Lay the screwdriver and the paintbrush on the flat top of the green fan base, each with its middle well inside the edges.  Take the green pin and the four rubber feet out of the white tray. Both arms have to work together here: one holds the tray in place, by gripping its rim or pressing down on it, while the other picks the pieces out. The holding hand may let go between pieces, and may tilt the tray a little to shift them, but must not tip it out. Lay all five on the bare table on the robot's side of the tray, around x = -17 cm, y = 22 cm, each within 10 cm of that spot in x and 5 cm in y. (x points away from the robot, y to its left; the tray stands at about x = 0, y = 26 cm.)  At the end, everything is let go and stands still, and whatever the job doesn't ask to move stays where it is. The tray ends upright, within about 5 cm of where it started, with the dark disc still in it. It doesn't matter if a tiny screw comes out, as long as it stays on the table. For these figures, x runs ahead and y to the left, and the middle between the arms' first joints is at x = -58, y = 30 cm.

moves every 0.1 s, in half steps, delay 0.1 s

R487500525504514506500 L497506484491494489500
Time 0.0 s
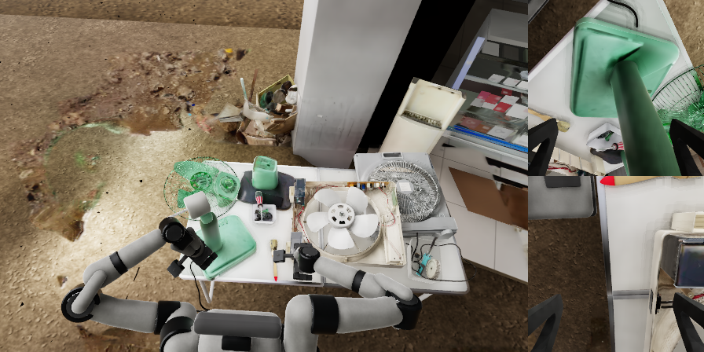C555 R539806351501600500509500600089e588718296 L446782358503596528427484566089e382728300

R475498552507528512500 L490512471481488477500
R468500564509532513494 L488516461474484472500
R465504556507532514494 L488516461474484472500
R465506556507532516494e486548541 L490514461476486471500
R465506558509532515500e482548539 L488516461474486472500
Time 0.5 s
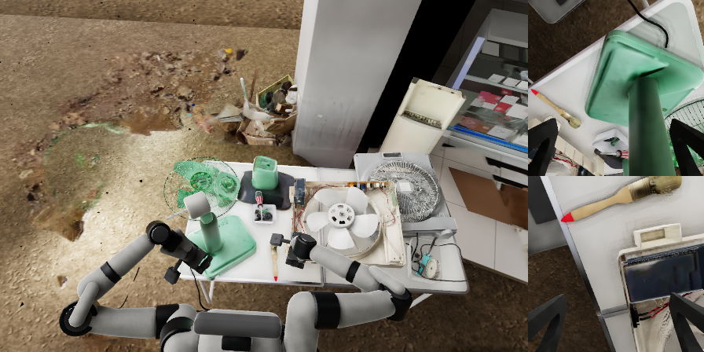C555 R532805366491599508535496594082e586728304 L445786350522597512419511557089e380736292

R470500562509534513495 L488516461474484472500
R466500560509532513500 L490514463476484471500
R463508554505532514495 L492512464476486471500
R463508552505532516500 L492510468474486472500
R461506556507532516495e458578529 L496508474476486471500
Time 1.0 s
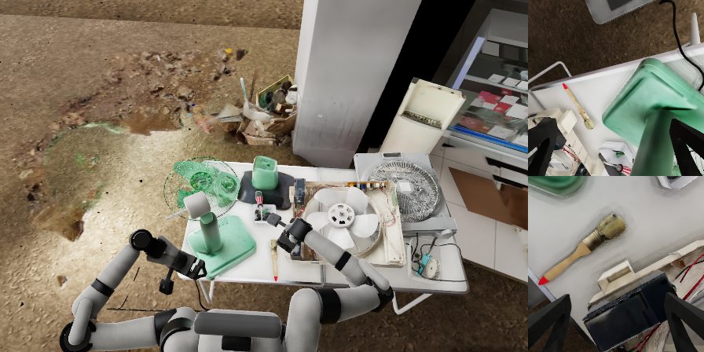C555 R525803383484596522561492579074e579745312 L442789342545589496419542541089e380745283

R461508552505532516500e452576527 L501504476476486471500e503536478
R465502556505532516495 L503502482476486473500e503536484
R465500558509532515500 L506488496484486473500
R459506553505532518500 L506484502488488471488
R457508551505532518500 L506494498484486465488
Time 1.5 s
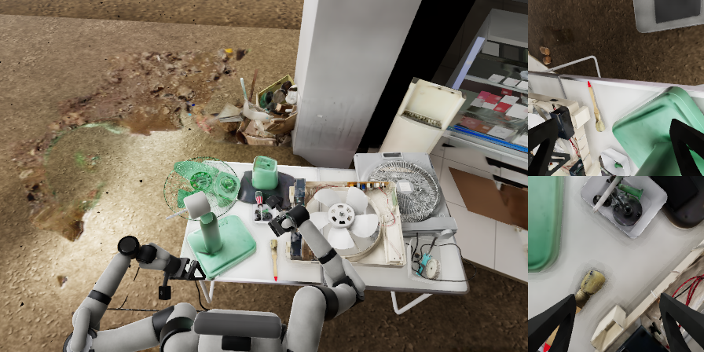C555 R517803398480592535582496557068e564765318 L444790337568572487430569519083e380752278

R463504554507532516494 L504494500486488467484
R463504556507530516494 L504490504486488469491
R461514558505530516493 L504490504486488469486
R466520562507532516500 L506492504488488469491
R472514540505520512500 L502494502493492480495
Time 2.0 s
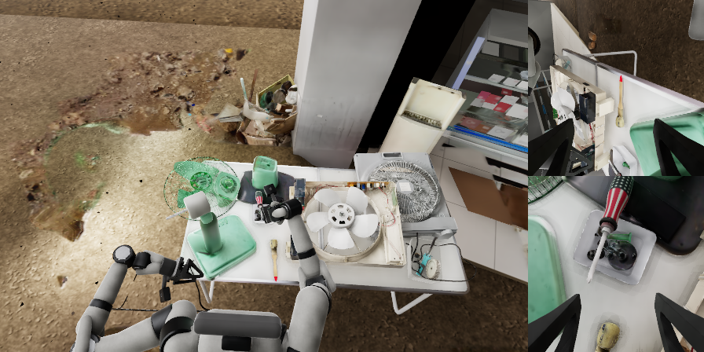C555 R509805414480586546595504532058e545776322 L447790337587548487452588500058e382759275

R478524535505518510495 L502492504495494484490
R485534551507522510495 L504492504493492478490
R479538551505522510500 L504492504491492477495
R479538547503522510495e430504510 L504494504491492479491e504508496
R481532547505522510495e427500510 L504492506493494480491
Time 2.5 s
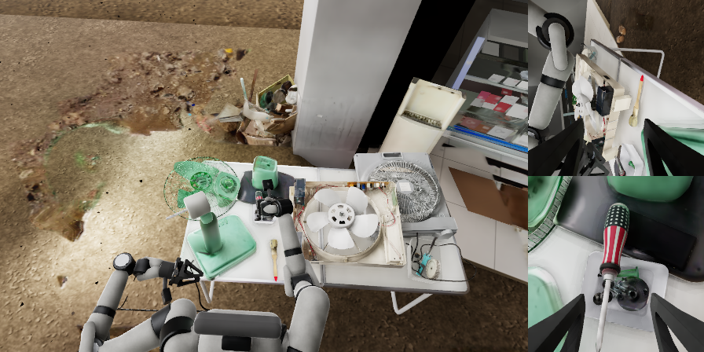C555 R506812426484583554598509515050e533777325 L448788337595530490469595491043e384763273

R470532536503516512500 L504496504493494484495
R474528528503512510500 L502498506493494488500
R491514519502508504500 L500496506498496492500
R498502506e472502500 L504494506493492482491
R500496504e470504496 L509488511488488471491
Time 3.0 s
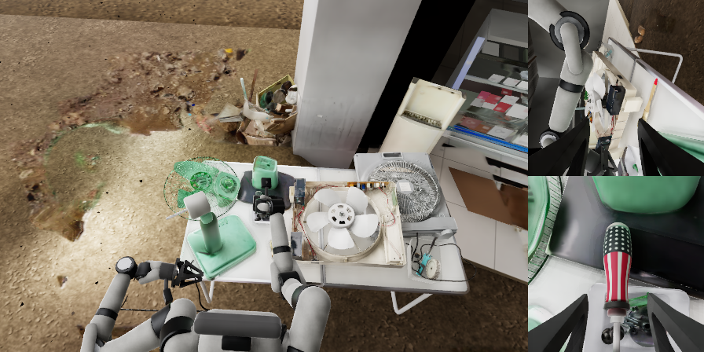C555 R502818432485581557599514507048e523777327 L449788337598520492479596485036e385765272

R494500498 L513488513484486467485
R494506494 L511486515486486467491e508512496
R502506494 L509484515488486469486
R502502496e478502495 L509492509489490477491
Re476502495 L507492510491490479495
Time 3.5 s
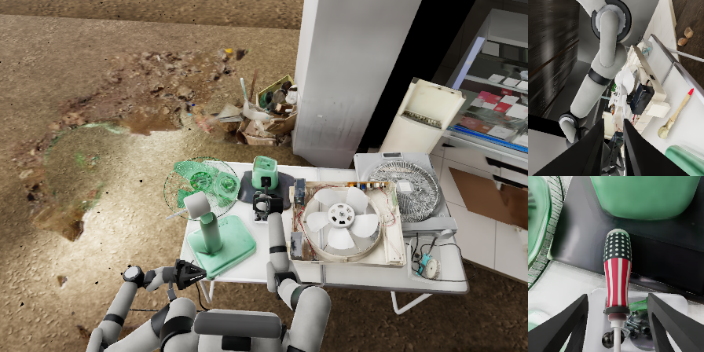C555 R502818432485580558599514506048e519777326 L453786339600492503509595470009e388769270

R494500500 L505490512491490479491
R494498500 L505490512491490479491
L505490512493492480500
L503492510495494484500
L498492508498496492500
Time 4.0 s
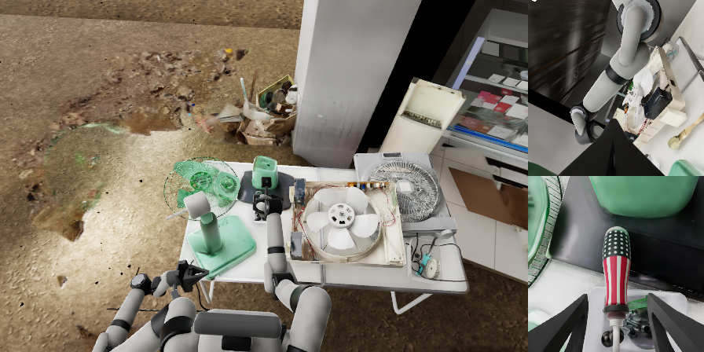C555 R501817432484580558599515506048e517777326 L455785341597476510526590464000e390772268

Re486500499 L496494508
Re488500499 L498496504
L498496504
L498496504
L498496504
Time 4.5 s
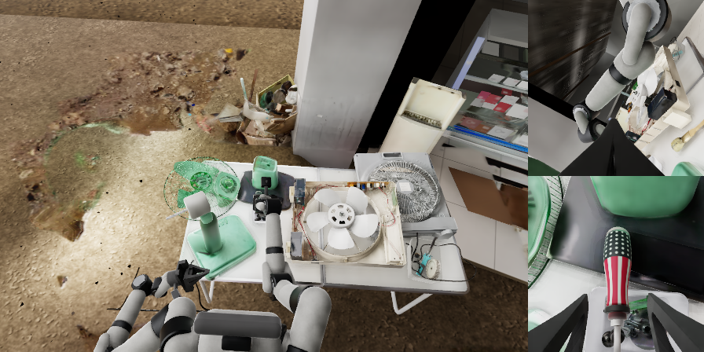C555 R501818432484580558599514506048e516777325 L455784341596475511527589464000e391773268

hold
hold
hold
hold
hold
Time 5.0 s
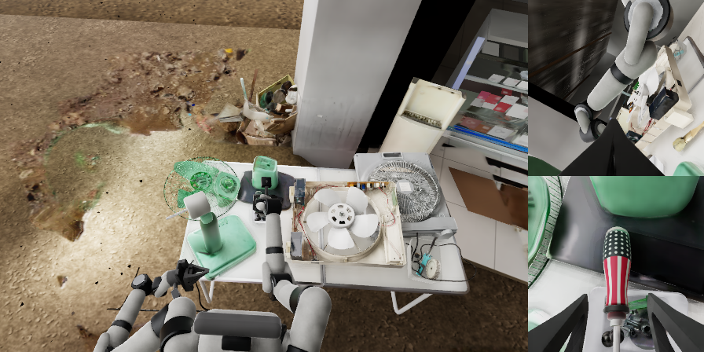C555 R501818432485580558599514506048e516777326 L455784342596475512528589464000e390773269

R495522514500500494500
R488546529501500490500
R484548529502500492500
R490530527
R496518530
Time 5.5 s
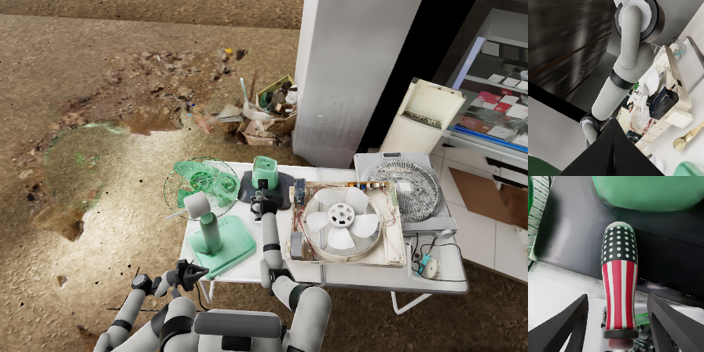C555 R499828436488582556599511506048e515772329 L455784342596475512528589464000e390773269

R494520530
R493512518
R494498506
R496498502502498500494
R498498502502498500494
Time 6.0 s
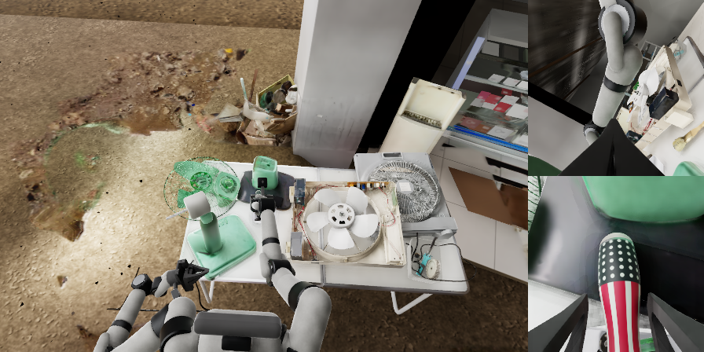C555 R499830439488581557599510506045e514766334 L455784342596475512528589464000e390773269

R500500502500500500488
R500498502500500500488
R500498500500498500488
R500498502502500500489
R500500502502500500490
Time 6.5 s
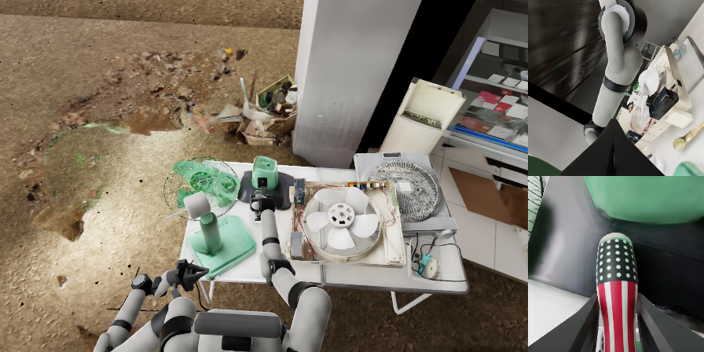C555 R499830439488581557599511506029e514767333 L455784342596475512528589464000e390773269

R500500500500500500494
R500500500500500500494
R496464496500500500494
R492430493500500500504
R494446498
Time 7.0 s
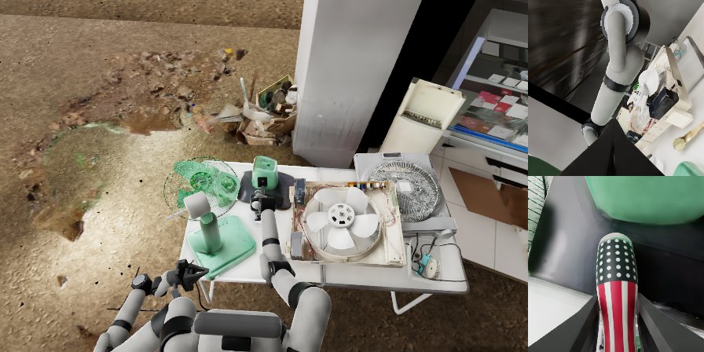C555 R499824439488581557599510506029e514768333 L455784342596475512528589464000e390773269

R496482500
R498506496
R500506494
R500502496
R498502496
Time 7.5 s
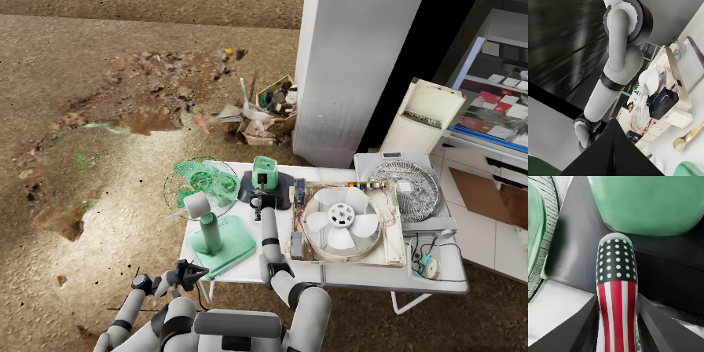C555 R498821439488581558599510506029e514769332 L455784342596475512528589464000e390773269

R498500500
hold
hold
R479498477502488504500
R457496457503478510500
R459504454503478512500
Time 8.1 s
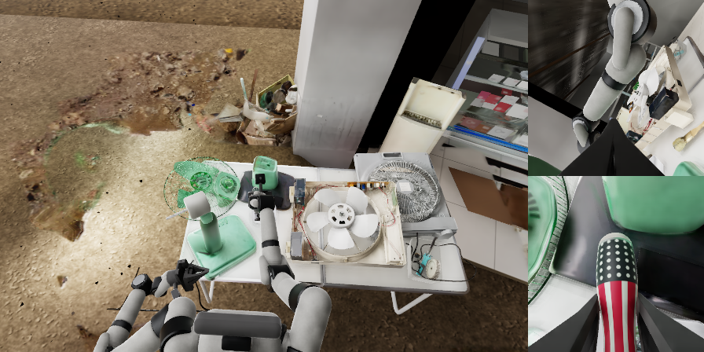C555 R492818436481579559598513515029e515773329 L455784342596475512528589464000e390773269

R471514452501480510500
R461506446503476512500
R459500454503478512500
R461502454503476510500
R461500450503474510500
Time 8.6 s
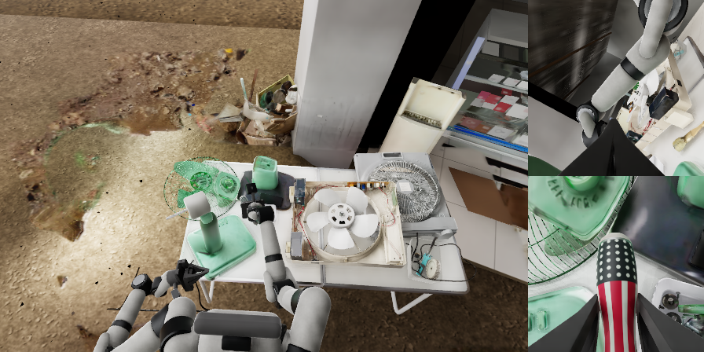C555 R484820425465576555593520532029e520782320 L455784342596475512528589464000e390773269

R461498456503478510500
R463502454501478510500
R457500449503474512500
R459498454503476512500
R461508458503480510500
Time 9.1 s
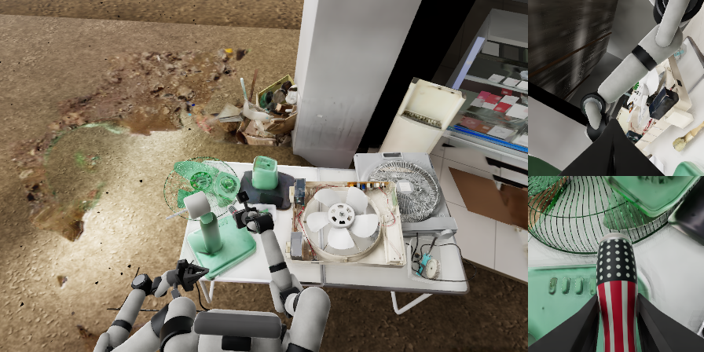C555 R472819411446571546580528553029e527787314 L455784342596475512528589464000e390773269

R453510459505478512500
R456508463505480512500
R460520470502484508500
R456530473504484508500
R460528476502486508500
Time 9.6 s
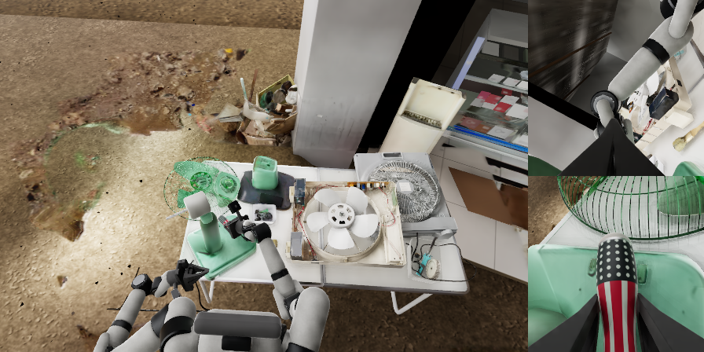C555 R462823404435565539570531564029e530789311 L455784342596475512528589464000e390773269

R483526489500494504500
R498530498
R500518500
R498506500
R500502500500500500514
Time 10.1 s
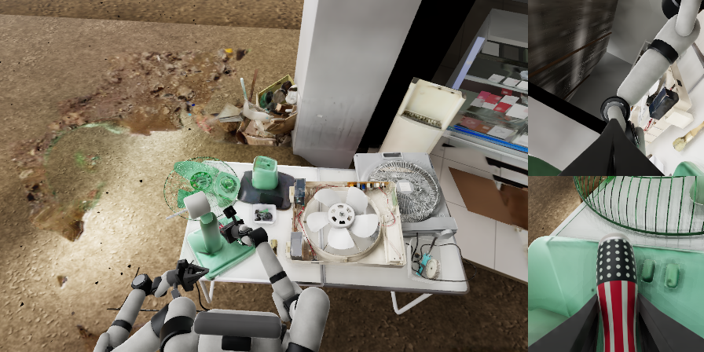C555 R458828401432563537567533567029e530789310 L455784342596475512528589464000e390773269

R500502500502500500511
R500504500500500500507
hold
hold
hold
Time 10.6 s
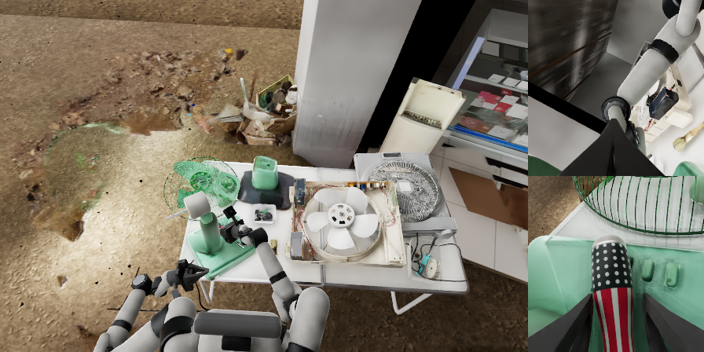C555 R458828401432563537567533567040e531790309 L455784342596475512528589464000e390773269

R516478493
R529454486
R539438484502506496500
R541442483502514492500
R557470479501524488500
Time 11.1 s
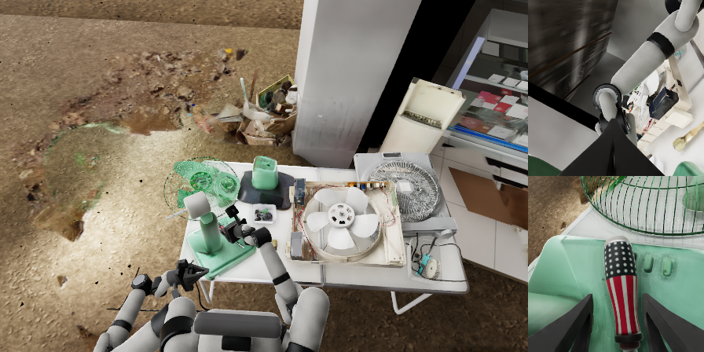C555 R463817398435565540570530565040e532791305 L455784342596475512528589464000e390773269

R566494470499532484500
R572510464499534480500
R570506466499534480500
R568500468501534480500
R568500466501534482500
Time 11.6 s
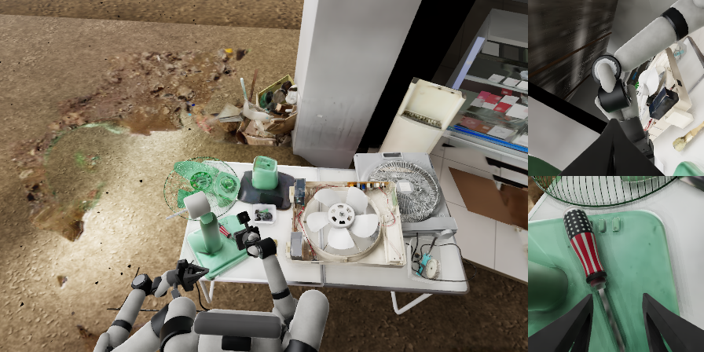C555 R481818390461573556589516542040e528797293 L455784342596475512528589464000e390773269

R564498464501534482496
R562500462501534482500
R562508464501528484500
R539508478500516492500e490504471 Le502502498
R514500493e500502492 Le502502498
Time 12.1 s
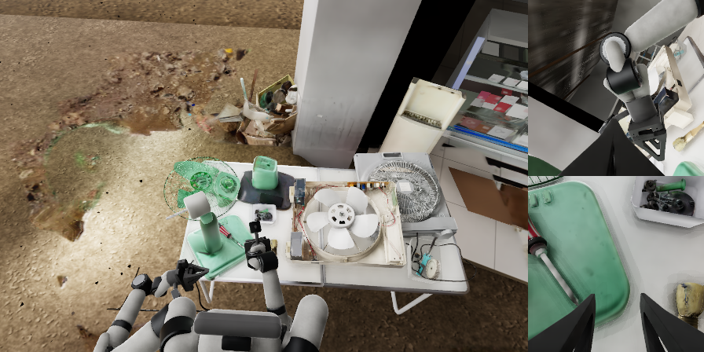C555 R495819382485576563598504520036e523800281 L455784342596475512528589464000e390773269

R531504486502512494500
R535504486502512494500
R543520477500512492500
R553528479502512492500
R541518485502510494500e502502472 Le500500500
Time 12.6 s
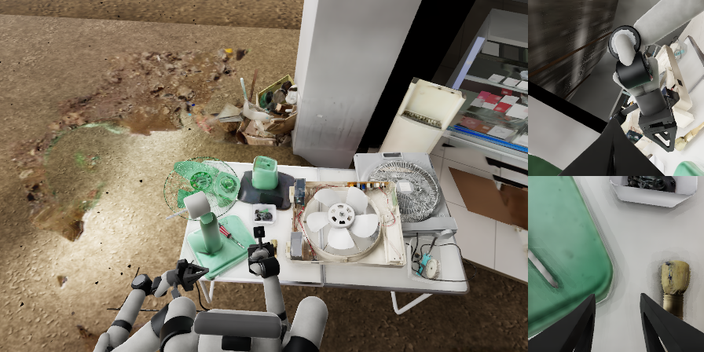C555 R502823378493577564599499512036e523801276 L455784342596475512528589464000e391773269

R531516486500508494500e499500476
R518504493
R512496499e508500496 Le500500500
R522504497502504498500
R530510492502506496500
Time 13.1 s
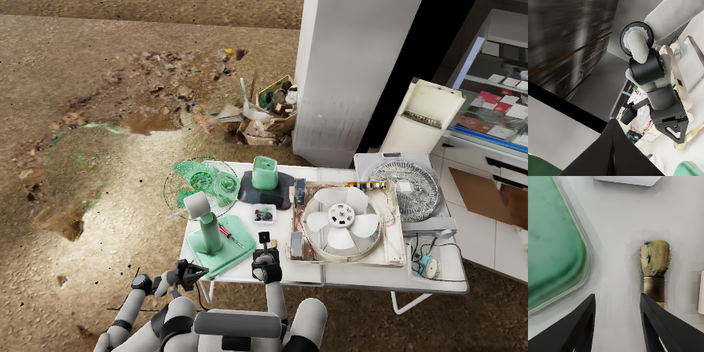C555 R506826376497577563600496509036e524801271 L455784342596475512528589464000e391773269

R529510490502508496500
R523508491502506498500
R524504495502506498500
R520502497
R516500497502504498500
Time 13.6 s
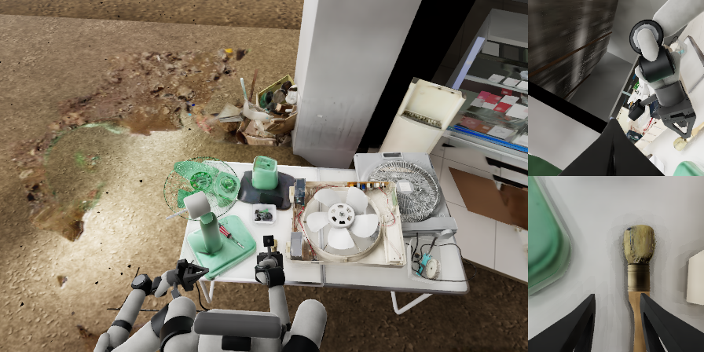C555 R510829373501577563600495505036e525801267 L455784342596475512528589464000e391773269

R516500499
R514500499
R516500499502504498500
R514498497
R510496499
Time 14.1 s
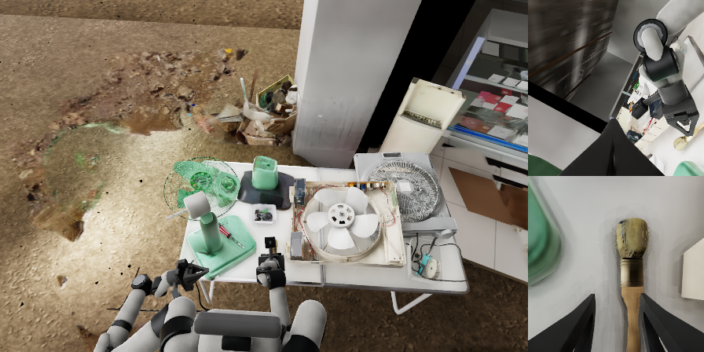C555 R512831372502577563600494504036e526801266 L455784342596475512528589464000e391773269

R510494503
R508494504
R508494504
R508494504
R506496502
R504496502
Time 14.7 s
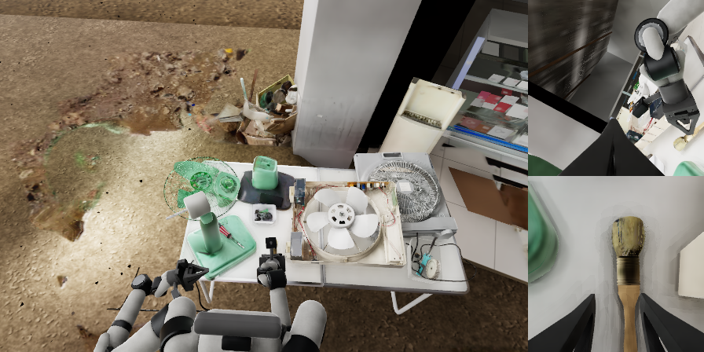C555 R513830372503577564600494503036e526801265 L455784342596475512528589464000e391773269

R504496502
hold
hold
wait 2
R507514518
R516528535500496498500
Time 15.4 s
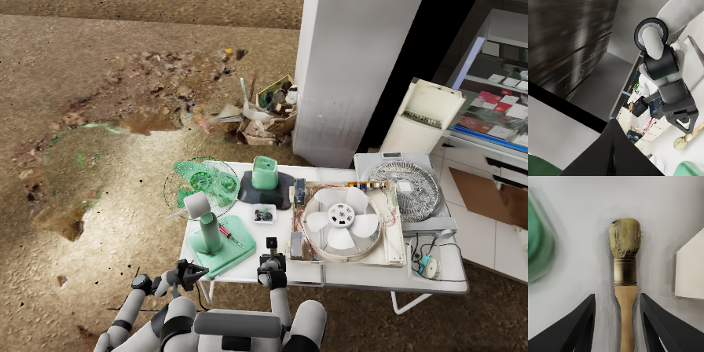C555 R514830373505576564600492502036e526801266 L455784342596475512528589464000e391773269

R508530538
R496520528e477502515
R491522521e466502508
R493526518
R491520511
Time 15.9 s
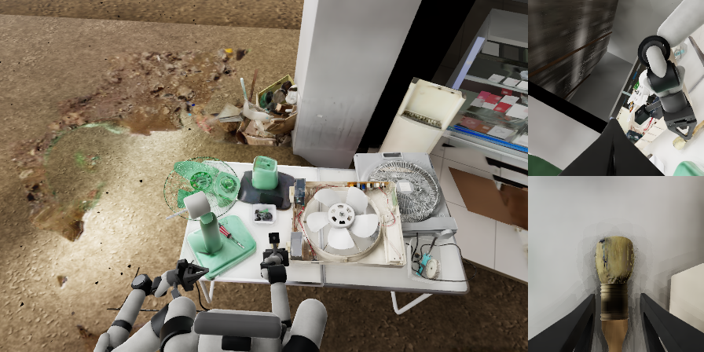C555 R516837380504576565600491504036e524801270 L455784342596475512528589464000e391773269

R496508504
R494502502500498504494
R494502502500498504494
R494502502500500502488
R494502502500500502488
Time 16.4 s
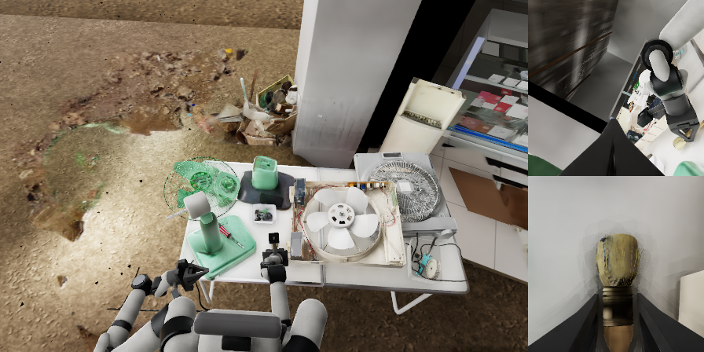C555 R516837380504576564600492504025e524801271 L455784342596475512528589464000e391773269

R494502500500500502489
R496502500500498502492
R496502500500498500494
R498502500500500500494
R500488492500500500504
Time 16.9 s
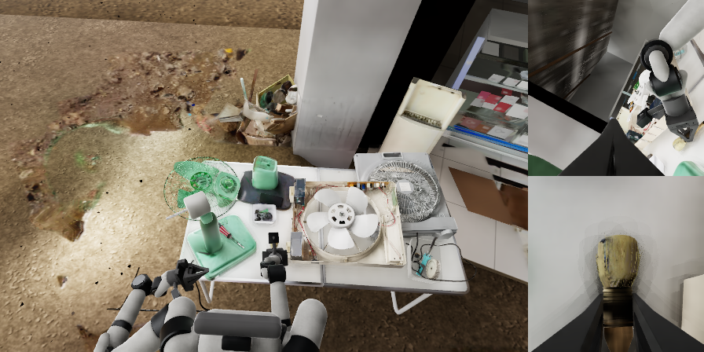C555 R516837381503576565600493504022e524801271 L455784342596475512528589464000e391773269

R501476484
R504452492
R498440500
R500456504e489500515
R502476506e488500507
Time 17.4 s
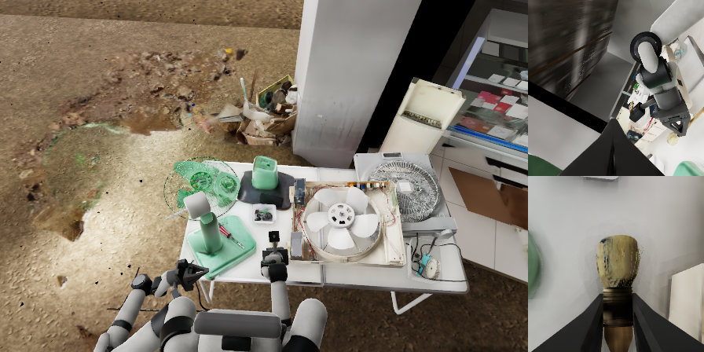C555 R516830380503576565600493504022e524801271 L455784342596475512528589464000e391773269

R498498498
R496500494
R496500496
R496500496
R496498498
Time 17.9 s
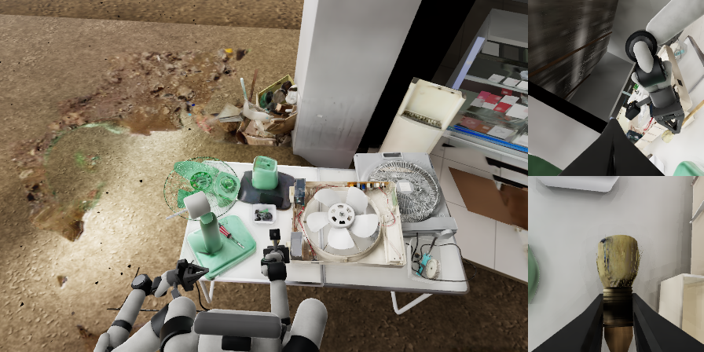C555 R517828380504576565600491504022e523801272 L455784342596475512528589464000e391773269

hold
hold
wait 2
R477488513498492500500
R452478529498482502500
R445468543502478502500
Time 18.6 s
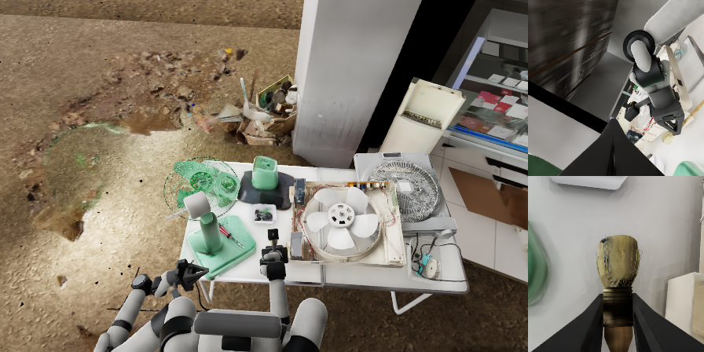C555 R512826382499577564599493510022e523801275 L455784342596475512528589464000e391773269

R448474539502480500500
R442478538500478500500
R444480537500478500500
R444482541500478500500 L514504503492496494500
R440492540500476500500 L526508506481492489500
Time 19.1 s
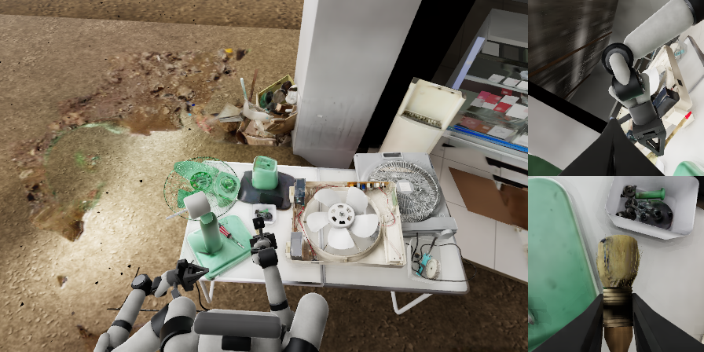C555 R497820391486576563596494528022e526798289 L455784342596474514529588463000e391773268

R440494538500478500500 L532508506479490487500
R442496540500478500500 L532510506479492489500
R439498546502476502500 L534510506477492489500
R441498546502478502500 L532508506479492489500
R440500542502478502500 L532510504479492489500
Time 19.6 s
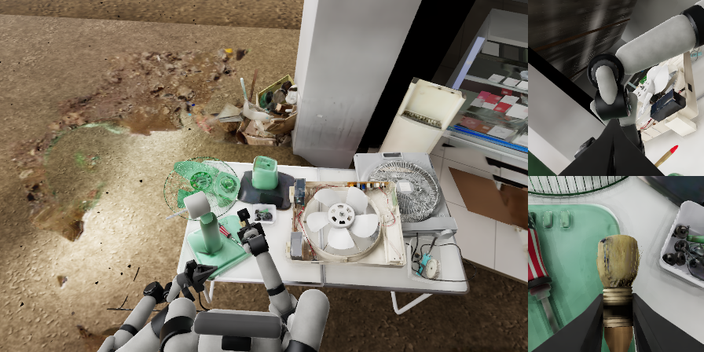C555 R483822400474578557588495547022e527794302 L463786345591467527542576450000e392774266

R436498542502476502500 L532512506477490489500
R442500540502478502500 L532508506479490489500
R456520531502486502500 L539510508475490485500
R465540518502494502500 L545512511471488484500
R482546505 L547512511469486484500
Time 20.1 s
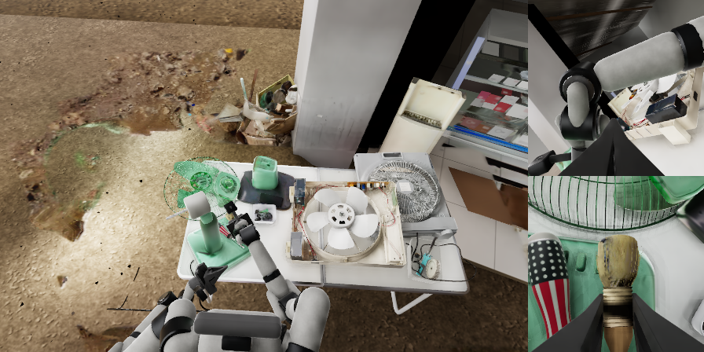C555 R469825408464577553580497559022e526789311 L473789347583465542555558440000e396777263

R494536500 L543510513469486482500
R502516504 L541512514469486482500e523518491
R506508504 L537514518471486482500e522516495
R508508504502500498514 L532512524471486484500
R508508504502500498509 L526510530471486484500
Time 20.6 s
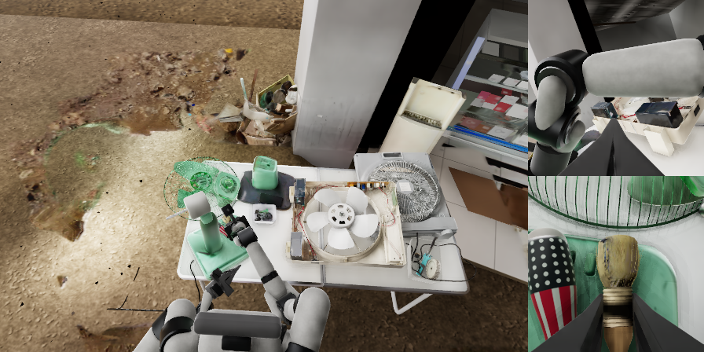C555 R467829408462576553580498560026e525789311 L484794351572468562569530434000e402782259

R514478497 L524510539471482492500
R523452489 L523516545472480500500
R517458491 L512506529486488501500e510508507
R520466503500492496500 L508510536484488505500e507508514
R530470506496482492500 L507520554477484511500
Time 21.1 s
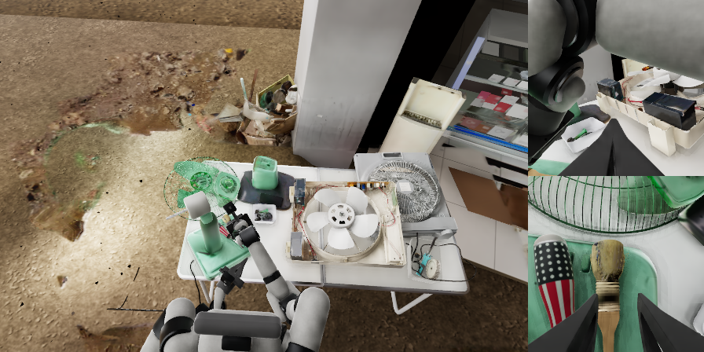C555 R471822406463577552579497561031e529787312 L488798360562483576578514439000e409787259

R547472519499474486500 L502520564473480512500
R552478529501470484500 L496516570475478512500
R537494518501480488500 L497506544484486505500
R539500518501480488500 L497504544484486503500e539524508
R539502516497470488500 L496518558477482509500e553530517
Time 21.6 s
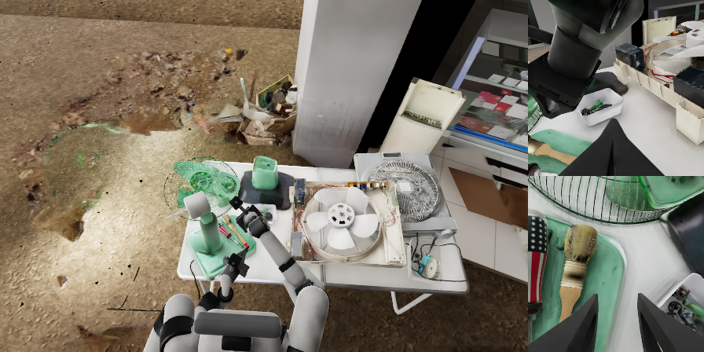C555 R479818410460581543563491577031e543778320 L488804373551506586586510449000e415791264

R541496520499482490500 L497508544484488505500
R546490523501482490500 L497502548486488505500
R541494520499472488500 L498522558477484509500
R541496520499482488500 L499508546484488507500e555522523
R544492523501482488500 L495504548486486507500e564522524
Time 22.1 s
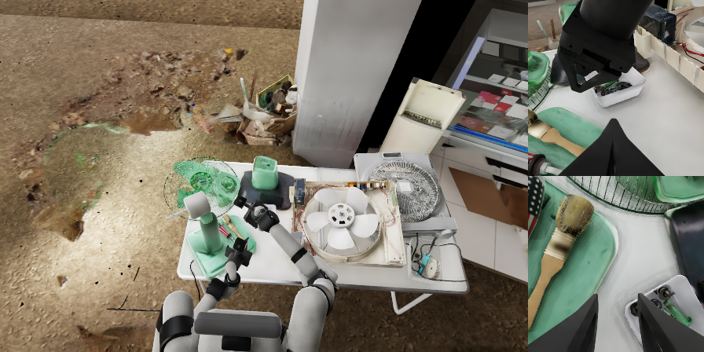C555 R490817414461586534546486587031e551767325 L488807387539523589590508458000e426797270

R539496520499470488500 L497526554474482508500
R541496518501480490500 L498520540482488507500
R543492521501486490500 L499502548492490504500
R537496518499478490500 L501526554488490505500e563508540
R539494522501478488500 L503532554486490505500e569506540
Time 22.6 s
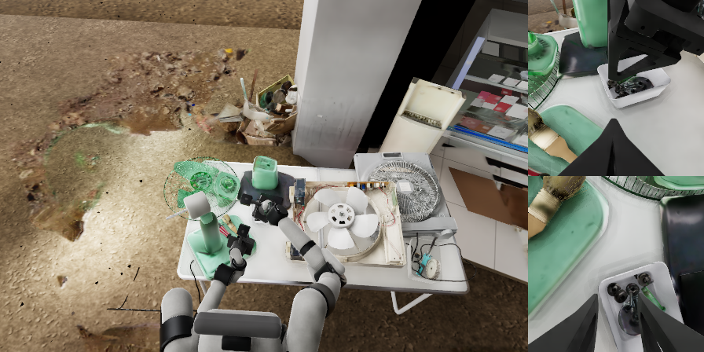C555 R496817417461589524526486596031e555759328 L488815397528540587594507466000e438800280

R539494520501480488500 L508524558490492503500
R533500516499480490500 L510530560492494504500
R531502514499482490500 L507534556492494504500
R523498513500486492500 L504520540496494502500e544496527
R519506517499480490494 L499504522e536498506
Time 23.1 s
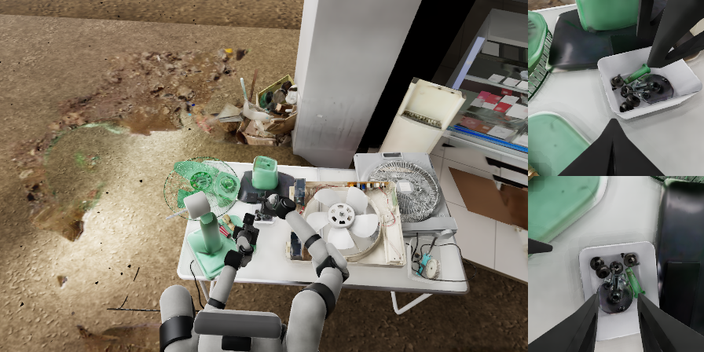C555 R504817420465592518510485598031e555753331 L490823410522547585595508471000e449800289

R517514521499474490494 L500498508
R513512519500480492500 L500504498
R503508518500486494491 L496504496
R499502518502488496494 L496504498
R497504514502488496495 L496504498
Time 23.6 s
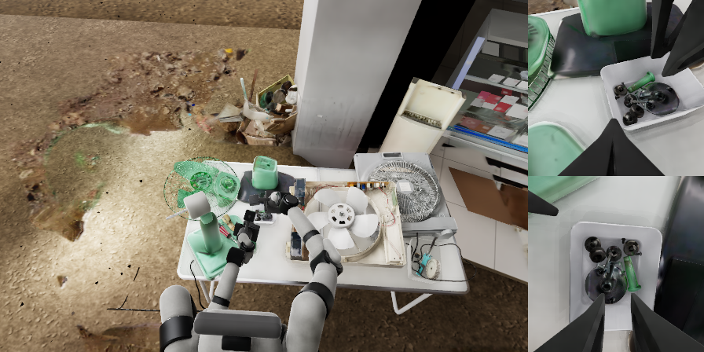C555 R506823423470595511492486599017e550751334 L491822411522547586596507472000e453799291

R501504510502490498500
R501502510500494498500
R503502512500494498500
R501502510500492498500
R499502510502492498500
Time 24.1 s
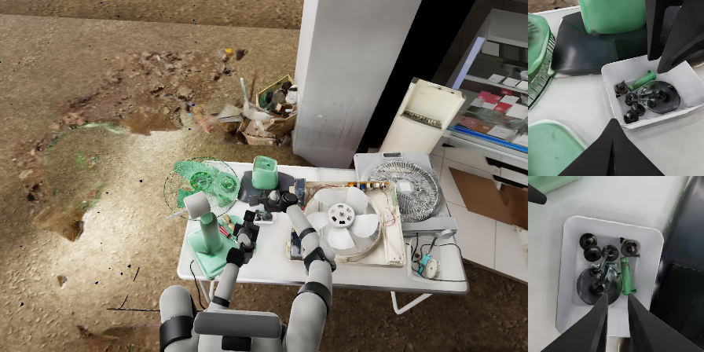C555 R506825425472596508484487598016e546750336 L490822411521547586596508472000e453799290

R498498508
R498494506
R502494506
R502494506
R502496504
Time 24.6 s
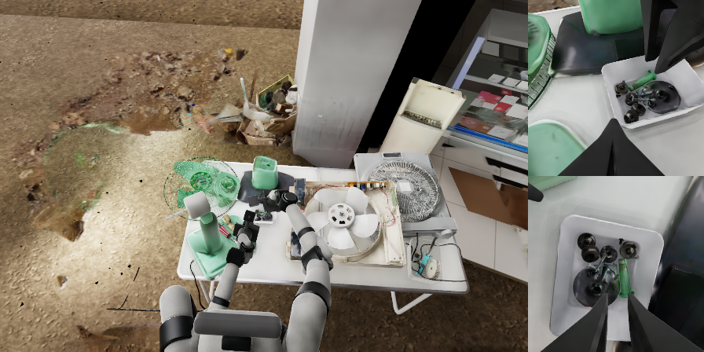C555 R506825426472596508482486597016e544750337 L490822411521547586596508472000e453799291

hold
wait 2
R498504502510496495500 L515506517
R496510502517492491500 L526510528
R496512498517492491500 L526506528
R502522496513494491500 L511500521
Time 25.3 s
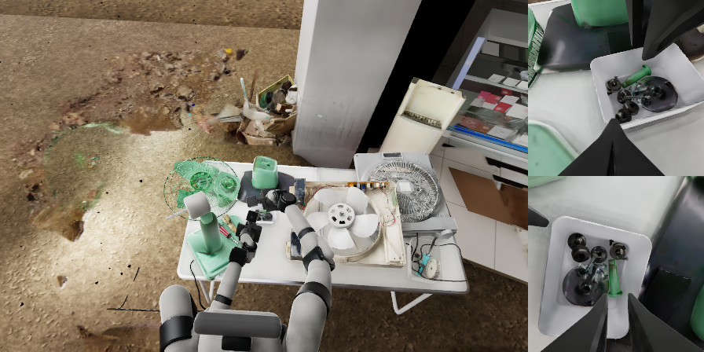C555 R504824427474595516477477595016e546751336 L494826413523548585595507471000e454799293

R506524498515496491500 L501510512
R500520498514496493500 L498520502
R496520496506498498500 L498514500
R500520500 L498508500
R498518500 L498508500
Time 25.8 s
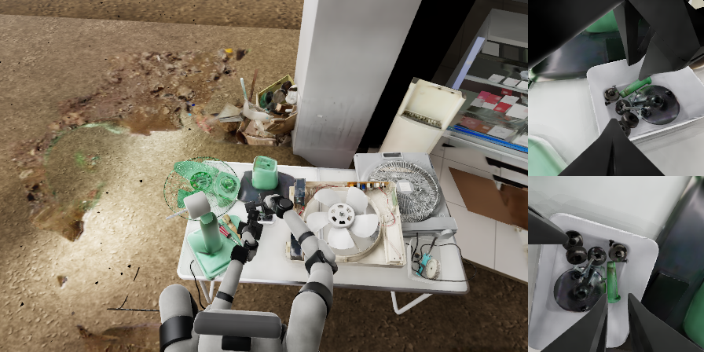C555 R505828427479595524473471592016e547753335 L494827415523546586595507471000e455798295

R494518498 L498508498
R494512500 L498508498
R494512502 L498510498
R494514500 L498510498
R496510498 L498510496
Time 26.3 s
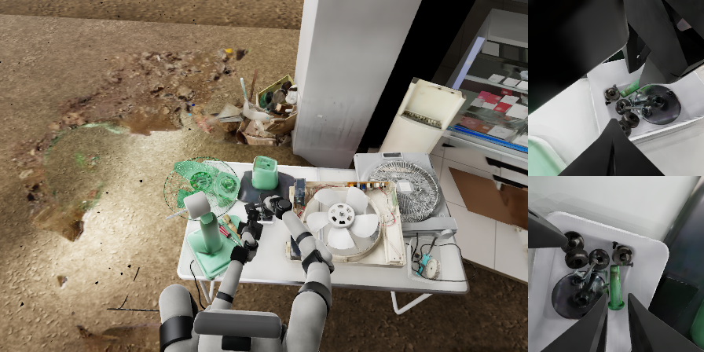C555 R505831428479595524473471592016e545753335 L494827416523546586595507471000e455798295

R496506498 L498510496
R498504500 L498510496
R498504500 L498510496
L498510496
R498504498 L498510498
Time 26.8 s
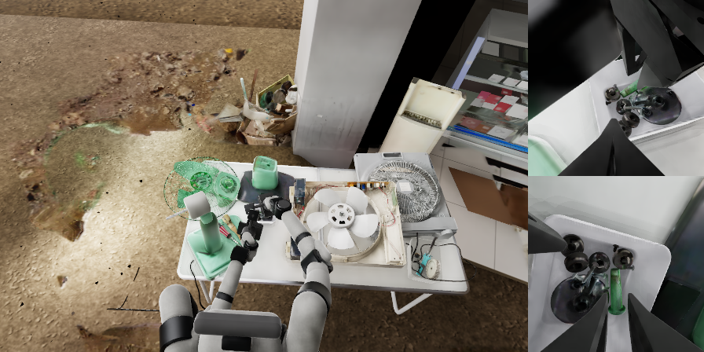C555 R504832428479595524473471592016e544754335 L494827416522546586596507471000e455798295

R500504498 L498508498
L498508496
L498508496
L498508498
L498506498
L498506498
L498506498
L498506498
L500506498
L498506498
L500506498
R498510502 L500506498
R496518504 L498506498
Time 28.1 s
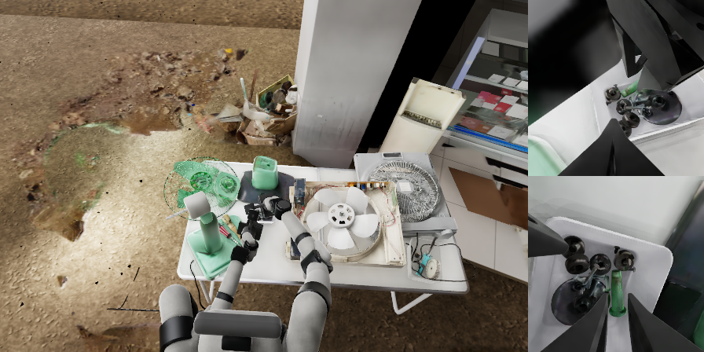C555 R504833428479595524473471592016e543754335 L494828416522545586596507472000e456798295

R492522502 L500506498
R488520503 L500506498
R490510503 L498506498
R494504500 L500506498
R500502498498500500495 L498506498
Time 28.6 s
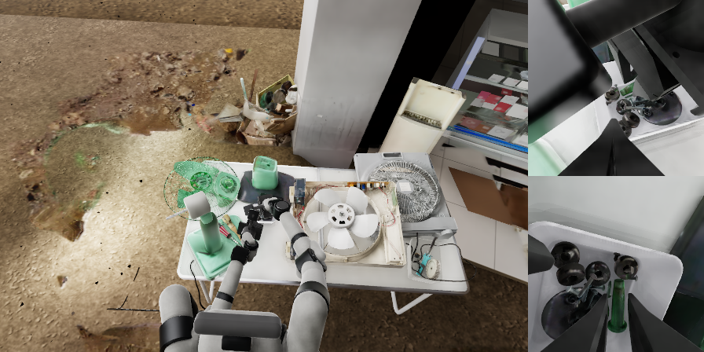C555 R503836429479595524473471592016e539755337 L494828416522545586596507472000e456798295

R500502500498500500495 L498506498
R500502498498500500494 L498506498
R502502498500500498495 L498506498
R502500498500500500495 L498506498
R500500498498500500495 L498506498
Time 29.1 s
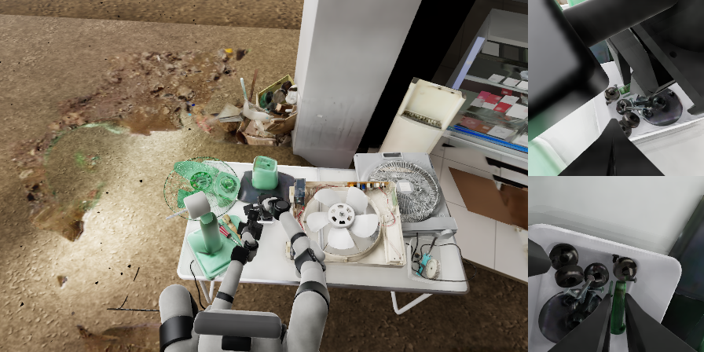C555 R503836429478595524473471592011e539755337 L494828416522545586596507472000e456798295

R502502500500500498506 L498506498
R500486500500502500500 L500506498
R502472500 L500506498
R514460495488512505500 L498506498
R528452492480522507500 L500506498
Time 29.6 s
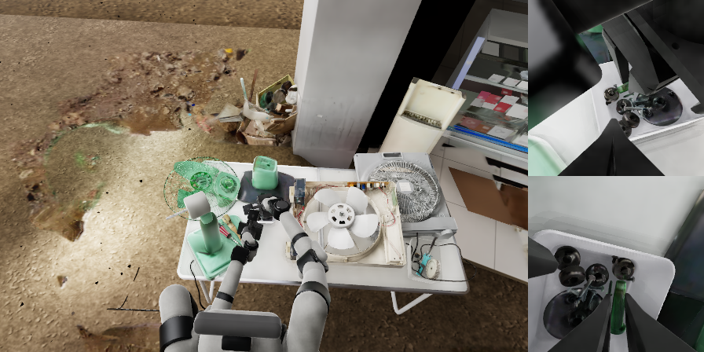C555 R503833427477595521476474594011e542754336 L494828416522545586596507472000e456798295

R534444492479526509500 L500506498
R532444492481524509500 L500506498
R520468495488514505500 L500506498
R510486501496506500500 L498506498
R502494502 L500506498
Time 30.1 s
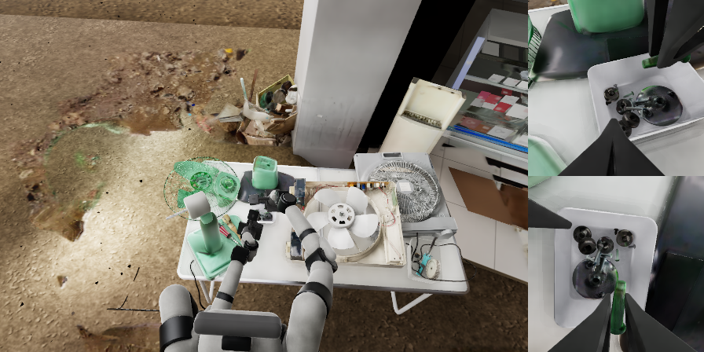C555 R508824426475596512491485599011e547751335 L494828416522545586596507472000e456798295

R500496500 L500506498
L500506498
L500506498
L500506498
L500506498
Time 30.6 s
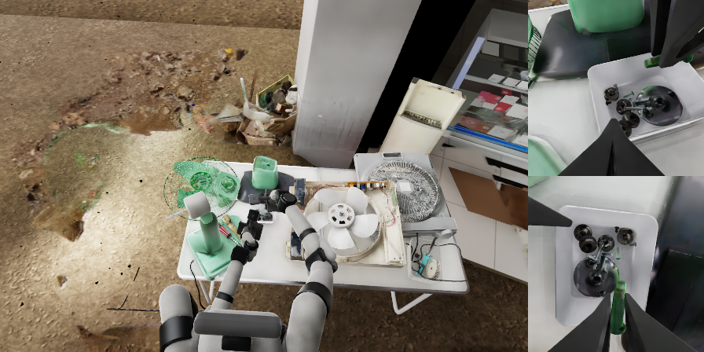C555 R508824425475596512492486599011e548751335 L494828416522545586596507472000e456798295

L500506498
L500506498
L500506498
L500506498
L498506498
R503496486490510505500 L500506498
R504494470481522509500 L500506498
R508494463479526511500 L500506498
R512498461477526509500 L498506498
R512502459475526510500 L504498502
R510498461477524509500 L510490505
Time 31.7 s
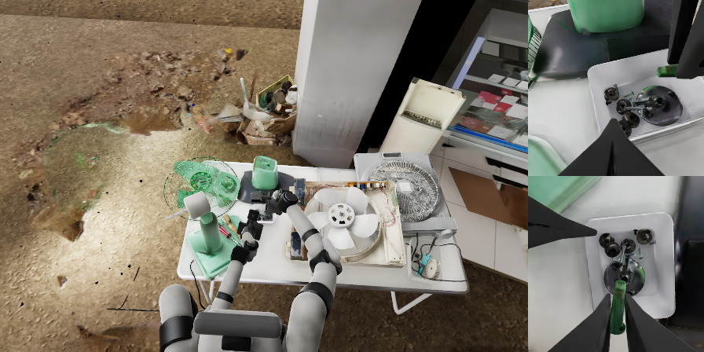C555 R509821417467594500515506599011e552751334 L494828416522546586596507472000e456798294

R508494461479524509500 L508464504
R510494463477526509500 L508440502
R507504455488518503500 L487432485
R503512448502508494500 L470432472508502498500
R503520446507504490500 L464452460
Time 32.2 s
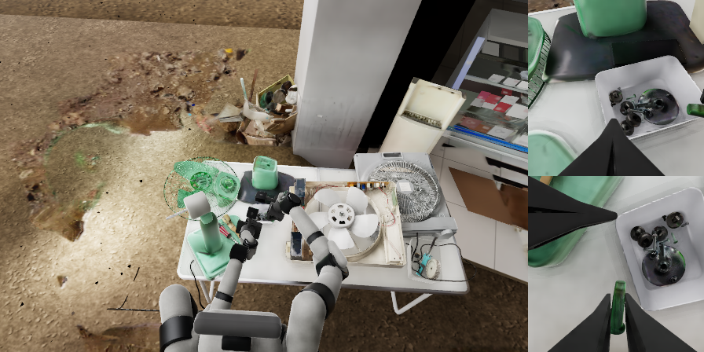C555 R509818407461592495531518593011e557753330 L490819412520548586596508473000e454799292

R504526442505504490500 L467460456
R509524443505506488500 L465452456e481508453
R505520446505506488500 L468448462506504498500e481504457
R500528440507504488500 L485466479
R500538434509506487500 L498478498
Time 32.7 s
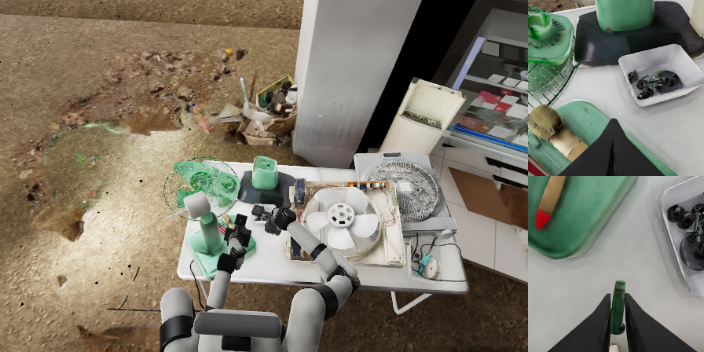C555 R508822394470595503537509593011e565757322 L481814401521549585595508471000e448801282

R503534452503504490500 L502478506
R502548472502502492500e499518486 L504476508
R503558488506504492500 L504476508
R504556492504504494500 L502476508
R495548486 L504480506
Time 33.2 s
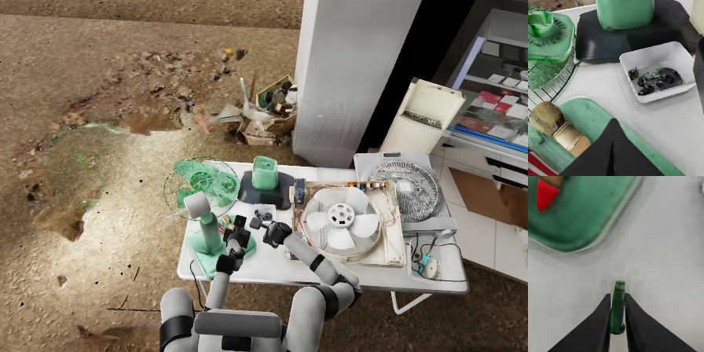C555 R508833385475597505541505591011e566762318 L481814401521548585595508471000e447801281

R500522500 L504484504
R500506506 L502490504
R498502506504498498514 L500492502
R498502506504498498514 L500494502
R500504504504498498509 L500496502
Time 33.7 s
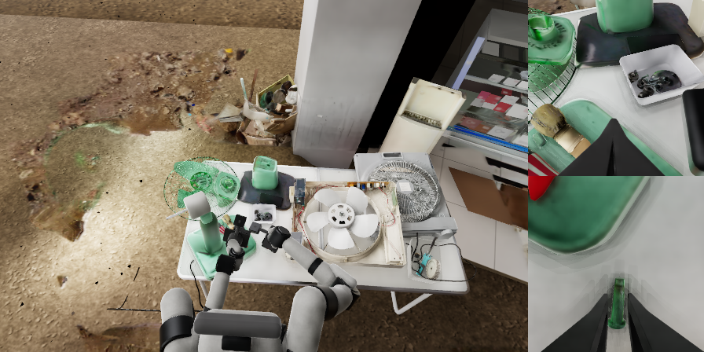C555 R508835385476597505541506591019e565764317 L481813401522548585595508471000e447801281

R502504504
R500504502
hold
R503472512500498502500
R503444520496496506500
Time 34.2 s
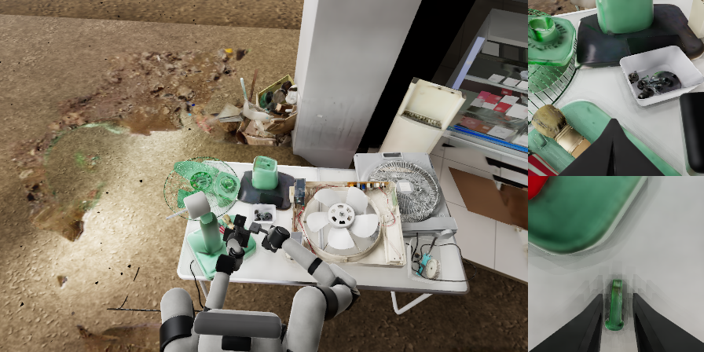C555 R508835386477597506541504591024e565763318 L481813401522548585595508471000e447801281

R505432524496496508500
R505446542495496510505
R506464560491494513505
R508470572489494513500
R499476542495496510500
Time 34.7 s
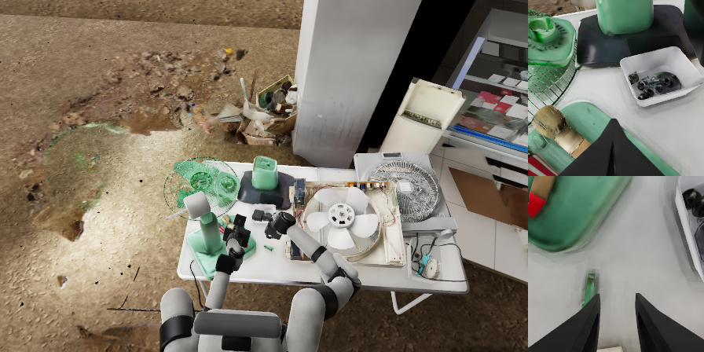C555 R510824397469595498535513593028e563756324 L481813401522547585595508471000e447801281

R493478543497496510506
R495486554491494513506
R502482572491496513500
R499478550496498508500
R482488529502508504500 L515516521
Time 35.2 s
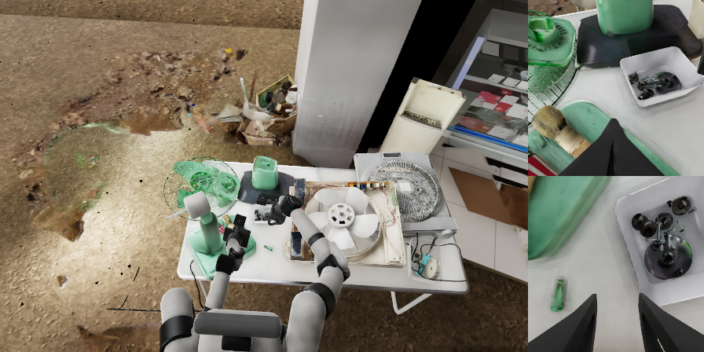C555 R512820411462592493532520593033e555752331 L481813401522547585595508471000e448801283

R476502526504518502500 L531532540
R482510531506526498500 L537536546
R486512531506528498500 L533530548
R489508517502516500500e480508505 L518516531e512494531
R487508517502516500500 L520518531
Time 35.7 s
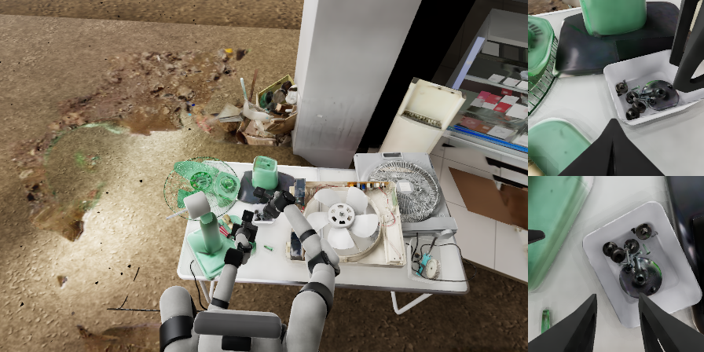C555 R506821417462592504545515588033e548754334 L490821411522548585595508470000e453799290

R489508525504522498500 L526526538
R480518529508530498500 L520538525
R474526526508532498500 L505526510
R479528511502522498500 L496520500
R488516501498510500500e482508501 L498516498e494500502
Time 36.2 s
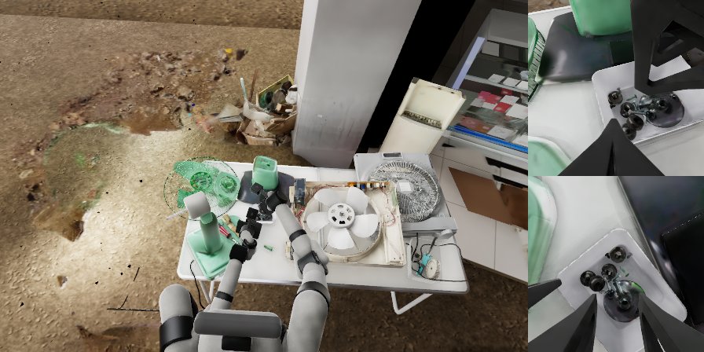C555 R502826424467593517563508578033e540757336 L493827416522547585595508470000e455798295

R494514502500510500500 L498508498
R498518506502514500500 L498510498
R492524498500512500500 L498512496
R492526494500510500500 L498512496
R496518498500510500500 L496510496
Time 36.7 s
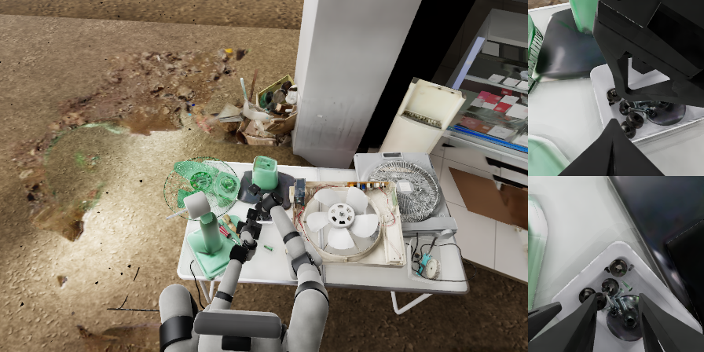C555 R500829425469593522568505573033e536760336 L493827416522547586595508471000e455798295

R498514498500510500500 L498512494
R498512500500508500500 L496512496
R498512498498506500500 L496512496
R498512500498506500500 L496512496
R498510500500506500500 L498512494
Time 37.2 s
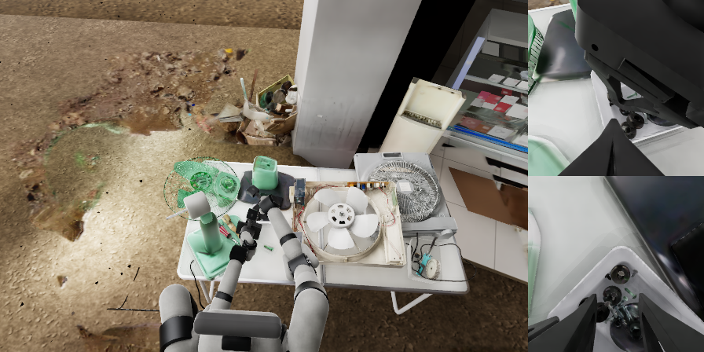C555 R499832425471593524572504570033e533762335 L493827416522546586595508471000e455798295

R500506498 L498512494
R502504498 L498512494
L498510496
L496510496
L498508498
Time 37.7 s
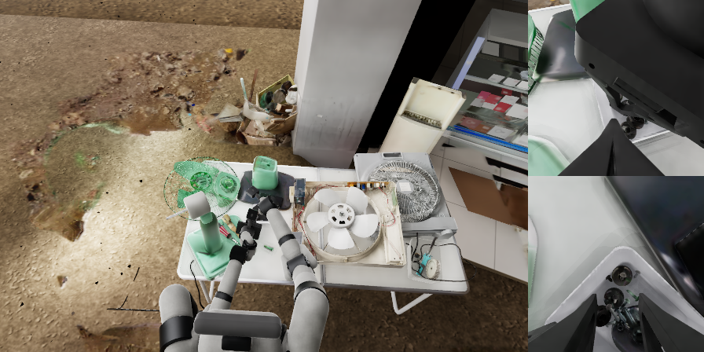C555 R498833425471593524572504569033e532762335 L493827416522546586595508471000e455798295

L498508498
L498508496
L498506496
L498506498
L498506498
L498504498
L500504498
L500504498
L500504498
L500504498
L500504498
L500504498
R496510502 L500504498
R492518504 L500504498
R486522507 L500504498
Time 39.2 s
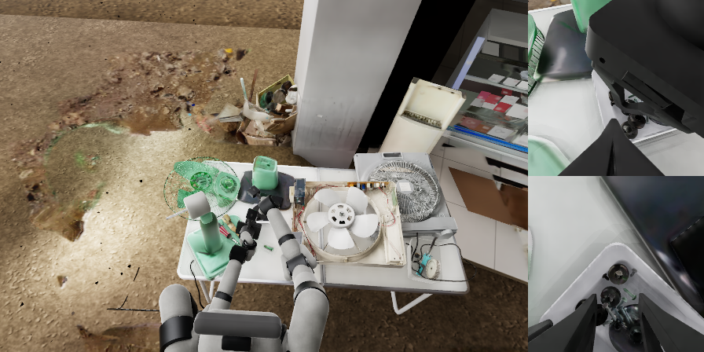C555 R499835425472593524574505567033e531762335 L493828416522546586595508471000e455798295

R483516509 L500504498
R486506507 L500504498
R492500504 L500504498
R496500502502500502495 L500504498
R496500502502500500495 L500504498
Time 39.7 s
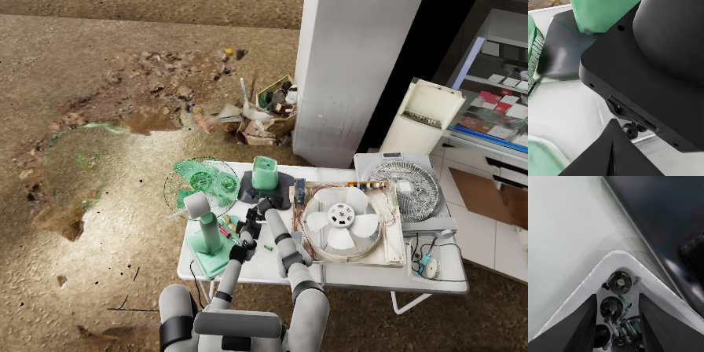C555 R498837426472593524574504567032e528761337 L493828416522546586595508471000e455798295

R496502500500498500494 L500504498
R494502500500498502494 L500504498
R494500500500498502494 L500504498
R494498500500500502494 L500504498
R496500500500500500494
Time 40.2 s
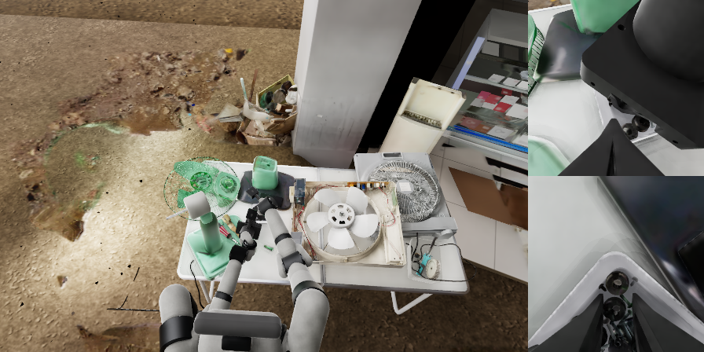C555 R498837426473593525574504568022e528760337 L493828416522546586595508471000e455798295

R498500500500500500495
R496500500500498502495 L500504498
R500486500500498500507 L500504498
R502474498
R514456497496486502500
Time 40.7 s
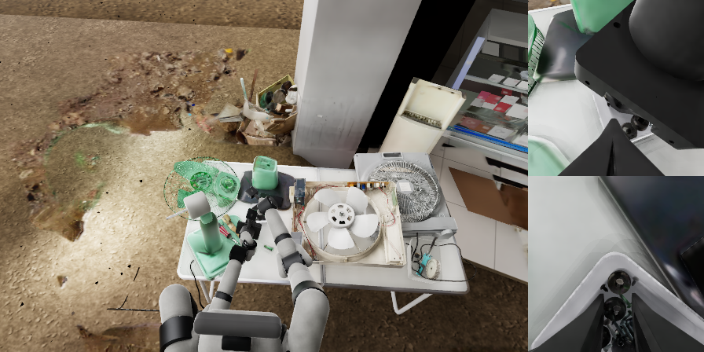C555 R497835426471592525573504568022e530759337 L493828416522546586595508471000e455798295

R528448492490472505500
R544440497492468500500
R540434504494468500500
R522458503496482500500 L500504498
R512482505
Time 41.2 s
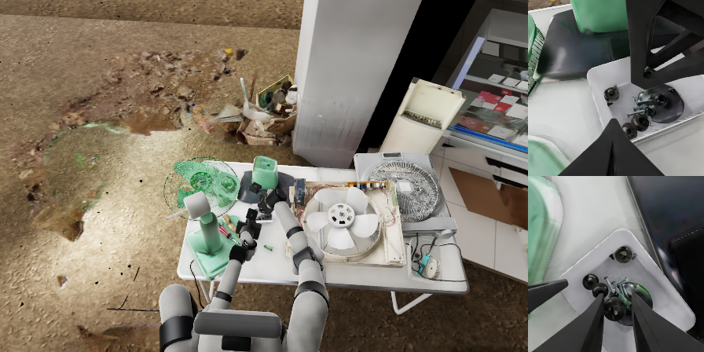C555 R503822426464593511555511583022e537753338 L493828416522546586595508471000e455798295

R504504498 L500504498
R502506494
R500502496
L500504498
L500504498
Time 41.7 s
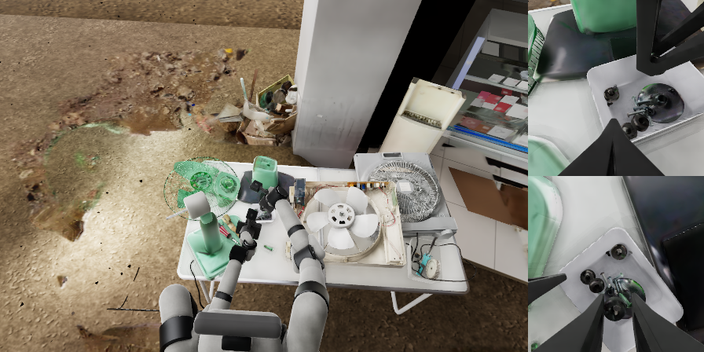C555 R503823425465593510555512583022e540752338 L493828416522546586595508471000e455798295

hold
L500504498
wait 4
R514494473496484504500 L506496502
R529488448492468506500 L510486505
R538496466494480500500 L510488505
R546498465494482498500 L508462504
R533490446492470504500 L506438504
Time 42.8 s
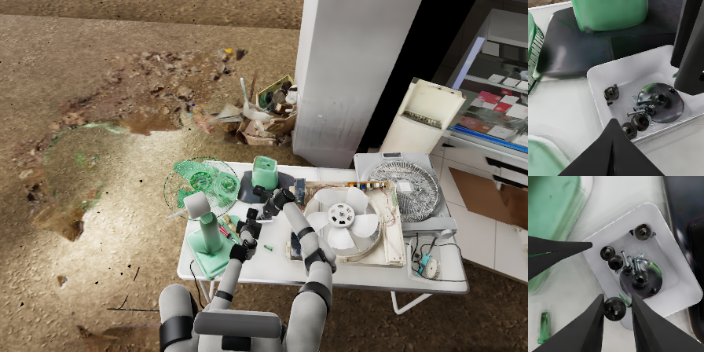C555 R507822416461592498539518590022e549752334 L493828416521549585595508471000e455798295

R526488464496480504500 L506440508
R528508470503500490500 L490436495510500495500e499504482
R511520453507504482500 L474436472508500498500e488510463
R503522446505504482500 L468440462508500498500
R513528449505508480500 L469446460508502498500
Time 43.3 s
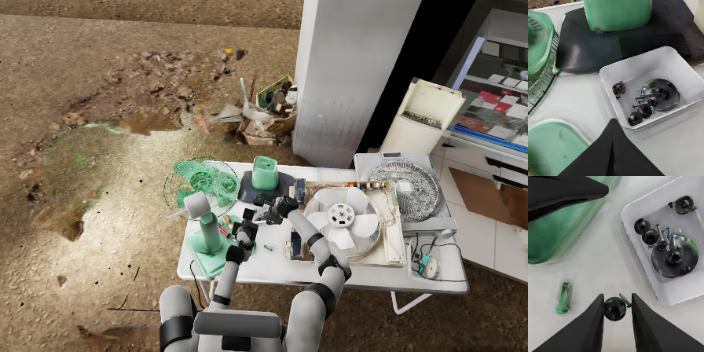C555 R508822403467594495531516594022e558752329 L487820409520550584596508472000e452800289

R521528453509510477500 L466444460508502498500
R515528451509508477500 L470442462508502498500
R508546463507506482500 L489456483508502498500
R505562480507506484500 L500466502508500498500
R505550488503504488500 L505468510508500498500
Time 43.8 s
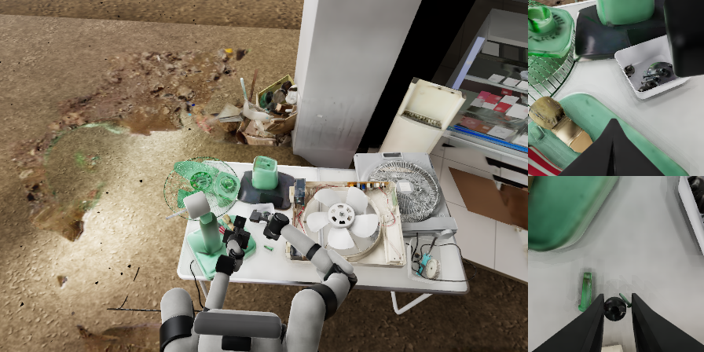C555 R511831393483599502539505592022e561756325 L481816400521550584595508471000e447801281

R500534494 L505468512508500496500
R504522508 L505468512508500496500
R507514510 L505466512510500497500
R502508508 L503470512508500498500
R503500510504500500514 L504480508
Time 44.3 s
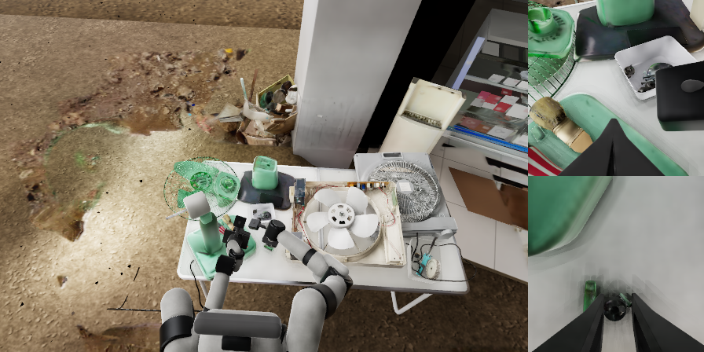C555 R510838390485599500540506592022e560760324 L481814400521549584595508471000e447801281

R505500512506500500506 L502488504
R505500512 L502492504
R505500510 L500494504
R505496510
R502498506
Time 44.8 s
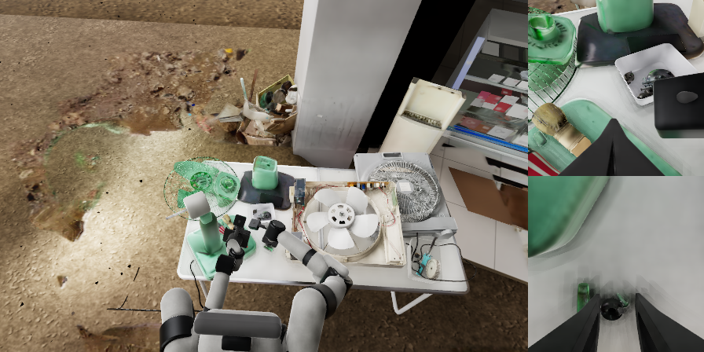C555 R510838391485599502540504592028e560760324 L481813401521548585596508472000e447801281

R500498504
R503470510498500504500
R505442518496498508500
R505436522498498508500
R498444538497496514500
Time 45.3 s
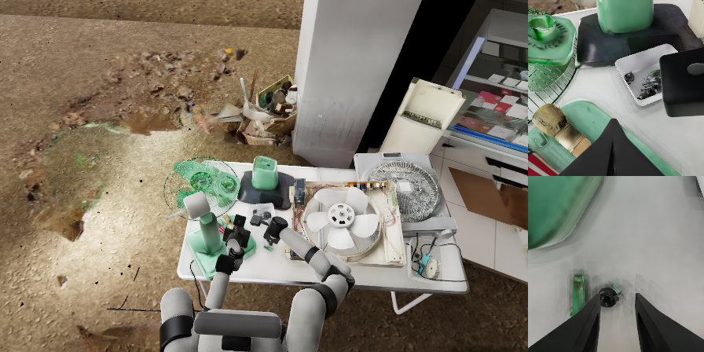C555 R512830395483599503539504592028e560757325 L481813401521548585596508472000e447801281

R491458543489492523500
R500472538491496519500
R493472547493496520495
R481474553489492525495
R487476553491494521500
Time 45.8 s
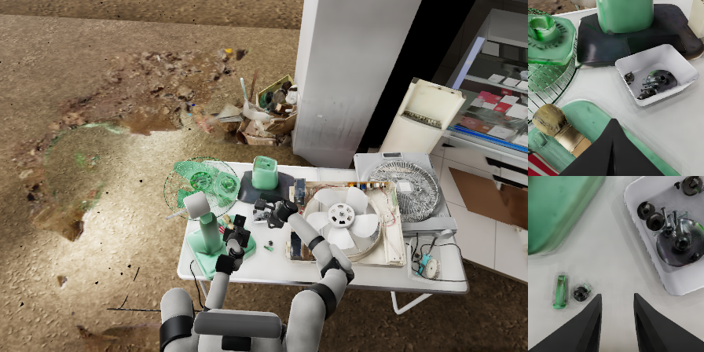C555 R511823407465593494532518593023e558752330 L481813401521548585596508472000e448801282

R480486535500488508500 L517516519
R475502518506480498500 L532532538
R475506512506478494500 L535538546
R483512509506478492500 L533532548
R488506503504486496500e486496507 L518516531e512494529
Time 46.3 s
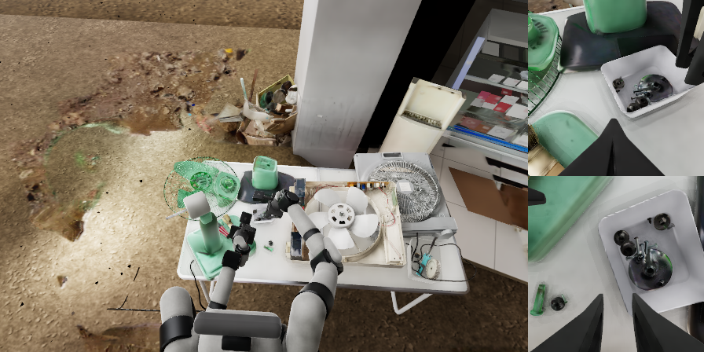C555 R508822415465594495519513597023e551750334 L489820409523548585595507470000e452800288

R486506501504486496500 L520520531
R486510505506482494500 L526528536
R488508503504488494500 L519524523
R480516505506484494500 L503518510
R486514505506486494500e480500507 L496512504e494500502
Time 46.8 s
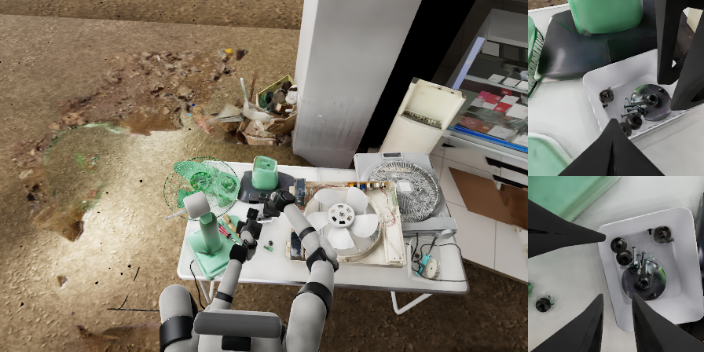C555 R506824417470595495507507599023e547750336 L493824415523547585595507471000e455798294

R480518505506484494500 L496524498
R484516505506486496500 L498518498
R484520503504490496500 L498518496
R486520501504492496500 L496514496
R488520499502492496500 L496514496
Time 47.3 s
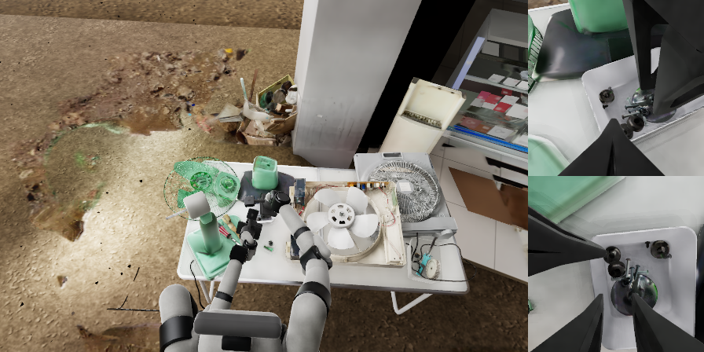C555 R503828418475597497498502600023e543750337 L494827416523547585595507471000e455798295

R488516499502494498500 L496514494
R490516497502496498500 L496512494
R492514498502496498500 L496512496
R494514498500494498500 L496512496
R492514496 L496514494
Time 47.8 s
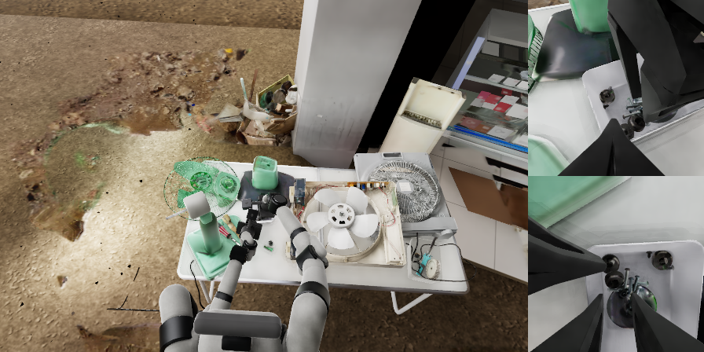C555 R501831418478597498492501600023e540751338 L493827416523547586595508471000e455798295

R490512499502496500500 L496512494
R494508500 L496510496
R496506498 L496510496
R498502498 L496510496
L496510496
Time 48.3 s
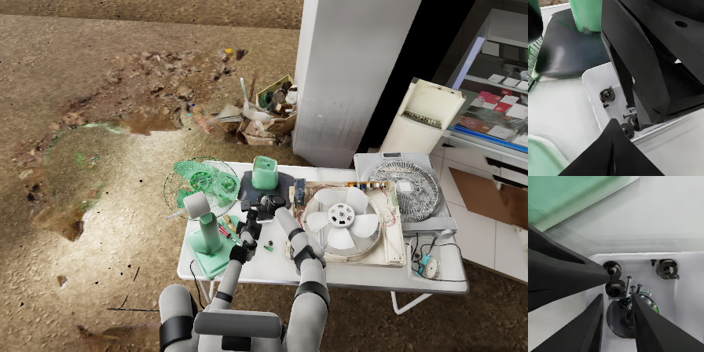C555 R500833418478597498491500600023e538751338 L493827416523546586595508471000e455798295

L496508496
L496508496
L498508496
L498508496
L498506496
L498506498
L500504498
L500504498
L500504498
L500504498
L500504498
L500504498
L500504498
L500504498
L500504498
L500504498
R498512498
R494522498500498500500
R494528496
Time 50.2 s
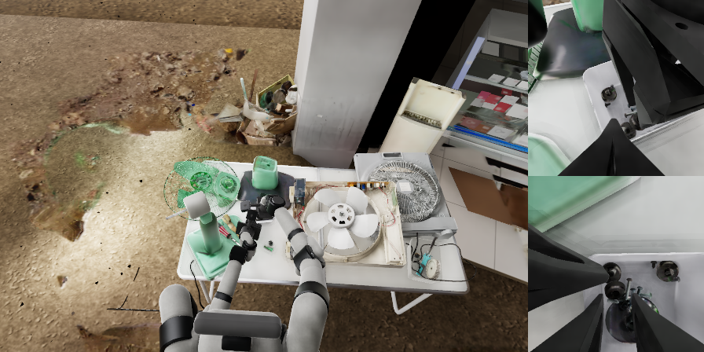C555 R500835418478598498490500600023e537751338 L493828416522546586595508471000e455798294

R492524498
R494514498
R498514492
R502512492496500500495
R504510492496500500495
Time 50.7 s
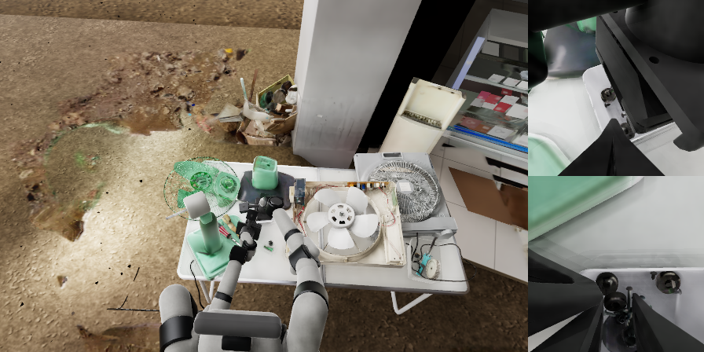C555 R498836419477597499490499600021e534752339 L493828416522546586595508471000e455798294

R503510490496498498494
R504508494498498500494
R504506496498500500495
R504506494498500500495
R504494494498502500507
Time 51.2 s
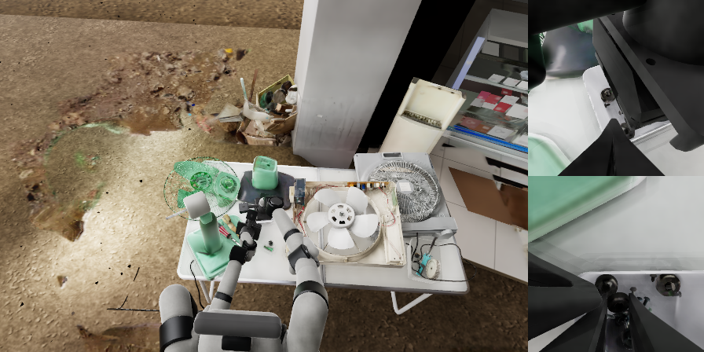C555 R498837419477597499490499599017e535752339 L493828416522546586595508471000e455798294

R506478496
R518460497492514504500
R524438507489526509500
R531430512489530509500
R527426514491528509500
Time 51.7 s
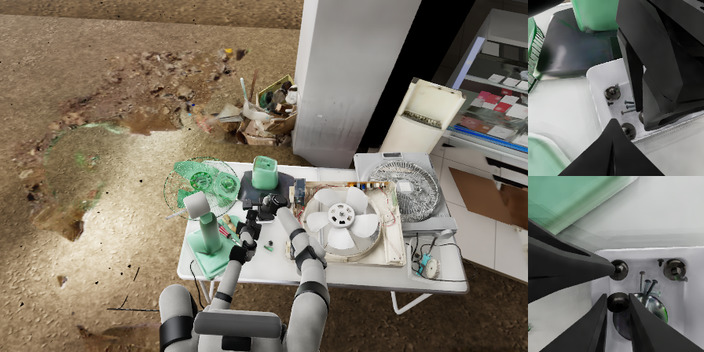C555 R502830417472596494505508600017e540751338 L493828416522546586595508471000e455798294

R515452509496516506500
R505474510
R498484508
R496488508
R496488508
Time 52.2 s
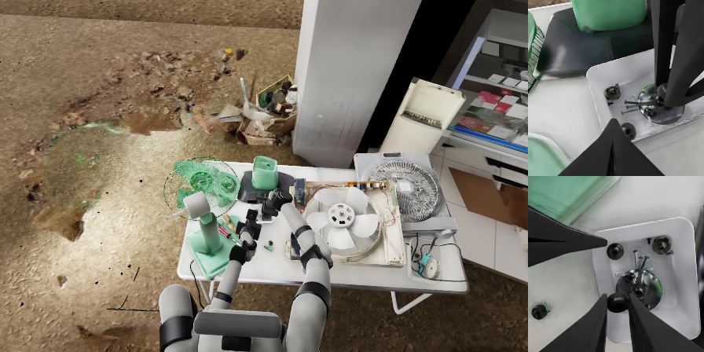C555 R504825417469595493511511599017e544749337 L493828416522546586595508471000e455798294

R496486508
R498488506
R498492504
R500494504
R502496502
hold
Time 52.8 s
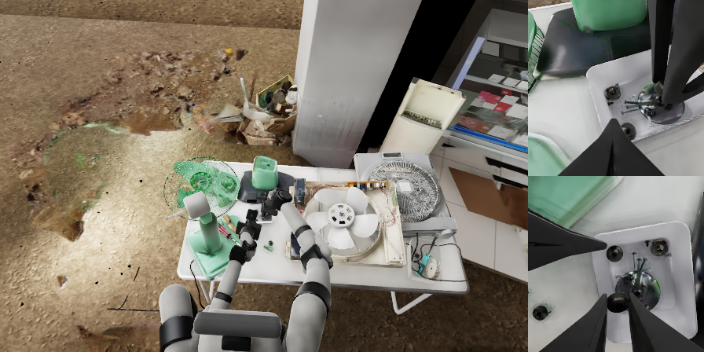C555 R504824417469595494511510599017e544749337 L493828416522546586595508471000e455798294

hold
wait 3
R509492485494512504500 L506494504
R520484471489522509500 L512486507
R534488464486526507500 L510462505
R537496458484526507500 L506436506
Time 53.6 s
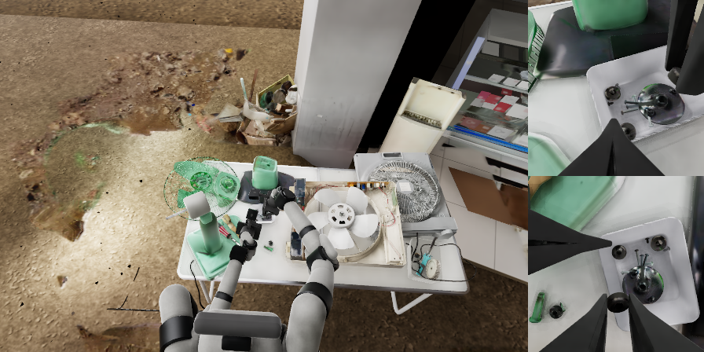C555 R507818415462592494524516596017e550749334 L493828415521549585596507472000e455799293

R519514447496518500500 L487426487
R507528443508510494500 L470426474510500497500e486510463
R496536440508506494500 L466448462506500500500e485510455
R498540442508508494500 L469456458
R503540444509508491500 L466444460506502498500
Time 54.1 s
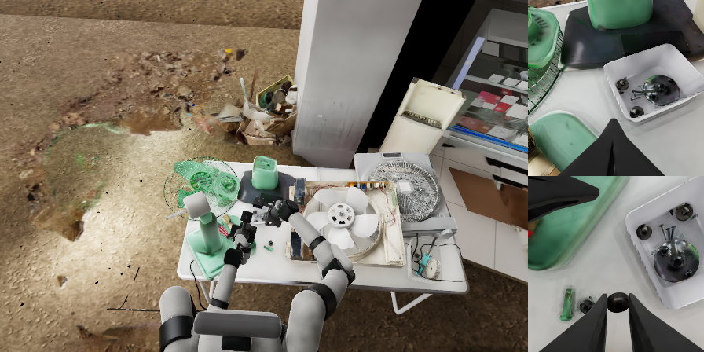C555 R508821403464593503535511593017e561754326 L486820405520551584596508472000e451800287

R499540444509506491500 L466440466510502497500
R495560456506506494500 L485458483508502498500
R494574468506504494500 L500472500
R495556476 L505470512506500498500
R493538486 L505468512508500498500
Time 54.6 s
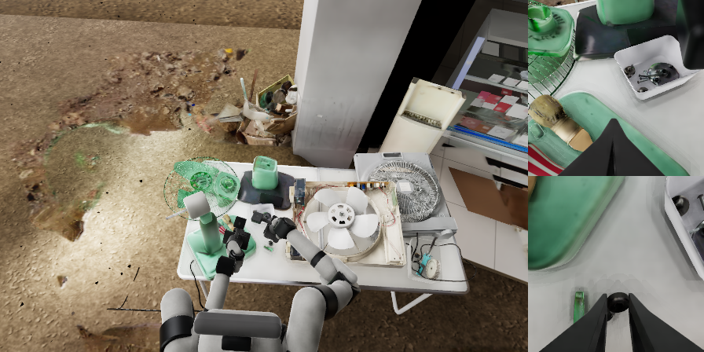C555 R507834393468594509540505591017e565761320 L481816399521550584595508471000e447801280

R498526502 L505466514508500498500
R498518502 L503474510506500498500
R496510498 L502480508
R496506500502500500514 L502488506
R496504502502500500508 L502494502
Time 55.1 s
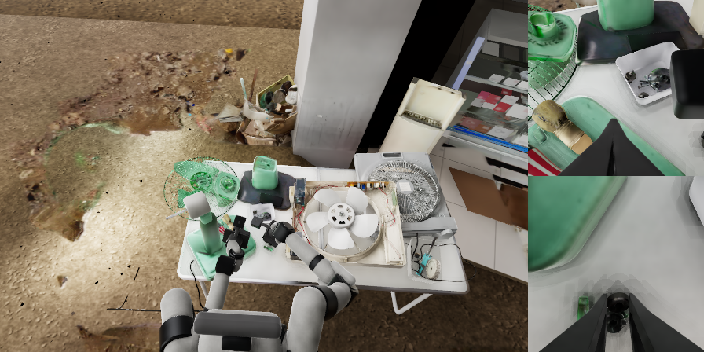C555 R508836393469595509540504591022e564763319 L481813401521548585596508472000e447801280

R496506500 L502496500
R496502500
hold
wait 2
R502472508498498502500
R505444516494496504500
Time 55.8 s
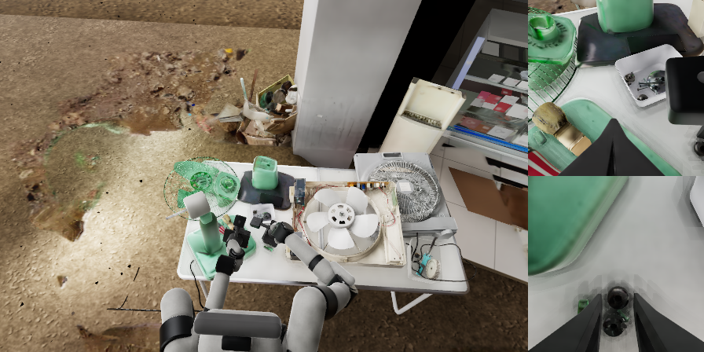C555 R507836393469595509540504592025e564762320 L481813401521548585596508472000e447801281

R505442516496496502500
R510448533494496504500
R507454542487492509500
R509460544488496507500
R499456552490494507500 L515516521
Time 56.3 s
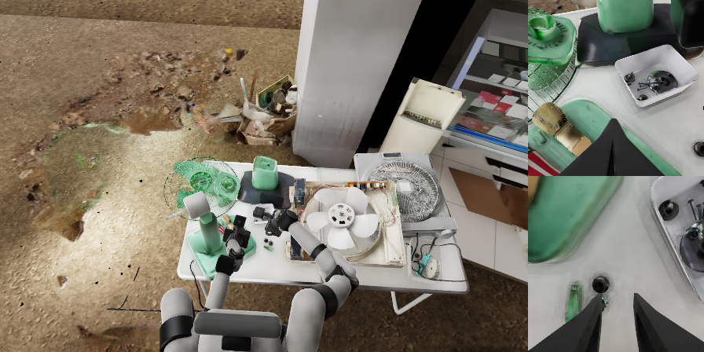C555 R510825401465594501536512592025e562755326 L481813401521548585596508472000e448801282

R495466552487490509500 L531532542
R503470556489492509500 L533538548
R497480546500488506500 L531532548
R489492521502490502500e481492513 L514518533e510494531
R491504511502488502500 L516520531
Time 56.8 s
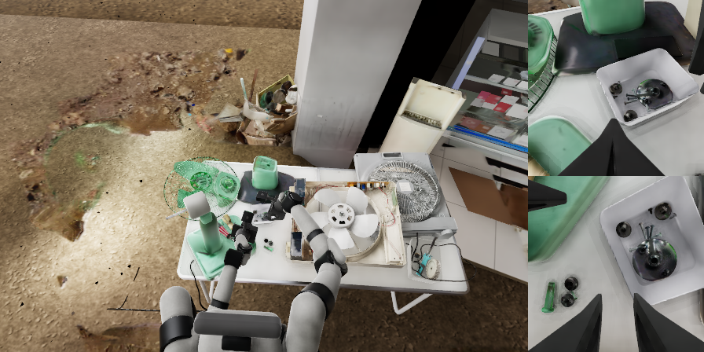C555 R509820412461592494527518594025e553749333 L490821410523548585595507470000e453800289

R497508518506486500500 L520524537
R501504514504492500500 L518526527
R491508517506486502500 L503518514
R493504512506488502500e484500507 L494510506e496500506
R493510510504490500500 L494522500
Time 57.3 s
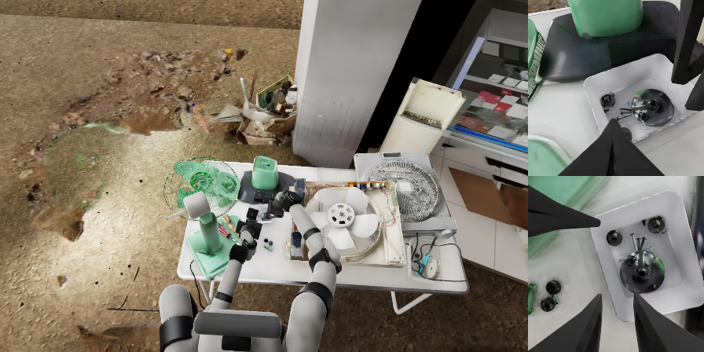C555 R509824416462592494517513598025e549750335 L493825415523547585595507471000e455799294

R493510512504490500500 L496520500
R489512509504490500500 L494520498
R486510507504494502500 L492516498
R488510505502496502500 L494514496
R492512502502496500500 L494514496
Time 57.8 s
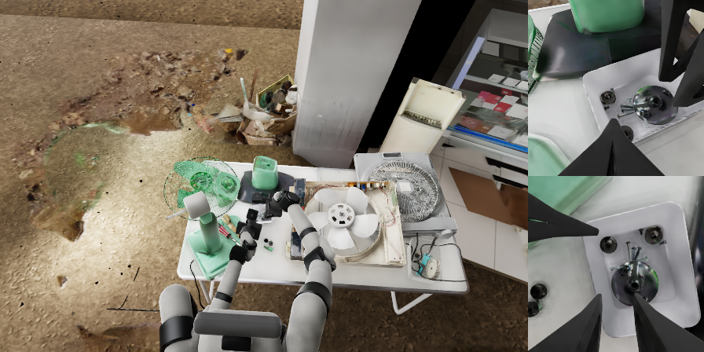C555 R507826418463593495509510599025e546750336 L493827415523547585595507470000e455798294

R492508502 L494512498
R492506504502498502500 L494514498
R492506504502498502500 L494514496
R496508502502498500500 L494512496
R494506502 L494510498
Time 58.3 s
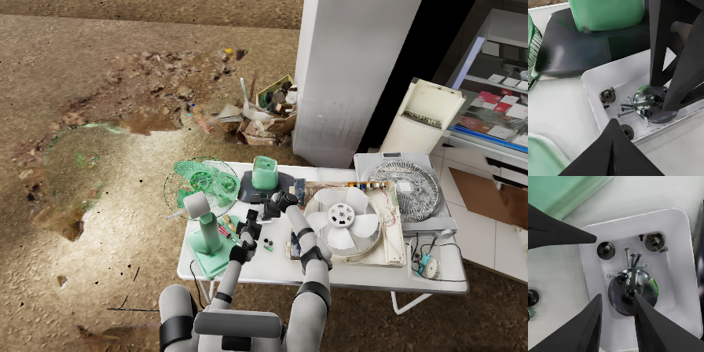C555 R505829418463593495506508599025e543751337 L493827415523546586595508470000e455798294

R496500504 L494510498
L494510498
L494508498
L494508498
L496508498
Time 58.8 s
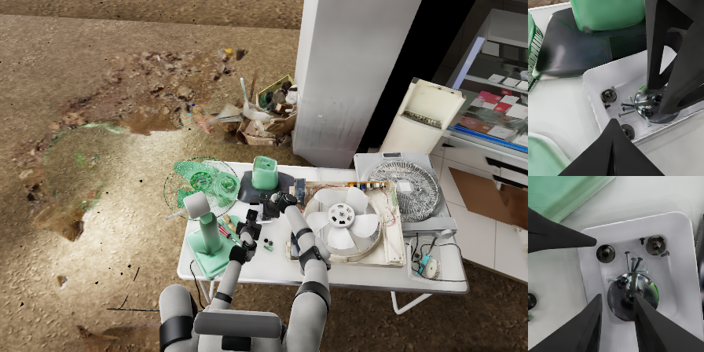C555 R505830419463593495506508600025e542751337 L493828415523546586595507471000e454799294

L498506498
L498506496
L498506498
L498504498
L500504498
L500504498
L500504498
L500504498
L500504498
L500504498
L500504498
L500504498
hold
R496512498 L500502498
R490522499
R486526497
R484526495
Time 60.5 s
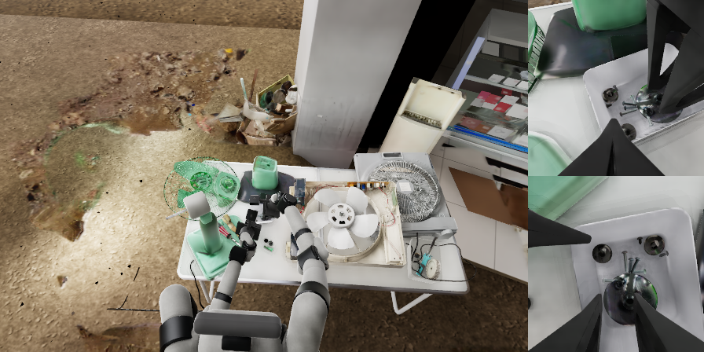C555 R504833419463593495506508600025e541752337 L493828415522546586595508471000e454799294

R492514493
R499506486 L502500500
R505500484 L504502500
R513504481 L506502500
R513508487e519506491 L506500500e500500502
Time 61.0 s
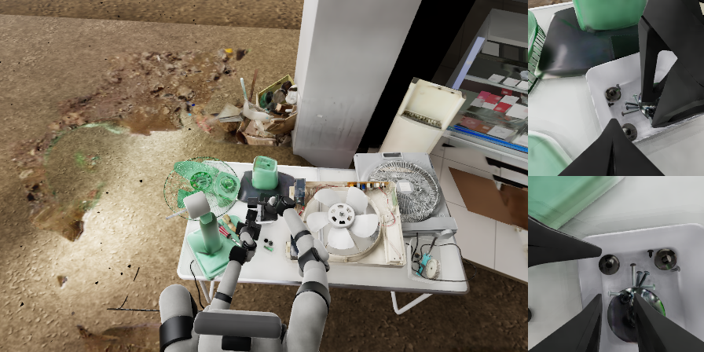C555 R503833417462592496505506600025e543753336 L493828415522546586596508472000e454799294

R511508485 L506500500
R507506482 L506500500
R507506486 L506500500
R505508490 L506500500
R504504498 L504500500
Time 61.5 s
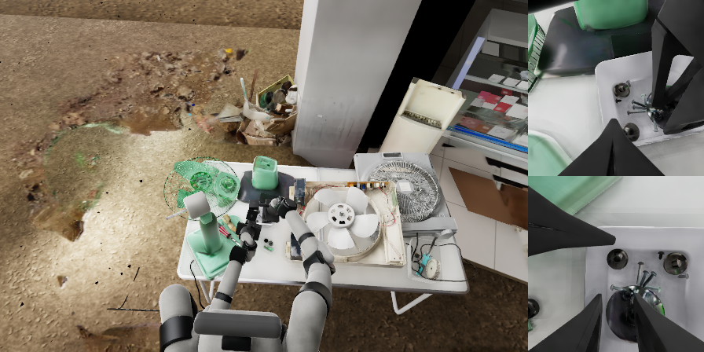C555 R504833415462593496506506600025e546754335 L493828415521546586596508472000e455798294

R502500502 L504500500
R496496502503496512500 L504500504
R486492503505490524500 L507500510
R488494499508490528500 L506498508
R490500495506492526500 L502498504
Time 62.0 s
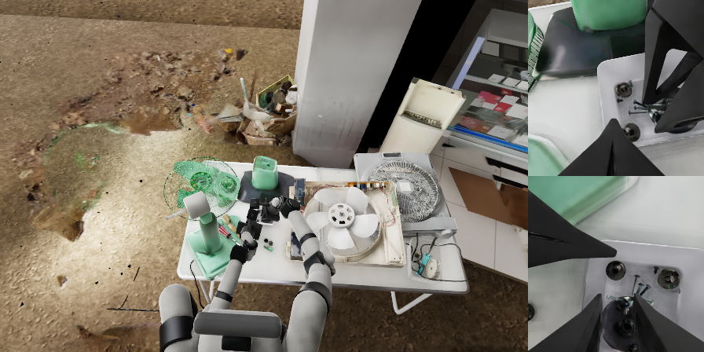C555 R502831416451587498499502600025e547756334 L494828416522547586596508472000e455798295

R496504492501496516500
R496506496498498506500
R492506496500498504500
R488506497
R486506499500498504500
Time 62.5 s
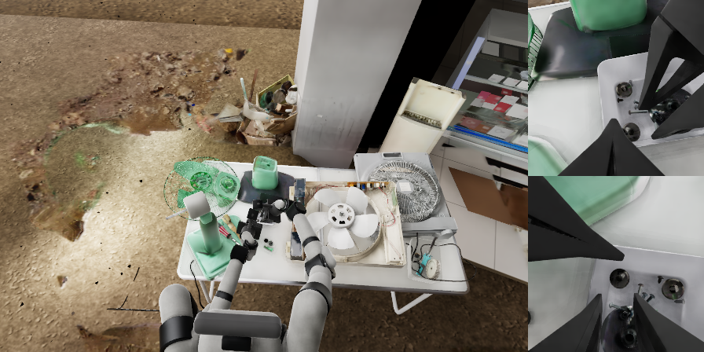C555 R501832416445583498497501600025e547758333 L494828416522547586596508472000e455798296

R488508497500498506500
R492508494
R498506496
R498506496
R498504496
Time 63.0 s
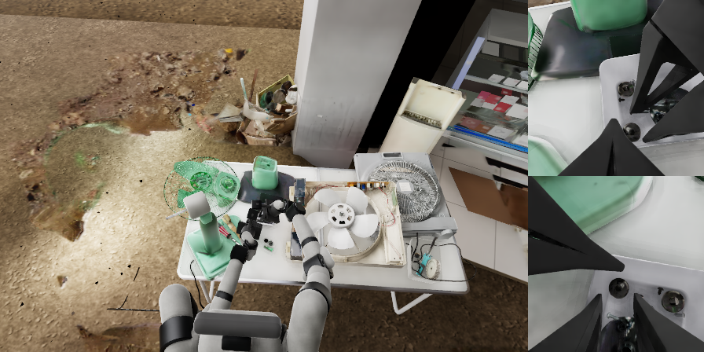C555 R499833416443582498496500600025e546758333 L493828416521547586596508472000e455798296

R500504496
R500504496
R498504496
R500504496
hold
hold
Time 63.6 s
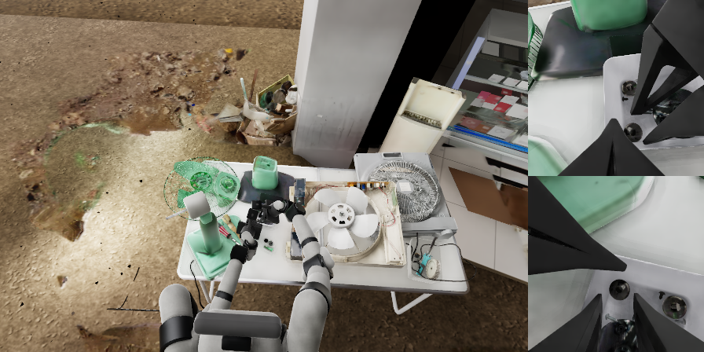C555 R499833416443582498496500600025e546758333 L493828416522547586596508472000e455798296

hold
hold
R502496508500510500500 L504492502
R507494514500520500500 L504486504
R507494510500514498500 L504486504
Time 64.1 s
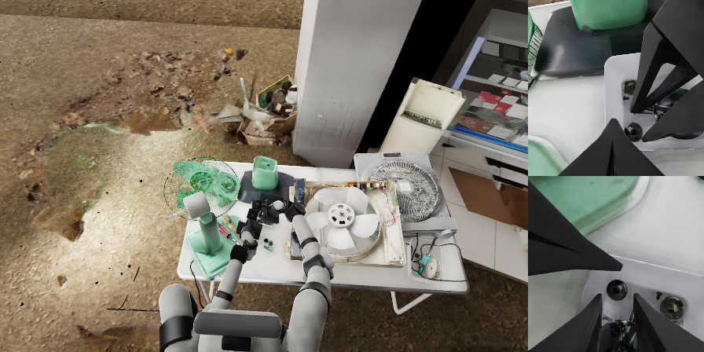C555 R499833417442582502503500600025e546759333 L493828416521547586596508472000e455798296

R506500502 L502486504
L504484502
R500500500 L502488502
R500504500 L500496502
L498498502
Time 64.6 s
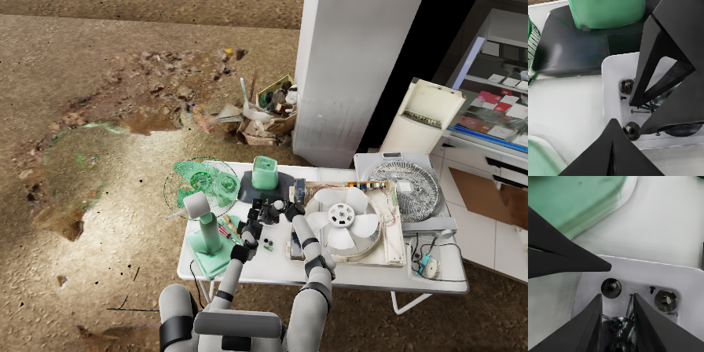C555 R500833417443582502504500600025e547759332 L494828416522548585595508471000e455798296

L498500500
L498502500
hold
hold
hold
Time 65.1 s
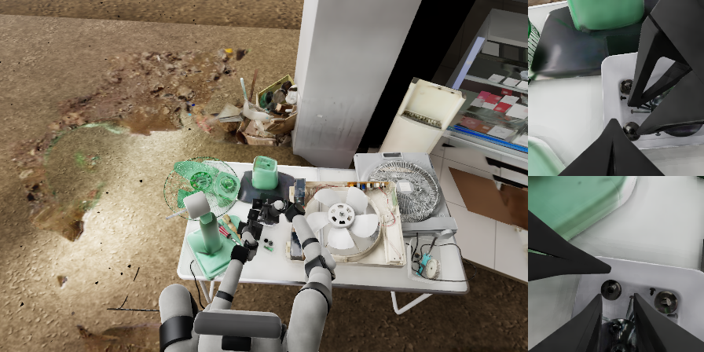C555 R500833417443582503505500600025e547759332 L494828416522547586595507471000e455798295

hold
L498492502
L500482506
L500470504
L498460502
L500464504
L498480506
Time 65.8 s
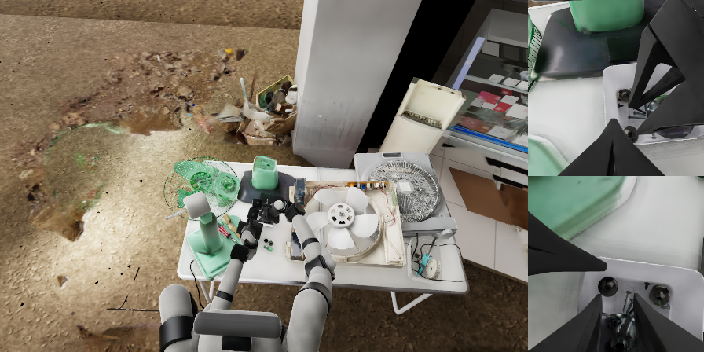C555 R500833417443582503505500600025e547759332 L494825416522548585596507471000e455798295

L498488506
L498486506
L498486506
L498488506
L498490504
L498494502
L500494502
L500494502
L500496502
L500496500
hold
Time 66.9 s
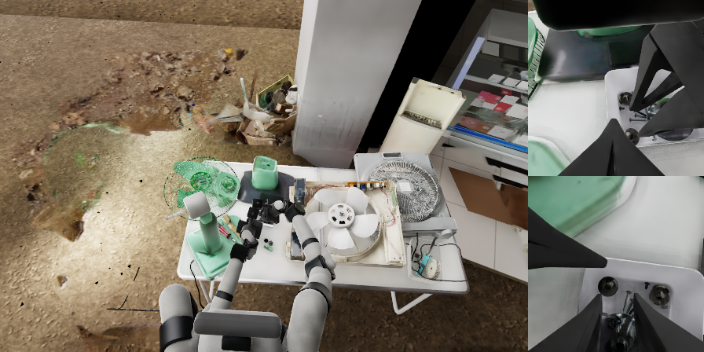C555 R500833417443582503505500600025e547759332 L494824416522548585596507472000e455798295

hold
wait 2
R498500496500498500500 L502508498
R498500494500494500500 L500512498
R498502492500490500500 L500516498
R500502492500490502500 L500516500
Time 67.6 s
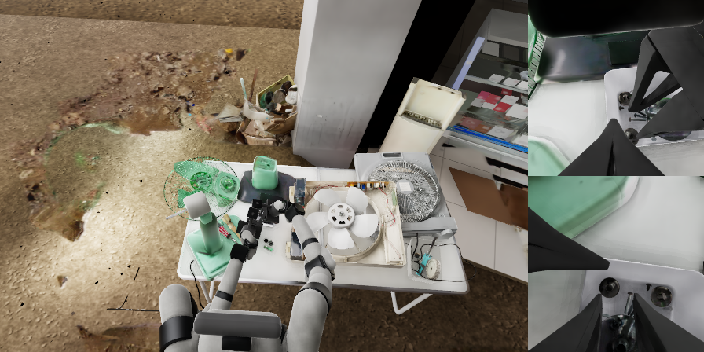C555 R500834416443582501502500600025e547759333 L494825415522547585595507471000e455798295

R498502492500492500500 L500514500
L498512500
L496510500
Re500500500 L498508500e498500498
L496510498
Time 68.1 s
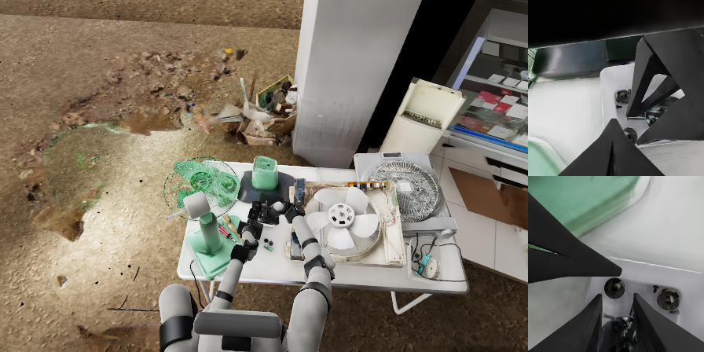C555 R500835415443582500500500600025e547759333 L495827416522547585595508471000e455798295

L496512498
L496508500
L498506498
L496506498
L496506498
L498506498
L498506498
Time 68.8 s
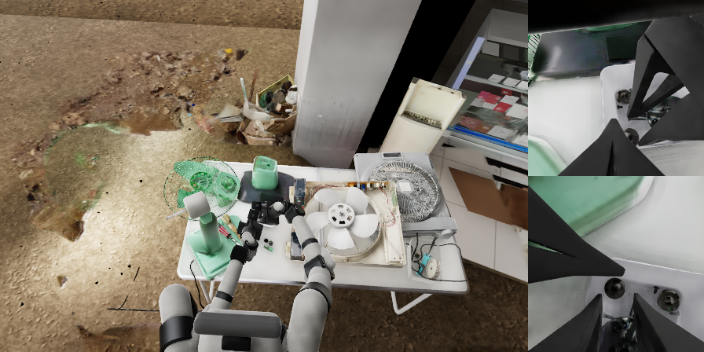C555 R499835415443582499499500600025e547759333 L494828416522547586595508471000e455798295

L498506498
L498506498
L500506498
L500506498
L500504498
L500504498
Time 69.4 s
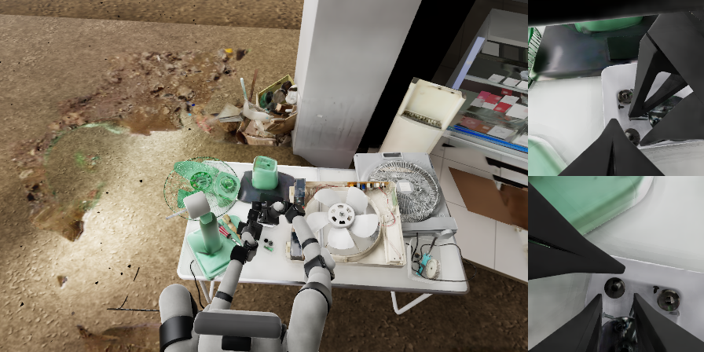C555 R499835415443582499499500600025e546759333 L494828416522546586595508471000e455798295

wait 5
R494504500
R488510501
R484514501
R488516501
R492512498
R496508498
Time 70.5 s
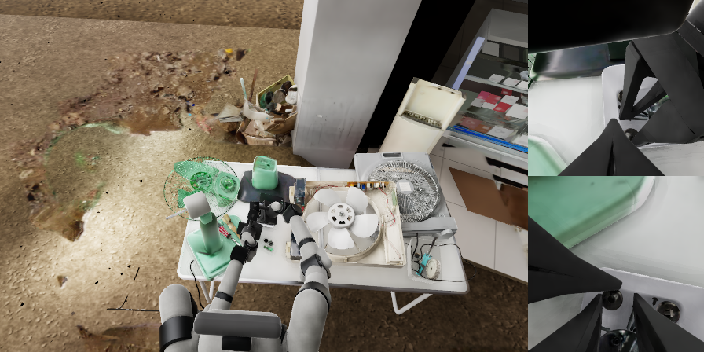C555 R497836416443582499498500600025e544759334 L494828416522546586595508471000e455798295

R498506498500500502495
R500506498498500502495
R502506498498500500494
R500504498500500500494
R502504498500500500494
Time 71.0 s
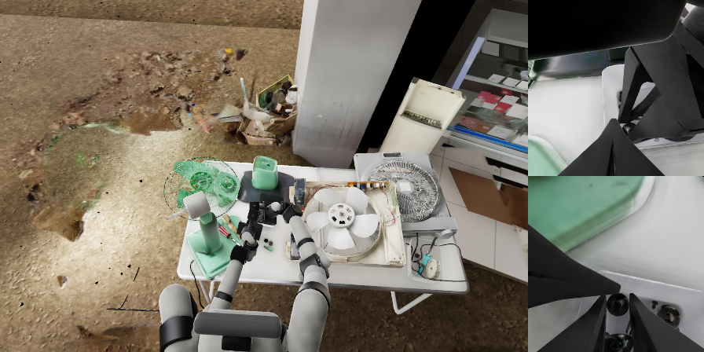C555 R497836416442582499498500600017e543759334 L494828416522546586595508471000e455798295

R502502498500500500494
R500502498500500500495
R502502500500500500495
R504490498498502498507
R500474498
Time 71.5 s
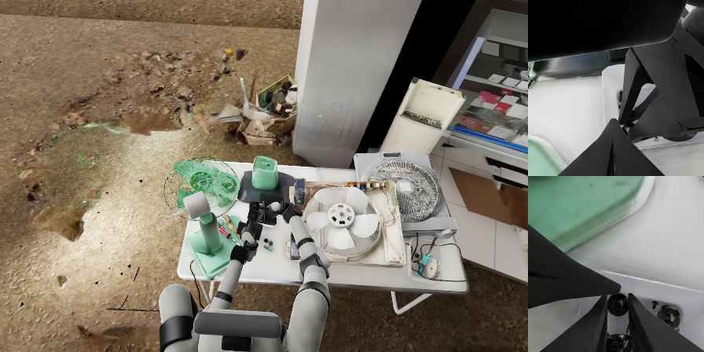C555 R497836416443582499498500600016e544759334 L494828416522546586595508471000e455798295

R516456499492512493500
R528446498485520485500
R532436498483522483500
R530436498483522483500
R518462499489512489500
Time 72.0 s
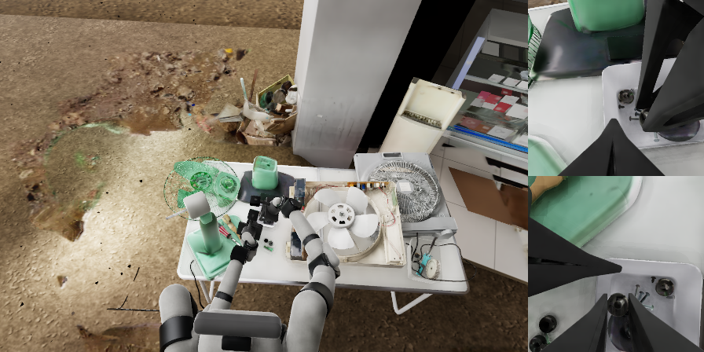C555 R502824414451587497515512598016e550755333 L494828416522546586595508471000e455798295

R506486500
hold
R500504494
R500502496
hold
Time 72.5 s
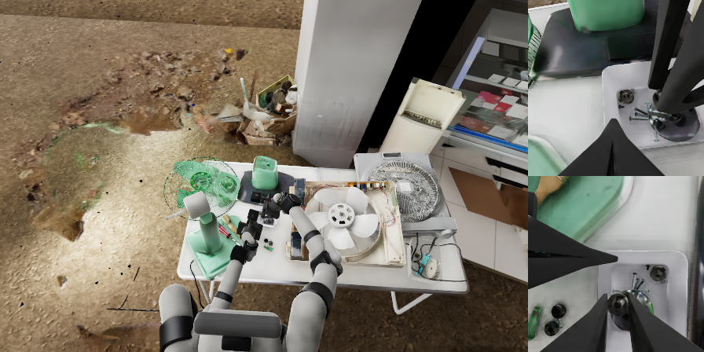C555 R502822415453588497516512598016e551752333 L494828416522546586595508471000e455798295

hold
hold
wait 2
R515494487494508496500 L506494504
R530488474489516491500 L511486509
R542482471489518487500 L510460507
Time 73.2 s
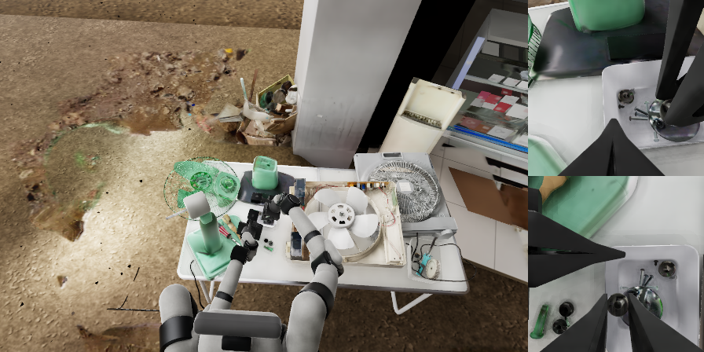C555 R505822411455589494522518596016e553751333 L494828416522547585596507472000e455798294

R545478477489516487500 L504434504
R537492478497512482500 L485426487506502500500
R527506478505508478500 L468426474510500497500e487510459
R521514479507504478500 L462446460508500500500e485512447
R521516481507504478500 L463454454506500500500
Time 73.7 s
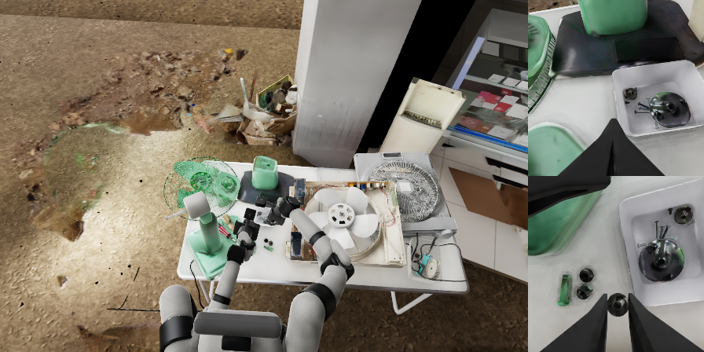C555 R512822403469595494534517593016e559748330 L489820408521550584596507472000e452799289

R525516482509506475500 L461446458508502500500
R523516485509506475500 L462440462510502499500
R513536485509504477500 L479456481508500500500
R507556488507502482500 L496468500508500498500
R497548490503502490500 L503470512508500498500
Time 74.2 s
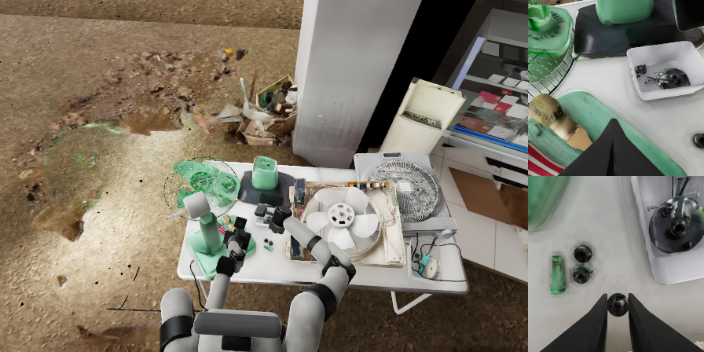C555 R516829398488599500540505592016e559750329 L481816399521551584596508472000e447801280

R496536494 L503466514510500497500
R504526506 L503466514510500497500
R503514510 L503466514510500497500
R498506506 L503472512508500498500
R499498510504498500514 L502480508
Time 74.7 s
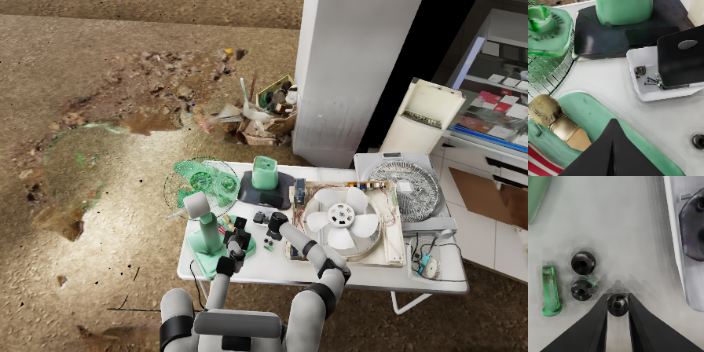C555 R516836396490599498541506591016e557754329 L482814399521549585596507472000e447801280

R499496512506498500509 L500488504
R501496512 L500490504
R501496510 L500494502
R500498506
R500498504
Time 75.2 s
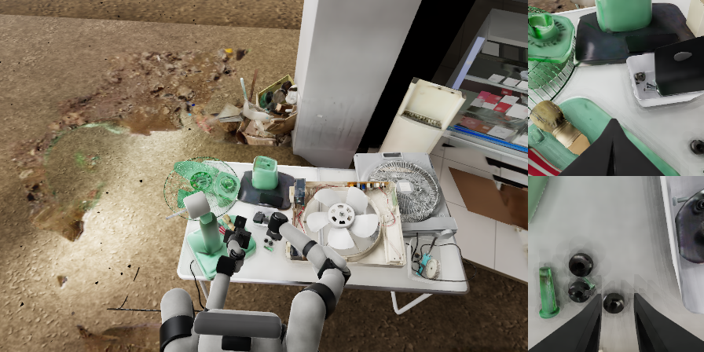C555 R516836397490600500541504591026e557753329 L482813400521548585596507472000e448801280

R499470510500498504500
R499442518499498510500
R499428522499498512500
R492438529497496522500
R480456527492492533500
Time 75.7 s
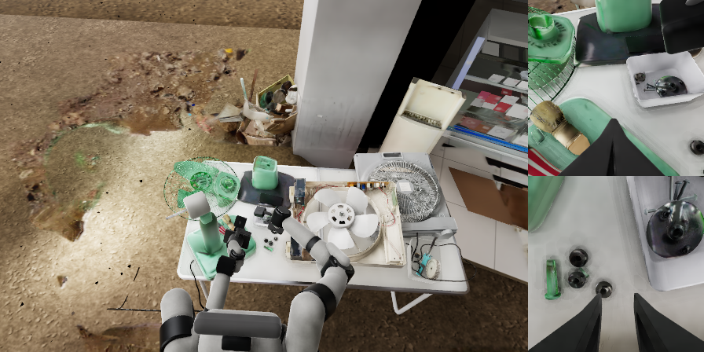C555 R515826401484599500538506592026e559749329 L482813400521548585596507472000e448801280

R480472525490494531500 L515516521
R483482523492496527500 L533532540
R471482522494494526500 L535540548
R475486512495496516500e487502509 L516518529e510496527
R479504523504498504500 L514518531
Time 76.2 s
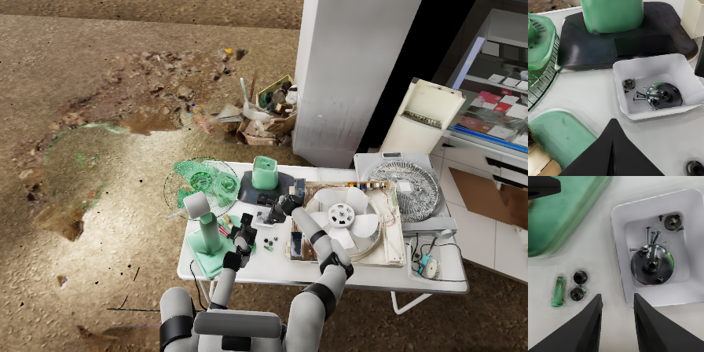C555 R512820408462592494530518594026e558748331 L489818406523548585595507470000e452800286

R483506519e481506509 L509516521e501496524
R478508535512498499500 L520528529
R479510549516498499500 L526530538
R473522550518498497500 L520534527
R468526540516496497500 L501522510
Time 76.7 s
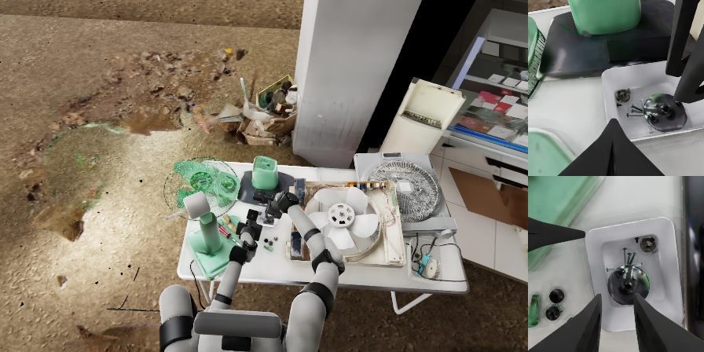C555 R507823418464593504528507596026e551750334 L495824414523547585595507470000e454799293

R477518517508498502500e474510508 L492514502e496500502
R483514515506500502500 L494520500
R493512518506500500500 L496516500
R493508510e486504503 L494512498e496500500
R488510507504500500500 L494512498
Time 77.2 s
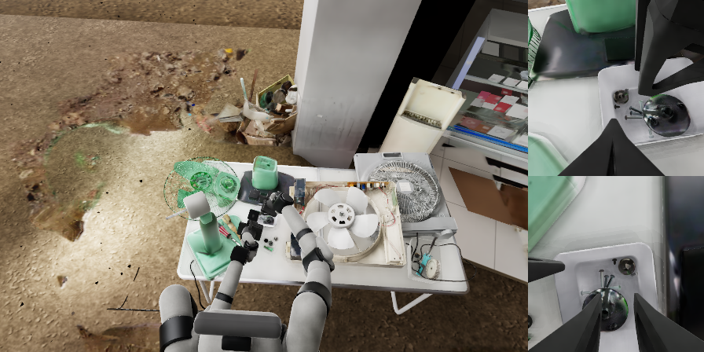C555 R503827422464593509527501596026e544752336 L495826414523547585595507471000e455799294

R490516507 L494514498
R488520505504500500500 L494514498
R490516505 L492512498
R492512504 L492512496
R494510504502500502500 L494514496
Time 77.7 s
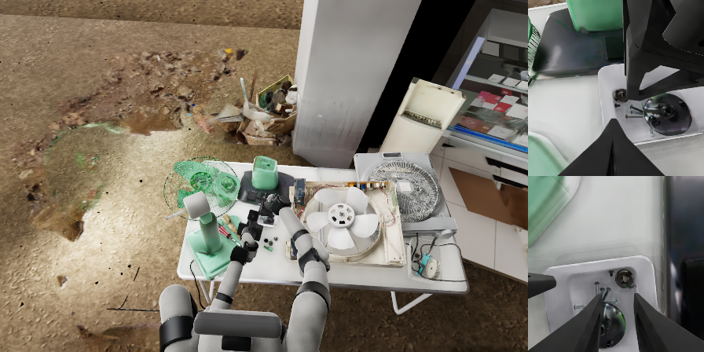C555 R502831424465593511526498596026e542753336 L494827414523547586595507471000e455799294

R494508504 L494514496
R496508502e496504500 L494512496e498500498
R498508502502500500500 L494512496
R494508502 L494512496
R494506502 L494512498
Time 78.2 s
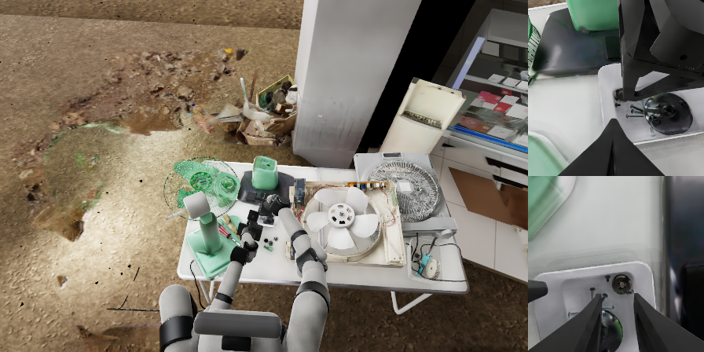C555 R501832425465593513526496597026e540754337 L494827414523546586595507471000e454799294

R496502502 L496510498
L496510498
L496510496
L496510496
L498508498
L498506498
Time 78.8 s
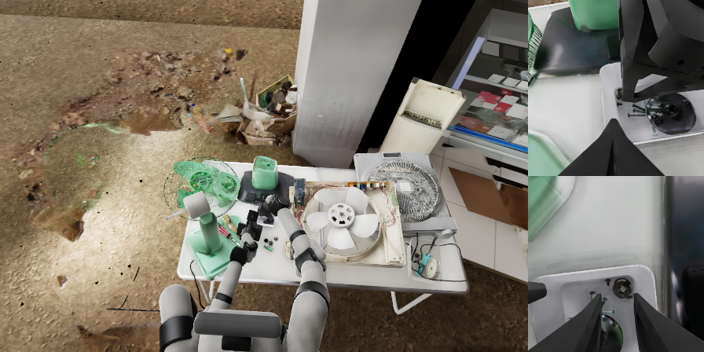C555 R500833425465593513526497597026e538754337 L494828415522546586596507471000e454799294

L498506498
L500504498
L500504498
L500504498
L500504498
L500504498
hold
hold
L500504498
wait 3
R496510504502504500500
R493520508502508500500
R486528505
R484526503
R492514502
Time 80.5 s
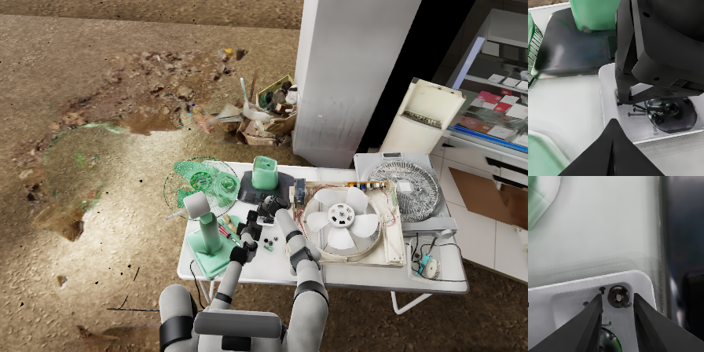C555 R499836426465592515529496596025e535754338 L494827415522546586596507471000e454799294

R498506500 L500504498
R502502498500502498495
R506502498500502498495
R504502500500502500494
R504502498498500500494
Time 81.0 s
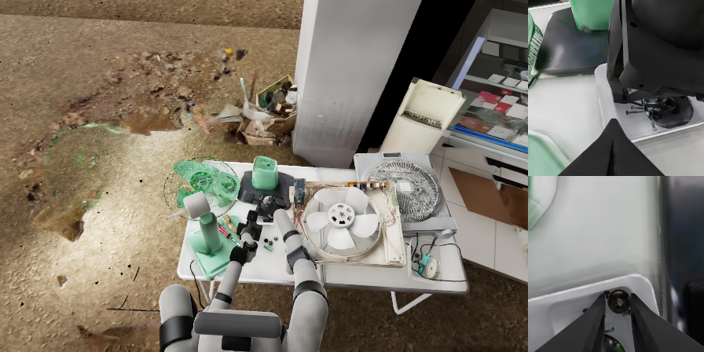C555 R498837427465592516529495596019e532754339 L494828415522546586596508471000e454799294

R502502498498500500494
R500502496498500500494
R502502498500500500495
R500500500500500500495
R502492498498500500507
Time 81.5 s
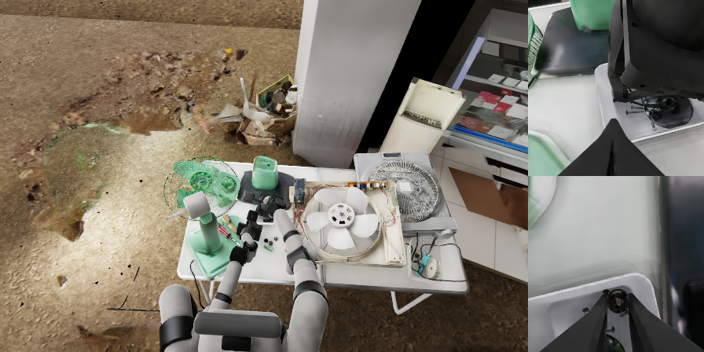C555 R498837427465592516529495595017e533754338 L494828415522546586596508471000e454799294

R500480500
R512460493492500500500
R519440489486500503500
R527428490482500503500
R531430488480500503500
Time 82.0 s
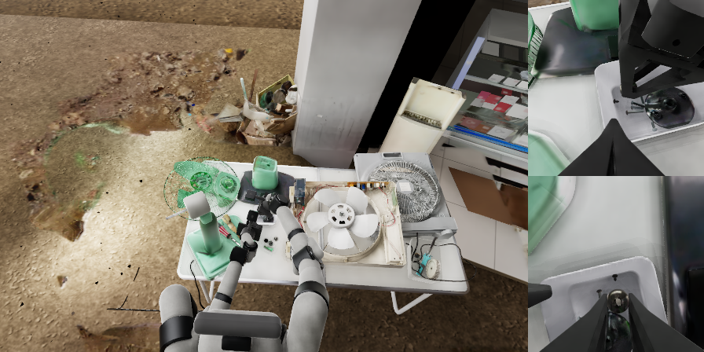C555 R502828424463593506530506595017e538752338 L494828415522546586596508471000e454799294

R518458493488500503500
R502482500
R494498498
R494500496
R494498496
R494498496
R494498498
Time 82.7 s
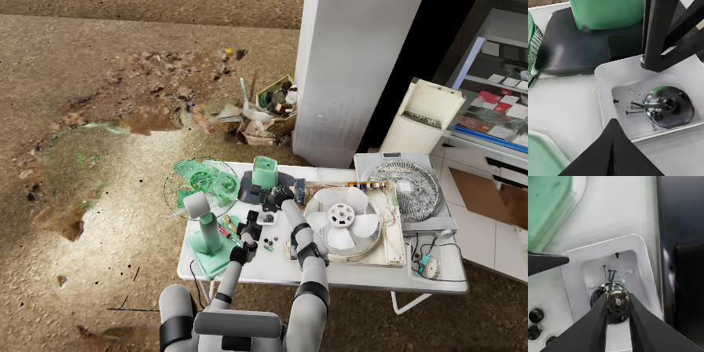C555 R504823423462593502530510595017e542748338 L494828415522546586596508471000e454799294

hold
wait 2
R512494473496500500500 L506494502
R525488446490500503500 L510486507
R532492460492502500500 L512486507
R546498459492504498500 L508462506
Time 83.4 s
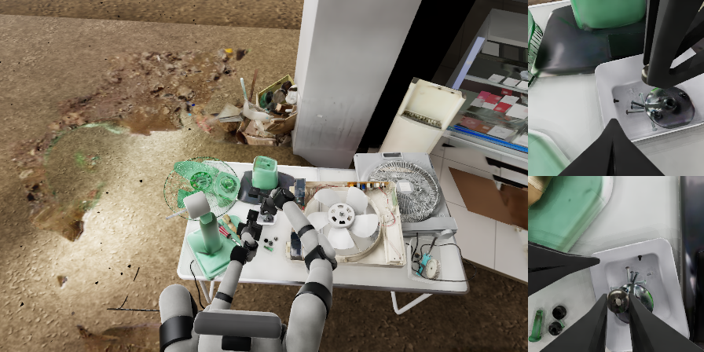C555 R505820417460592498529515595017e549748336 L494828415521548585596507472000e454798294

R535492442488502501500 L504438504
R524492458492500500500 L504436508506502500500
R521510477502506492500 L486434497510500497500
R509522475507508484500 L468436476510500497500e488510461
R498526472509506483500 L466438468510500497500e487510453
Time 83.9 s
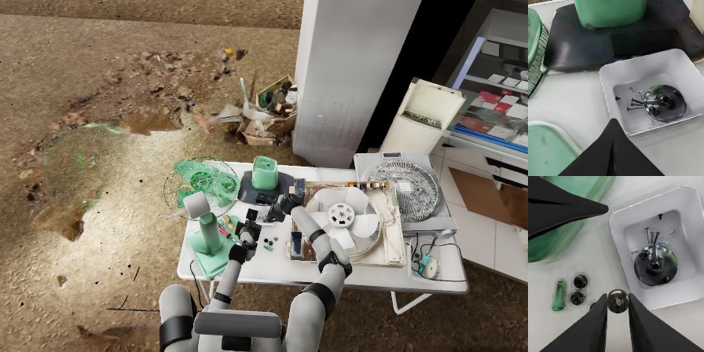C555 R511821407465594496533516593017e557748331 L490821410521550584596508472000e452799291

R501530476509506483500 L466448462508502498500
R505534480509508483500 L464444462508502498500
R505536480509508485500 L464440466510500497500
R501548482507504488500 L483454487510500497500
R501558488507504490500 L500466504508502498500
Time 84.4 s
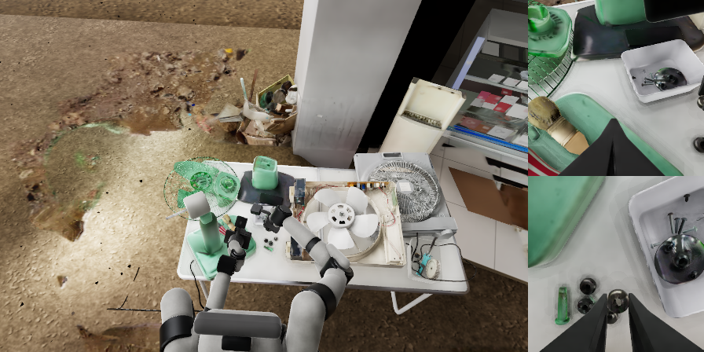C555 R509829401476597504539506592017e558753328 L481815399521550584596508472000e447801281

R502550494504504494500 L505468512508502498500
R500536496 L505466514508500498500
R504516504 L505464516510500497500
R502502508 L503464516510500497500
R500498508504498500514 L503472512508500498500
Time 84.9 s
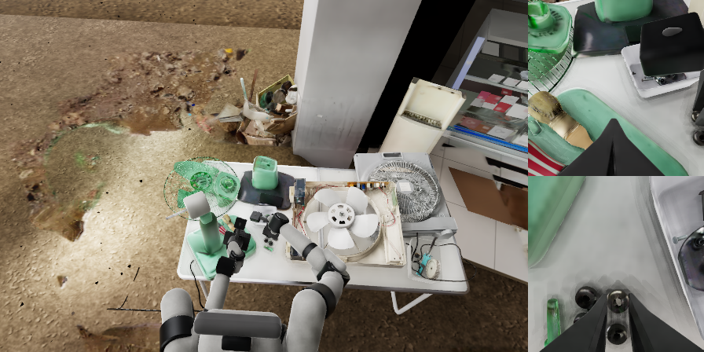C555 R510837399479598504541505591017e557757327 L481816399521550584595508471000e447801280

R501498510504498500508 L503476510506500498500
R500500506 L502484506
L502494502
hold
hold
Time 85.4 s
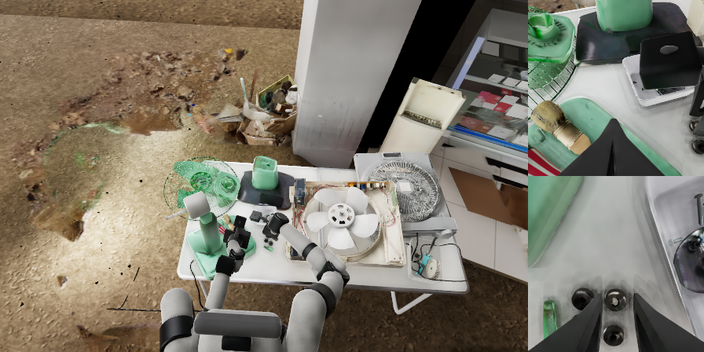C555 R509837400479598505540504591025e557756328 L482813400521548585596508472000e447801280

hold
R502470506498500502507 L500500500500500500520
R505440510496498506507 L500498500500500500520
R505442510496498504505 L500498500500500500515
R506444506500498502510
R506444498498500502509
R508446496498500502505
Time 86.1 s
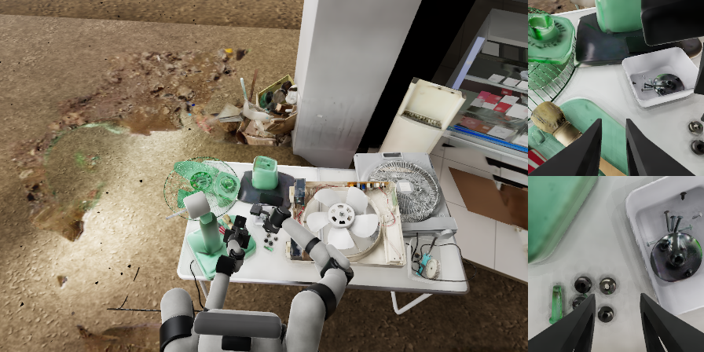C555 R510826402477597505538504593038e559752328 L482813400521548585596508472019e447801280

R508466498
R504474494498500502510
R504474492496500502510
R504470494498500500505
R504472496
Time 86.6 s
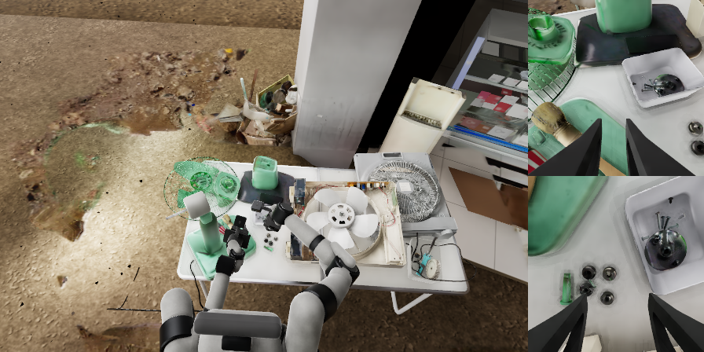C555 R511817403477597506537503593049e562747328 L482813400521548585596508472019e447801280

R502478494
R504484492
R504486492
R502488492
R502488492
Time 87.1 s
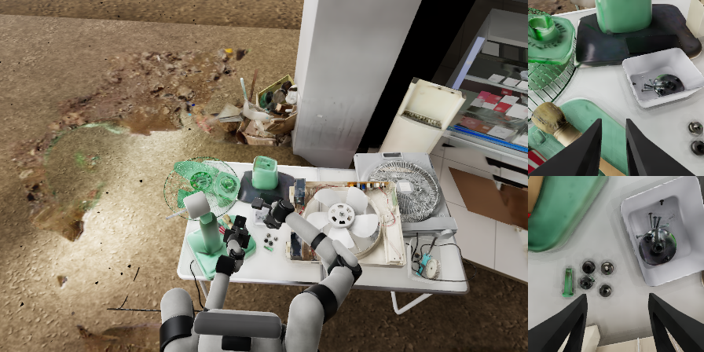C555 R511813403477597507536502593049e563745328 L482813400521548585596508472019e447801280

R502488492498500500500
R500488492
R502492494
R502498494
R502500492
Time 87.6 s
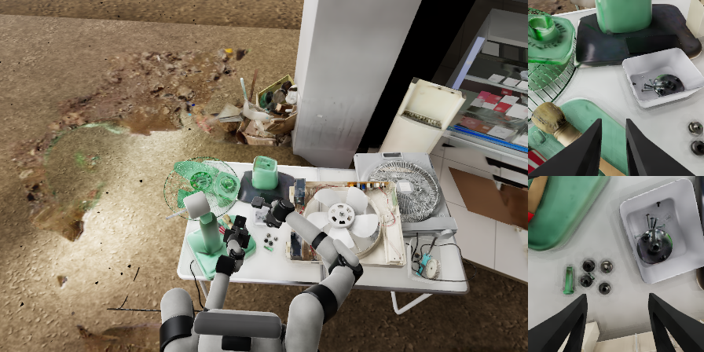C555 R511811403477597508536501593049e564744328 L482813400521548585596508472019e447801280

R502500492
R502500492
R500498494
R498498496
hold
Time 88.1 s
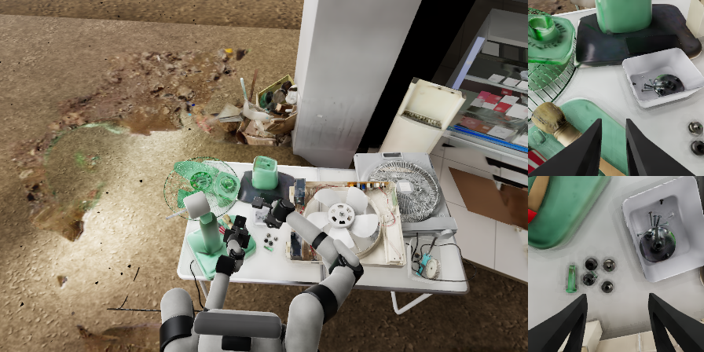C555 R511811402477597506537503593049e564743328 L482813400521548585596508472019e447801280

hold
hold
hold
hold
hold
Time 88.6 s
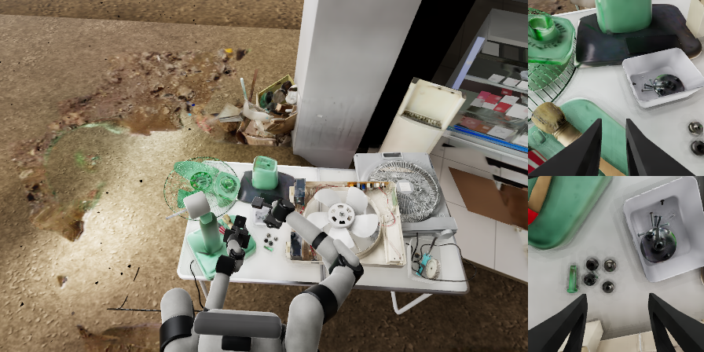C555 R511811402477597506537503593049e564743328 L482813400521548585596508472019e447801280

hold
hold
hold
hold
hold
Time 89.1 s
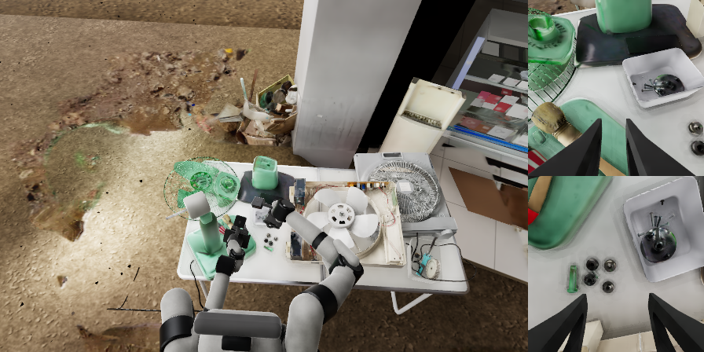C555 R511811402477597506537503593049e564743328 L482813400521548585596508472019e447801280

hold
hold
hold
hold
hold
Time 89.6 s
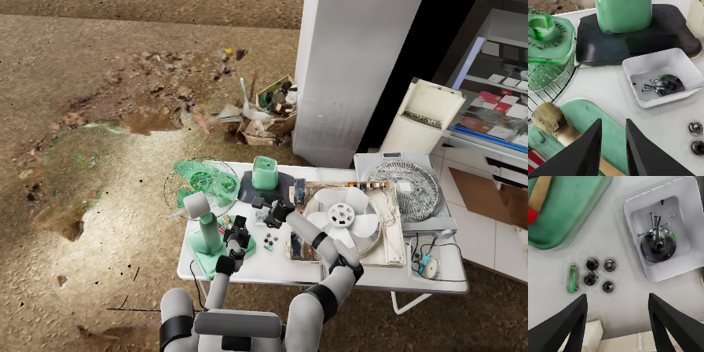C555 R511811402477597506537503593049e564743328 L482813400521548585596508472019e447801280

done
